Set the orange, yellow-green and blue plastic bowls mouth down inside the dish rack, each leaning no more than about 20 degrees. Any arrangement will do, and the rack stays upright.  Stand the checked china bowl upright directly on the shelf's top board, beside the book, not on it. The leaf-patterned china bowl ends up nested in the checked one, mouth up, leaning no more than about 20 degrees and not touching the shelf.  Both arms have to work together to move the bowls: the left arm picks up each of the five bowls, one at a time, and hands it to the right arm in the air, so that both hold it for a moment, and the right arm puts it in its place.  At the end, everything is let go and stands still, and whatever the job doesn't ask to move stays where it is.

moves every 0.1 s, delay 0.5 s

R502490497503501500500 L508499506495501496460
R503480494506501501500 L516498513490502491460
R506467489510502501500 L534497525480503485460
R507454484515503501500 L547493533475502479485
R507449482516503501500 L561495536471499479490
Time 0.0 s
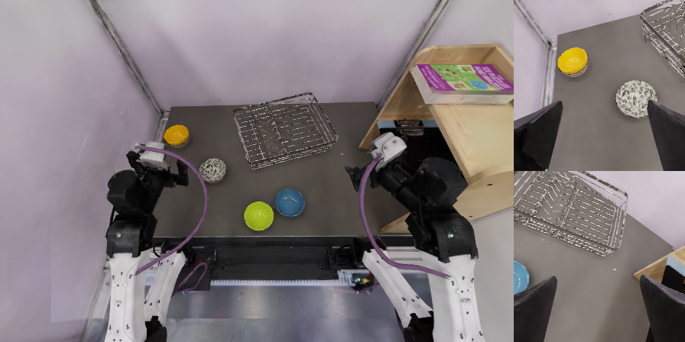C561 R570629331463524590582464544089 L432636342514518597596522483084

R505453483515502501500 L567502534469495480500
R504467489510501501500 L571509525471492485500
R503479493507501501500 L571513519473490489500
R502485494505501501500 L570516509477488493500
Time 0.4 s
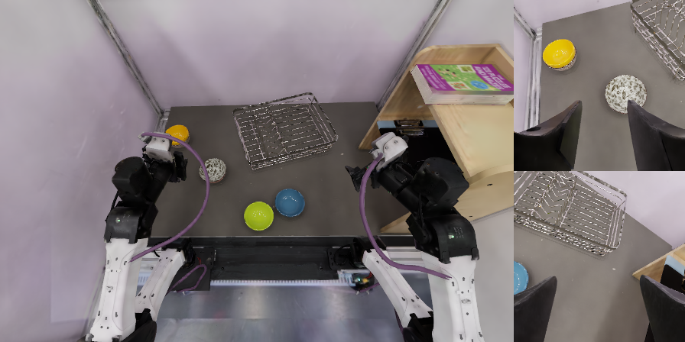C561 R571626330465522591583463541089 L440637349521534592596510474039

R499486494505499501500 L570516506480487496500
R499486494505499500500 L570522500483487499500
R499486494505499500500 L569525496485488502500
R499486495505499500500 L566528489488488504500
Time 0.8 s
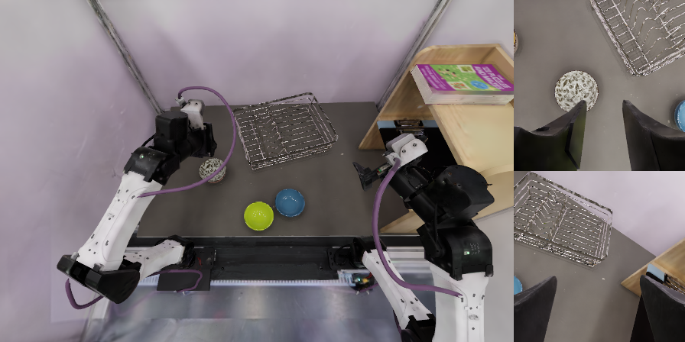C561 R572618327467513593584460536089 L465644360528560575596489473037

R499488496504500500500 L564529485491489505500
R500493498 L561531479493489506500
R500497500 L559533475495489507500
R502499502 L556534471498490508500
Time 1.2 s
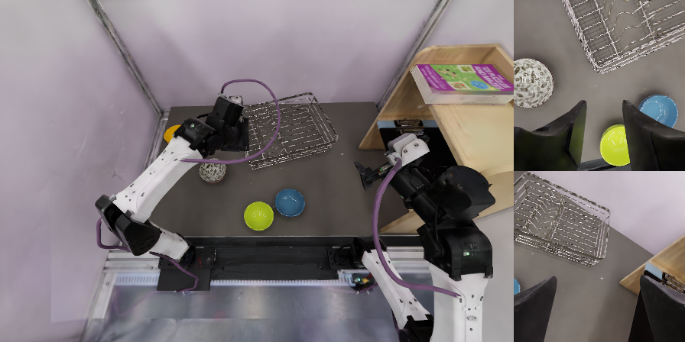C561 R572616326467512594584459535089 L493655362522576561597486482037

R502499502 L553536467500491509500
R502499502 L548538462502492510500
L544539461504492510500
L535535462506492509500
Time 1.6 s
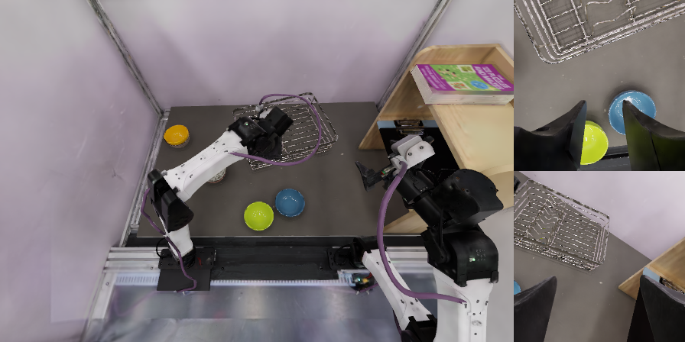C561 R571614325465510593584459536089 L512666356515582555599491487037

L528532464507493508500
L517522472507494506500
L510513479507495505500
L502501490506495503500
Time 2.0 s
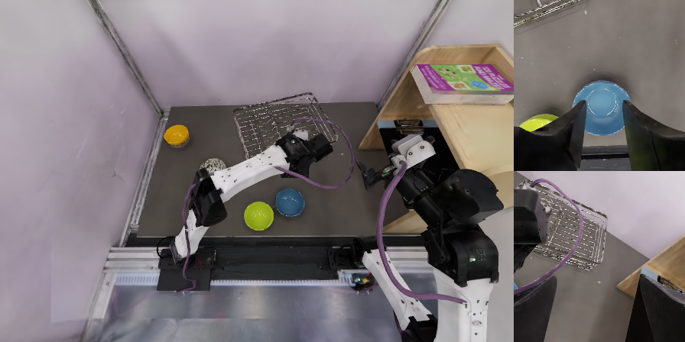C561 R572614325466509594584458534089 L531681345506584554599500489037

L498494498506496502500
L495491502505497501500
L494491502504498501500
L495491501504498501500
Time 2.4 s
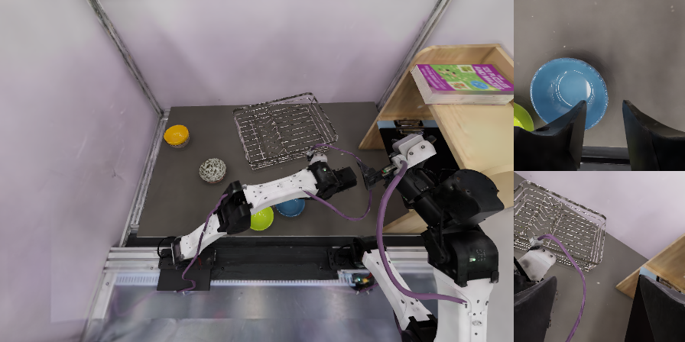C561 R572614326467509594584458534089 L541694333499583556599507491037

L495491501504498501500
L495492500503499502500
L497493499
L499493498
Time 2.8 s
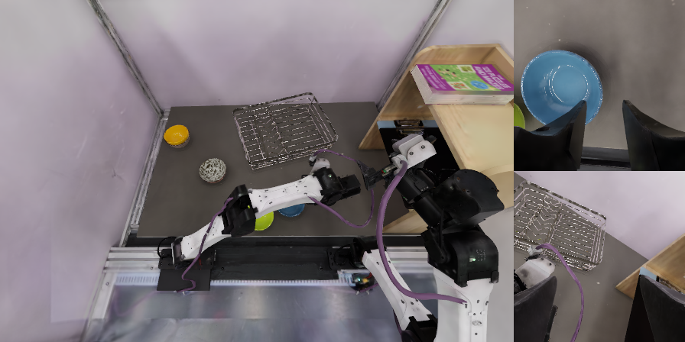C561 R572614326467509594584458534089 L541694332498582558599508493037

L501495499
L501497500
hold
hold
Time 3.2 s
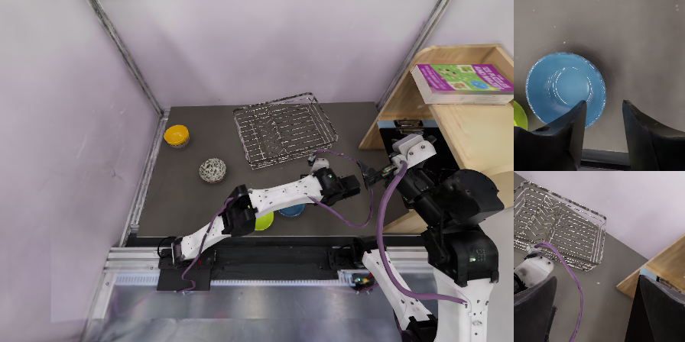C561 R572614326467509594584458534089 L540693333495580560599510495037

hold
hold
hold
L500512500499500502500
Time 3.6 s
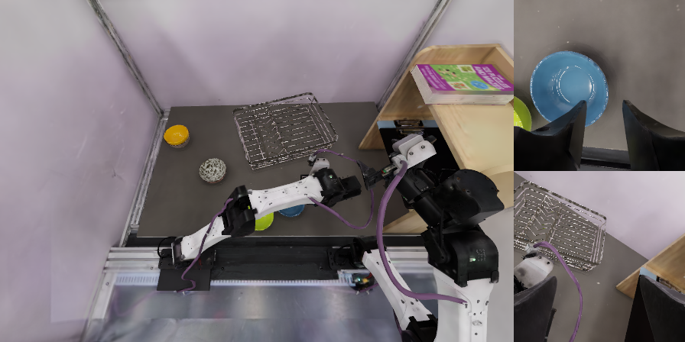C561 R572614326467509594584458534089 L540692333495580560599510495037

L499523500498500504500
L498534500497500507500
L497546500497499510500
L496549500496499511500
L495544500497499509500
L494529500498499507500
L495518501498499504500
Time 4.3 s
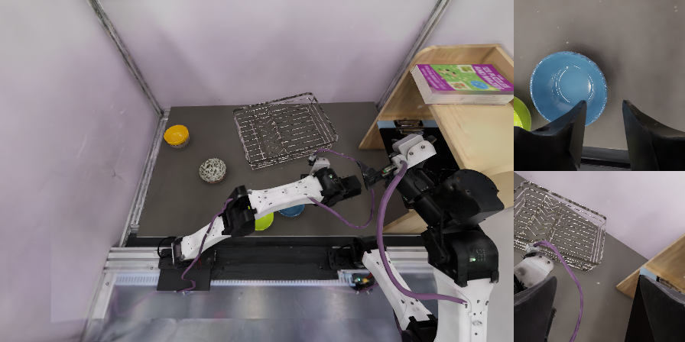C561 R572614326467509594584458534089 L540693333495580560599510495037

L494515501498499504500
L495514501499499503500
L495513501499499503463
L495512501499499503463
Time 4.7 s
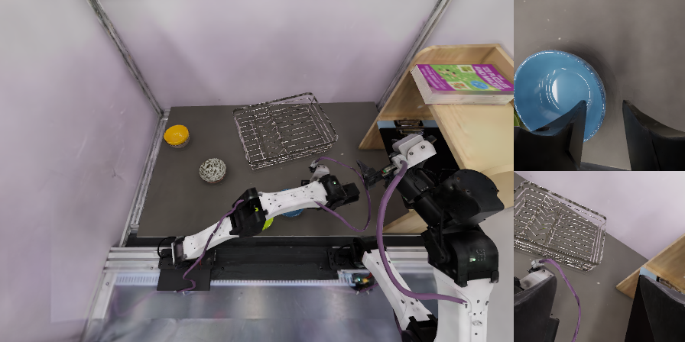C561 R572614326467509594584458534089 L539705332488580558598519494037

L495512501499499503476
L494512501499499503495
L495512500499499503495
L495512500499499503495
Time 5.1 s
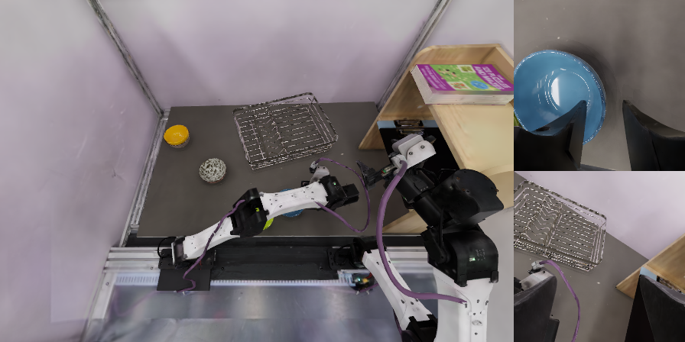C561 R572614326467509594584458534089 L539706332487580558598520494015

R496501508500499502491 L495499502499498499495
R492501516501498504491 L496486504499497495495
R484503528501496507493 L495470514497492485495
R479502537502496511500 L496455525496487474495
R470502542504496515500 L495441539494480462495
R464500543506496518500 L499427550495477452495
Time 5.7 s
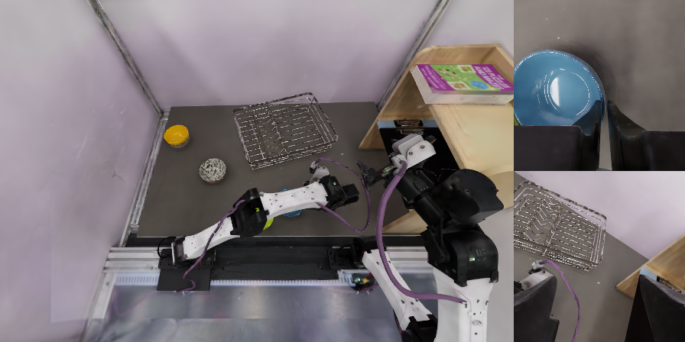C561 R571614326466509593584458535084 L539706333487580559598520494006

R475492529507498515500 L510433538499483458495
R490482516508502512500 L519447520501492468495
R503474505509504509500 L524465503502499480495
R505476499508504507500 L523481491500503487495
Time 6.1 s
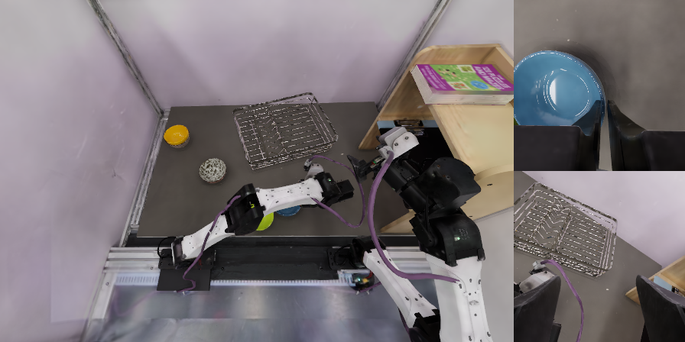C561 R563621337458510590583465543081 L532703339489584553599508508006

R505483498505503505500 L517482491500503490495
R504488498503502504500 L515481494501502491495
R503492498502501503500 L513479496501502492495
R502494498 L509479498502501493495
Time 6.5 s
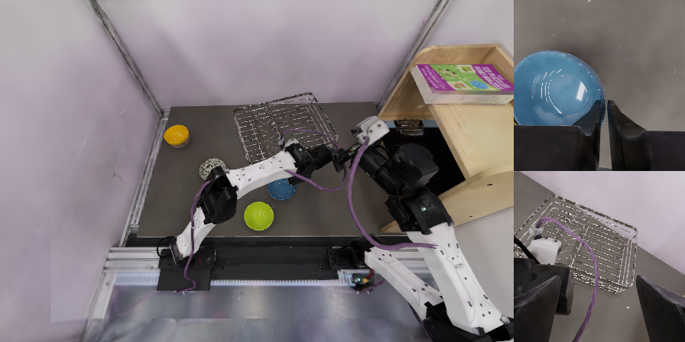C561 R557623344455506589585471544081 L531692349502585553596484522006

R501495498 L506481500502501495495
R501498500 L503485502502500496495
L502492502
L501499502
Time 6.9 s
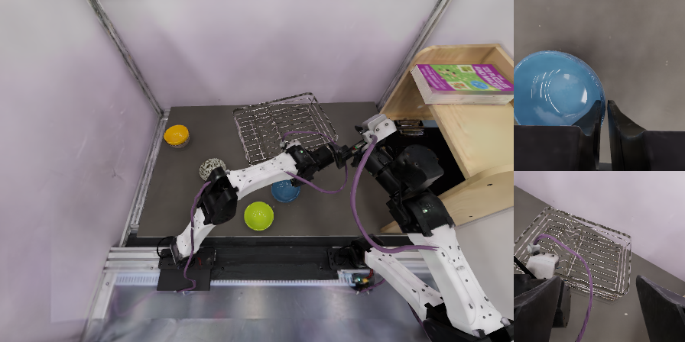C561 R558620344457502590586473542081 L534692347506586551596481521006

L501502502
L501502501
L501502501
L500504501
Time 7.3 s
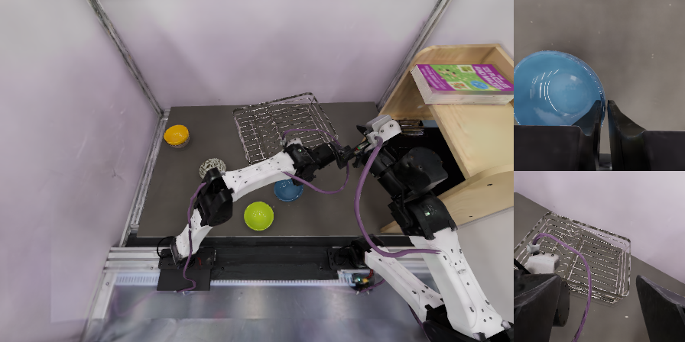C561 R558619343457499590587473541081 L536687347511584553595476520006

L499505501
L498506500
L498506500
L498506500
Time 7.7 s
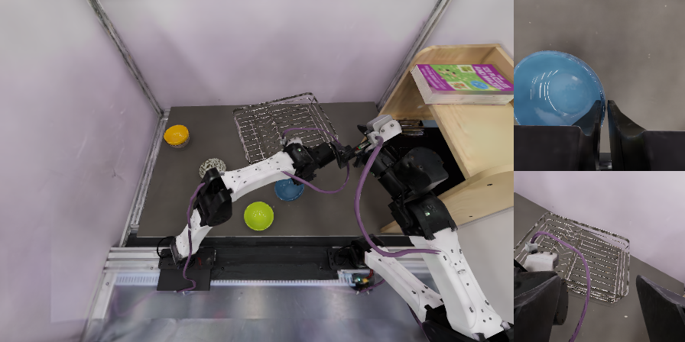C561 R559619343457499590587473541081 L536686347511584553595475520006

L498506500
L498505500
L498506500
L498506500
L498505500
L499504500
L499503500
L499501500
hold
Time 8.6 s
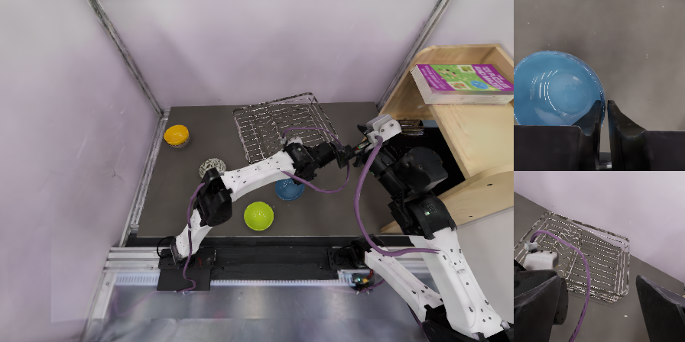C561 R558619344457500590587473541081 L536686347511584553595475520006

hold
hold
hold
R500501499 L495491508500497494495
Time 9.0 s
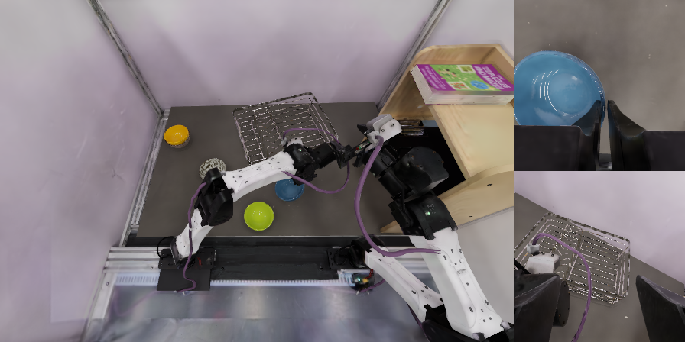C561 R558618343457499590587473541081 L536687347511584553595475520006

R500501499500501499500 L492483516499494488495
L488474522499491481495
L488460528500489475495
R492504504500499502500 L484437536503485463495
R484507509500498504500 L483422541504484454495
R476510513500497507500 L475416539506484449495
R473515517500497509500 L472411540508485446495
R463525518499496514500 L470412531511488447495
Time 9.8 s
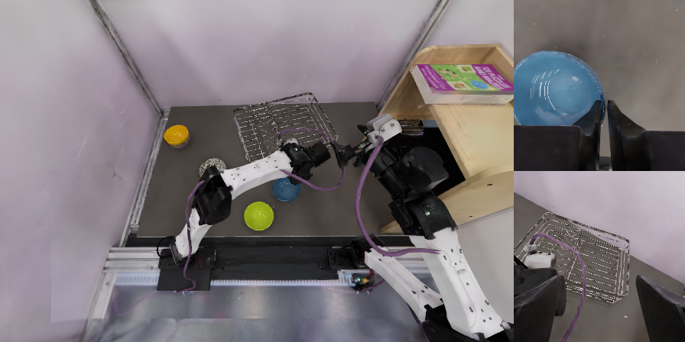C561 R559619343457500590587473541081 L531689351511586550592472527006

R455527518499495518500 L470412523513491448495
R447528511500493522500 L471417514515494453495
R446525506500493524500 L473421508516497457495
R451521497500494526500 L480431503516500464495
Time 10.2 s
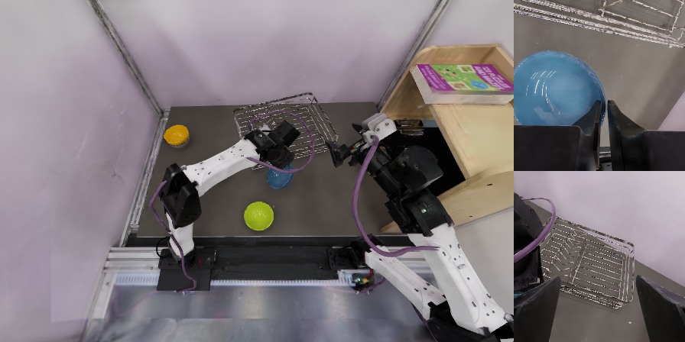C561 R553620345453498588586475545081 L519672363531577556569441542006

R456516490500494527500 L486440499515502470495
R465509486501495526500 L497454499512503478495
R472508485500496524500 L504464498510504484495
R481506487500497520500 L507471499508504489495
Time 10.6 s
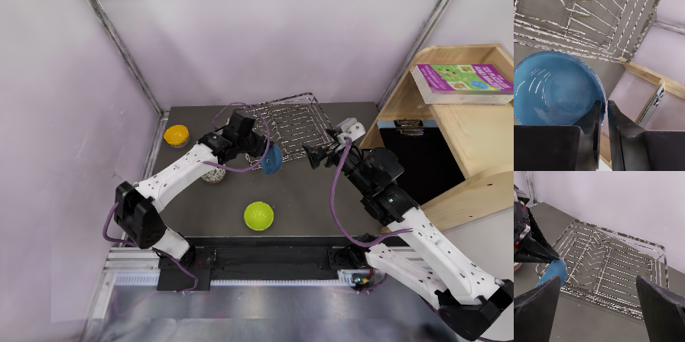C561 R534635350445497583583489555081 L503653369549554569532416543006

R487504487499498517500 L505476498507504491495
R495502492500499513500 L504478498507503492495
R499502495500500509500 L504478499507503492495
R501503498499500506500 L503479499507502493495
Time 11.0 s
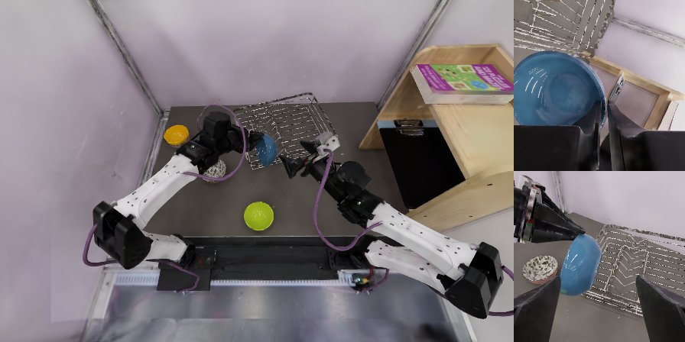C561 R521641346440489580580503560081 L500645369555542572519410539006

R501506498499500504500 L502481500506501494495
R501509497498500502500 L501486501504501496495
R501510497 L500493501
R500510498
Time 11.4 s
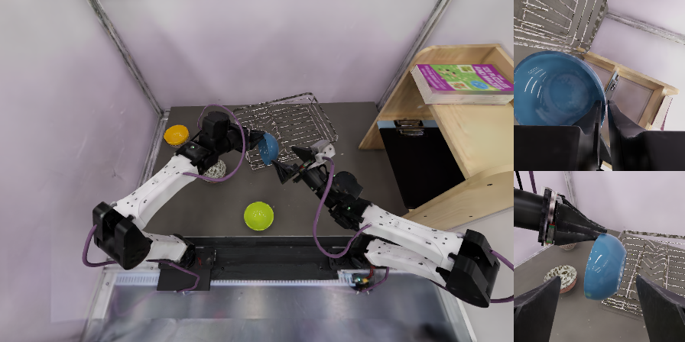C561 R517640344441481578578513562081 L501643369558539572516408536006

R500506498 L500502501
L500503501
L500503501
L500503501
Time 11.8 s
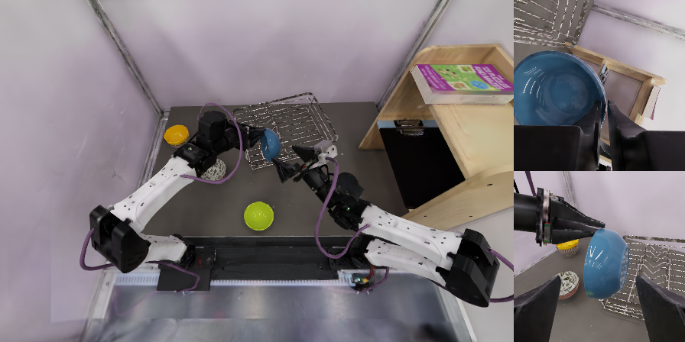C561 R518641344442480579578514561081 L501638369560532573512406532006

L500503501
L500503501
L500503501
L500503501
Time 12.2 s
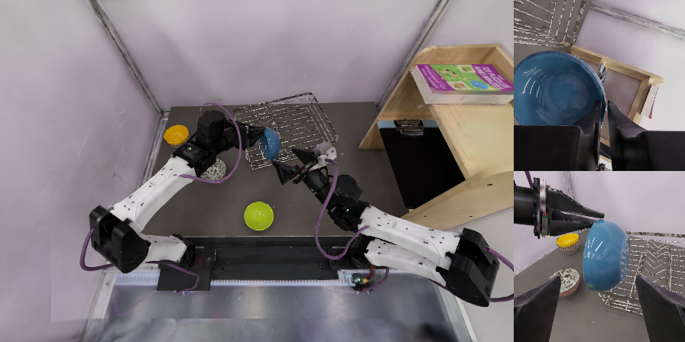C561 R518642343442481579577516561081 L501638369560532573511406532006

L500502501
R496504509499501498500 L500502501
R491507518497502497500 L500502500
R487510525496502496500
R485505527497502496500
R488492524499502499500
R490486521
R494484514
R498485511502502502500
R500483507502501503500
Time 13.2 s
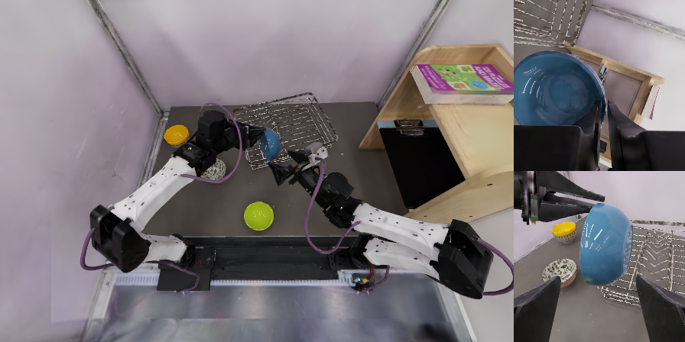C561 R514651347441490580579514560081 L501639369560533573512406532006

R500482507503501503500
R500482507503501503500 L500498501
R500482507503501503500
R500484506502501503500
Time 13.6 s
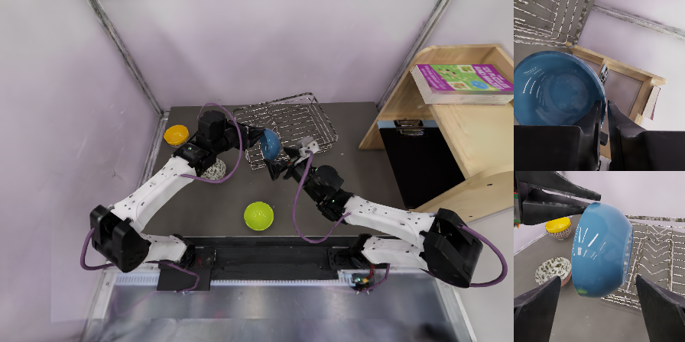C561 R512652351442493581580513559081 L501639369560533573512406533006

R500491504 L500498501
L500498501
R499502500
R499503500
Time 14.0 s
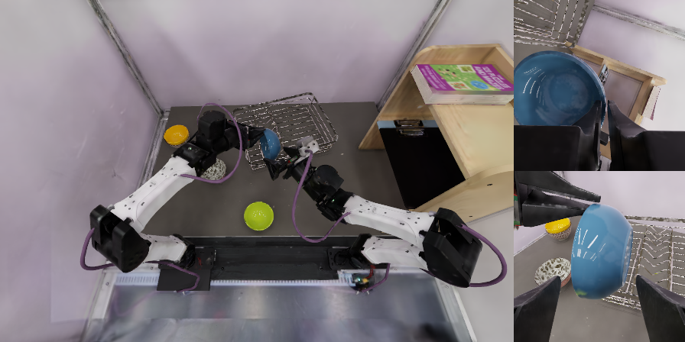C561 R512648352443490581580514558081 L501639369560533573512406533006

R500502500
hold
hold
hold
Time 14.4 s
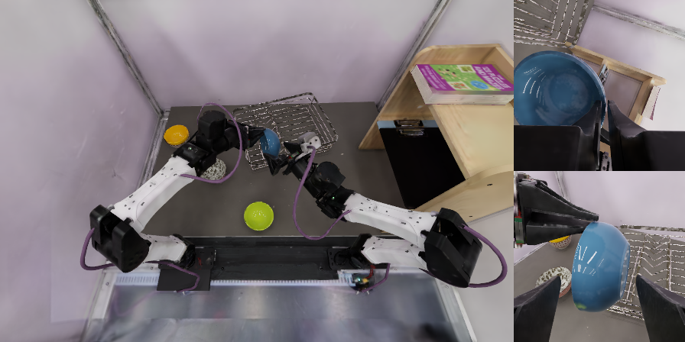C561 R512647353443489581580514558081 L501639369560533573512406533006

hold
R500501499500500499460
R500501499500500499460
R500501499500500499460
R500501499500500499460
R500501499500500499460
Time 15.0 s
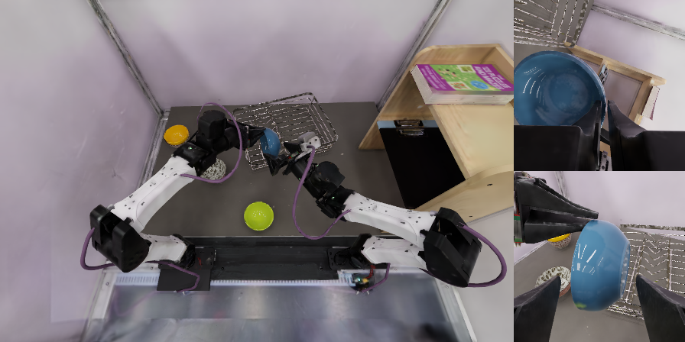C561 R512647353443489581580515558075 L501639369560533573512406533006

R500501499500500499460
hold
hold
hold
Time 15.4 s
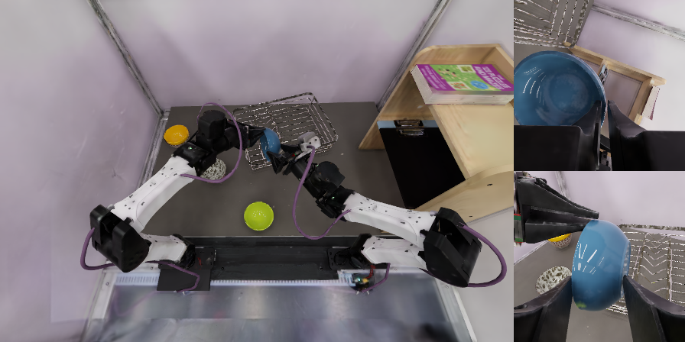C561 R512647353443489581580515558053 L501639369560533573512406533006

hold
L500500500501500500525
L500500500501500500525
L500500500501500500523
R501496500
R501493500502500502490 L487500495501497501500
R501492500503500503490 L474500490502495502500
R507495510505501498490 L465515474502497514500
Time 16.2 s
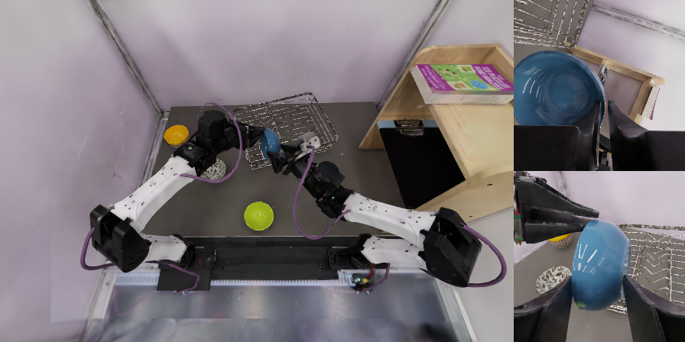C561 R512649353443492582580514558053 L501639369560533573512406532028

R513499520507501493490 L460531459501501525500
R518507539512499481490 L473556448497509538500
R519513554516496471490 L484579444492514547500
R512519566519492461490 L499596441489520553506
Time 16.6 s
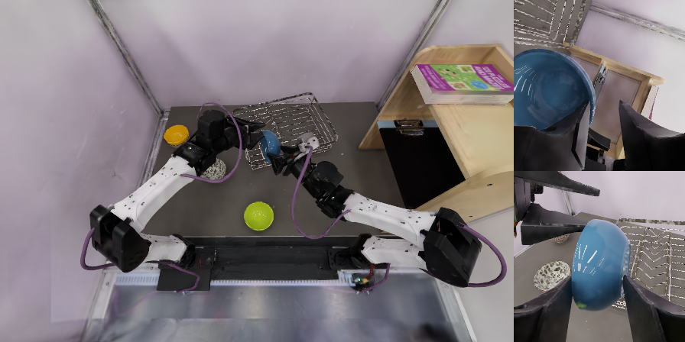C561 R512649353443492582580514558053 L500638369560532574511406532030

R506520569521487456490 L506602438487523556506
R502522568522484452490 L508600439490525557505
R502525567521483451490 L508594441493525558500
R503528566521484450490 L512584441500527557500
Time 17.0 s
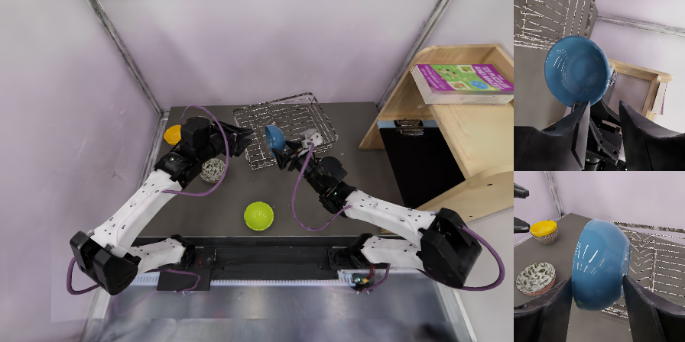C561 R519650363445494583583500555053 L491639359553537576530408524030

R504530565520485451490 L515572442506528555500
R506532564519485451490 L514558448512526548500
R508533563518486452490 L511548454516523543500
R509532557515488456490 L502534467516517534500
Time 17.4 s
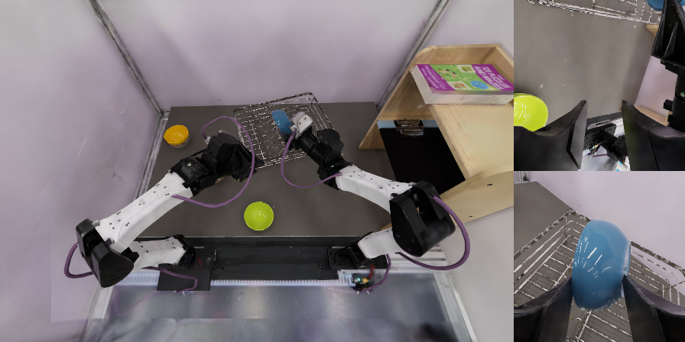C561 R525654387438504579570456557053 L499665341546567558574435517035

R509532550513489460490 L498524476515513527500
R507530536509491467490 L490512490512507519500
R505527527507491473490 L485505498509503514500
R504522514503494482490 L483502502506501511500
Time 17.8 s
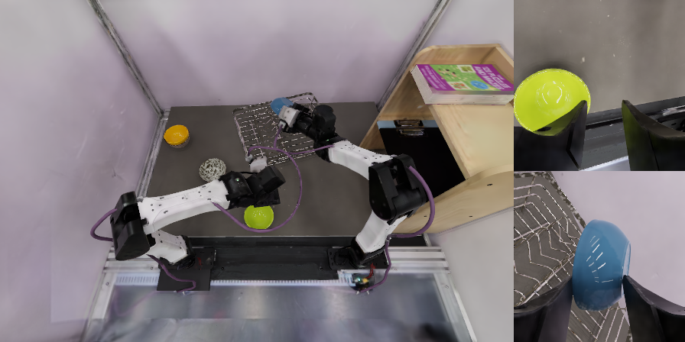C561 R527658412435519574531418549053 L512687319529581551596477483035

R503516507501496489490 L483502502504500510500
R502512502499497494490 L484503500503500509500
R502509502498498497490 L484504500503500509500
R501507503 L486504499502501508500
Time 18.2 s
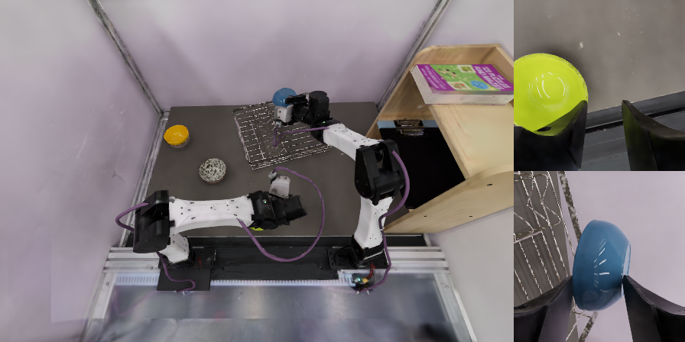C561 R529662424437530572503409540053 L514691315524580555596490473035

R501506503 L489504498501501507500
R501507502 L493504498500501505500
R501508501 L496503498
R500506500
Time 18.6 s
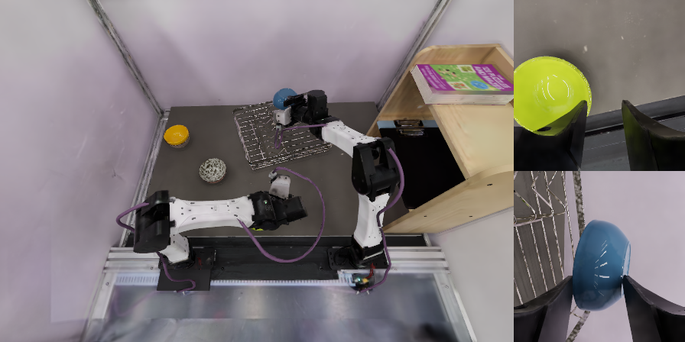C561 R529665425438534571494408538053 L513690316521579558596493474035

R499503499
L502499500
R499496500 L502499500
R499496500 L502499500
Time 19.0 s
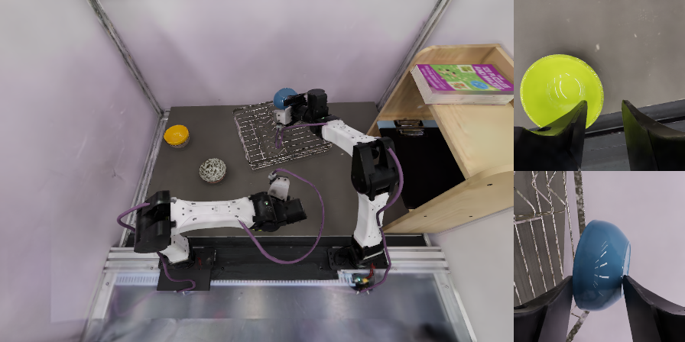C561 R530666426438535570493409540053 L509691315516580558596500473035

R499496500 L502499500
R499496500 L502499500
R499497500 L502499500
R499496500
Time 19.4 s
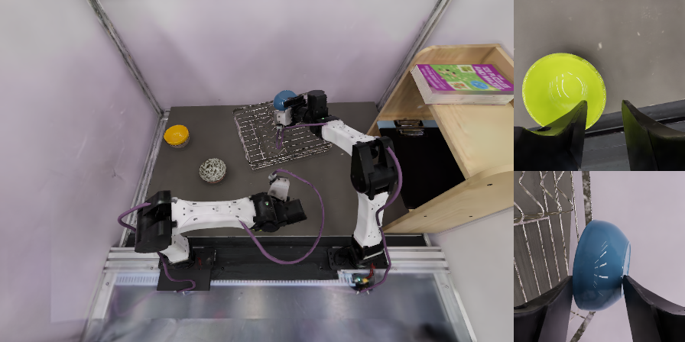C561 R530667426438536569492409541053 L509692315516580558596501473035

R499497500
R499496500
R500508502499500500490 L501509501500500502500
R501519503497501499490 L501519501499499505500
R502536504494501498490 L500530502498499509500
R502551505492501498490 L498537502497499512500
R502558505491501497490 L497532503498499510500
R503556504491501497490 L497526503498499508500
R503545504493501498490 L497517503499499505500
R503534504495501499490 L498513504499498504500
R503524504497501499490 L498508504
R503519504 L498505504
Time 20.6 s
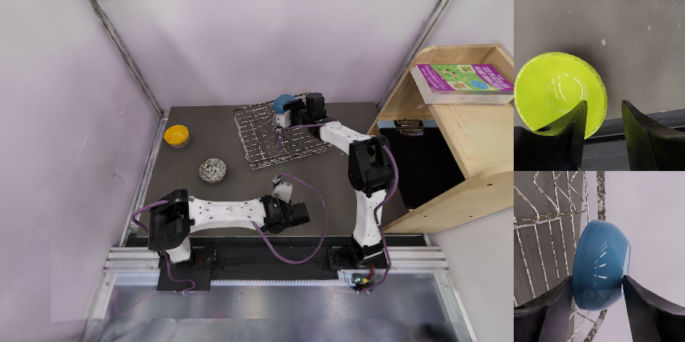C561 R529678426438542567491412547053 L509702315507582556596511473035

R503512504 L497503503500499501464
R504508504 L497502503500499501464
R504506503499501500524 L496502503500498501476
R504504503500501500524 L496502502500499501495
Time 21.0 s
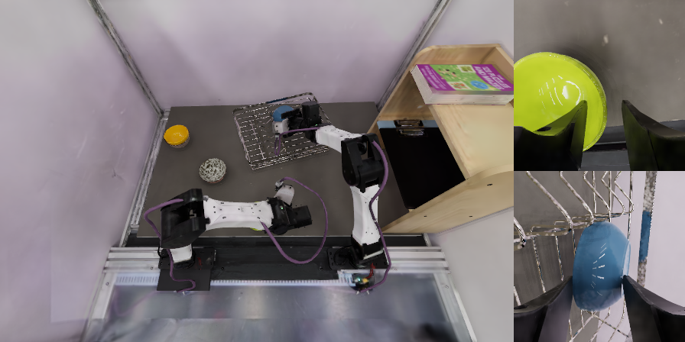C561 R529690427439548563489416553053 L509706315503583555595515472035

R504505503499501500523 L497502501500499501495
R504509501 L497502501500499501495
R505509496 L498488504500499495495
R505507492 L498474506501499489495
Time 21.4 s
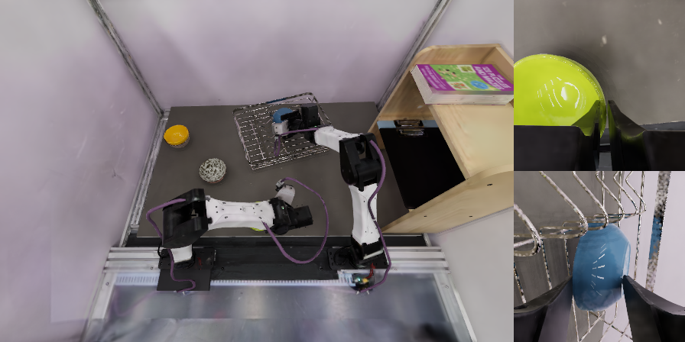C561 R529692427439548563489416553053 L509706315503583555595515472006

R505501487 L497456517500497478495
R506497482 L495439524499497468495
R507486477498501500500 L494431537497498458495
R508469475500501502500 L496431545496499454495
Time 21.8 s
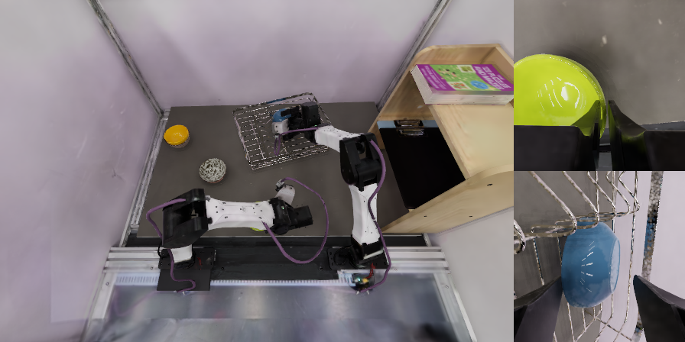C561 R530691428440547564489416552075 L509706316503583555595514473006

R515445470499506510500 L498436549496502452495
R522433463496510517500 L504437548497505451495
R529439456487516528500 L508435545498507449495
R532448454479520537500 L510429543500509447495
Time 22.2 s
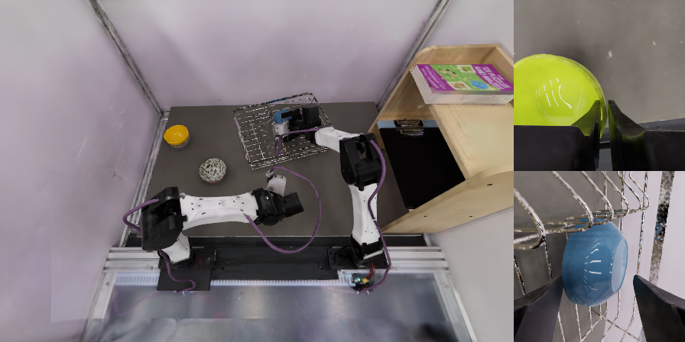C561 R531694425440550563489417555075 L506691323519580556598491480006

R525464452473521543500 L511422543502509445495
R518478450468521546500 L511417542503509443495
R507486448466519548500 L511417536503509445495
R499488448466518549500 L511421532504510448495
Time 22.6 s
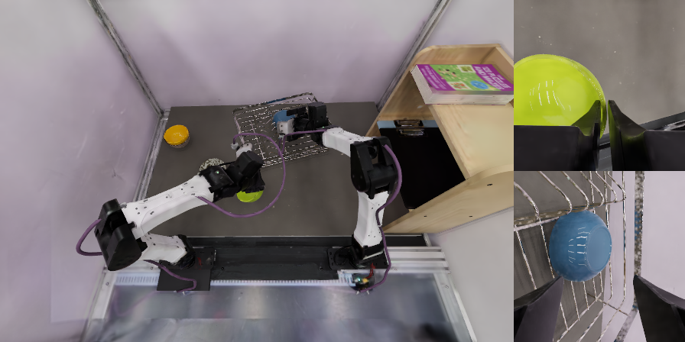C561 R538675416440541568506417556075 L498673346548567557584445494006

R493487449467517549500 L511432521504511457495
R489487450468516549500 L510437513505511464495
R483488452468515549500 L510448501507511475495
R479489453468514549500 L510457494508510483495
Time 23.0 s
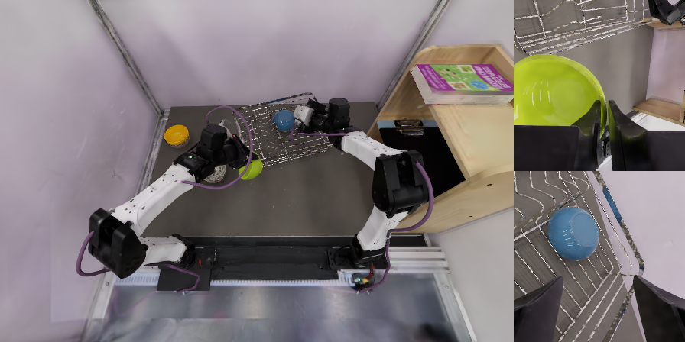C561 R546668406440534572544439566075 L495657362567543560555417498006

R474489454468513548500 L510465490508509489495
R471489455468512548500 L508471491508508492495
R468488456469511549500 L507474492508507493495
R468488458469511549500 L506475492508506494495
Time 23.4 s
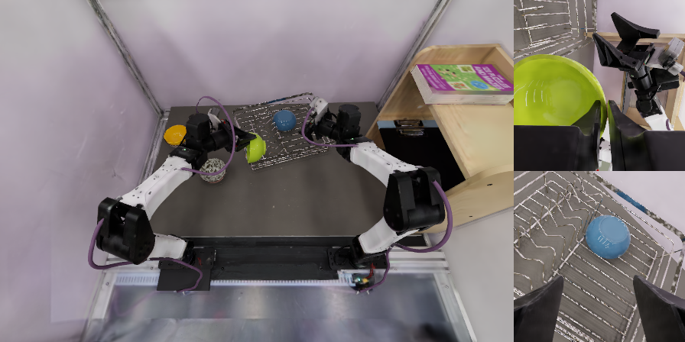C561 R544665390438526574574490566075 L495645371578520559524403501006

R469488459469510549500 L505478493508505495495
R469486461469509550500 L504482495507504496495
R470483461469508551500 L502486496505502498495
R472481462469507551500 L501490498503501499495
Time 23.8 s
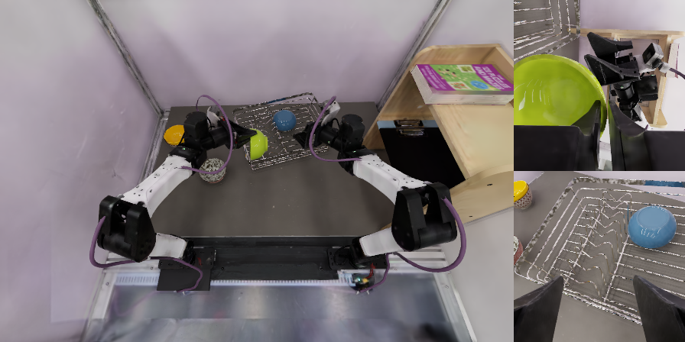C561 R536662379435520574575534557075 L496643370580517557520402500006

R477481465471506548500 L500494499
R482481468473505545500 L499495499
R490484475478505538500 L499497499
R495487480482504531500
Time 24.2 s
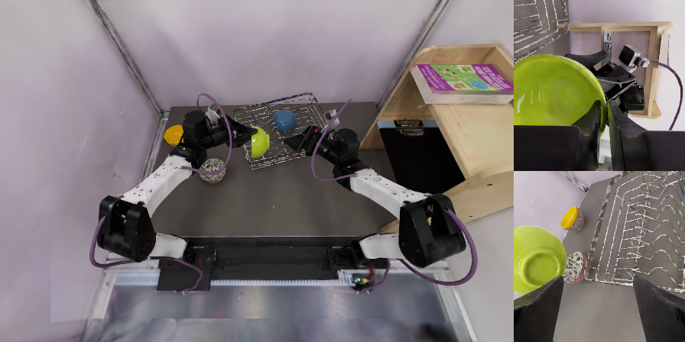C561 R522660365433511573549581533075 L498639369584510554516401494006

R500492488488504521500
R503495493493504513500 L499503501
R504499495496503507500 L499504501
R504503494497503504500 L499504501
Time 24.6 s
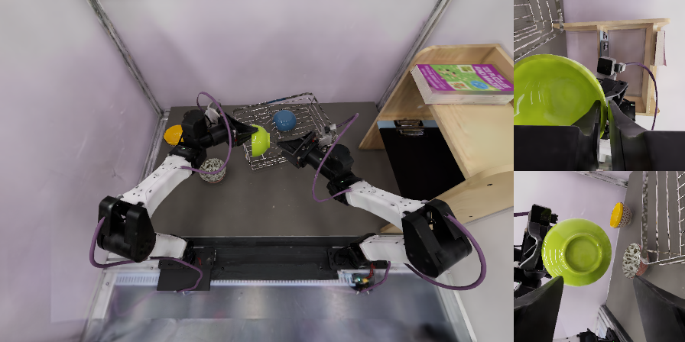C561 R514655355432502573514598510075 L498637368584509554515401492006

R503505493497502502500 L500504501
R502506493497502501500 L500504501
R502506494 L500503501
R501505498 L499503502
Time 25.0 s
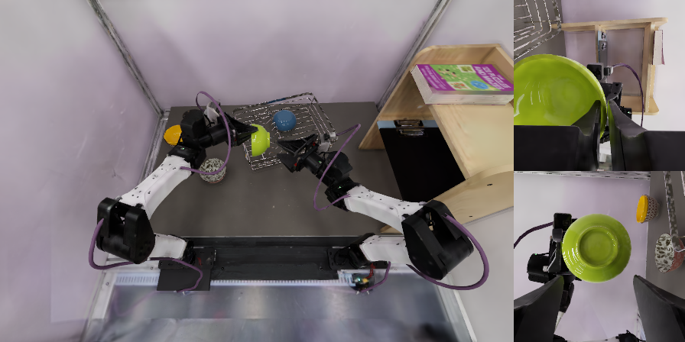C561 R513651354433498575501600504075 L498636368584508554515401492006

R501505500 L499502502
R500504500 L500502501
R499503500
R499503499
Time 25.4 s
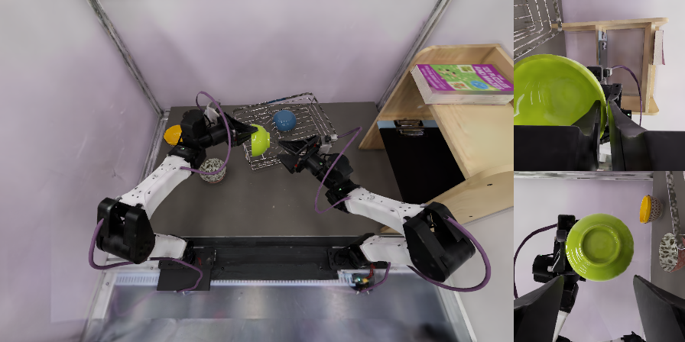C561 R513651352434497575499600503075 L498637368584509554515401493006

R499503500
R499503500
R500503500
R500503500
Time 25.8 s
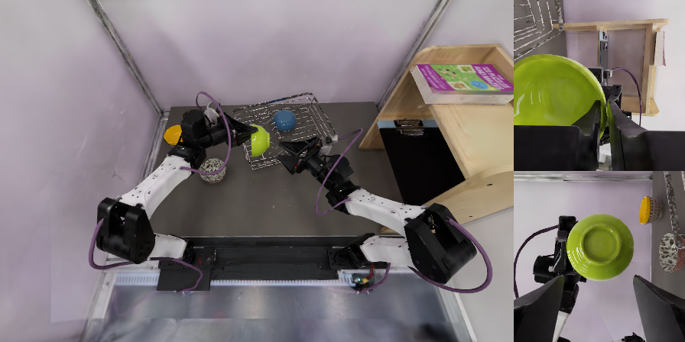C561 R514652353435498576499600503075 L498637369583509554516401493006

R500503500
R500502500
hold
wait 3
R493501509
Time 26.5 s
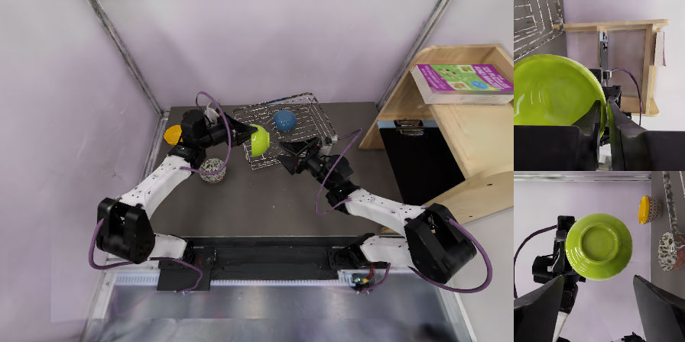C561 R514652353435498576500600502075 L498637369583509554516401493006

R485501518499499499500
R479501525
R474490529501498501500
R476482524504498502500
R480480520504498503500
R487482512504499502500
R490483507504498503500 L502500498
R492483504504498503500 L504500496
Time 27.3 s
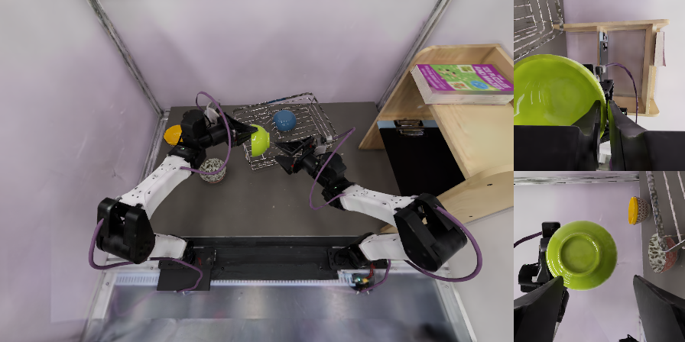C561 R509658359435505576503600496075 L498637369583509554516401493006

R492483503504498502500 L504500496
R492483503504498502500 L504500496
R492483503504498503500 L504500496
R492484502504498502500 L504500496
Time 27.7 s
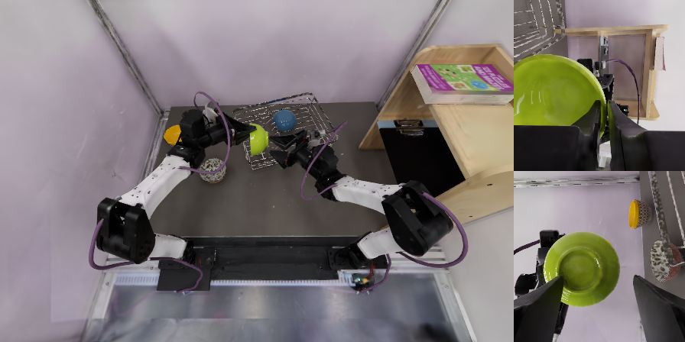C561 R507657362435505576503600496075 L496637370582510557516402494006

R493487499503497502500 L504500495500503499495
R494489497503497502500 L504501495500503500495
R494491497503497502500 L505502494499503500495
R494492496503497501500 L505503494498503500495
R494492496503497501500 L505503494498503500495
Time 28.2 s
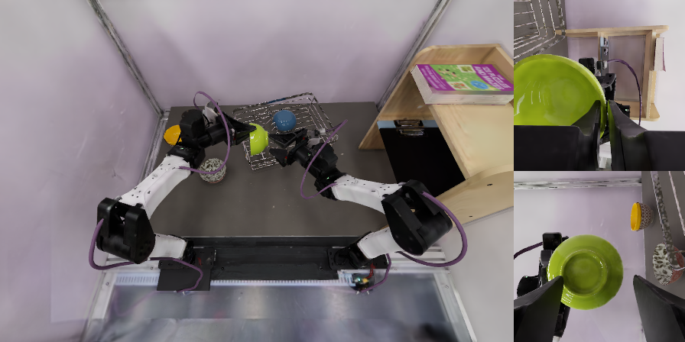C561 R506656364436504576503600497075 L496637370581509557516402493006

R494492496503497501500 L505503494498504500495
R494492496503497502500 L505503494498504500495
R495492496503497502500 L505503494498504500495
R495492495503497502500 L505503494498504500495
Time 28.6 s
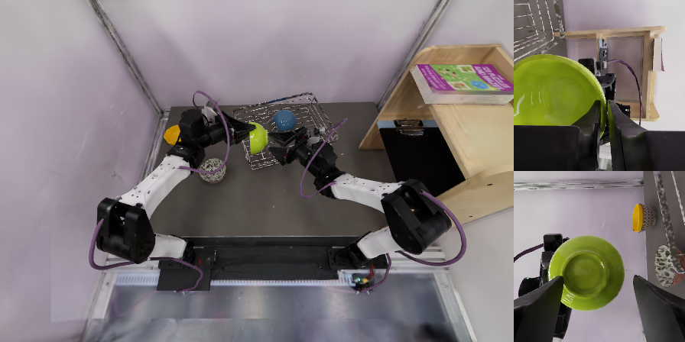C561 R506655364436504577502600497075 L496636371581508558516402492006

R495492495503497501500 L505503493498504500495
R495491495503497502500 L505503493498504500495
R495492495503497501500 L505503493498504500495
R501492488503497502500 L505503493498504500495
R507492480503498502500 L505503493498504500495
R504493484503497501500 L505503494498504500495
R501493488503497501500 L505503494498503500495
R496496498 L500503500
R495503509 L492500509500494500495
R496502509 L491499509500494500495
R497502507 L493500507500495500495
R501502502 L496499503
R502502501 L498499502
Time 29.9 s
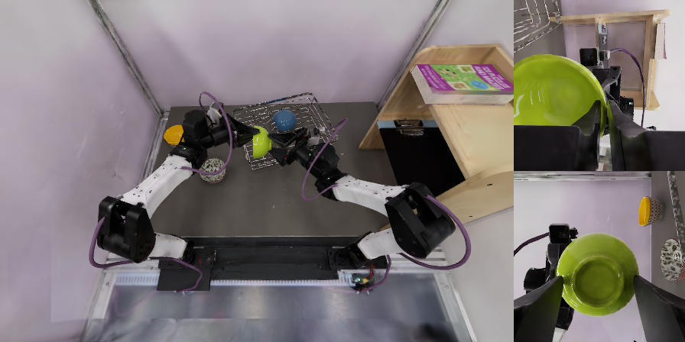C561 R505652361433500574501600500075 L499637367586509551515401492006

R502502501 L498499502
R502502501 L498499502
R502502501 L498499502
R502502501 L498499501
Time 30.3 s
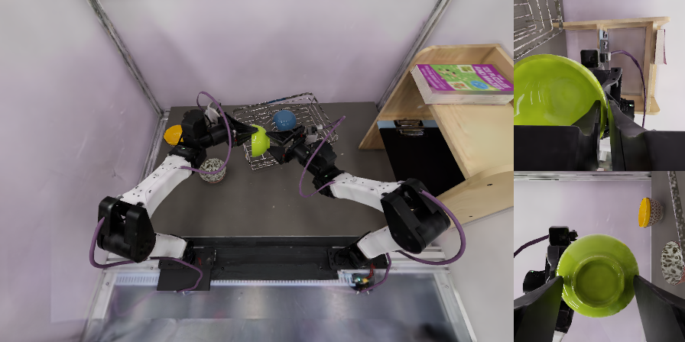C561 R504653363433501574501600500075 L498637368584509553515401493006

R502502501 L498499501
R502502501 L498499501
R502502501
R502503501
R502503501
R502504501
R502504501
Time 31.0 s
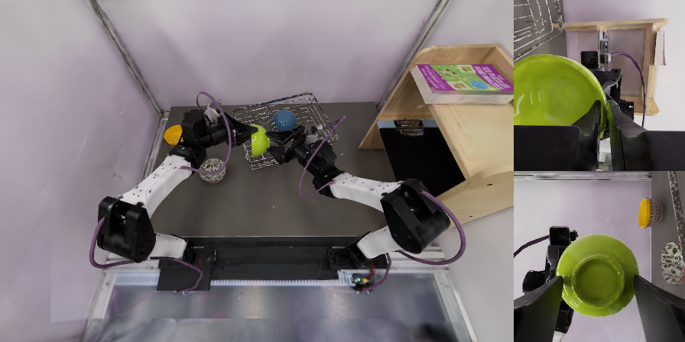C561 R504652363433500574501600501075 L498637369584509554515401493006

R502504500
R502504500
R501505500498500500460
R501504500498500500460
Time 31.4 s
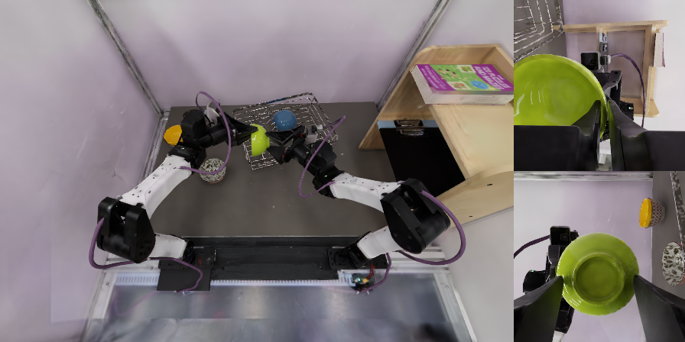C561 R504652363433500574501600501075 L498637369583509555515401493006

R501504499498500500460 L501501499
R499503497499499500460 L505502496499503500495
R499503497499499500460 L505502496499503500495
R499503497499499500460 L505502496499503500495
R499503497 L504502496
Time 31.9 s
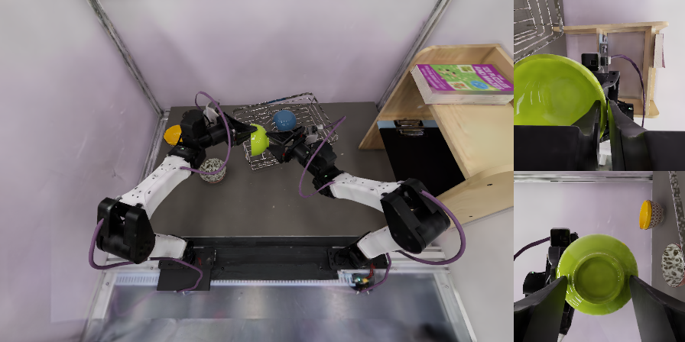C561 R505652364434500575501600501052 L496637370582509557516402493006

R499503497 L504502496
R499503497 L504502496
R499503497 L504502496
R499503498 L503501497499502500525
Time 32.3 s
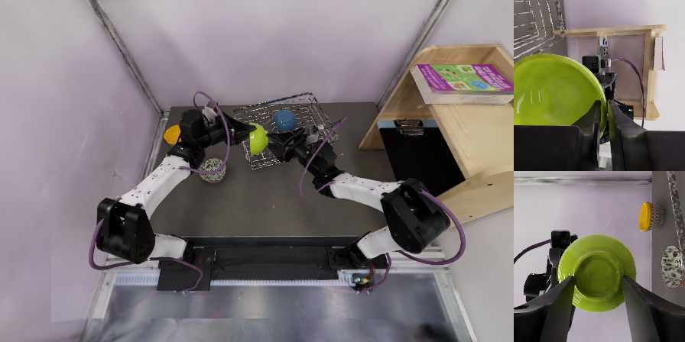C561 R505652364434500575501600501052 L496637370582509557516402492006

R499503498 L503501497499502500525
R499502498 L503501498499502500522
L496502505
L480500511502492501500
L466498514504488502500
R511501508501501494490 L450505527509483511500
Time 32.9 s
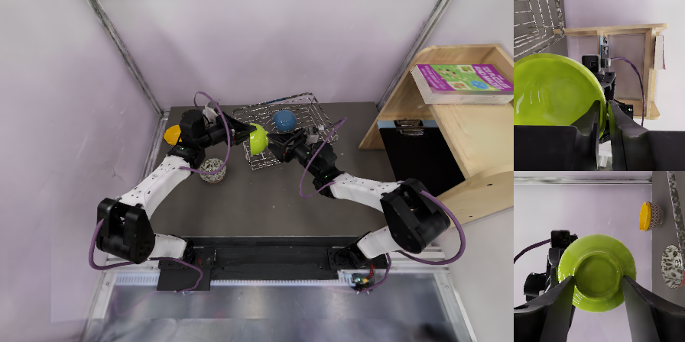C561 R504653363434500575501600500052 L499637367585509552515401492029

R522502515502503489490 L438509539514480519500
R535504530506504478490 L435521552519481531500
R546500544510504468490 L436530562520482540500
R548493553514502460490 L434537566519486547506
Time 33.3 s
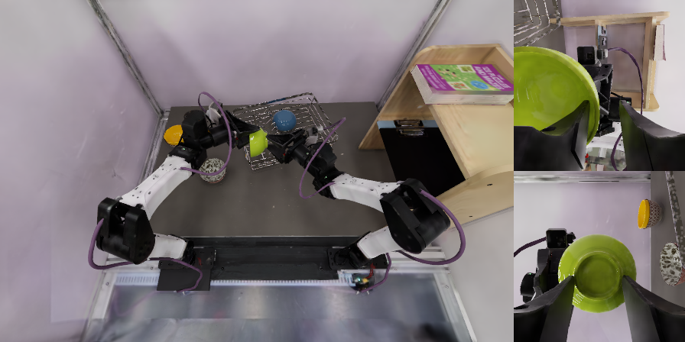C561 R504654363433501575501600500052 L497637368584509553515401493030

R546492555515498454490 L430547565516488551506
R544504554512496450490 L423551557512492553505
R545520553508496446490 L418551551510494555500
R548530552506497445490 L413549543507498556500
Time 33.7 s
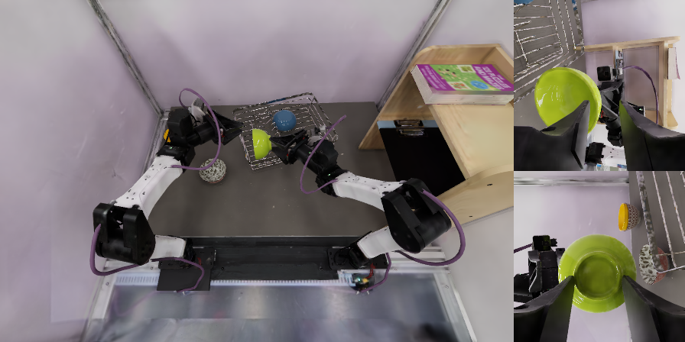C561 R512661369437514576518598496052 L481640379573515567534408483030

R551528551506498444490 L410548536505501557500
R553522552508498445490 L406547528501505556500
R556516554509499445490 L403546522498508556500
R555511549509500449490 L408542514495510552500
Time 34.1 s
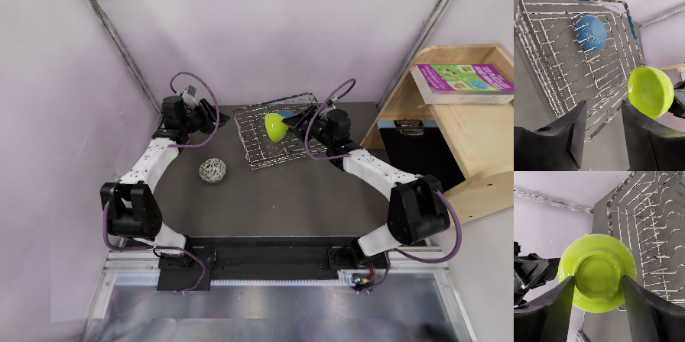C561 R527657388446527580556582510052 L464654397558535574571433476035

R553508545508501453490 L413538508493511548500
R546504535507501461490 L429530501492511540500
R540499529506502468490 L441522498492509533500
R531494519505502479490 L458512496494506523500
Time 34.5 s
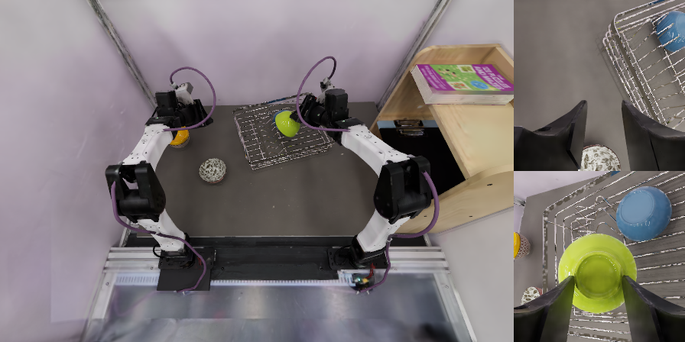C561 R541665405463548580590540517051 L438670409537557573593479469035

R524489513505503487490 L470505497496503516500
R519487509504503493490 L478501497498500510500
R516485509504503495490 L481499498499498508500
R514485509504503497490 L482500499499497506500
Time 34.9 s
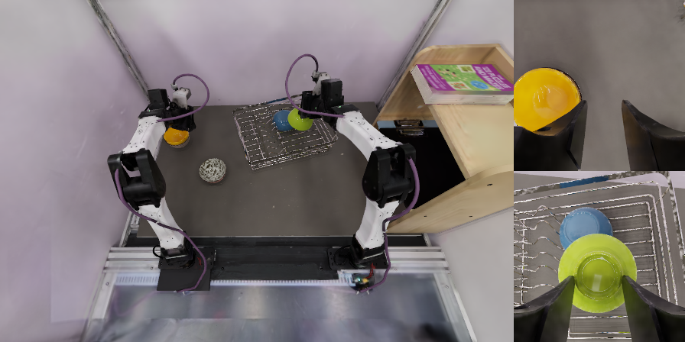C561 R550669414478555581597509521051 L422680411525570567591506460035

R513484509504503498490 L482500499499497506500
R512486509504503498490 L484499499499497504500
R508491506503502499490 L489499500499498503500
R503498502 L495500500
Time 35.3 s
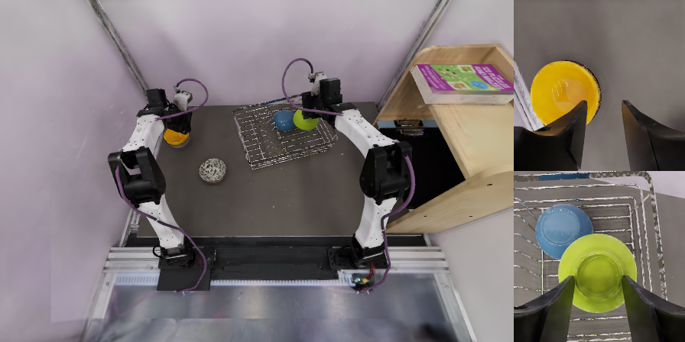C561 R552671415482556581598499522051 L419681410522573564588513455035

R499501500
R498501500 L502502500
R497501500 L502501500
R498501500 L502500500
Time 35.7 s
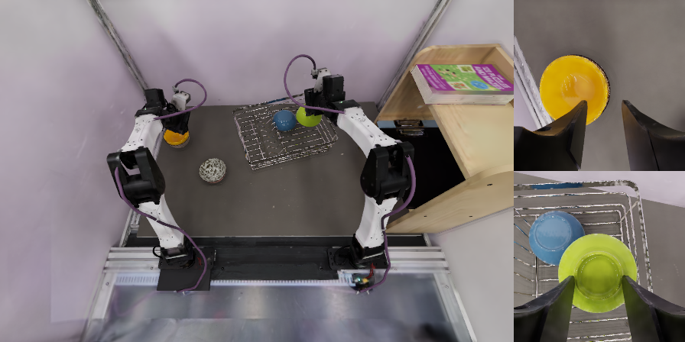C561 R556666417486554583598496519051 L414681410517574565589517457035

R498501500 L502499501
R498501500 L502499501
R498501500 L502499501
R498501500
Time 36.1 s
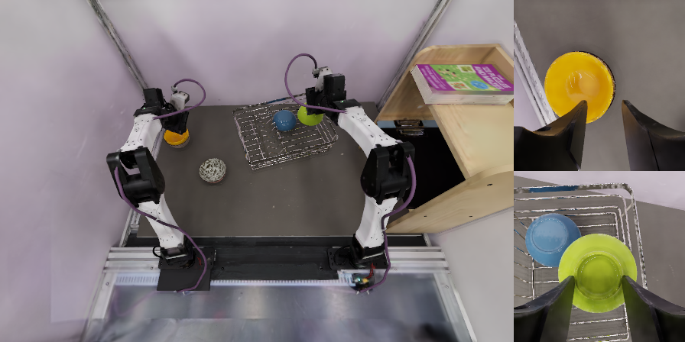C561 R556666417486554583598496519051 L414681410516575564589517457035

R498501500
hold
R500512502498500500490 L501509501498500499500
R501523504496501499490 L501519502496500499500
R501537505493501499490 L501530502494500498500
R501546506491501498490 L501538501492500498500
R501545505491501499490 L501533501493500498500
R501540505493501499490 L501527501495500499500
R502529505495501499490 L500516502
R502520506497501499490 L499509502499500499500
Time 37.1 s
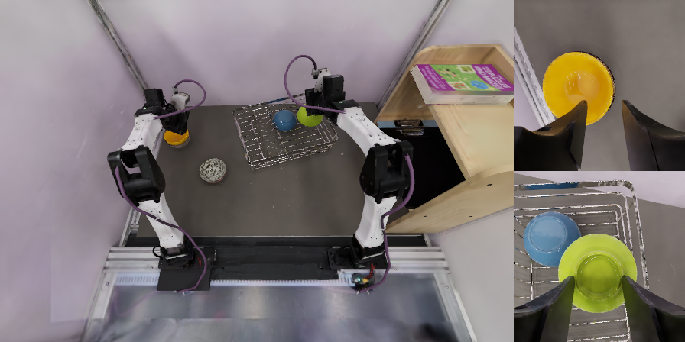C561 R556674418487558581598496519051 L414687410517578561589515457035

R502512507498501500490 L499504502
R502506507 L500502502
R502505504 L501500502
R503505501 L501499502
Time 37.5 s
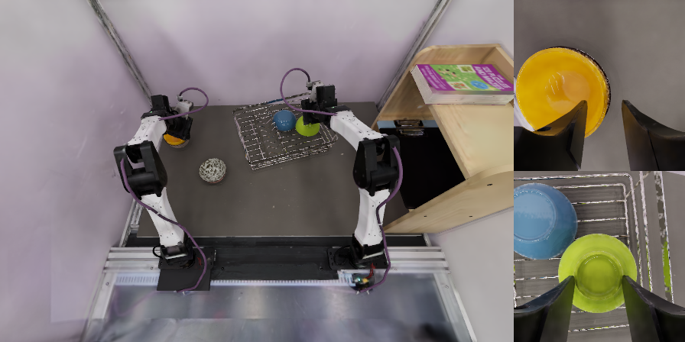C561 R556689418488566574598496519051 L414696410518582555589510456035

R503504500498501500517 L501499502
R503504500498501500517 L501499502
R503504500498501500517 L502499502
R503503500 L501499502
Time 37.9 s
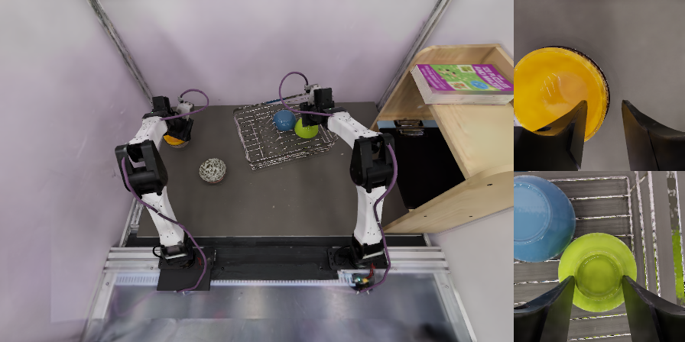C561 R556691420488566574598496519051 L414697410518582554589510456035

R503501499 L501499502501500500464
R503500499 L500499502501500500464
R503501498 L500499501501500500476
R502502497
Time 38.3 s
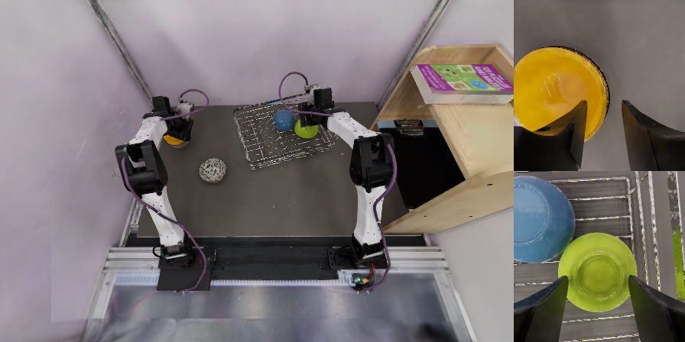C561 R556691420488566574598496519067 L414697410518582554589510456035

R501502497
R500503497
R500502498
hold
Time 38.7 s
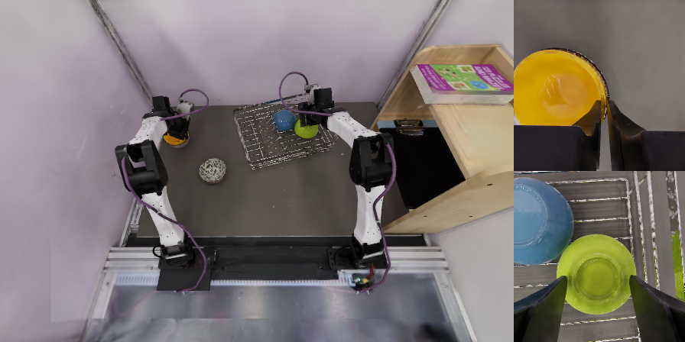C561 R556691421488566574598496519067 L414697410518581555589510455005

hold
R500491497501500500500 L501487500503500500496
R501482494503500501500 L501474501505500501496
R500469488505500502500 L506458498508499498496
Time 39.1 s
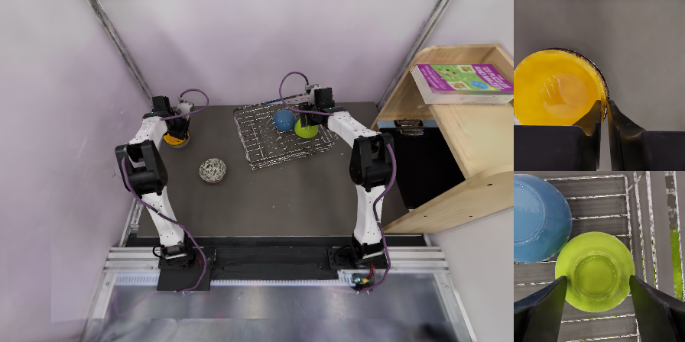C561 R556691420489567573598496519067 L414697410518581555589510455005

R500456483507500504500 L510441495510499496496
R494442471508501511500 L527430485509497487496
R487433463509501519500 L543429475505496478496
R476440453506501529500 L561439464498496468496
R467450449504501537500 L574453456491497461496
R460462448501501542512 L583463450487497456496
R456469448499501545512 L585466447484497453496
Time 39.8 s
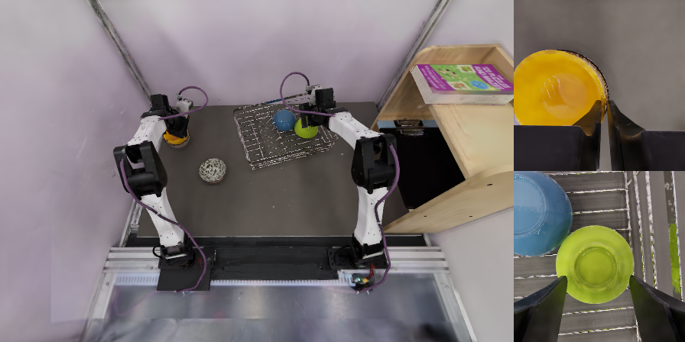C561 R557685415487565575598499518067 L416685410521576562590509458005

R454469448498500547509 L584463447484497452496
R454465448499500548500 L583456450486496452496
R451461447500499548500 L581453454488496453496
R449458446501499548500 L579450458490496454496
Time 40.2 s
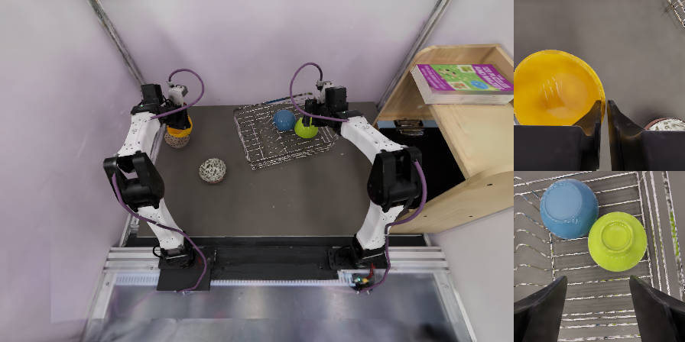C561 R551674401474559577596523515070 L431670404539568563591484462005

R449457446501499549500 L574449463492497456496
R452458446501500549500 L568449467492497458496
R456458448501500548500 L563450470493497460496
R459457449501500547500 L560451471494497461496
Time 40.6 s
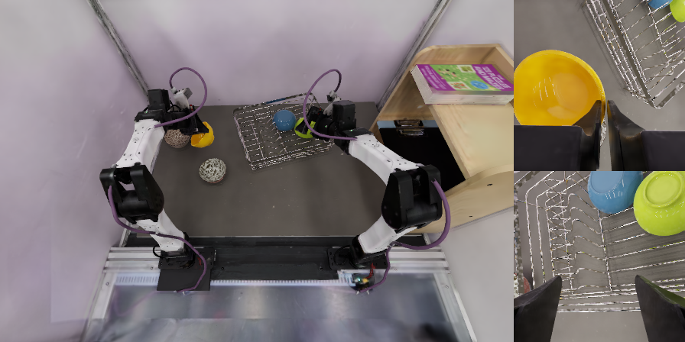C561 R541671385456549575580560507079 L454663389562555556577442473005

R467457456502501543500 L554453473495497464496
R475458461502502539500 L548454475496496466496
R485462471503503532500 L536457482497496472496
R492466476503503527500 L525462488499495477496
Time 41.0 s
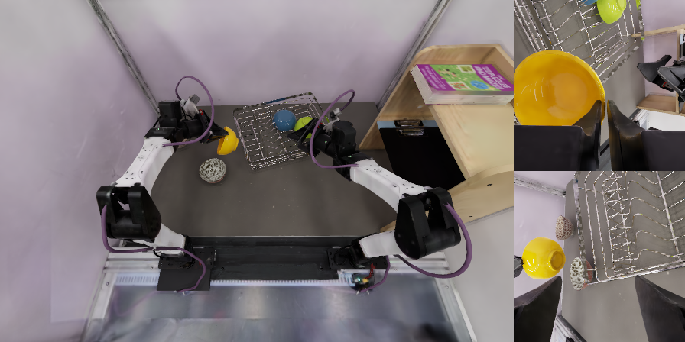C561 R525665366439528574544590502079 L477651377577532555546413485005

R498472485504503519500 L513470495500495484496
R501479490504502512500 L505479499502495490496
R502484493504501508500 L501485500502496494496
R501489493504500505500 L500489499502496497496
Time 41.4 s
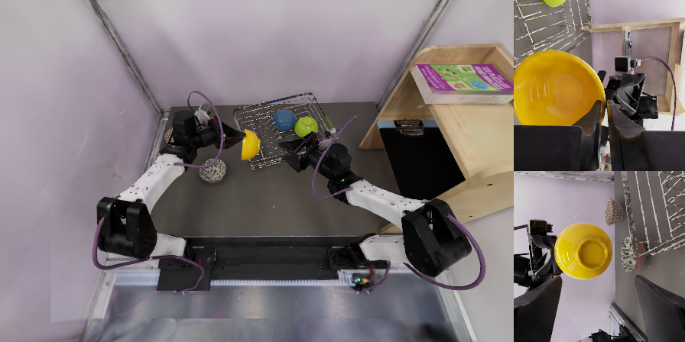C561 R515660356433512574516599499079 L491644369583515553522403492005

R501492492503500504500 L500491498502497498496
R501494492503500503500 L500493498502498499496
R500495493503500502500 L501494497503499499496
R499496495 L501496499
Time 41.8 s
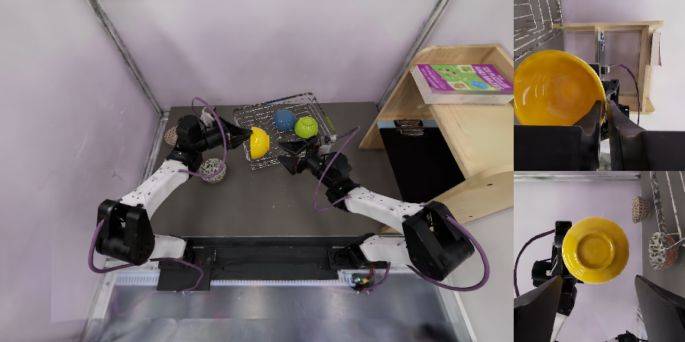C561 R514654354435502576502600499079 L493638368583505555510401495005

R499498498
hold
R500502500
R500502500
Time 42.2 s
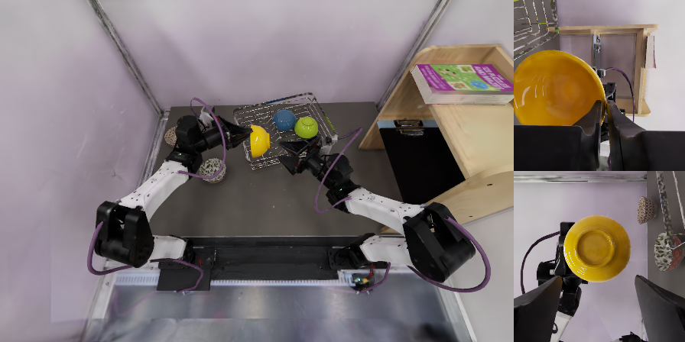C561 R514653353435499576500600501079 L493636368582503557509401493005

R500502500
R500502500
R500502500
hold
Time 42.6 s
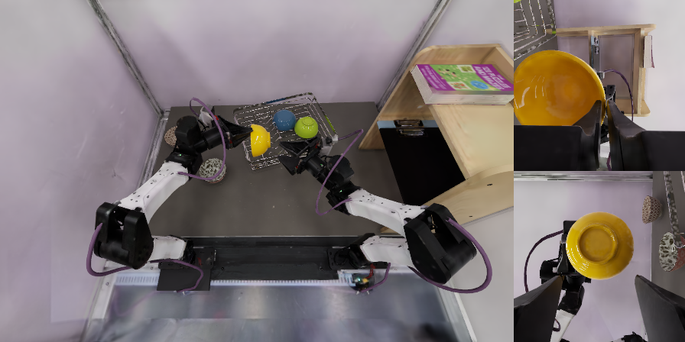C561 R514652352435497576499600503079 L494636368582503557509401492005

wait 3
R493500509
R486499517499499499500
R480498525
R476492530500498499500
R479488525
R482489521
R488494513
R491496508
R494495505
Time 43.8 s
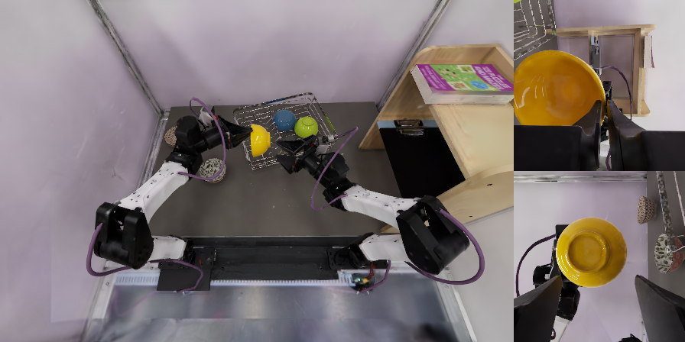C561 R510655357434501575501600499079 L494636368582503557509401492005

R494493505
R495493505
R495493505
R495494504
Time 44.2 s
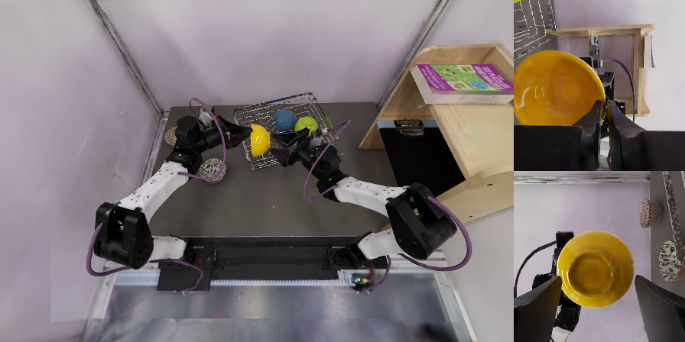C561 R507654361434501575501600500079 L494636368582503557509401492005

R497498502
R498502501
R500503501
R500502501
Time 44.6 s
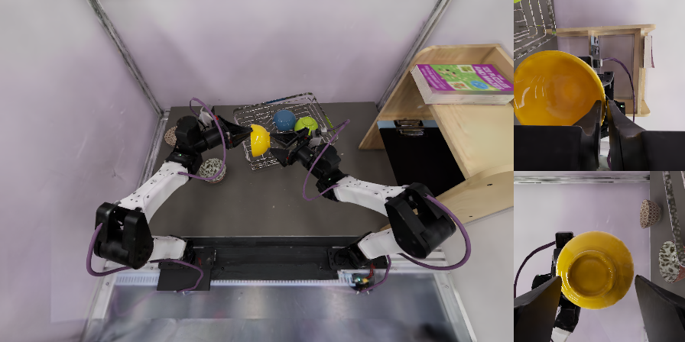C561 R507652362434499575500600501079 L494636368582503557509401492005

hold
hold
hold
R500499500500500501460
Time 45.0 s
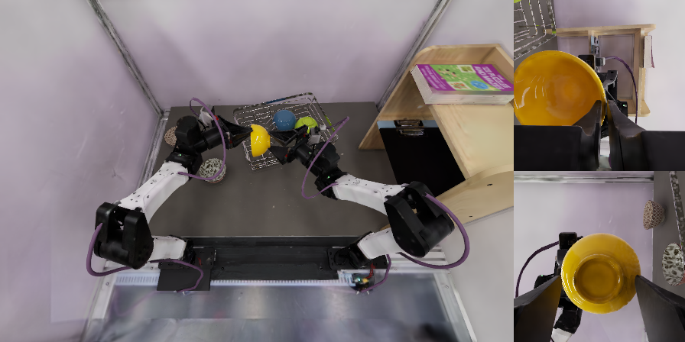C561 R506652363434499575500600501079 L494636368582503557509401492005

R500499500500500501460
R500499500500500501460
R500498499500500501460
R500498499500500501460
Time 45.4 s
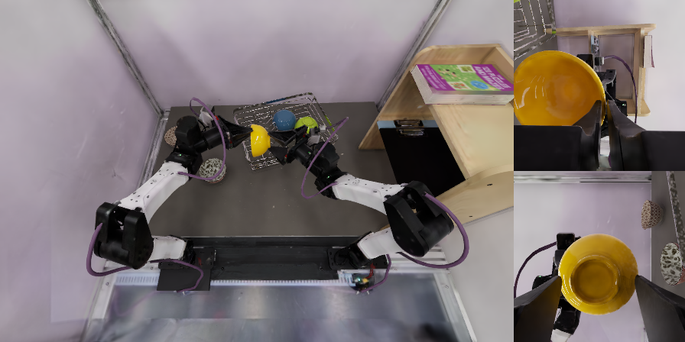C561 R506652363434500575501600501079 L494636368582503557509401492005

R500498499500500501460
hold
hold
hold
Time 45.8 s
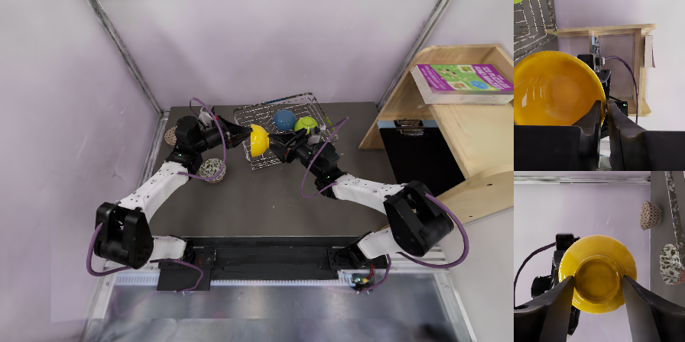C561 R506652363434500575501600501052 L494636368582503557509401492005

hold
L500500500499500500526
L500500500499500500526
L500500500499500500523
hold
L485501502500495501500
L471502504500491502500
R509499508503503493490 L450509510498482505500
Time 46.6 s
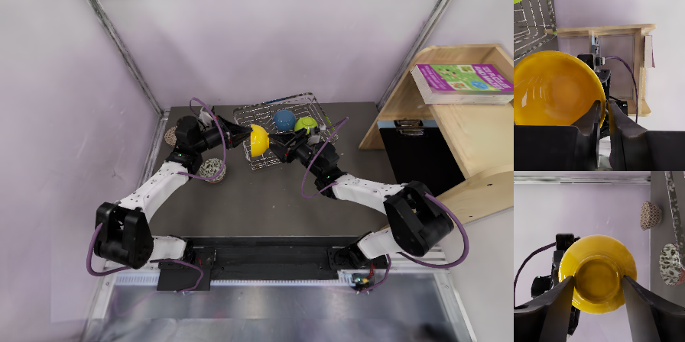C561 R506652363434500575501600501052 L494636368582503557508401492029

R518499517506506486490 L433518513495475509500
R525500531510509472490 L425532519489470515500
R529495542515510461490 L423545523484468519500
R531496545518508451490 L423556526479466522506
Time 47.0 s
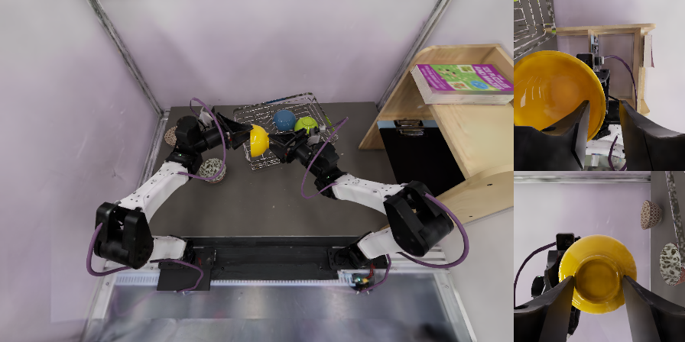C561 R506652363434500575501600501052 L491636369580503559509401493030

R533505543518506444490 L422559526478466524506
R538522539514504439490 L420554526478465525505
R543536537510502436490 L418552526479465526500
R549548534507500434490 L415554525478465526500
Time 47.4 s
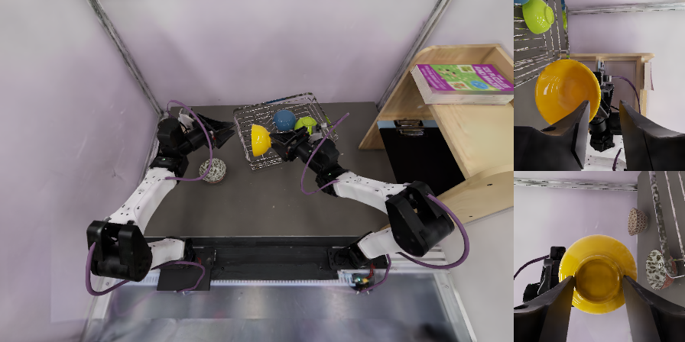C561 R511652371439508579523597507052 L469641375561515578519402504031

R553552530505497433490 L414553523477464526500
R553549524503494437490 L412550521477464526500
R551543521502492442490 L411547520478464526500
R544535515501492453490 L410545517478464527500
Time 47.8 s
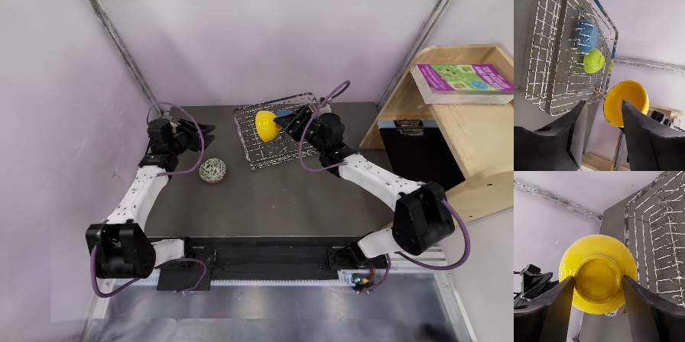C561 R518649382448518584560577521052 L451654383534538586530409528036

R538528511501492461490 L409544515478464527500
R528520506500494473490 L415539511479466525500
R519511505500497483490 L420534507480468524500
R514504505500499490490 L433525500484472520500
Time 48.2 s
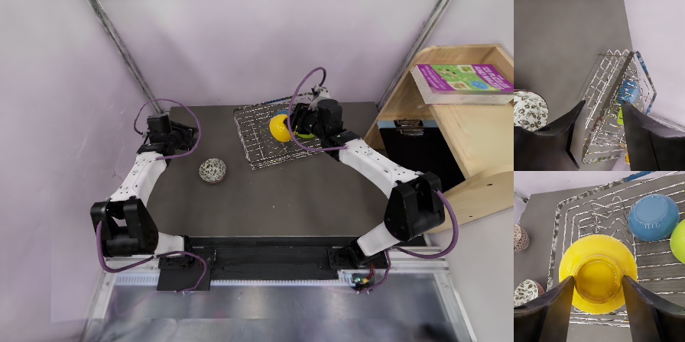C561 R534661391463541583592528527052 L426672393493560579534427559036

R511501505500500493490 L444518496487476517500
R510501505500500495490 L461509489490483513500
R510502505500501496490 L472502488493488509500
R508503504500501497490 L479498487495492507500
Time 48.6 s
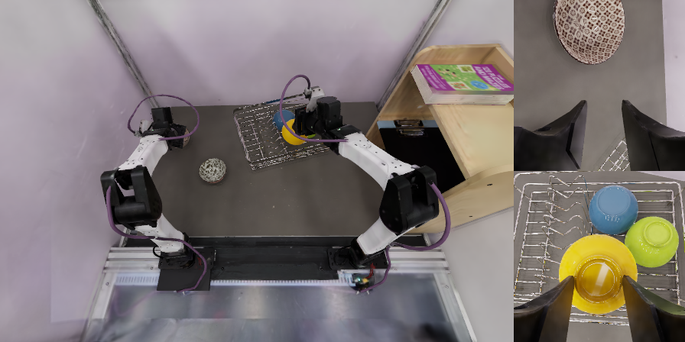C561 R540666392468549581594506533052 L404685400460568561528446579036

R506503503 L483498489496494505500
R502501501 L484498490496494505500
L485498490496495504500
R499498500 L487498491497495504500
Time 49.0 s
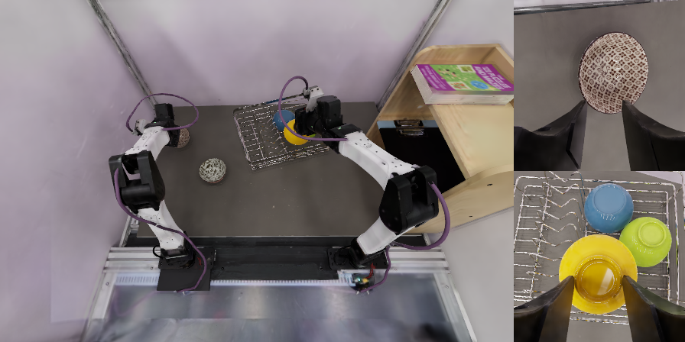C561 R542665393470550581594502534052 L396688400447568551522454586036

R499498500 L491500494498497503500
R499498500 L496501496
R499498500
R499498500
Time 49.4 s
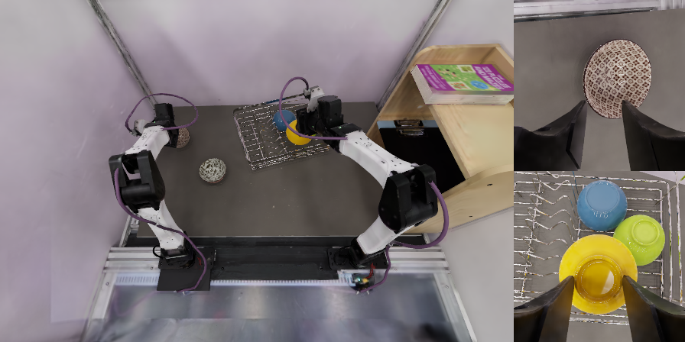C561 R543666393471551581594501533052 L394688399444567548521456587036

R499498500 L502501500
L502501500
L502502500
L502501500
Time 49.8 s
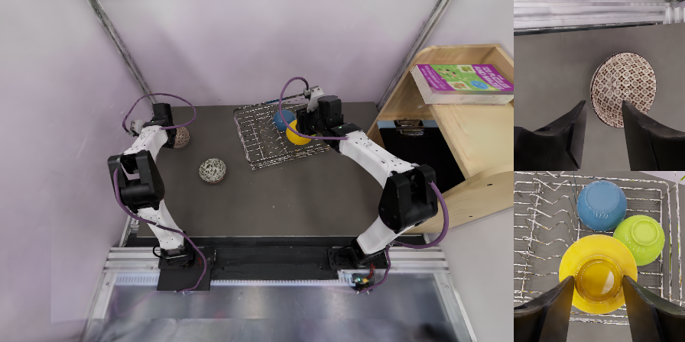C561 R543666393471551581594501533052 L391688398441567545520457588036

L502501500
L502501500
L502501500
L501501500
R499510502498500499490 L500512500497500499500
R498521505495500498490 L498522501495500499500
R497537507492500497490 L498533503493500498500
R497552508489500496490 L498540505491500498500
R498558505487500496490 L498535506493500498500
R498554504488500496490 L498525509496500499500
R499542504491500497490 L498512510499500499500
R499533504493500498490 L497505511500500499500
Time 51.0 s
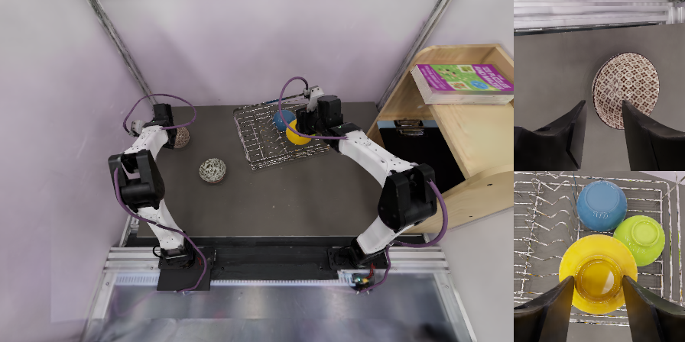C561 R542668395471552580594501533052 L391692397441569543520460590036

R500525502495500498490 L498500510
R500521502496500498490 L498498508
R500515501497500499490 L499498506501500499464
R500510501 L499498505501500499464
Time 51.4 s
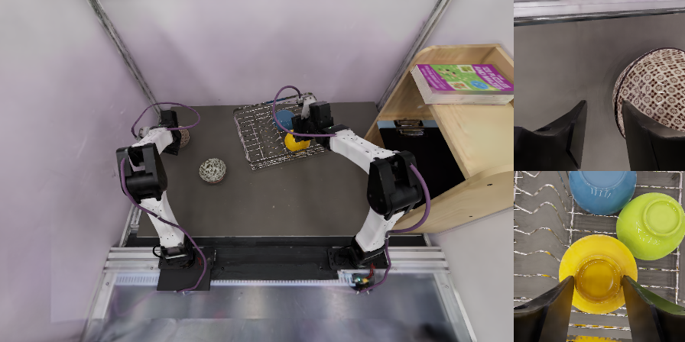C561 R542686396474564572594501533052 L392704397442573536519469593036

R501507500498500499517 L499498505501500499476
R501507499498500499517 L499501502
R501507499498500499516 L499500502
R501510498 L499501502
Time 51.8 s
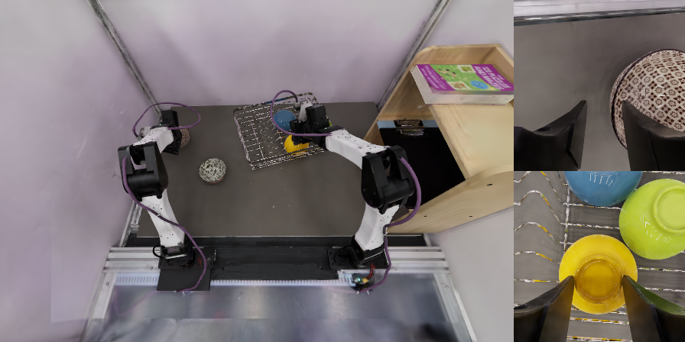C561 R541690397475566570594501533052 L391704398442573536519469593025

R502502494499500500500 L504488501503502500496
R503490491501500501500 L509476499505505501496
R504474487504500502500 L528463494505514501496
R505462482507500503500 L546450489506522501496
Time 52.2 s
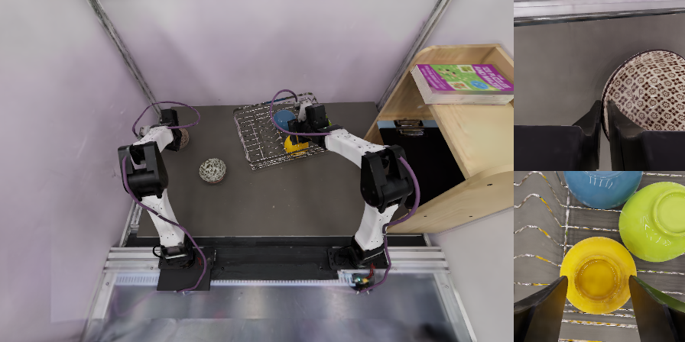C561 R541689398474566571594501533068 L391704399442573537519468593005

R503446473509500506500 L565440485507532501496
R501438467511500508500 L580434489509539501496
R494438460510500511500 L586436488509542501496
R490443454508500513500 L586443487508543501496
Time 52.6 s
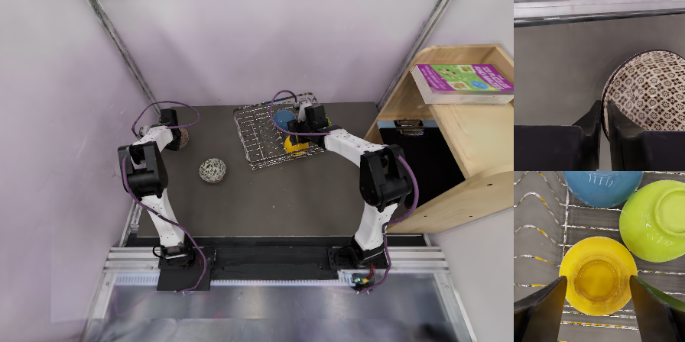C561 R541689397474566571594501533068 L393703397445574538522470593005

R482449449505499515468 L584450483506543502496
R478454446504499516468 L584453479504544501496
R479457445502499517477 L585454476503544501496
R481461445501500517500 L585453475503544501496
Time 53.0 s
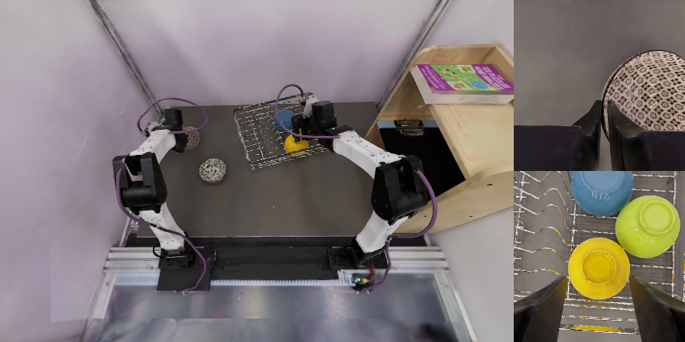C561 R543672392472556578595502532068 L412690392459574553548468582005

R483464447500500516500 L586449476504544500496
R485467449499501516500 L586442478506544499496
R488475454498501514500 L586437479508544497496
R491481460497501512500 L586436476508544496496
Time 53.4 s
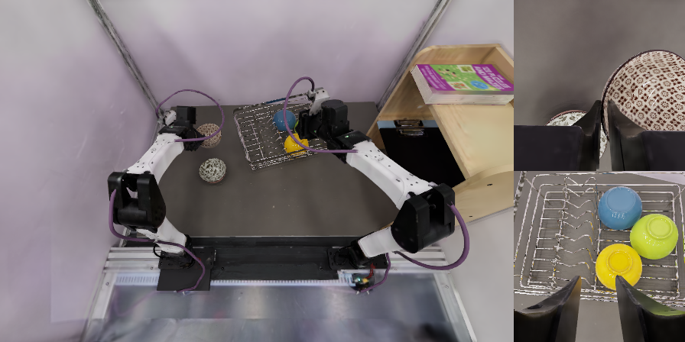C561 R536651378462540583592515535036 L440679386486574565580469552005

R495491468497501509500 L586439473506545496496
R497497474496501506500 L586443471505545497496
R499505482496501503500 L580454473503542498496
R500511488495501501500 L572464472501538498496
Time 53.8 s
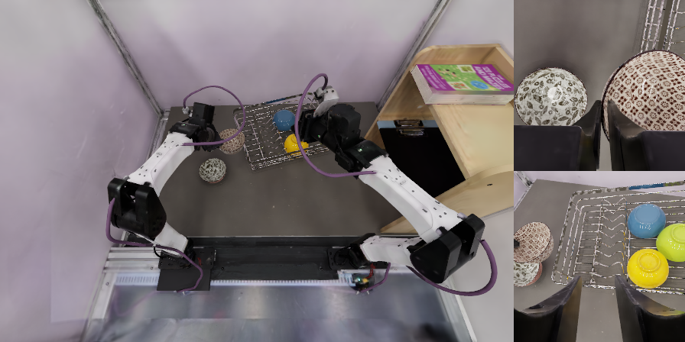C561 R530637366455528585589526538036 L462671380509576564593471521005

R501513492495501500500 L556473474500531498496
R501514492495500499500 L544475476501525498496
R501513492496500499500 L529479481502518497496
R501512492496500499500 L519481486503512496496
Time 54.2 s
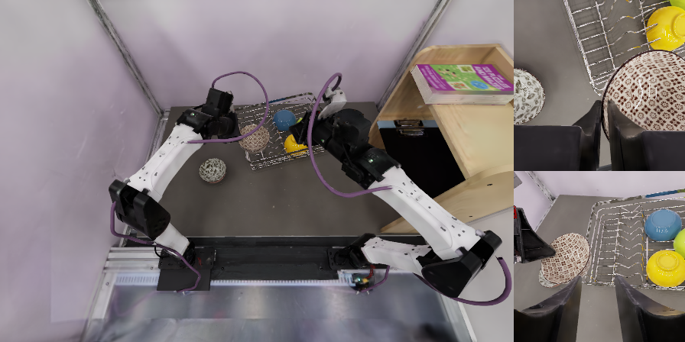C561 R527630359453523585586533538036 L490654373538574556593470477005

R501511493497500499500 L514484490503508495496
R501508495 L512484493503506495496
R501505497 L513483495504505494496
R500502499 L514482495504505493496
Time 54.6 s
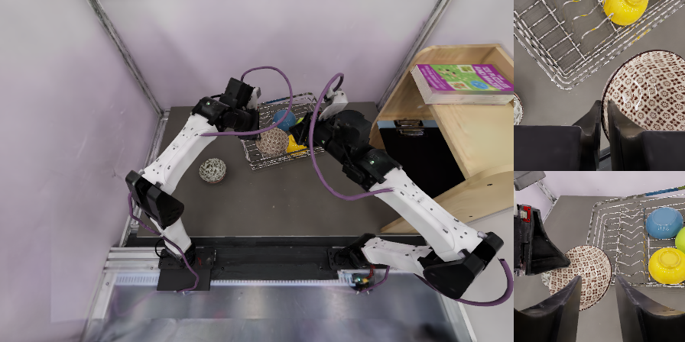C561 R528631359454524585586534537036 L501651368546576545587471460005

L513483496504505493496
L511484498504504494496
L507485500505502495496
L504487502505500496496
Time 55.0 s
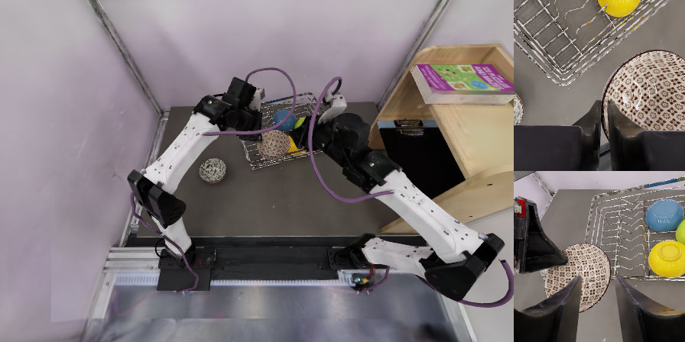C561 R528634357454527585587535536036 L501651367547577543586471458005

L501490502504499498496
L499493500
L498497499
L498501500
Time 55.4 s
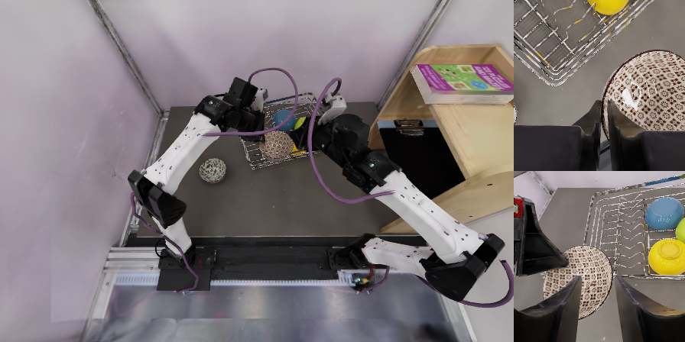C561 R528634357454527585587535536036 L504649366551575542583469454005

L498502501
L498503501
L498503501
L498503501
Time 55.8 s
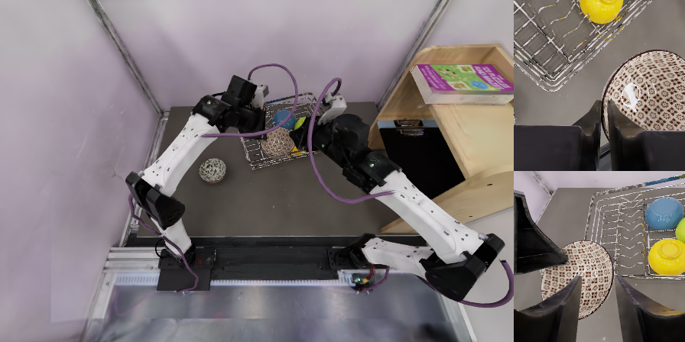C561 R528634357454527585587535536036 L505647366553572544582468453005

L498503501
L498503500
L499503500
L499503500
L499503499
R499506510498501499500 L500502499
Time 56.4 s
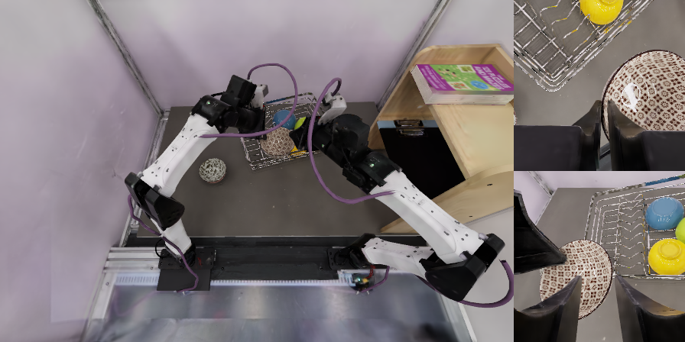C561 R528634357454527585587535536036 L504646366553572545583469453005

R497513520496502497500 L500503499
R495523525494503496500 L500502499
R494528526493502495500 L500503499
R497518519495502497500 L500502499
R499509513498501498500 L500502499
R500499508 L500502499
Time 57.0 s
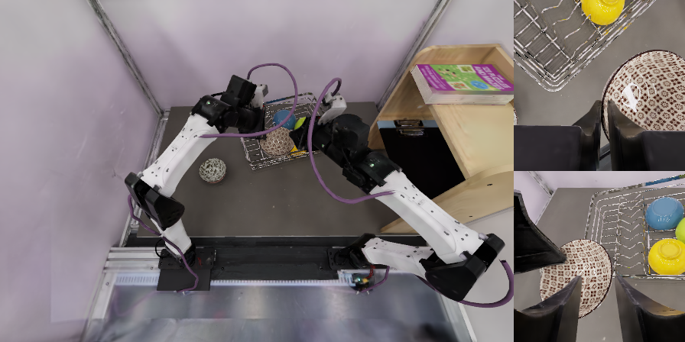C561 R527635357454528584587534535036 L504646366552572545583469453005

R501495507 L500502499
R501494507 L500502499
R501494507 L500502499
R501494507 L500502500
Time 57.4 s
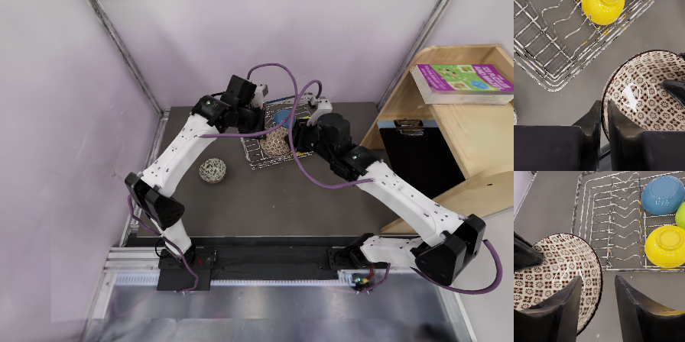C561 R525646362457539581589532532036 L504646366552572545583469454005

R501494507 L500502500
R501494506 L500502500
R501494505
R500494502
R499494501
R499496500
hold
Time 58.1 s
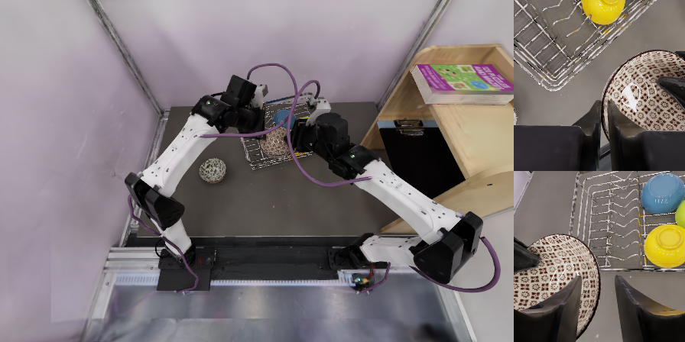C561 R525647363458539582590532531036 L504647366552572545583469454005

hold
hold
hold
R500501499500500500464
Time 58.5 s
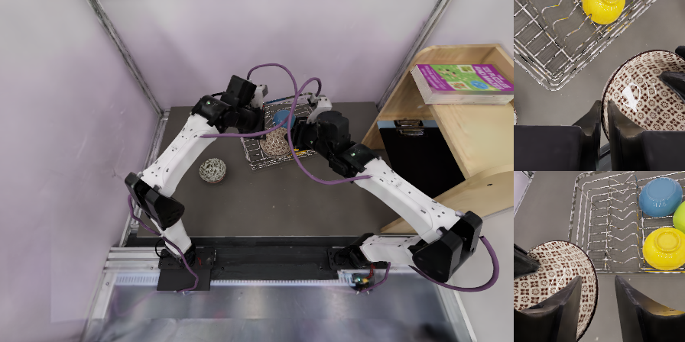C561 R526645364458538582590532531036 L504647366552573545583469454005

R500501499499500500464
R500501499500500500477
R501502499499501500494
R501502499499501500494
R500502499499500500494
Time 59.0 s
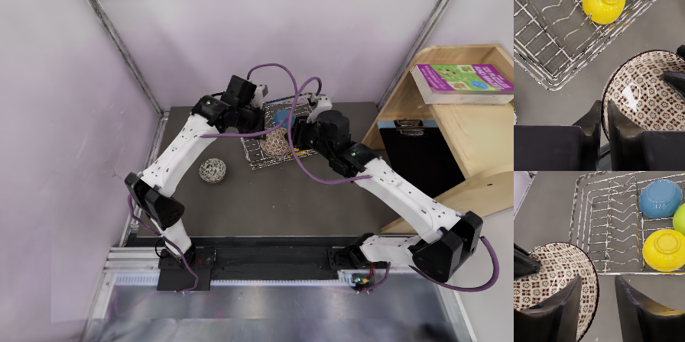C561 R526645364458538582590532531016 L504647366552573545583469454005

R500502499
R500502499
R500502499
R500502499
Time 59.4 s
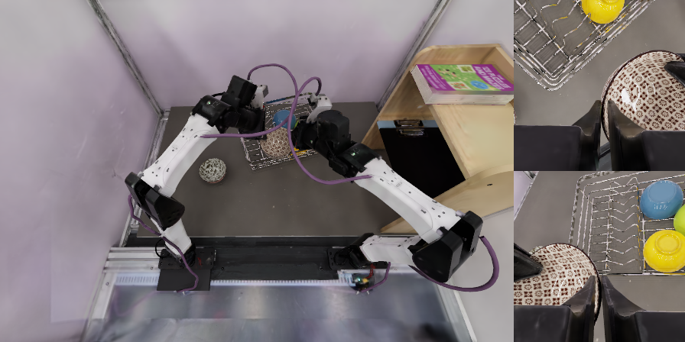C561 R525645364458538582589532532007 L504647366552573545583469454005

R500502499 L499500501500501500526
R500502499 L499500501500501500526
L500500500500501500523
R499496501
R498493502503500503494 L496488504503499499500
R498492503503501503493 L492476506506498497500
R498492503503501503493 L483459509512500494500
R499492503503501502494 L473447510516502492500
R509485497503504503493 L457473511515511495500
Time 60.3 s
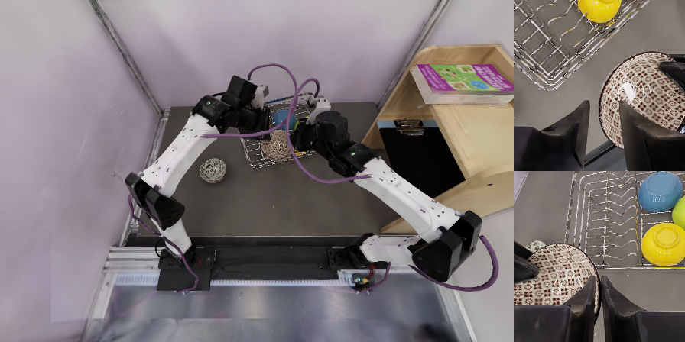C561 R526647363458542581590531531007 L505647365553572544582467453030

R520478492503508502493 L448499512514519499500
R539466482503515503493 L445533510509525504506
R556455473503521503493 L449557510505529508506
R570448466503526503493 L455565510503532509505
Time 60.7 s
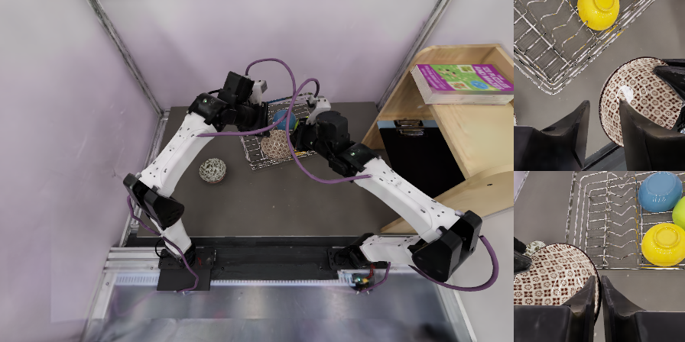C561 R526646363458540581590531531007 L501639369556566549581467451030

R577446465502529502493 L456565508503534508500
R579446465501530502493 L456566509502534508500
R580451464500531501493 L454571506500534508500
R580457463498531501493 L454572502499533508500
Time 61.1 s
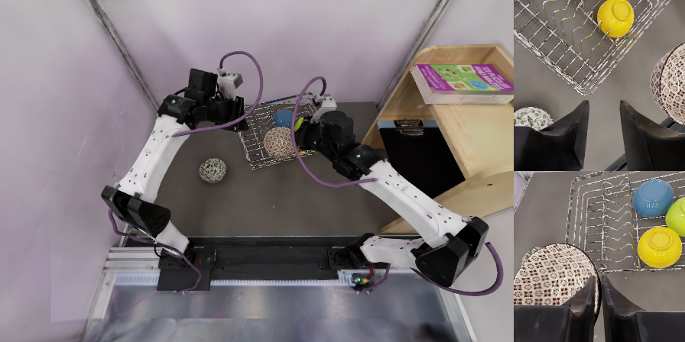C561 R534638358466536587592532523007 L481646374562565544573474437035

R581461462497531500493 L453571498497533508500
R581462461497530500493 L458561495498531506500
R581463460497530500493 L463551494498529505500
R579464458497529500493 L473536491499524502500
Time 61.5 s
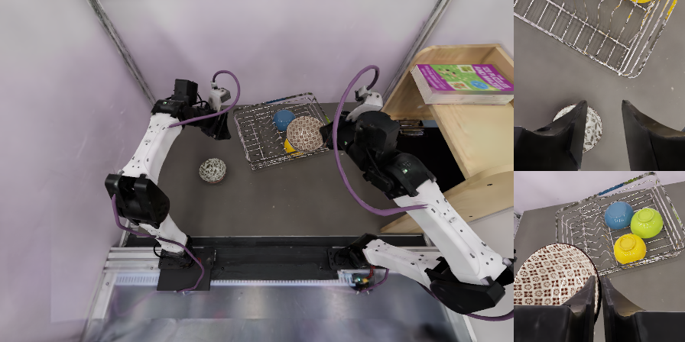C561 R554619349488528595593536501007 L465665380566569530556483419036

R576465458497528500493 L481525489498520501500
R567470462495525500493 L492513487497514499500
R556476465494521500493 L499505486496509498500
R542486474492514500493 L503501485494505497500
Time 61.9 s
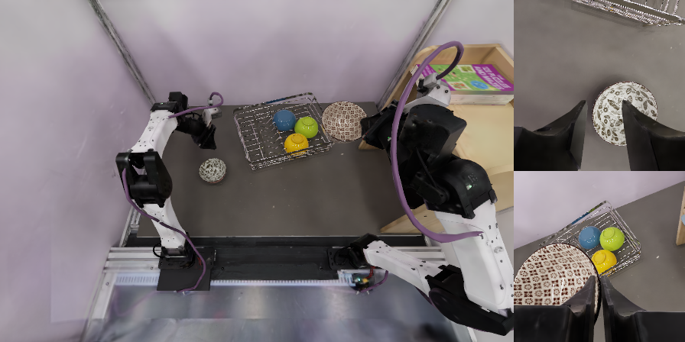C561 R573604340511525596590538480007 L451684383564575515538485408036

R532494483490509501493 L504500485494502497500
R531504490489508503493 L504500485493501497500
R532508495490508504494 L504501485493501497500
R529515499490506506494 L504501486493500497500
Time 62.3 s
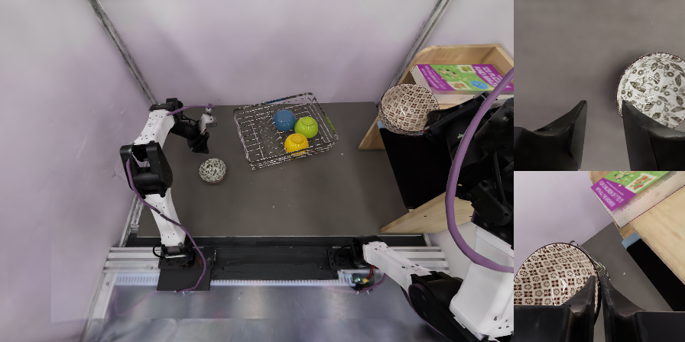C561 R600585324547517586575544450007 L446690384563577507523490403036

R525516500491505506494 L503501489494500497500
R511512501494501504494 L502501492496500498500
R501510501496498503494 L501502496497500499500
R493505498498497501494
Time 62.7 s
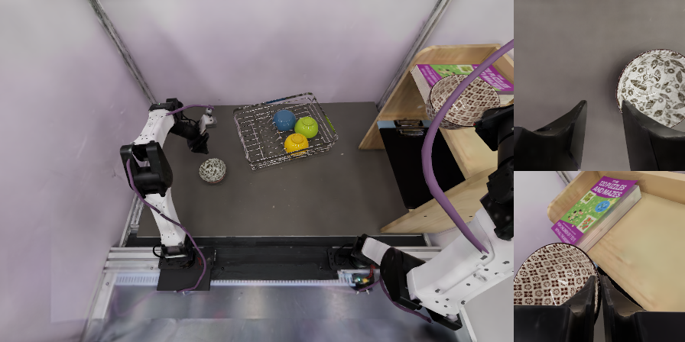C561 R612582320562521575564542435007 L446690383564577506522490403036

R493504497498498501494
R495505497498498501494
R497506498497499502494 L499498502
R497506499498499502494 L499498502
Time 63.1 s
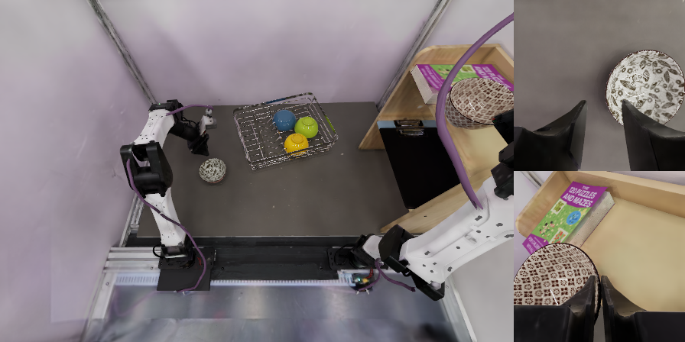C561 R621585321566529569558540429007 L447690380566575502521485403036

R498505499 L499498502
R499502500 L499498502
L499498502
L499499501
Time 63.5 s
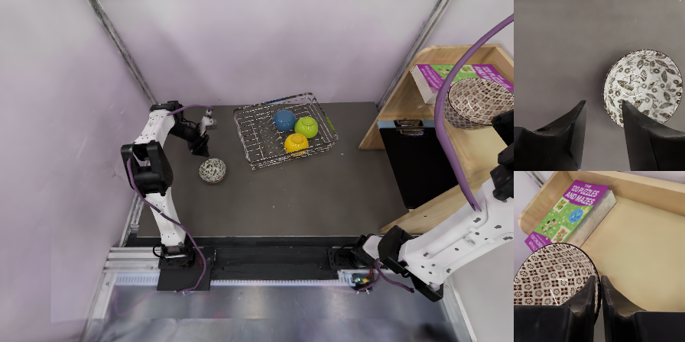C561 R619585320565529570558540429007 L447690380566575501521483404036

hold
hold
hold
R512504500498504501494 L501511498497500500500
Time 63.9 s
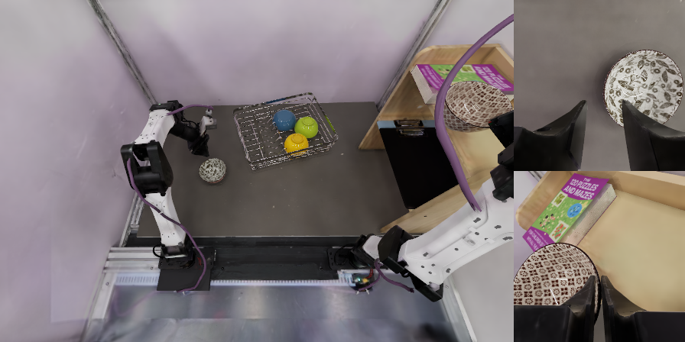C561 R619586320564531570558540429007 L447690380566575502521484404036

R523509501497507503494 L502521496494500500500
R537516501494511505494 L503533494490500499500
R546522502493513507494 L504542491487501499500
R540525502493511508494 L505540490487501499500
R531525500493508507494 L505534490489501499500
R517521499495505506494 L504523492493501499500
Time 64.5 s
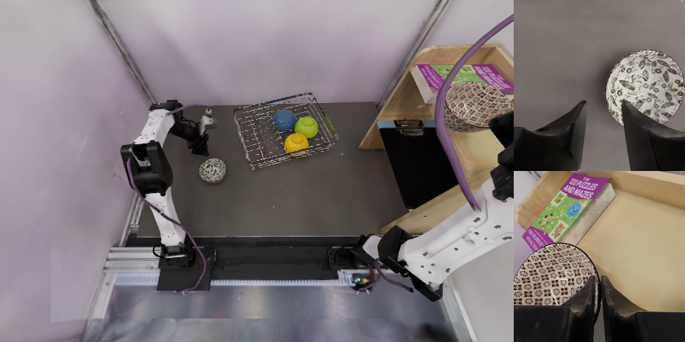C561 R620586319566531568556540427007 L447690380566575502521484404036

R510518499495503505494 L503516494495500500500
R506512500497502503494 L503511495496500500500
R504509500498501502494 L503509495497500500500
R504508500498501502521 L503508495497500500464
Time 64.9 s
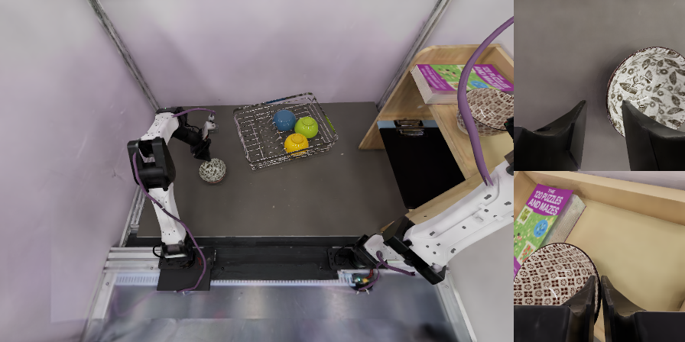C561 R632593320571541557544538419007 L447702379566574493521472406036

R504508500498501502521 L502508496498500500464
R503508500497501502518 L502507496498500500476
R502510499497502503500 L502508496498500500495
R498499494499502500500 L502508496498500500495
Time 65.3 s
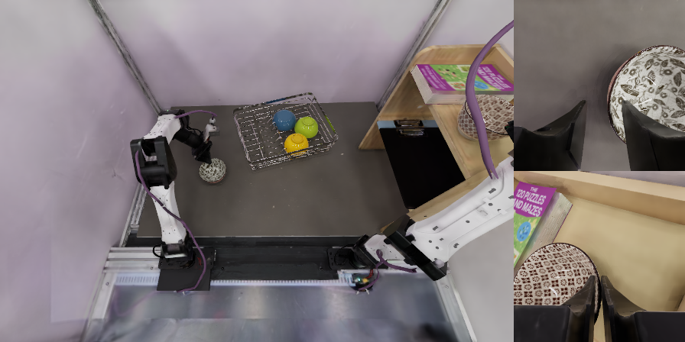C561 R634595319571544556542538417008 L447704378567574491521470407030

R494488489502502497500 L502508496498500500495
R479477485505500493500 L503494497501500502495
R465469482507497490500 L504481499504500503495
R442469492507486490500 L513462501505497507495
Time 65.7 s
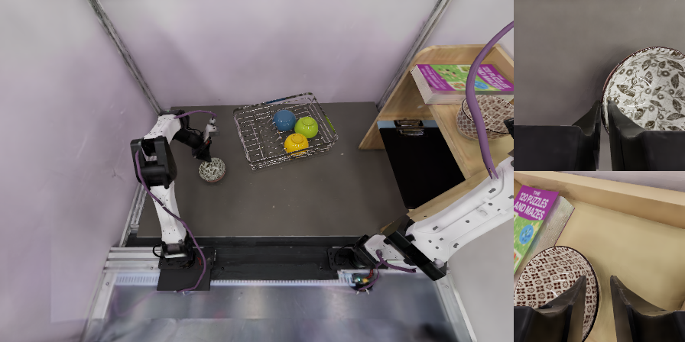C561 R634595320571542556542538418027 L447704378567574491521469407006

R426470502507476491500 L522443502505494511496
R422480519504467494500 L539425503504488514496
R430491529500464497500 L551410502503481514496
R438502541497465499509 L558404499503474512496
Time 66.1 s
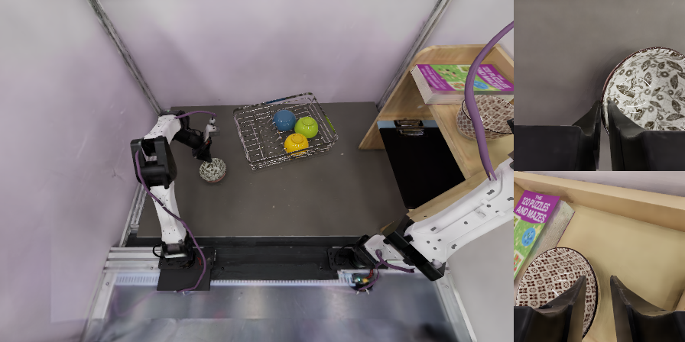C561 R632591317573538556543539418027 L448704377568573491521469407005

R443507548496466498509 L559407491502468510496
R444513555496468498507 L558415482501463506496
R445513557498472497500 L558419479503460502496
R442513556501474496500 L560421478505458496496
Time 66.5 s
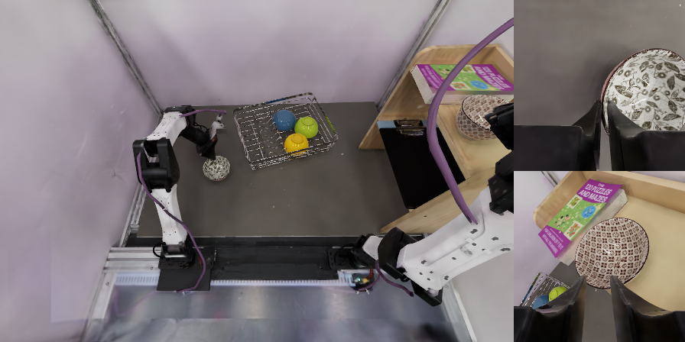C561 R608580321554522581571540442027 L457694378560580495528473408005

R439514555504476496500 L563419481509457491496
R439518547506479497500 L559421485512459485496
R438519540508480498500 L554424489513460482496
R437520530510482499500 L542432495513466480496
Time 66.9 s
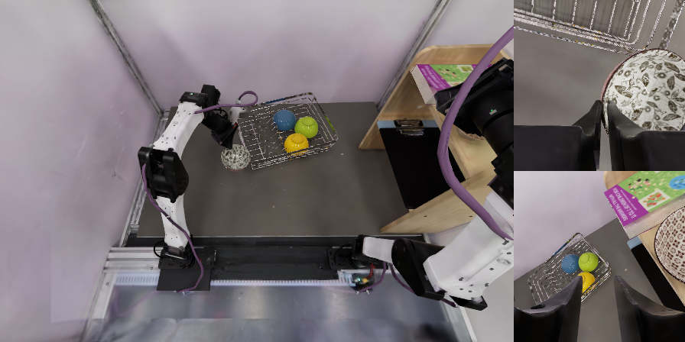C561 R587585339514527595589539475035 L479674373550586508554476420005

R437522525511483499500 L532442498511471481496
R437528518511484500500 L518456504509479485496
R439532513510485500500 L510463508509485489496
R443538506510486501500 L505466510510490491496
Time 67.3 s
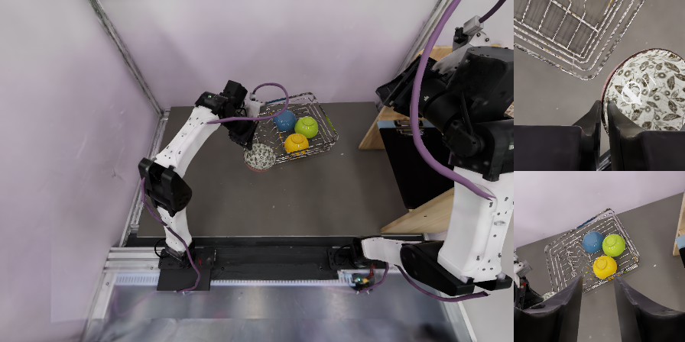C561 R567597354490531595593537498035 L498660365549583526575475439005

R445540500510486501500 L504467509511493492496
R454536495510488502500 L504467508511495492496
R460530492510490502500 L505466508511496492496
R470518492509492503500 L505466507511497493496
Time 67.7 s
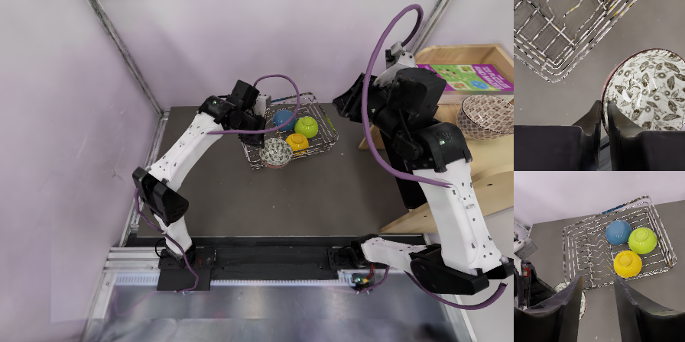C561 R550611359474529592592536515035 L503655363549580534582470452005

R478511493509494503500 L504472505509499494496
R488499496507497502500 L504482504506500496496
R493493498506499502500 L503490505504500498496
R496490499505499501500 L502496504
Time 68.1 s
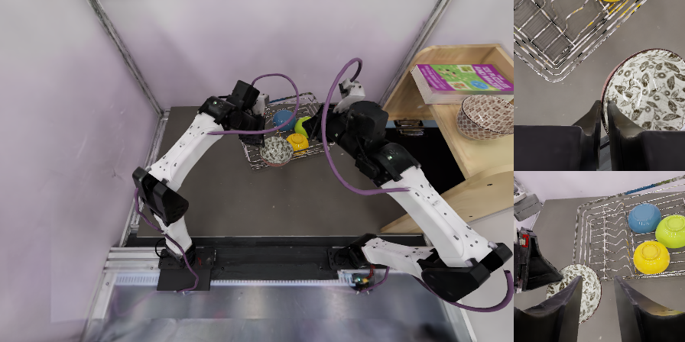C561 R533631358459527587588536530035 L503653364549578539584469455005

R498493498504500500500 L501499503
R499496498 L501502501
R499498497 L501503501
R499499498 L501504501
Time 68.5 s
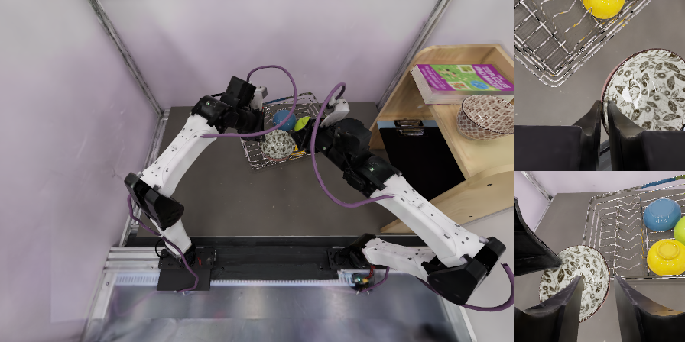C561 R529634357455523586586536535035 L504647365552573544583468454005

R500501499 L500503500
R500502499 L501504500
R500502500 L501504500
L500503500
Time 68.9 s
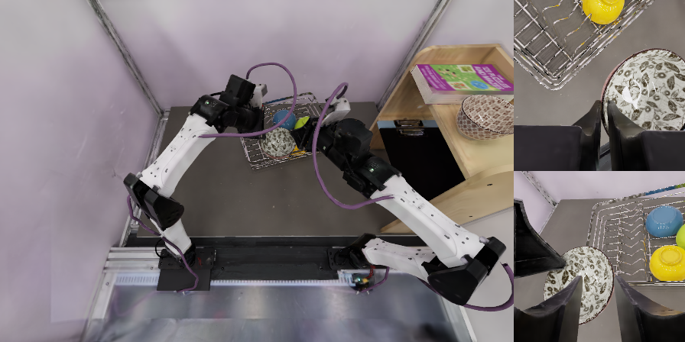C561 R528632357455520587586536536035 L504646366553572545583468454005

L500503501
L500503501
R499510509497501498500 L500503501
R499519519494502496500 L500503501
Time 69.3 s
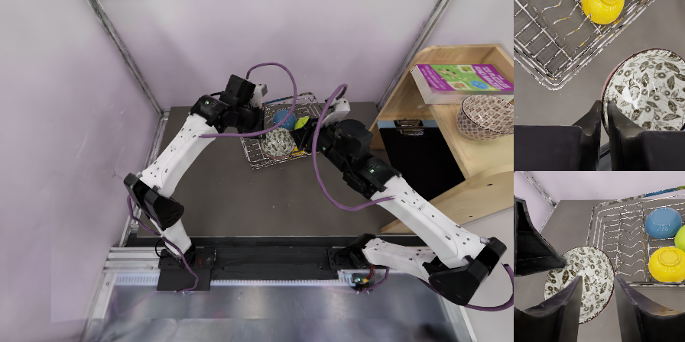C561 R528633357456520587586535536035 L504646366553572545583468454005

R497530524492503494500 L500503501
R495537526490503493500
R497528518493502495500
R498519511495501497500
R501507507
R502503505
R502503505
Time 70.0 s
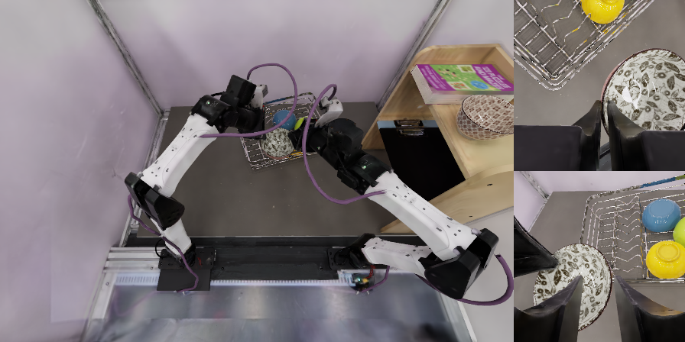C561 R527642361458529586589533533035 L504647366552573544583469454005

R502503505
R502503505
R502503505
R502502505
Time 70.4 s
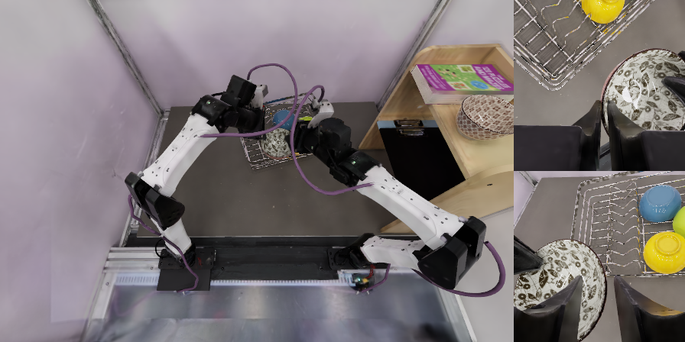C561 R526645362459533585590532532035 L504647366552573544583469454005

R501500503
R499498501
R499496500
R499496500
R499496500
R499496500
R499496500
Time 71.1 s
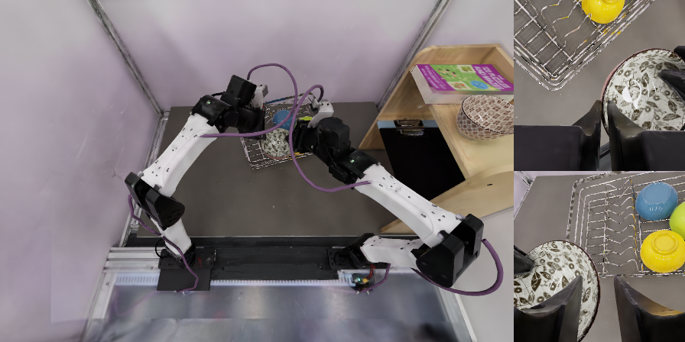C561 R527647363460534585590531530035 L504647366552573544583469454005

R499498500
hold
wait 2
R500502499499500500465
R500502499499500500465
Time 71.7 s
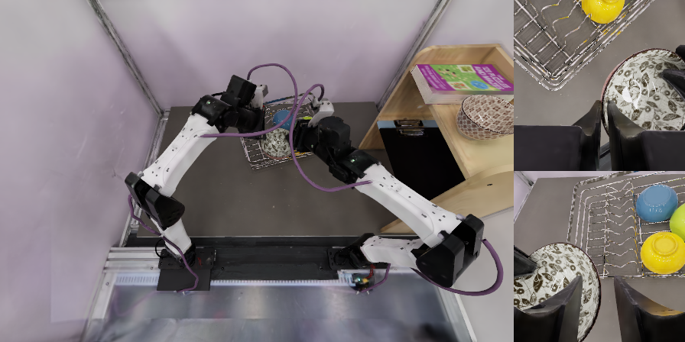C561 R527646363460533585590531530035 L504647366552573544583469454005

R500502499499500500477
R499501499500500500494
R499501499500500500494
R500501499500500500494
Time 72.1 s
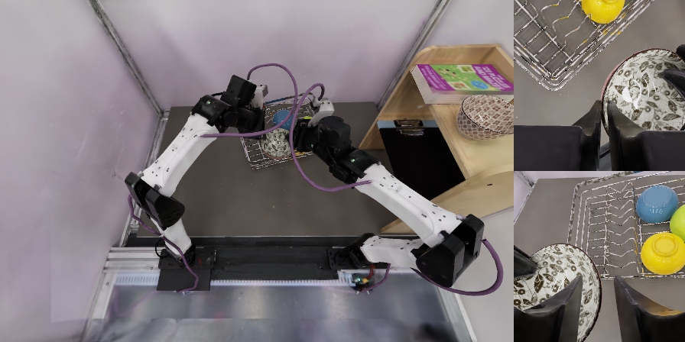C561 R527646363460533585590531530023 L504647366552573544583469454005

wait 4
L499500500500500500526
L500500500500500500526
L500500500499500500523
R499496501 L499501498
R498494502502500502494 L493489498501499499500
R498494502502500502494 L487479498503498498500
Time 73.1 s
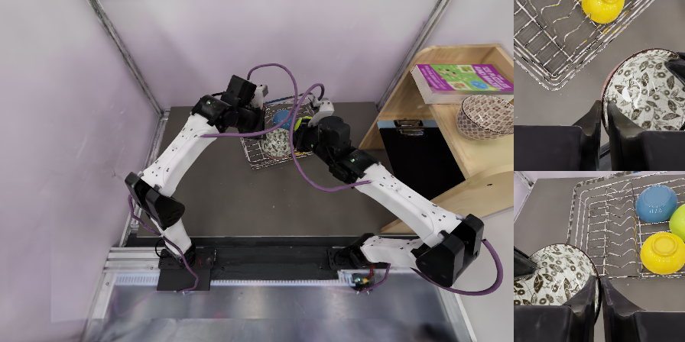C561 R527647363460535585590531530007 L504647366553572545583468454017

R499494503502500502494 L472464490504498498500
R498494502502500502494 L457449483505498498500
R508486499503503502494 L438447467503499500500
R518478495503506501494 L427454453500501503500
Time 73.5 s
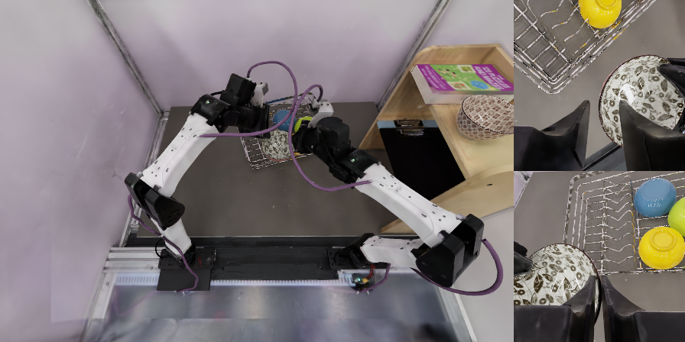C561 R527648363461536584591530529007 L505644367554570546582468453030

R537464488504511501494 L426482450494503506500
R553451480505516500494 L430506454489505508500
R568439475505521500494 L448527469487506508540
R573433473505523500494 L463541480486506507540
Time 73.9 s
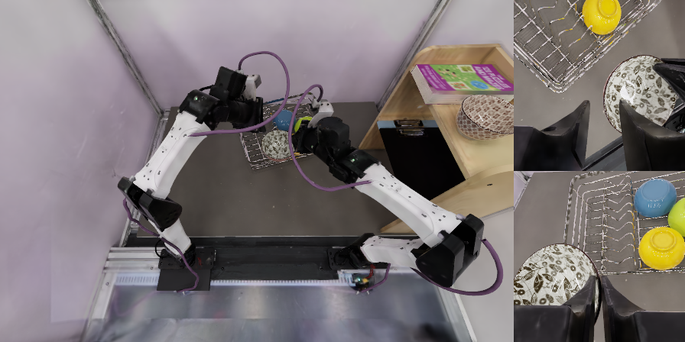C561 R527647363461536585591531529007 L494630365555564553582468454030

R575436472504524500494 L483538487487507506540
R576445471502524499494 L494527489490506504512
R576453470499524498494 L499514490494505502508
R575456469498524498494 L500512491495503501500
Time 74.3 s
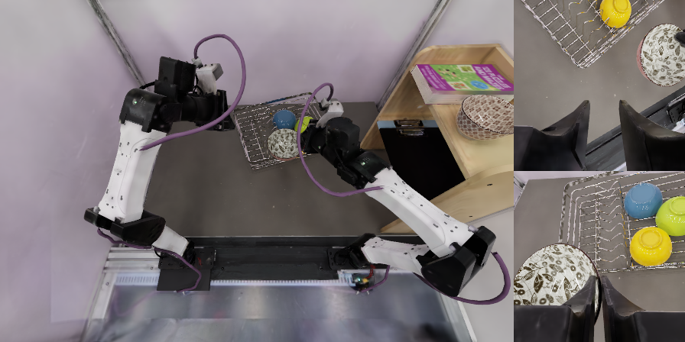C561 R539636358471532590593529520007 L472624357552566554584470455054

R575455467499524498494 L499512491494503502500
R574455465499523498494 L499513492494502502500
R573455463499522498494 L499511492495502502500
R570455463499521497494 L499509495496501501500
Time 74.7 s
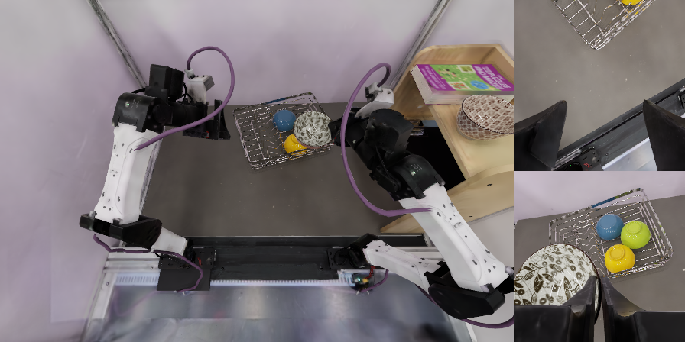C561 R560616351491524597596529501007 L470629356552570548583470454080

R562459466498518497494 L499506496
R554465469496515497494 L500501498
R546469471495511498494
R539473475495508499494
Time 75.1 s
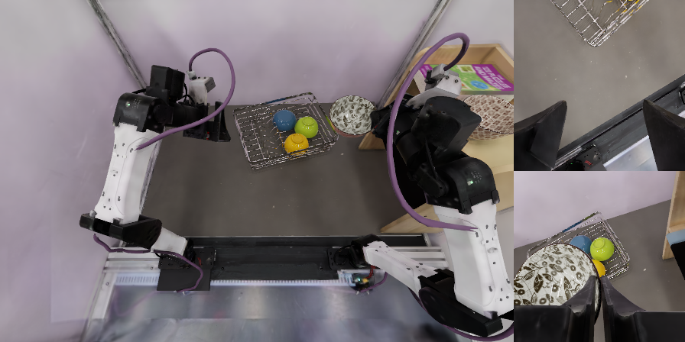C561 R583598342518519597592530477007 L470631354553572545583469453080

R526482482495503500494
R515489486495500501494
R504500492494496503494
R498501491496496503494
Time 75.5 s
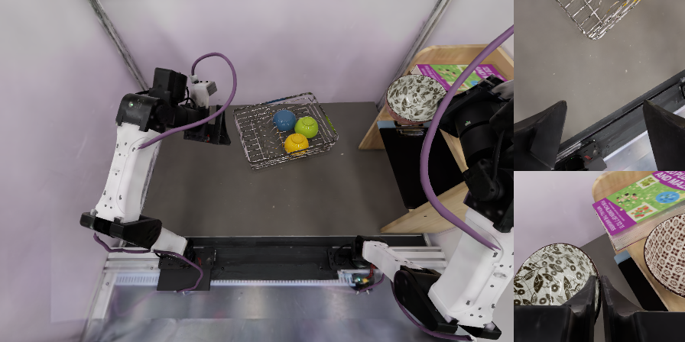C561 R603583332541513590585530457007 L470633353552573543583469453080

R494505492496496502494
R491508495496496503494
R491509498497496502494
R494508499497497502494
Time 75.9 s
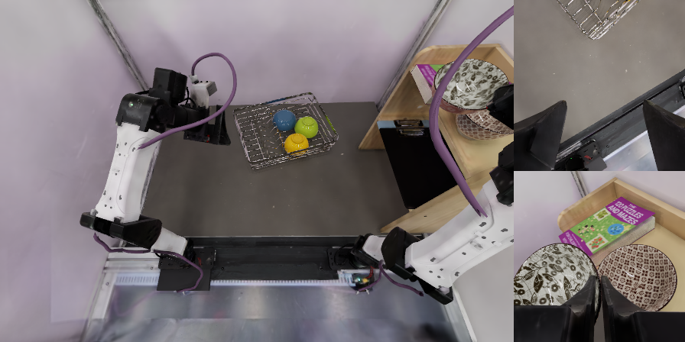C561 R615574328550514585581528448007 L470633353552573543583469453080

R496507499497498502494
R496503498
R497503498
R498505498
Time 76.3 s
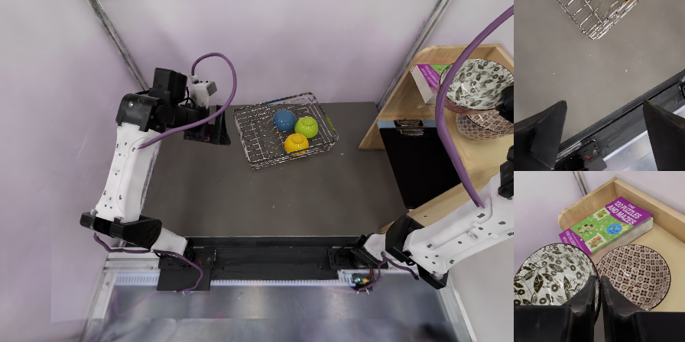C561 R614575327548516586581528449007 L470633353552573543583469453080

R499504498
R499502499
hold
hold
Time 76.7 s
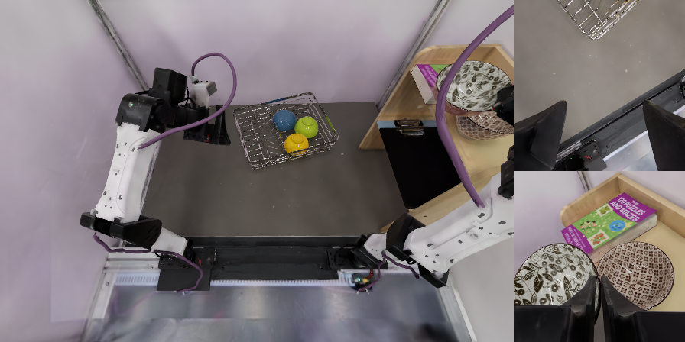C561 R614575327547517587582528450007 L470632353552573543583469453080

hold
hold
hold
R501498499
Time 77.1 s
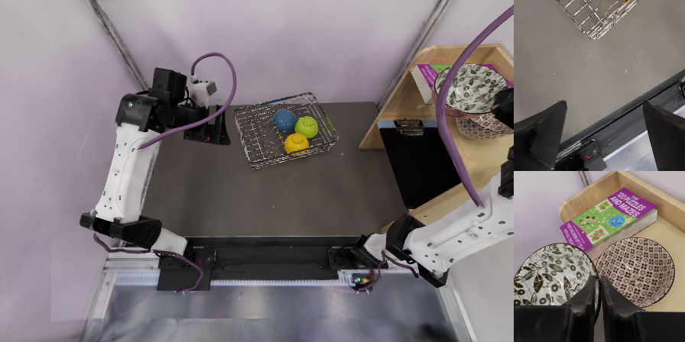C561 R613576326547519586582528450007 L470632353552573543583469453080

R501498499
R501498499
hold
R502501501
R502502502
R502502502
R501501501
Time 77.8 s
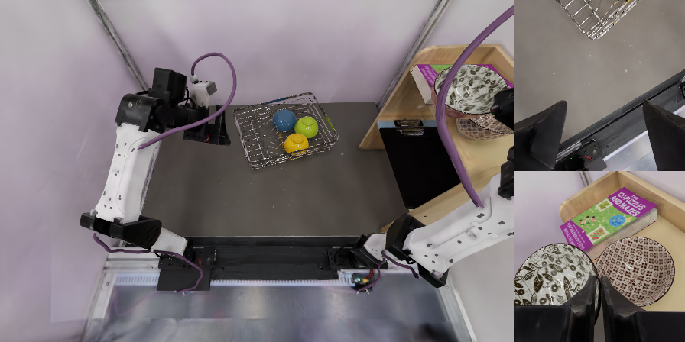C561 R613575326547517587582528450007 L470632353552573543583469453080

hold
hold
hold
hold
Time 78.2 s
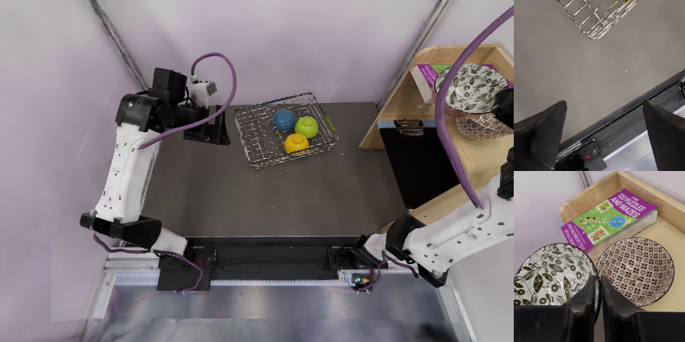C561 R613575326547518587582528450007 L470632353552573543583469453080

hold
hold
R513500498500505500494
R528501497500510500494
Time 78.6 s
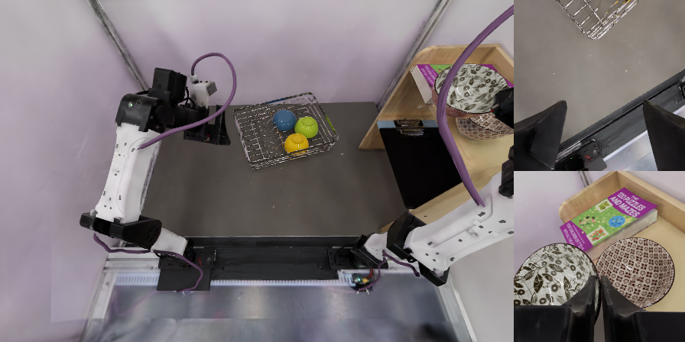C561 R613576326547519586582528450007 L470632353553573543583469453080

R547503494499516501494
R559505494498519502494
R558513496497517505494
R549519496496514507494
R529525496495508509494
R515523497495504508494
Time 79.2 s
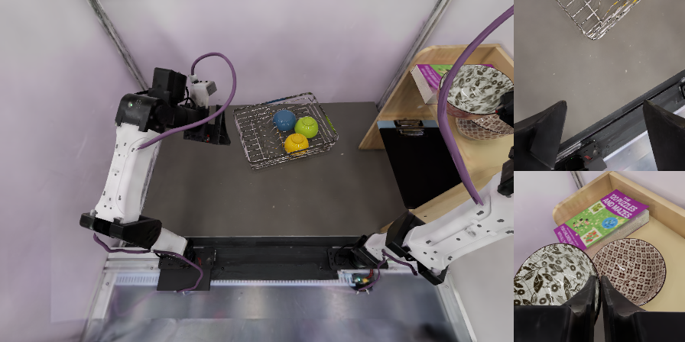C561 R620576323556520580575528440007 L470632353553573543583469453080

R507522499496502507494
R503523500496501508494
R501516499497501505494
R500505498
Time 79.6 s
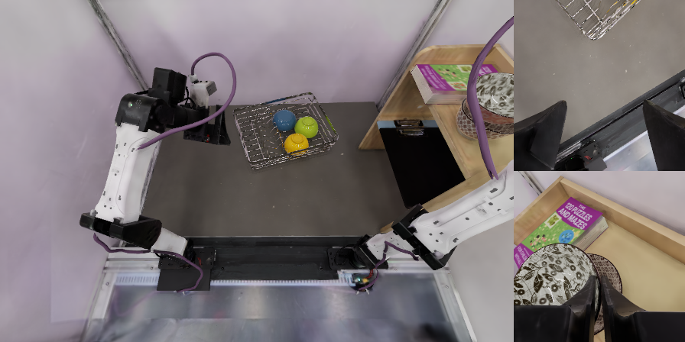C561 R634583322565529570563530429007 L470632353553573543583469453080

R499501498
R498501498
R499500499500500500521
R500500499500500500521
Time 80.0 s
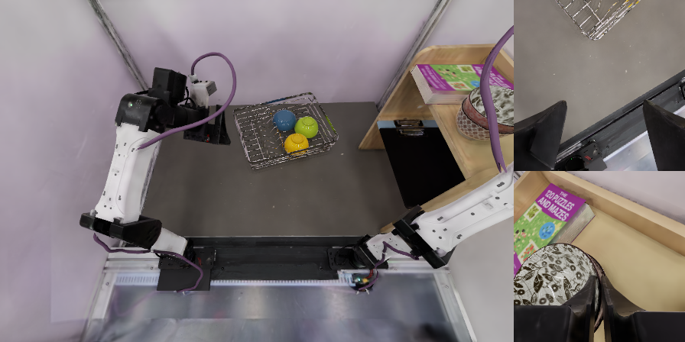C561 R636589322563537568560531427007 L470632353553573544583469453080

R500500500500500500519
R499502499
R495493494502501498500
R493484488504503495500
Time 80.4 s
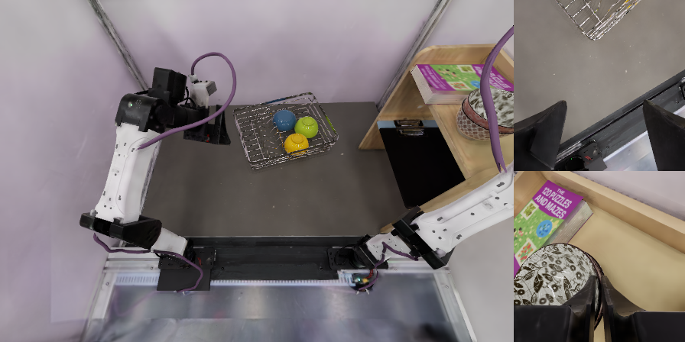C561 R635589321564537568560531426008 L470632353553573544583469453080

R482475482506503491500
R471469478507502488500
R450471479507497488500
R435476480507492489500
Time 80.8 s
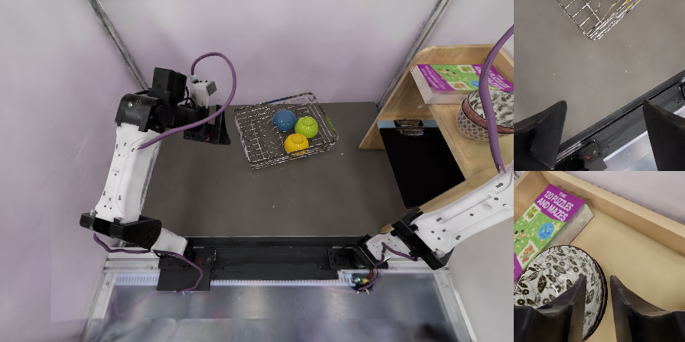C561 R635588321565535568561531427026 L470632353553573544583469453080

R432486486506487492500
R435497491504483495500
R453508498501484500540
R468511503499485502540
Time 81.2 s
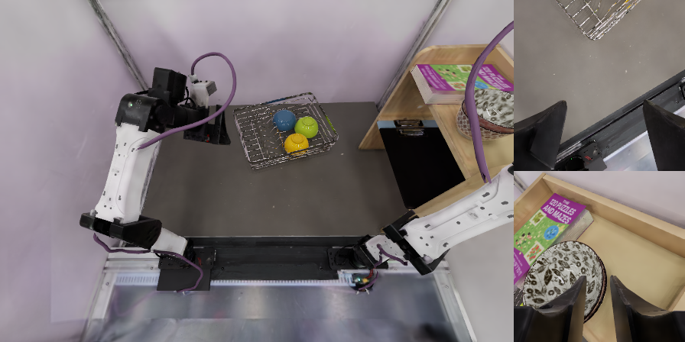C561 R629581315570524567561529426026 L470632353553573544583469453080

R489513508497490505540
R500513508496494505516
R508511504496500504511
R510510503496502504500
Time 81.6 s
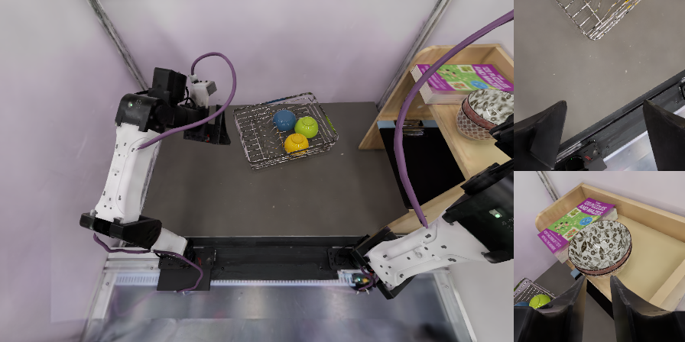C561 R604574308563507577574525438051 L470632353553573544583469453080

R508509503497501504500
R508508503497502504500
R507508503497501504500
R507508503497501503500
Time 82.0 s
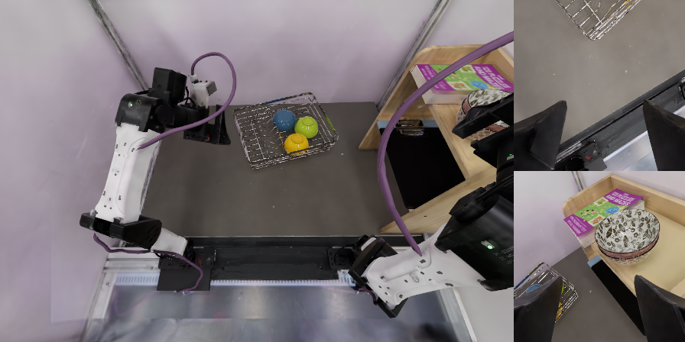C561 R600575309556508583579525444079 L470632353553573544583469453080

R504507503498500503500
R501505501
R500502499
R498500499
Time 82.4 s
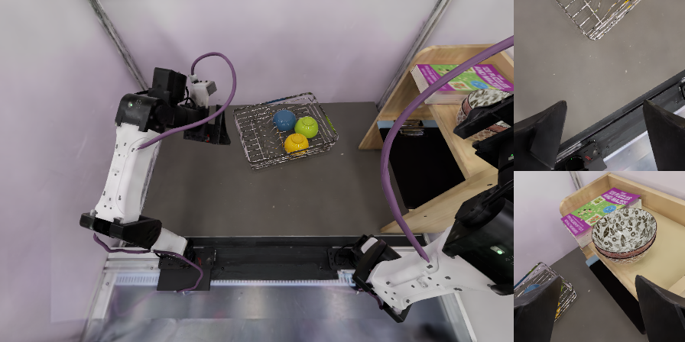C561 R601575309556509582579525444079 L470632353553573544583469453080

R497500499
R498499499
R498499499
R498499500
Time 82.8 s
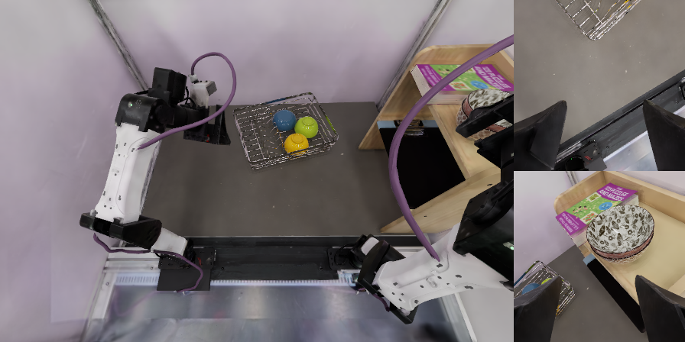C561 R603577310557512582577526442079 L470632353553573544583469453080

R498499499
R498499500
hold
hold
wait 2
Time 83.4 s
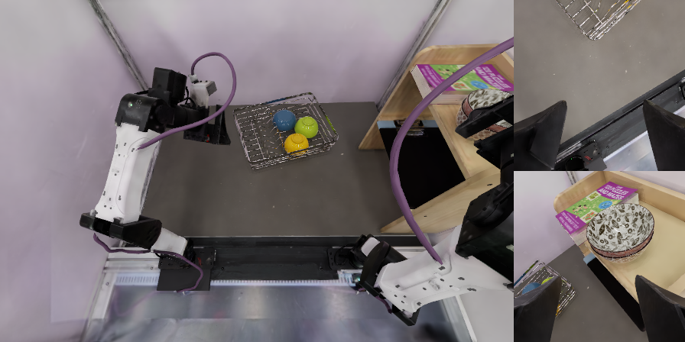C561 R603577309556512582578526443079 L470632353553573544583469453080

hold
hold
hold
hold
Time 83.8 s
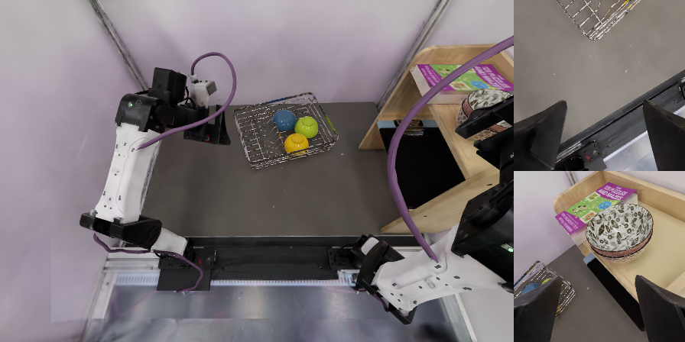C561 R602577309557512582577526443079 L470632353553573544583469453080

hold
hold
hold
hold
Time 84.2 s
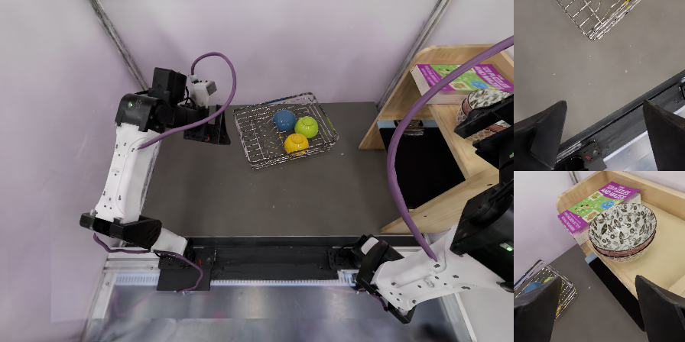C561 R602577310556512582578527443079 L470632353553573544583469453080

hold
hold
hold
hold
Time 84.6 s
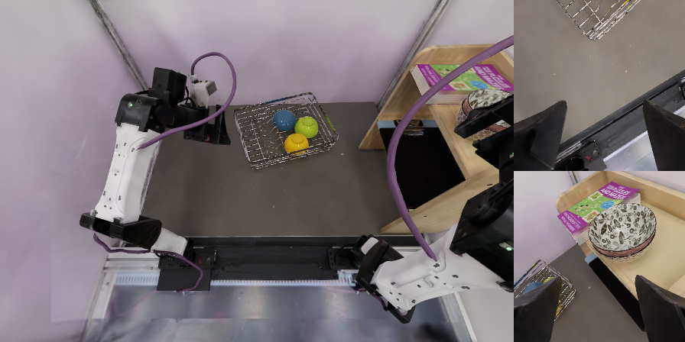C561 R602577310556512582578527443079 L470632353553573544583469453080

hold
hold
hold
hold
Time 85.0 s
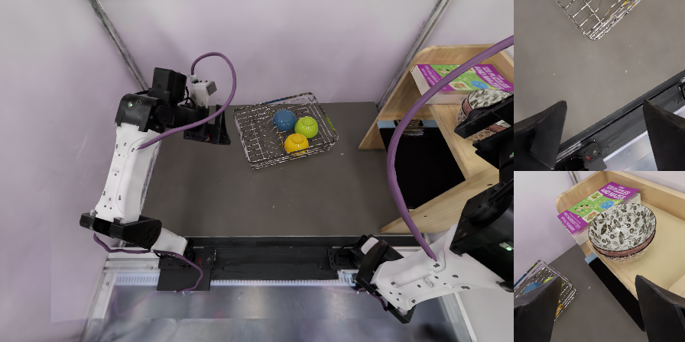C561 R602577310556512582578527443079 L470632353553573544583469453080

done
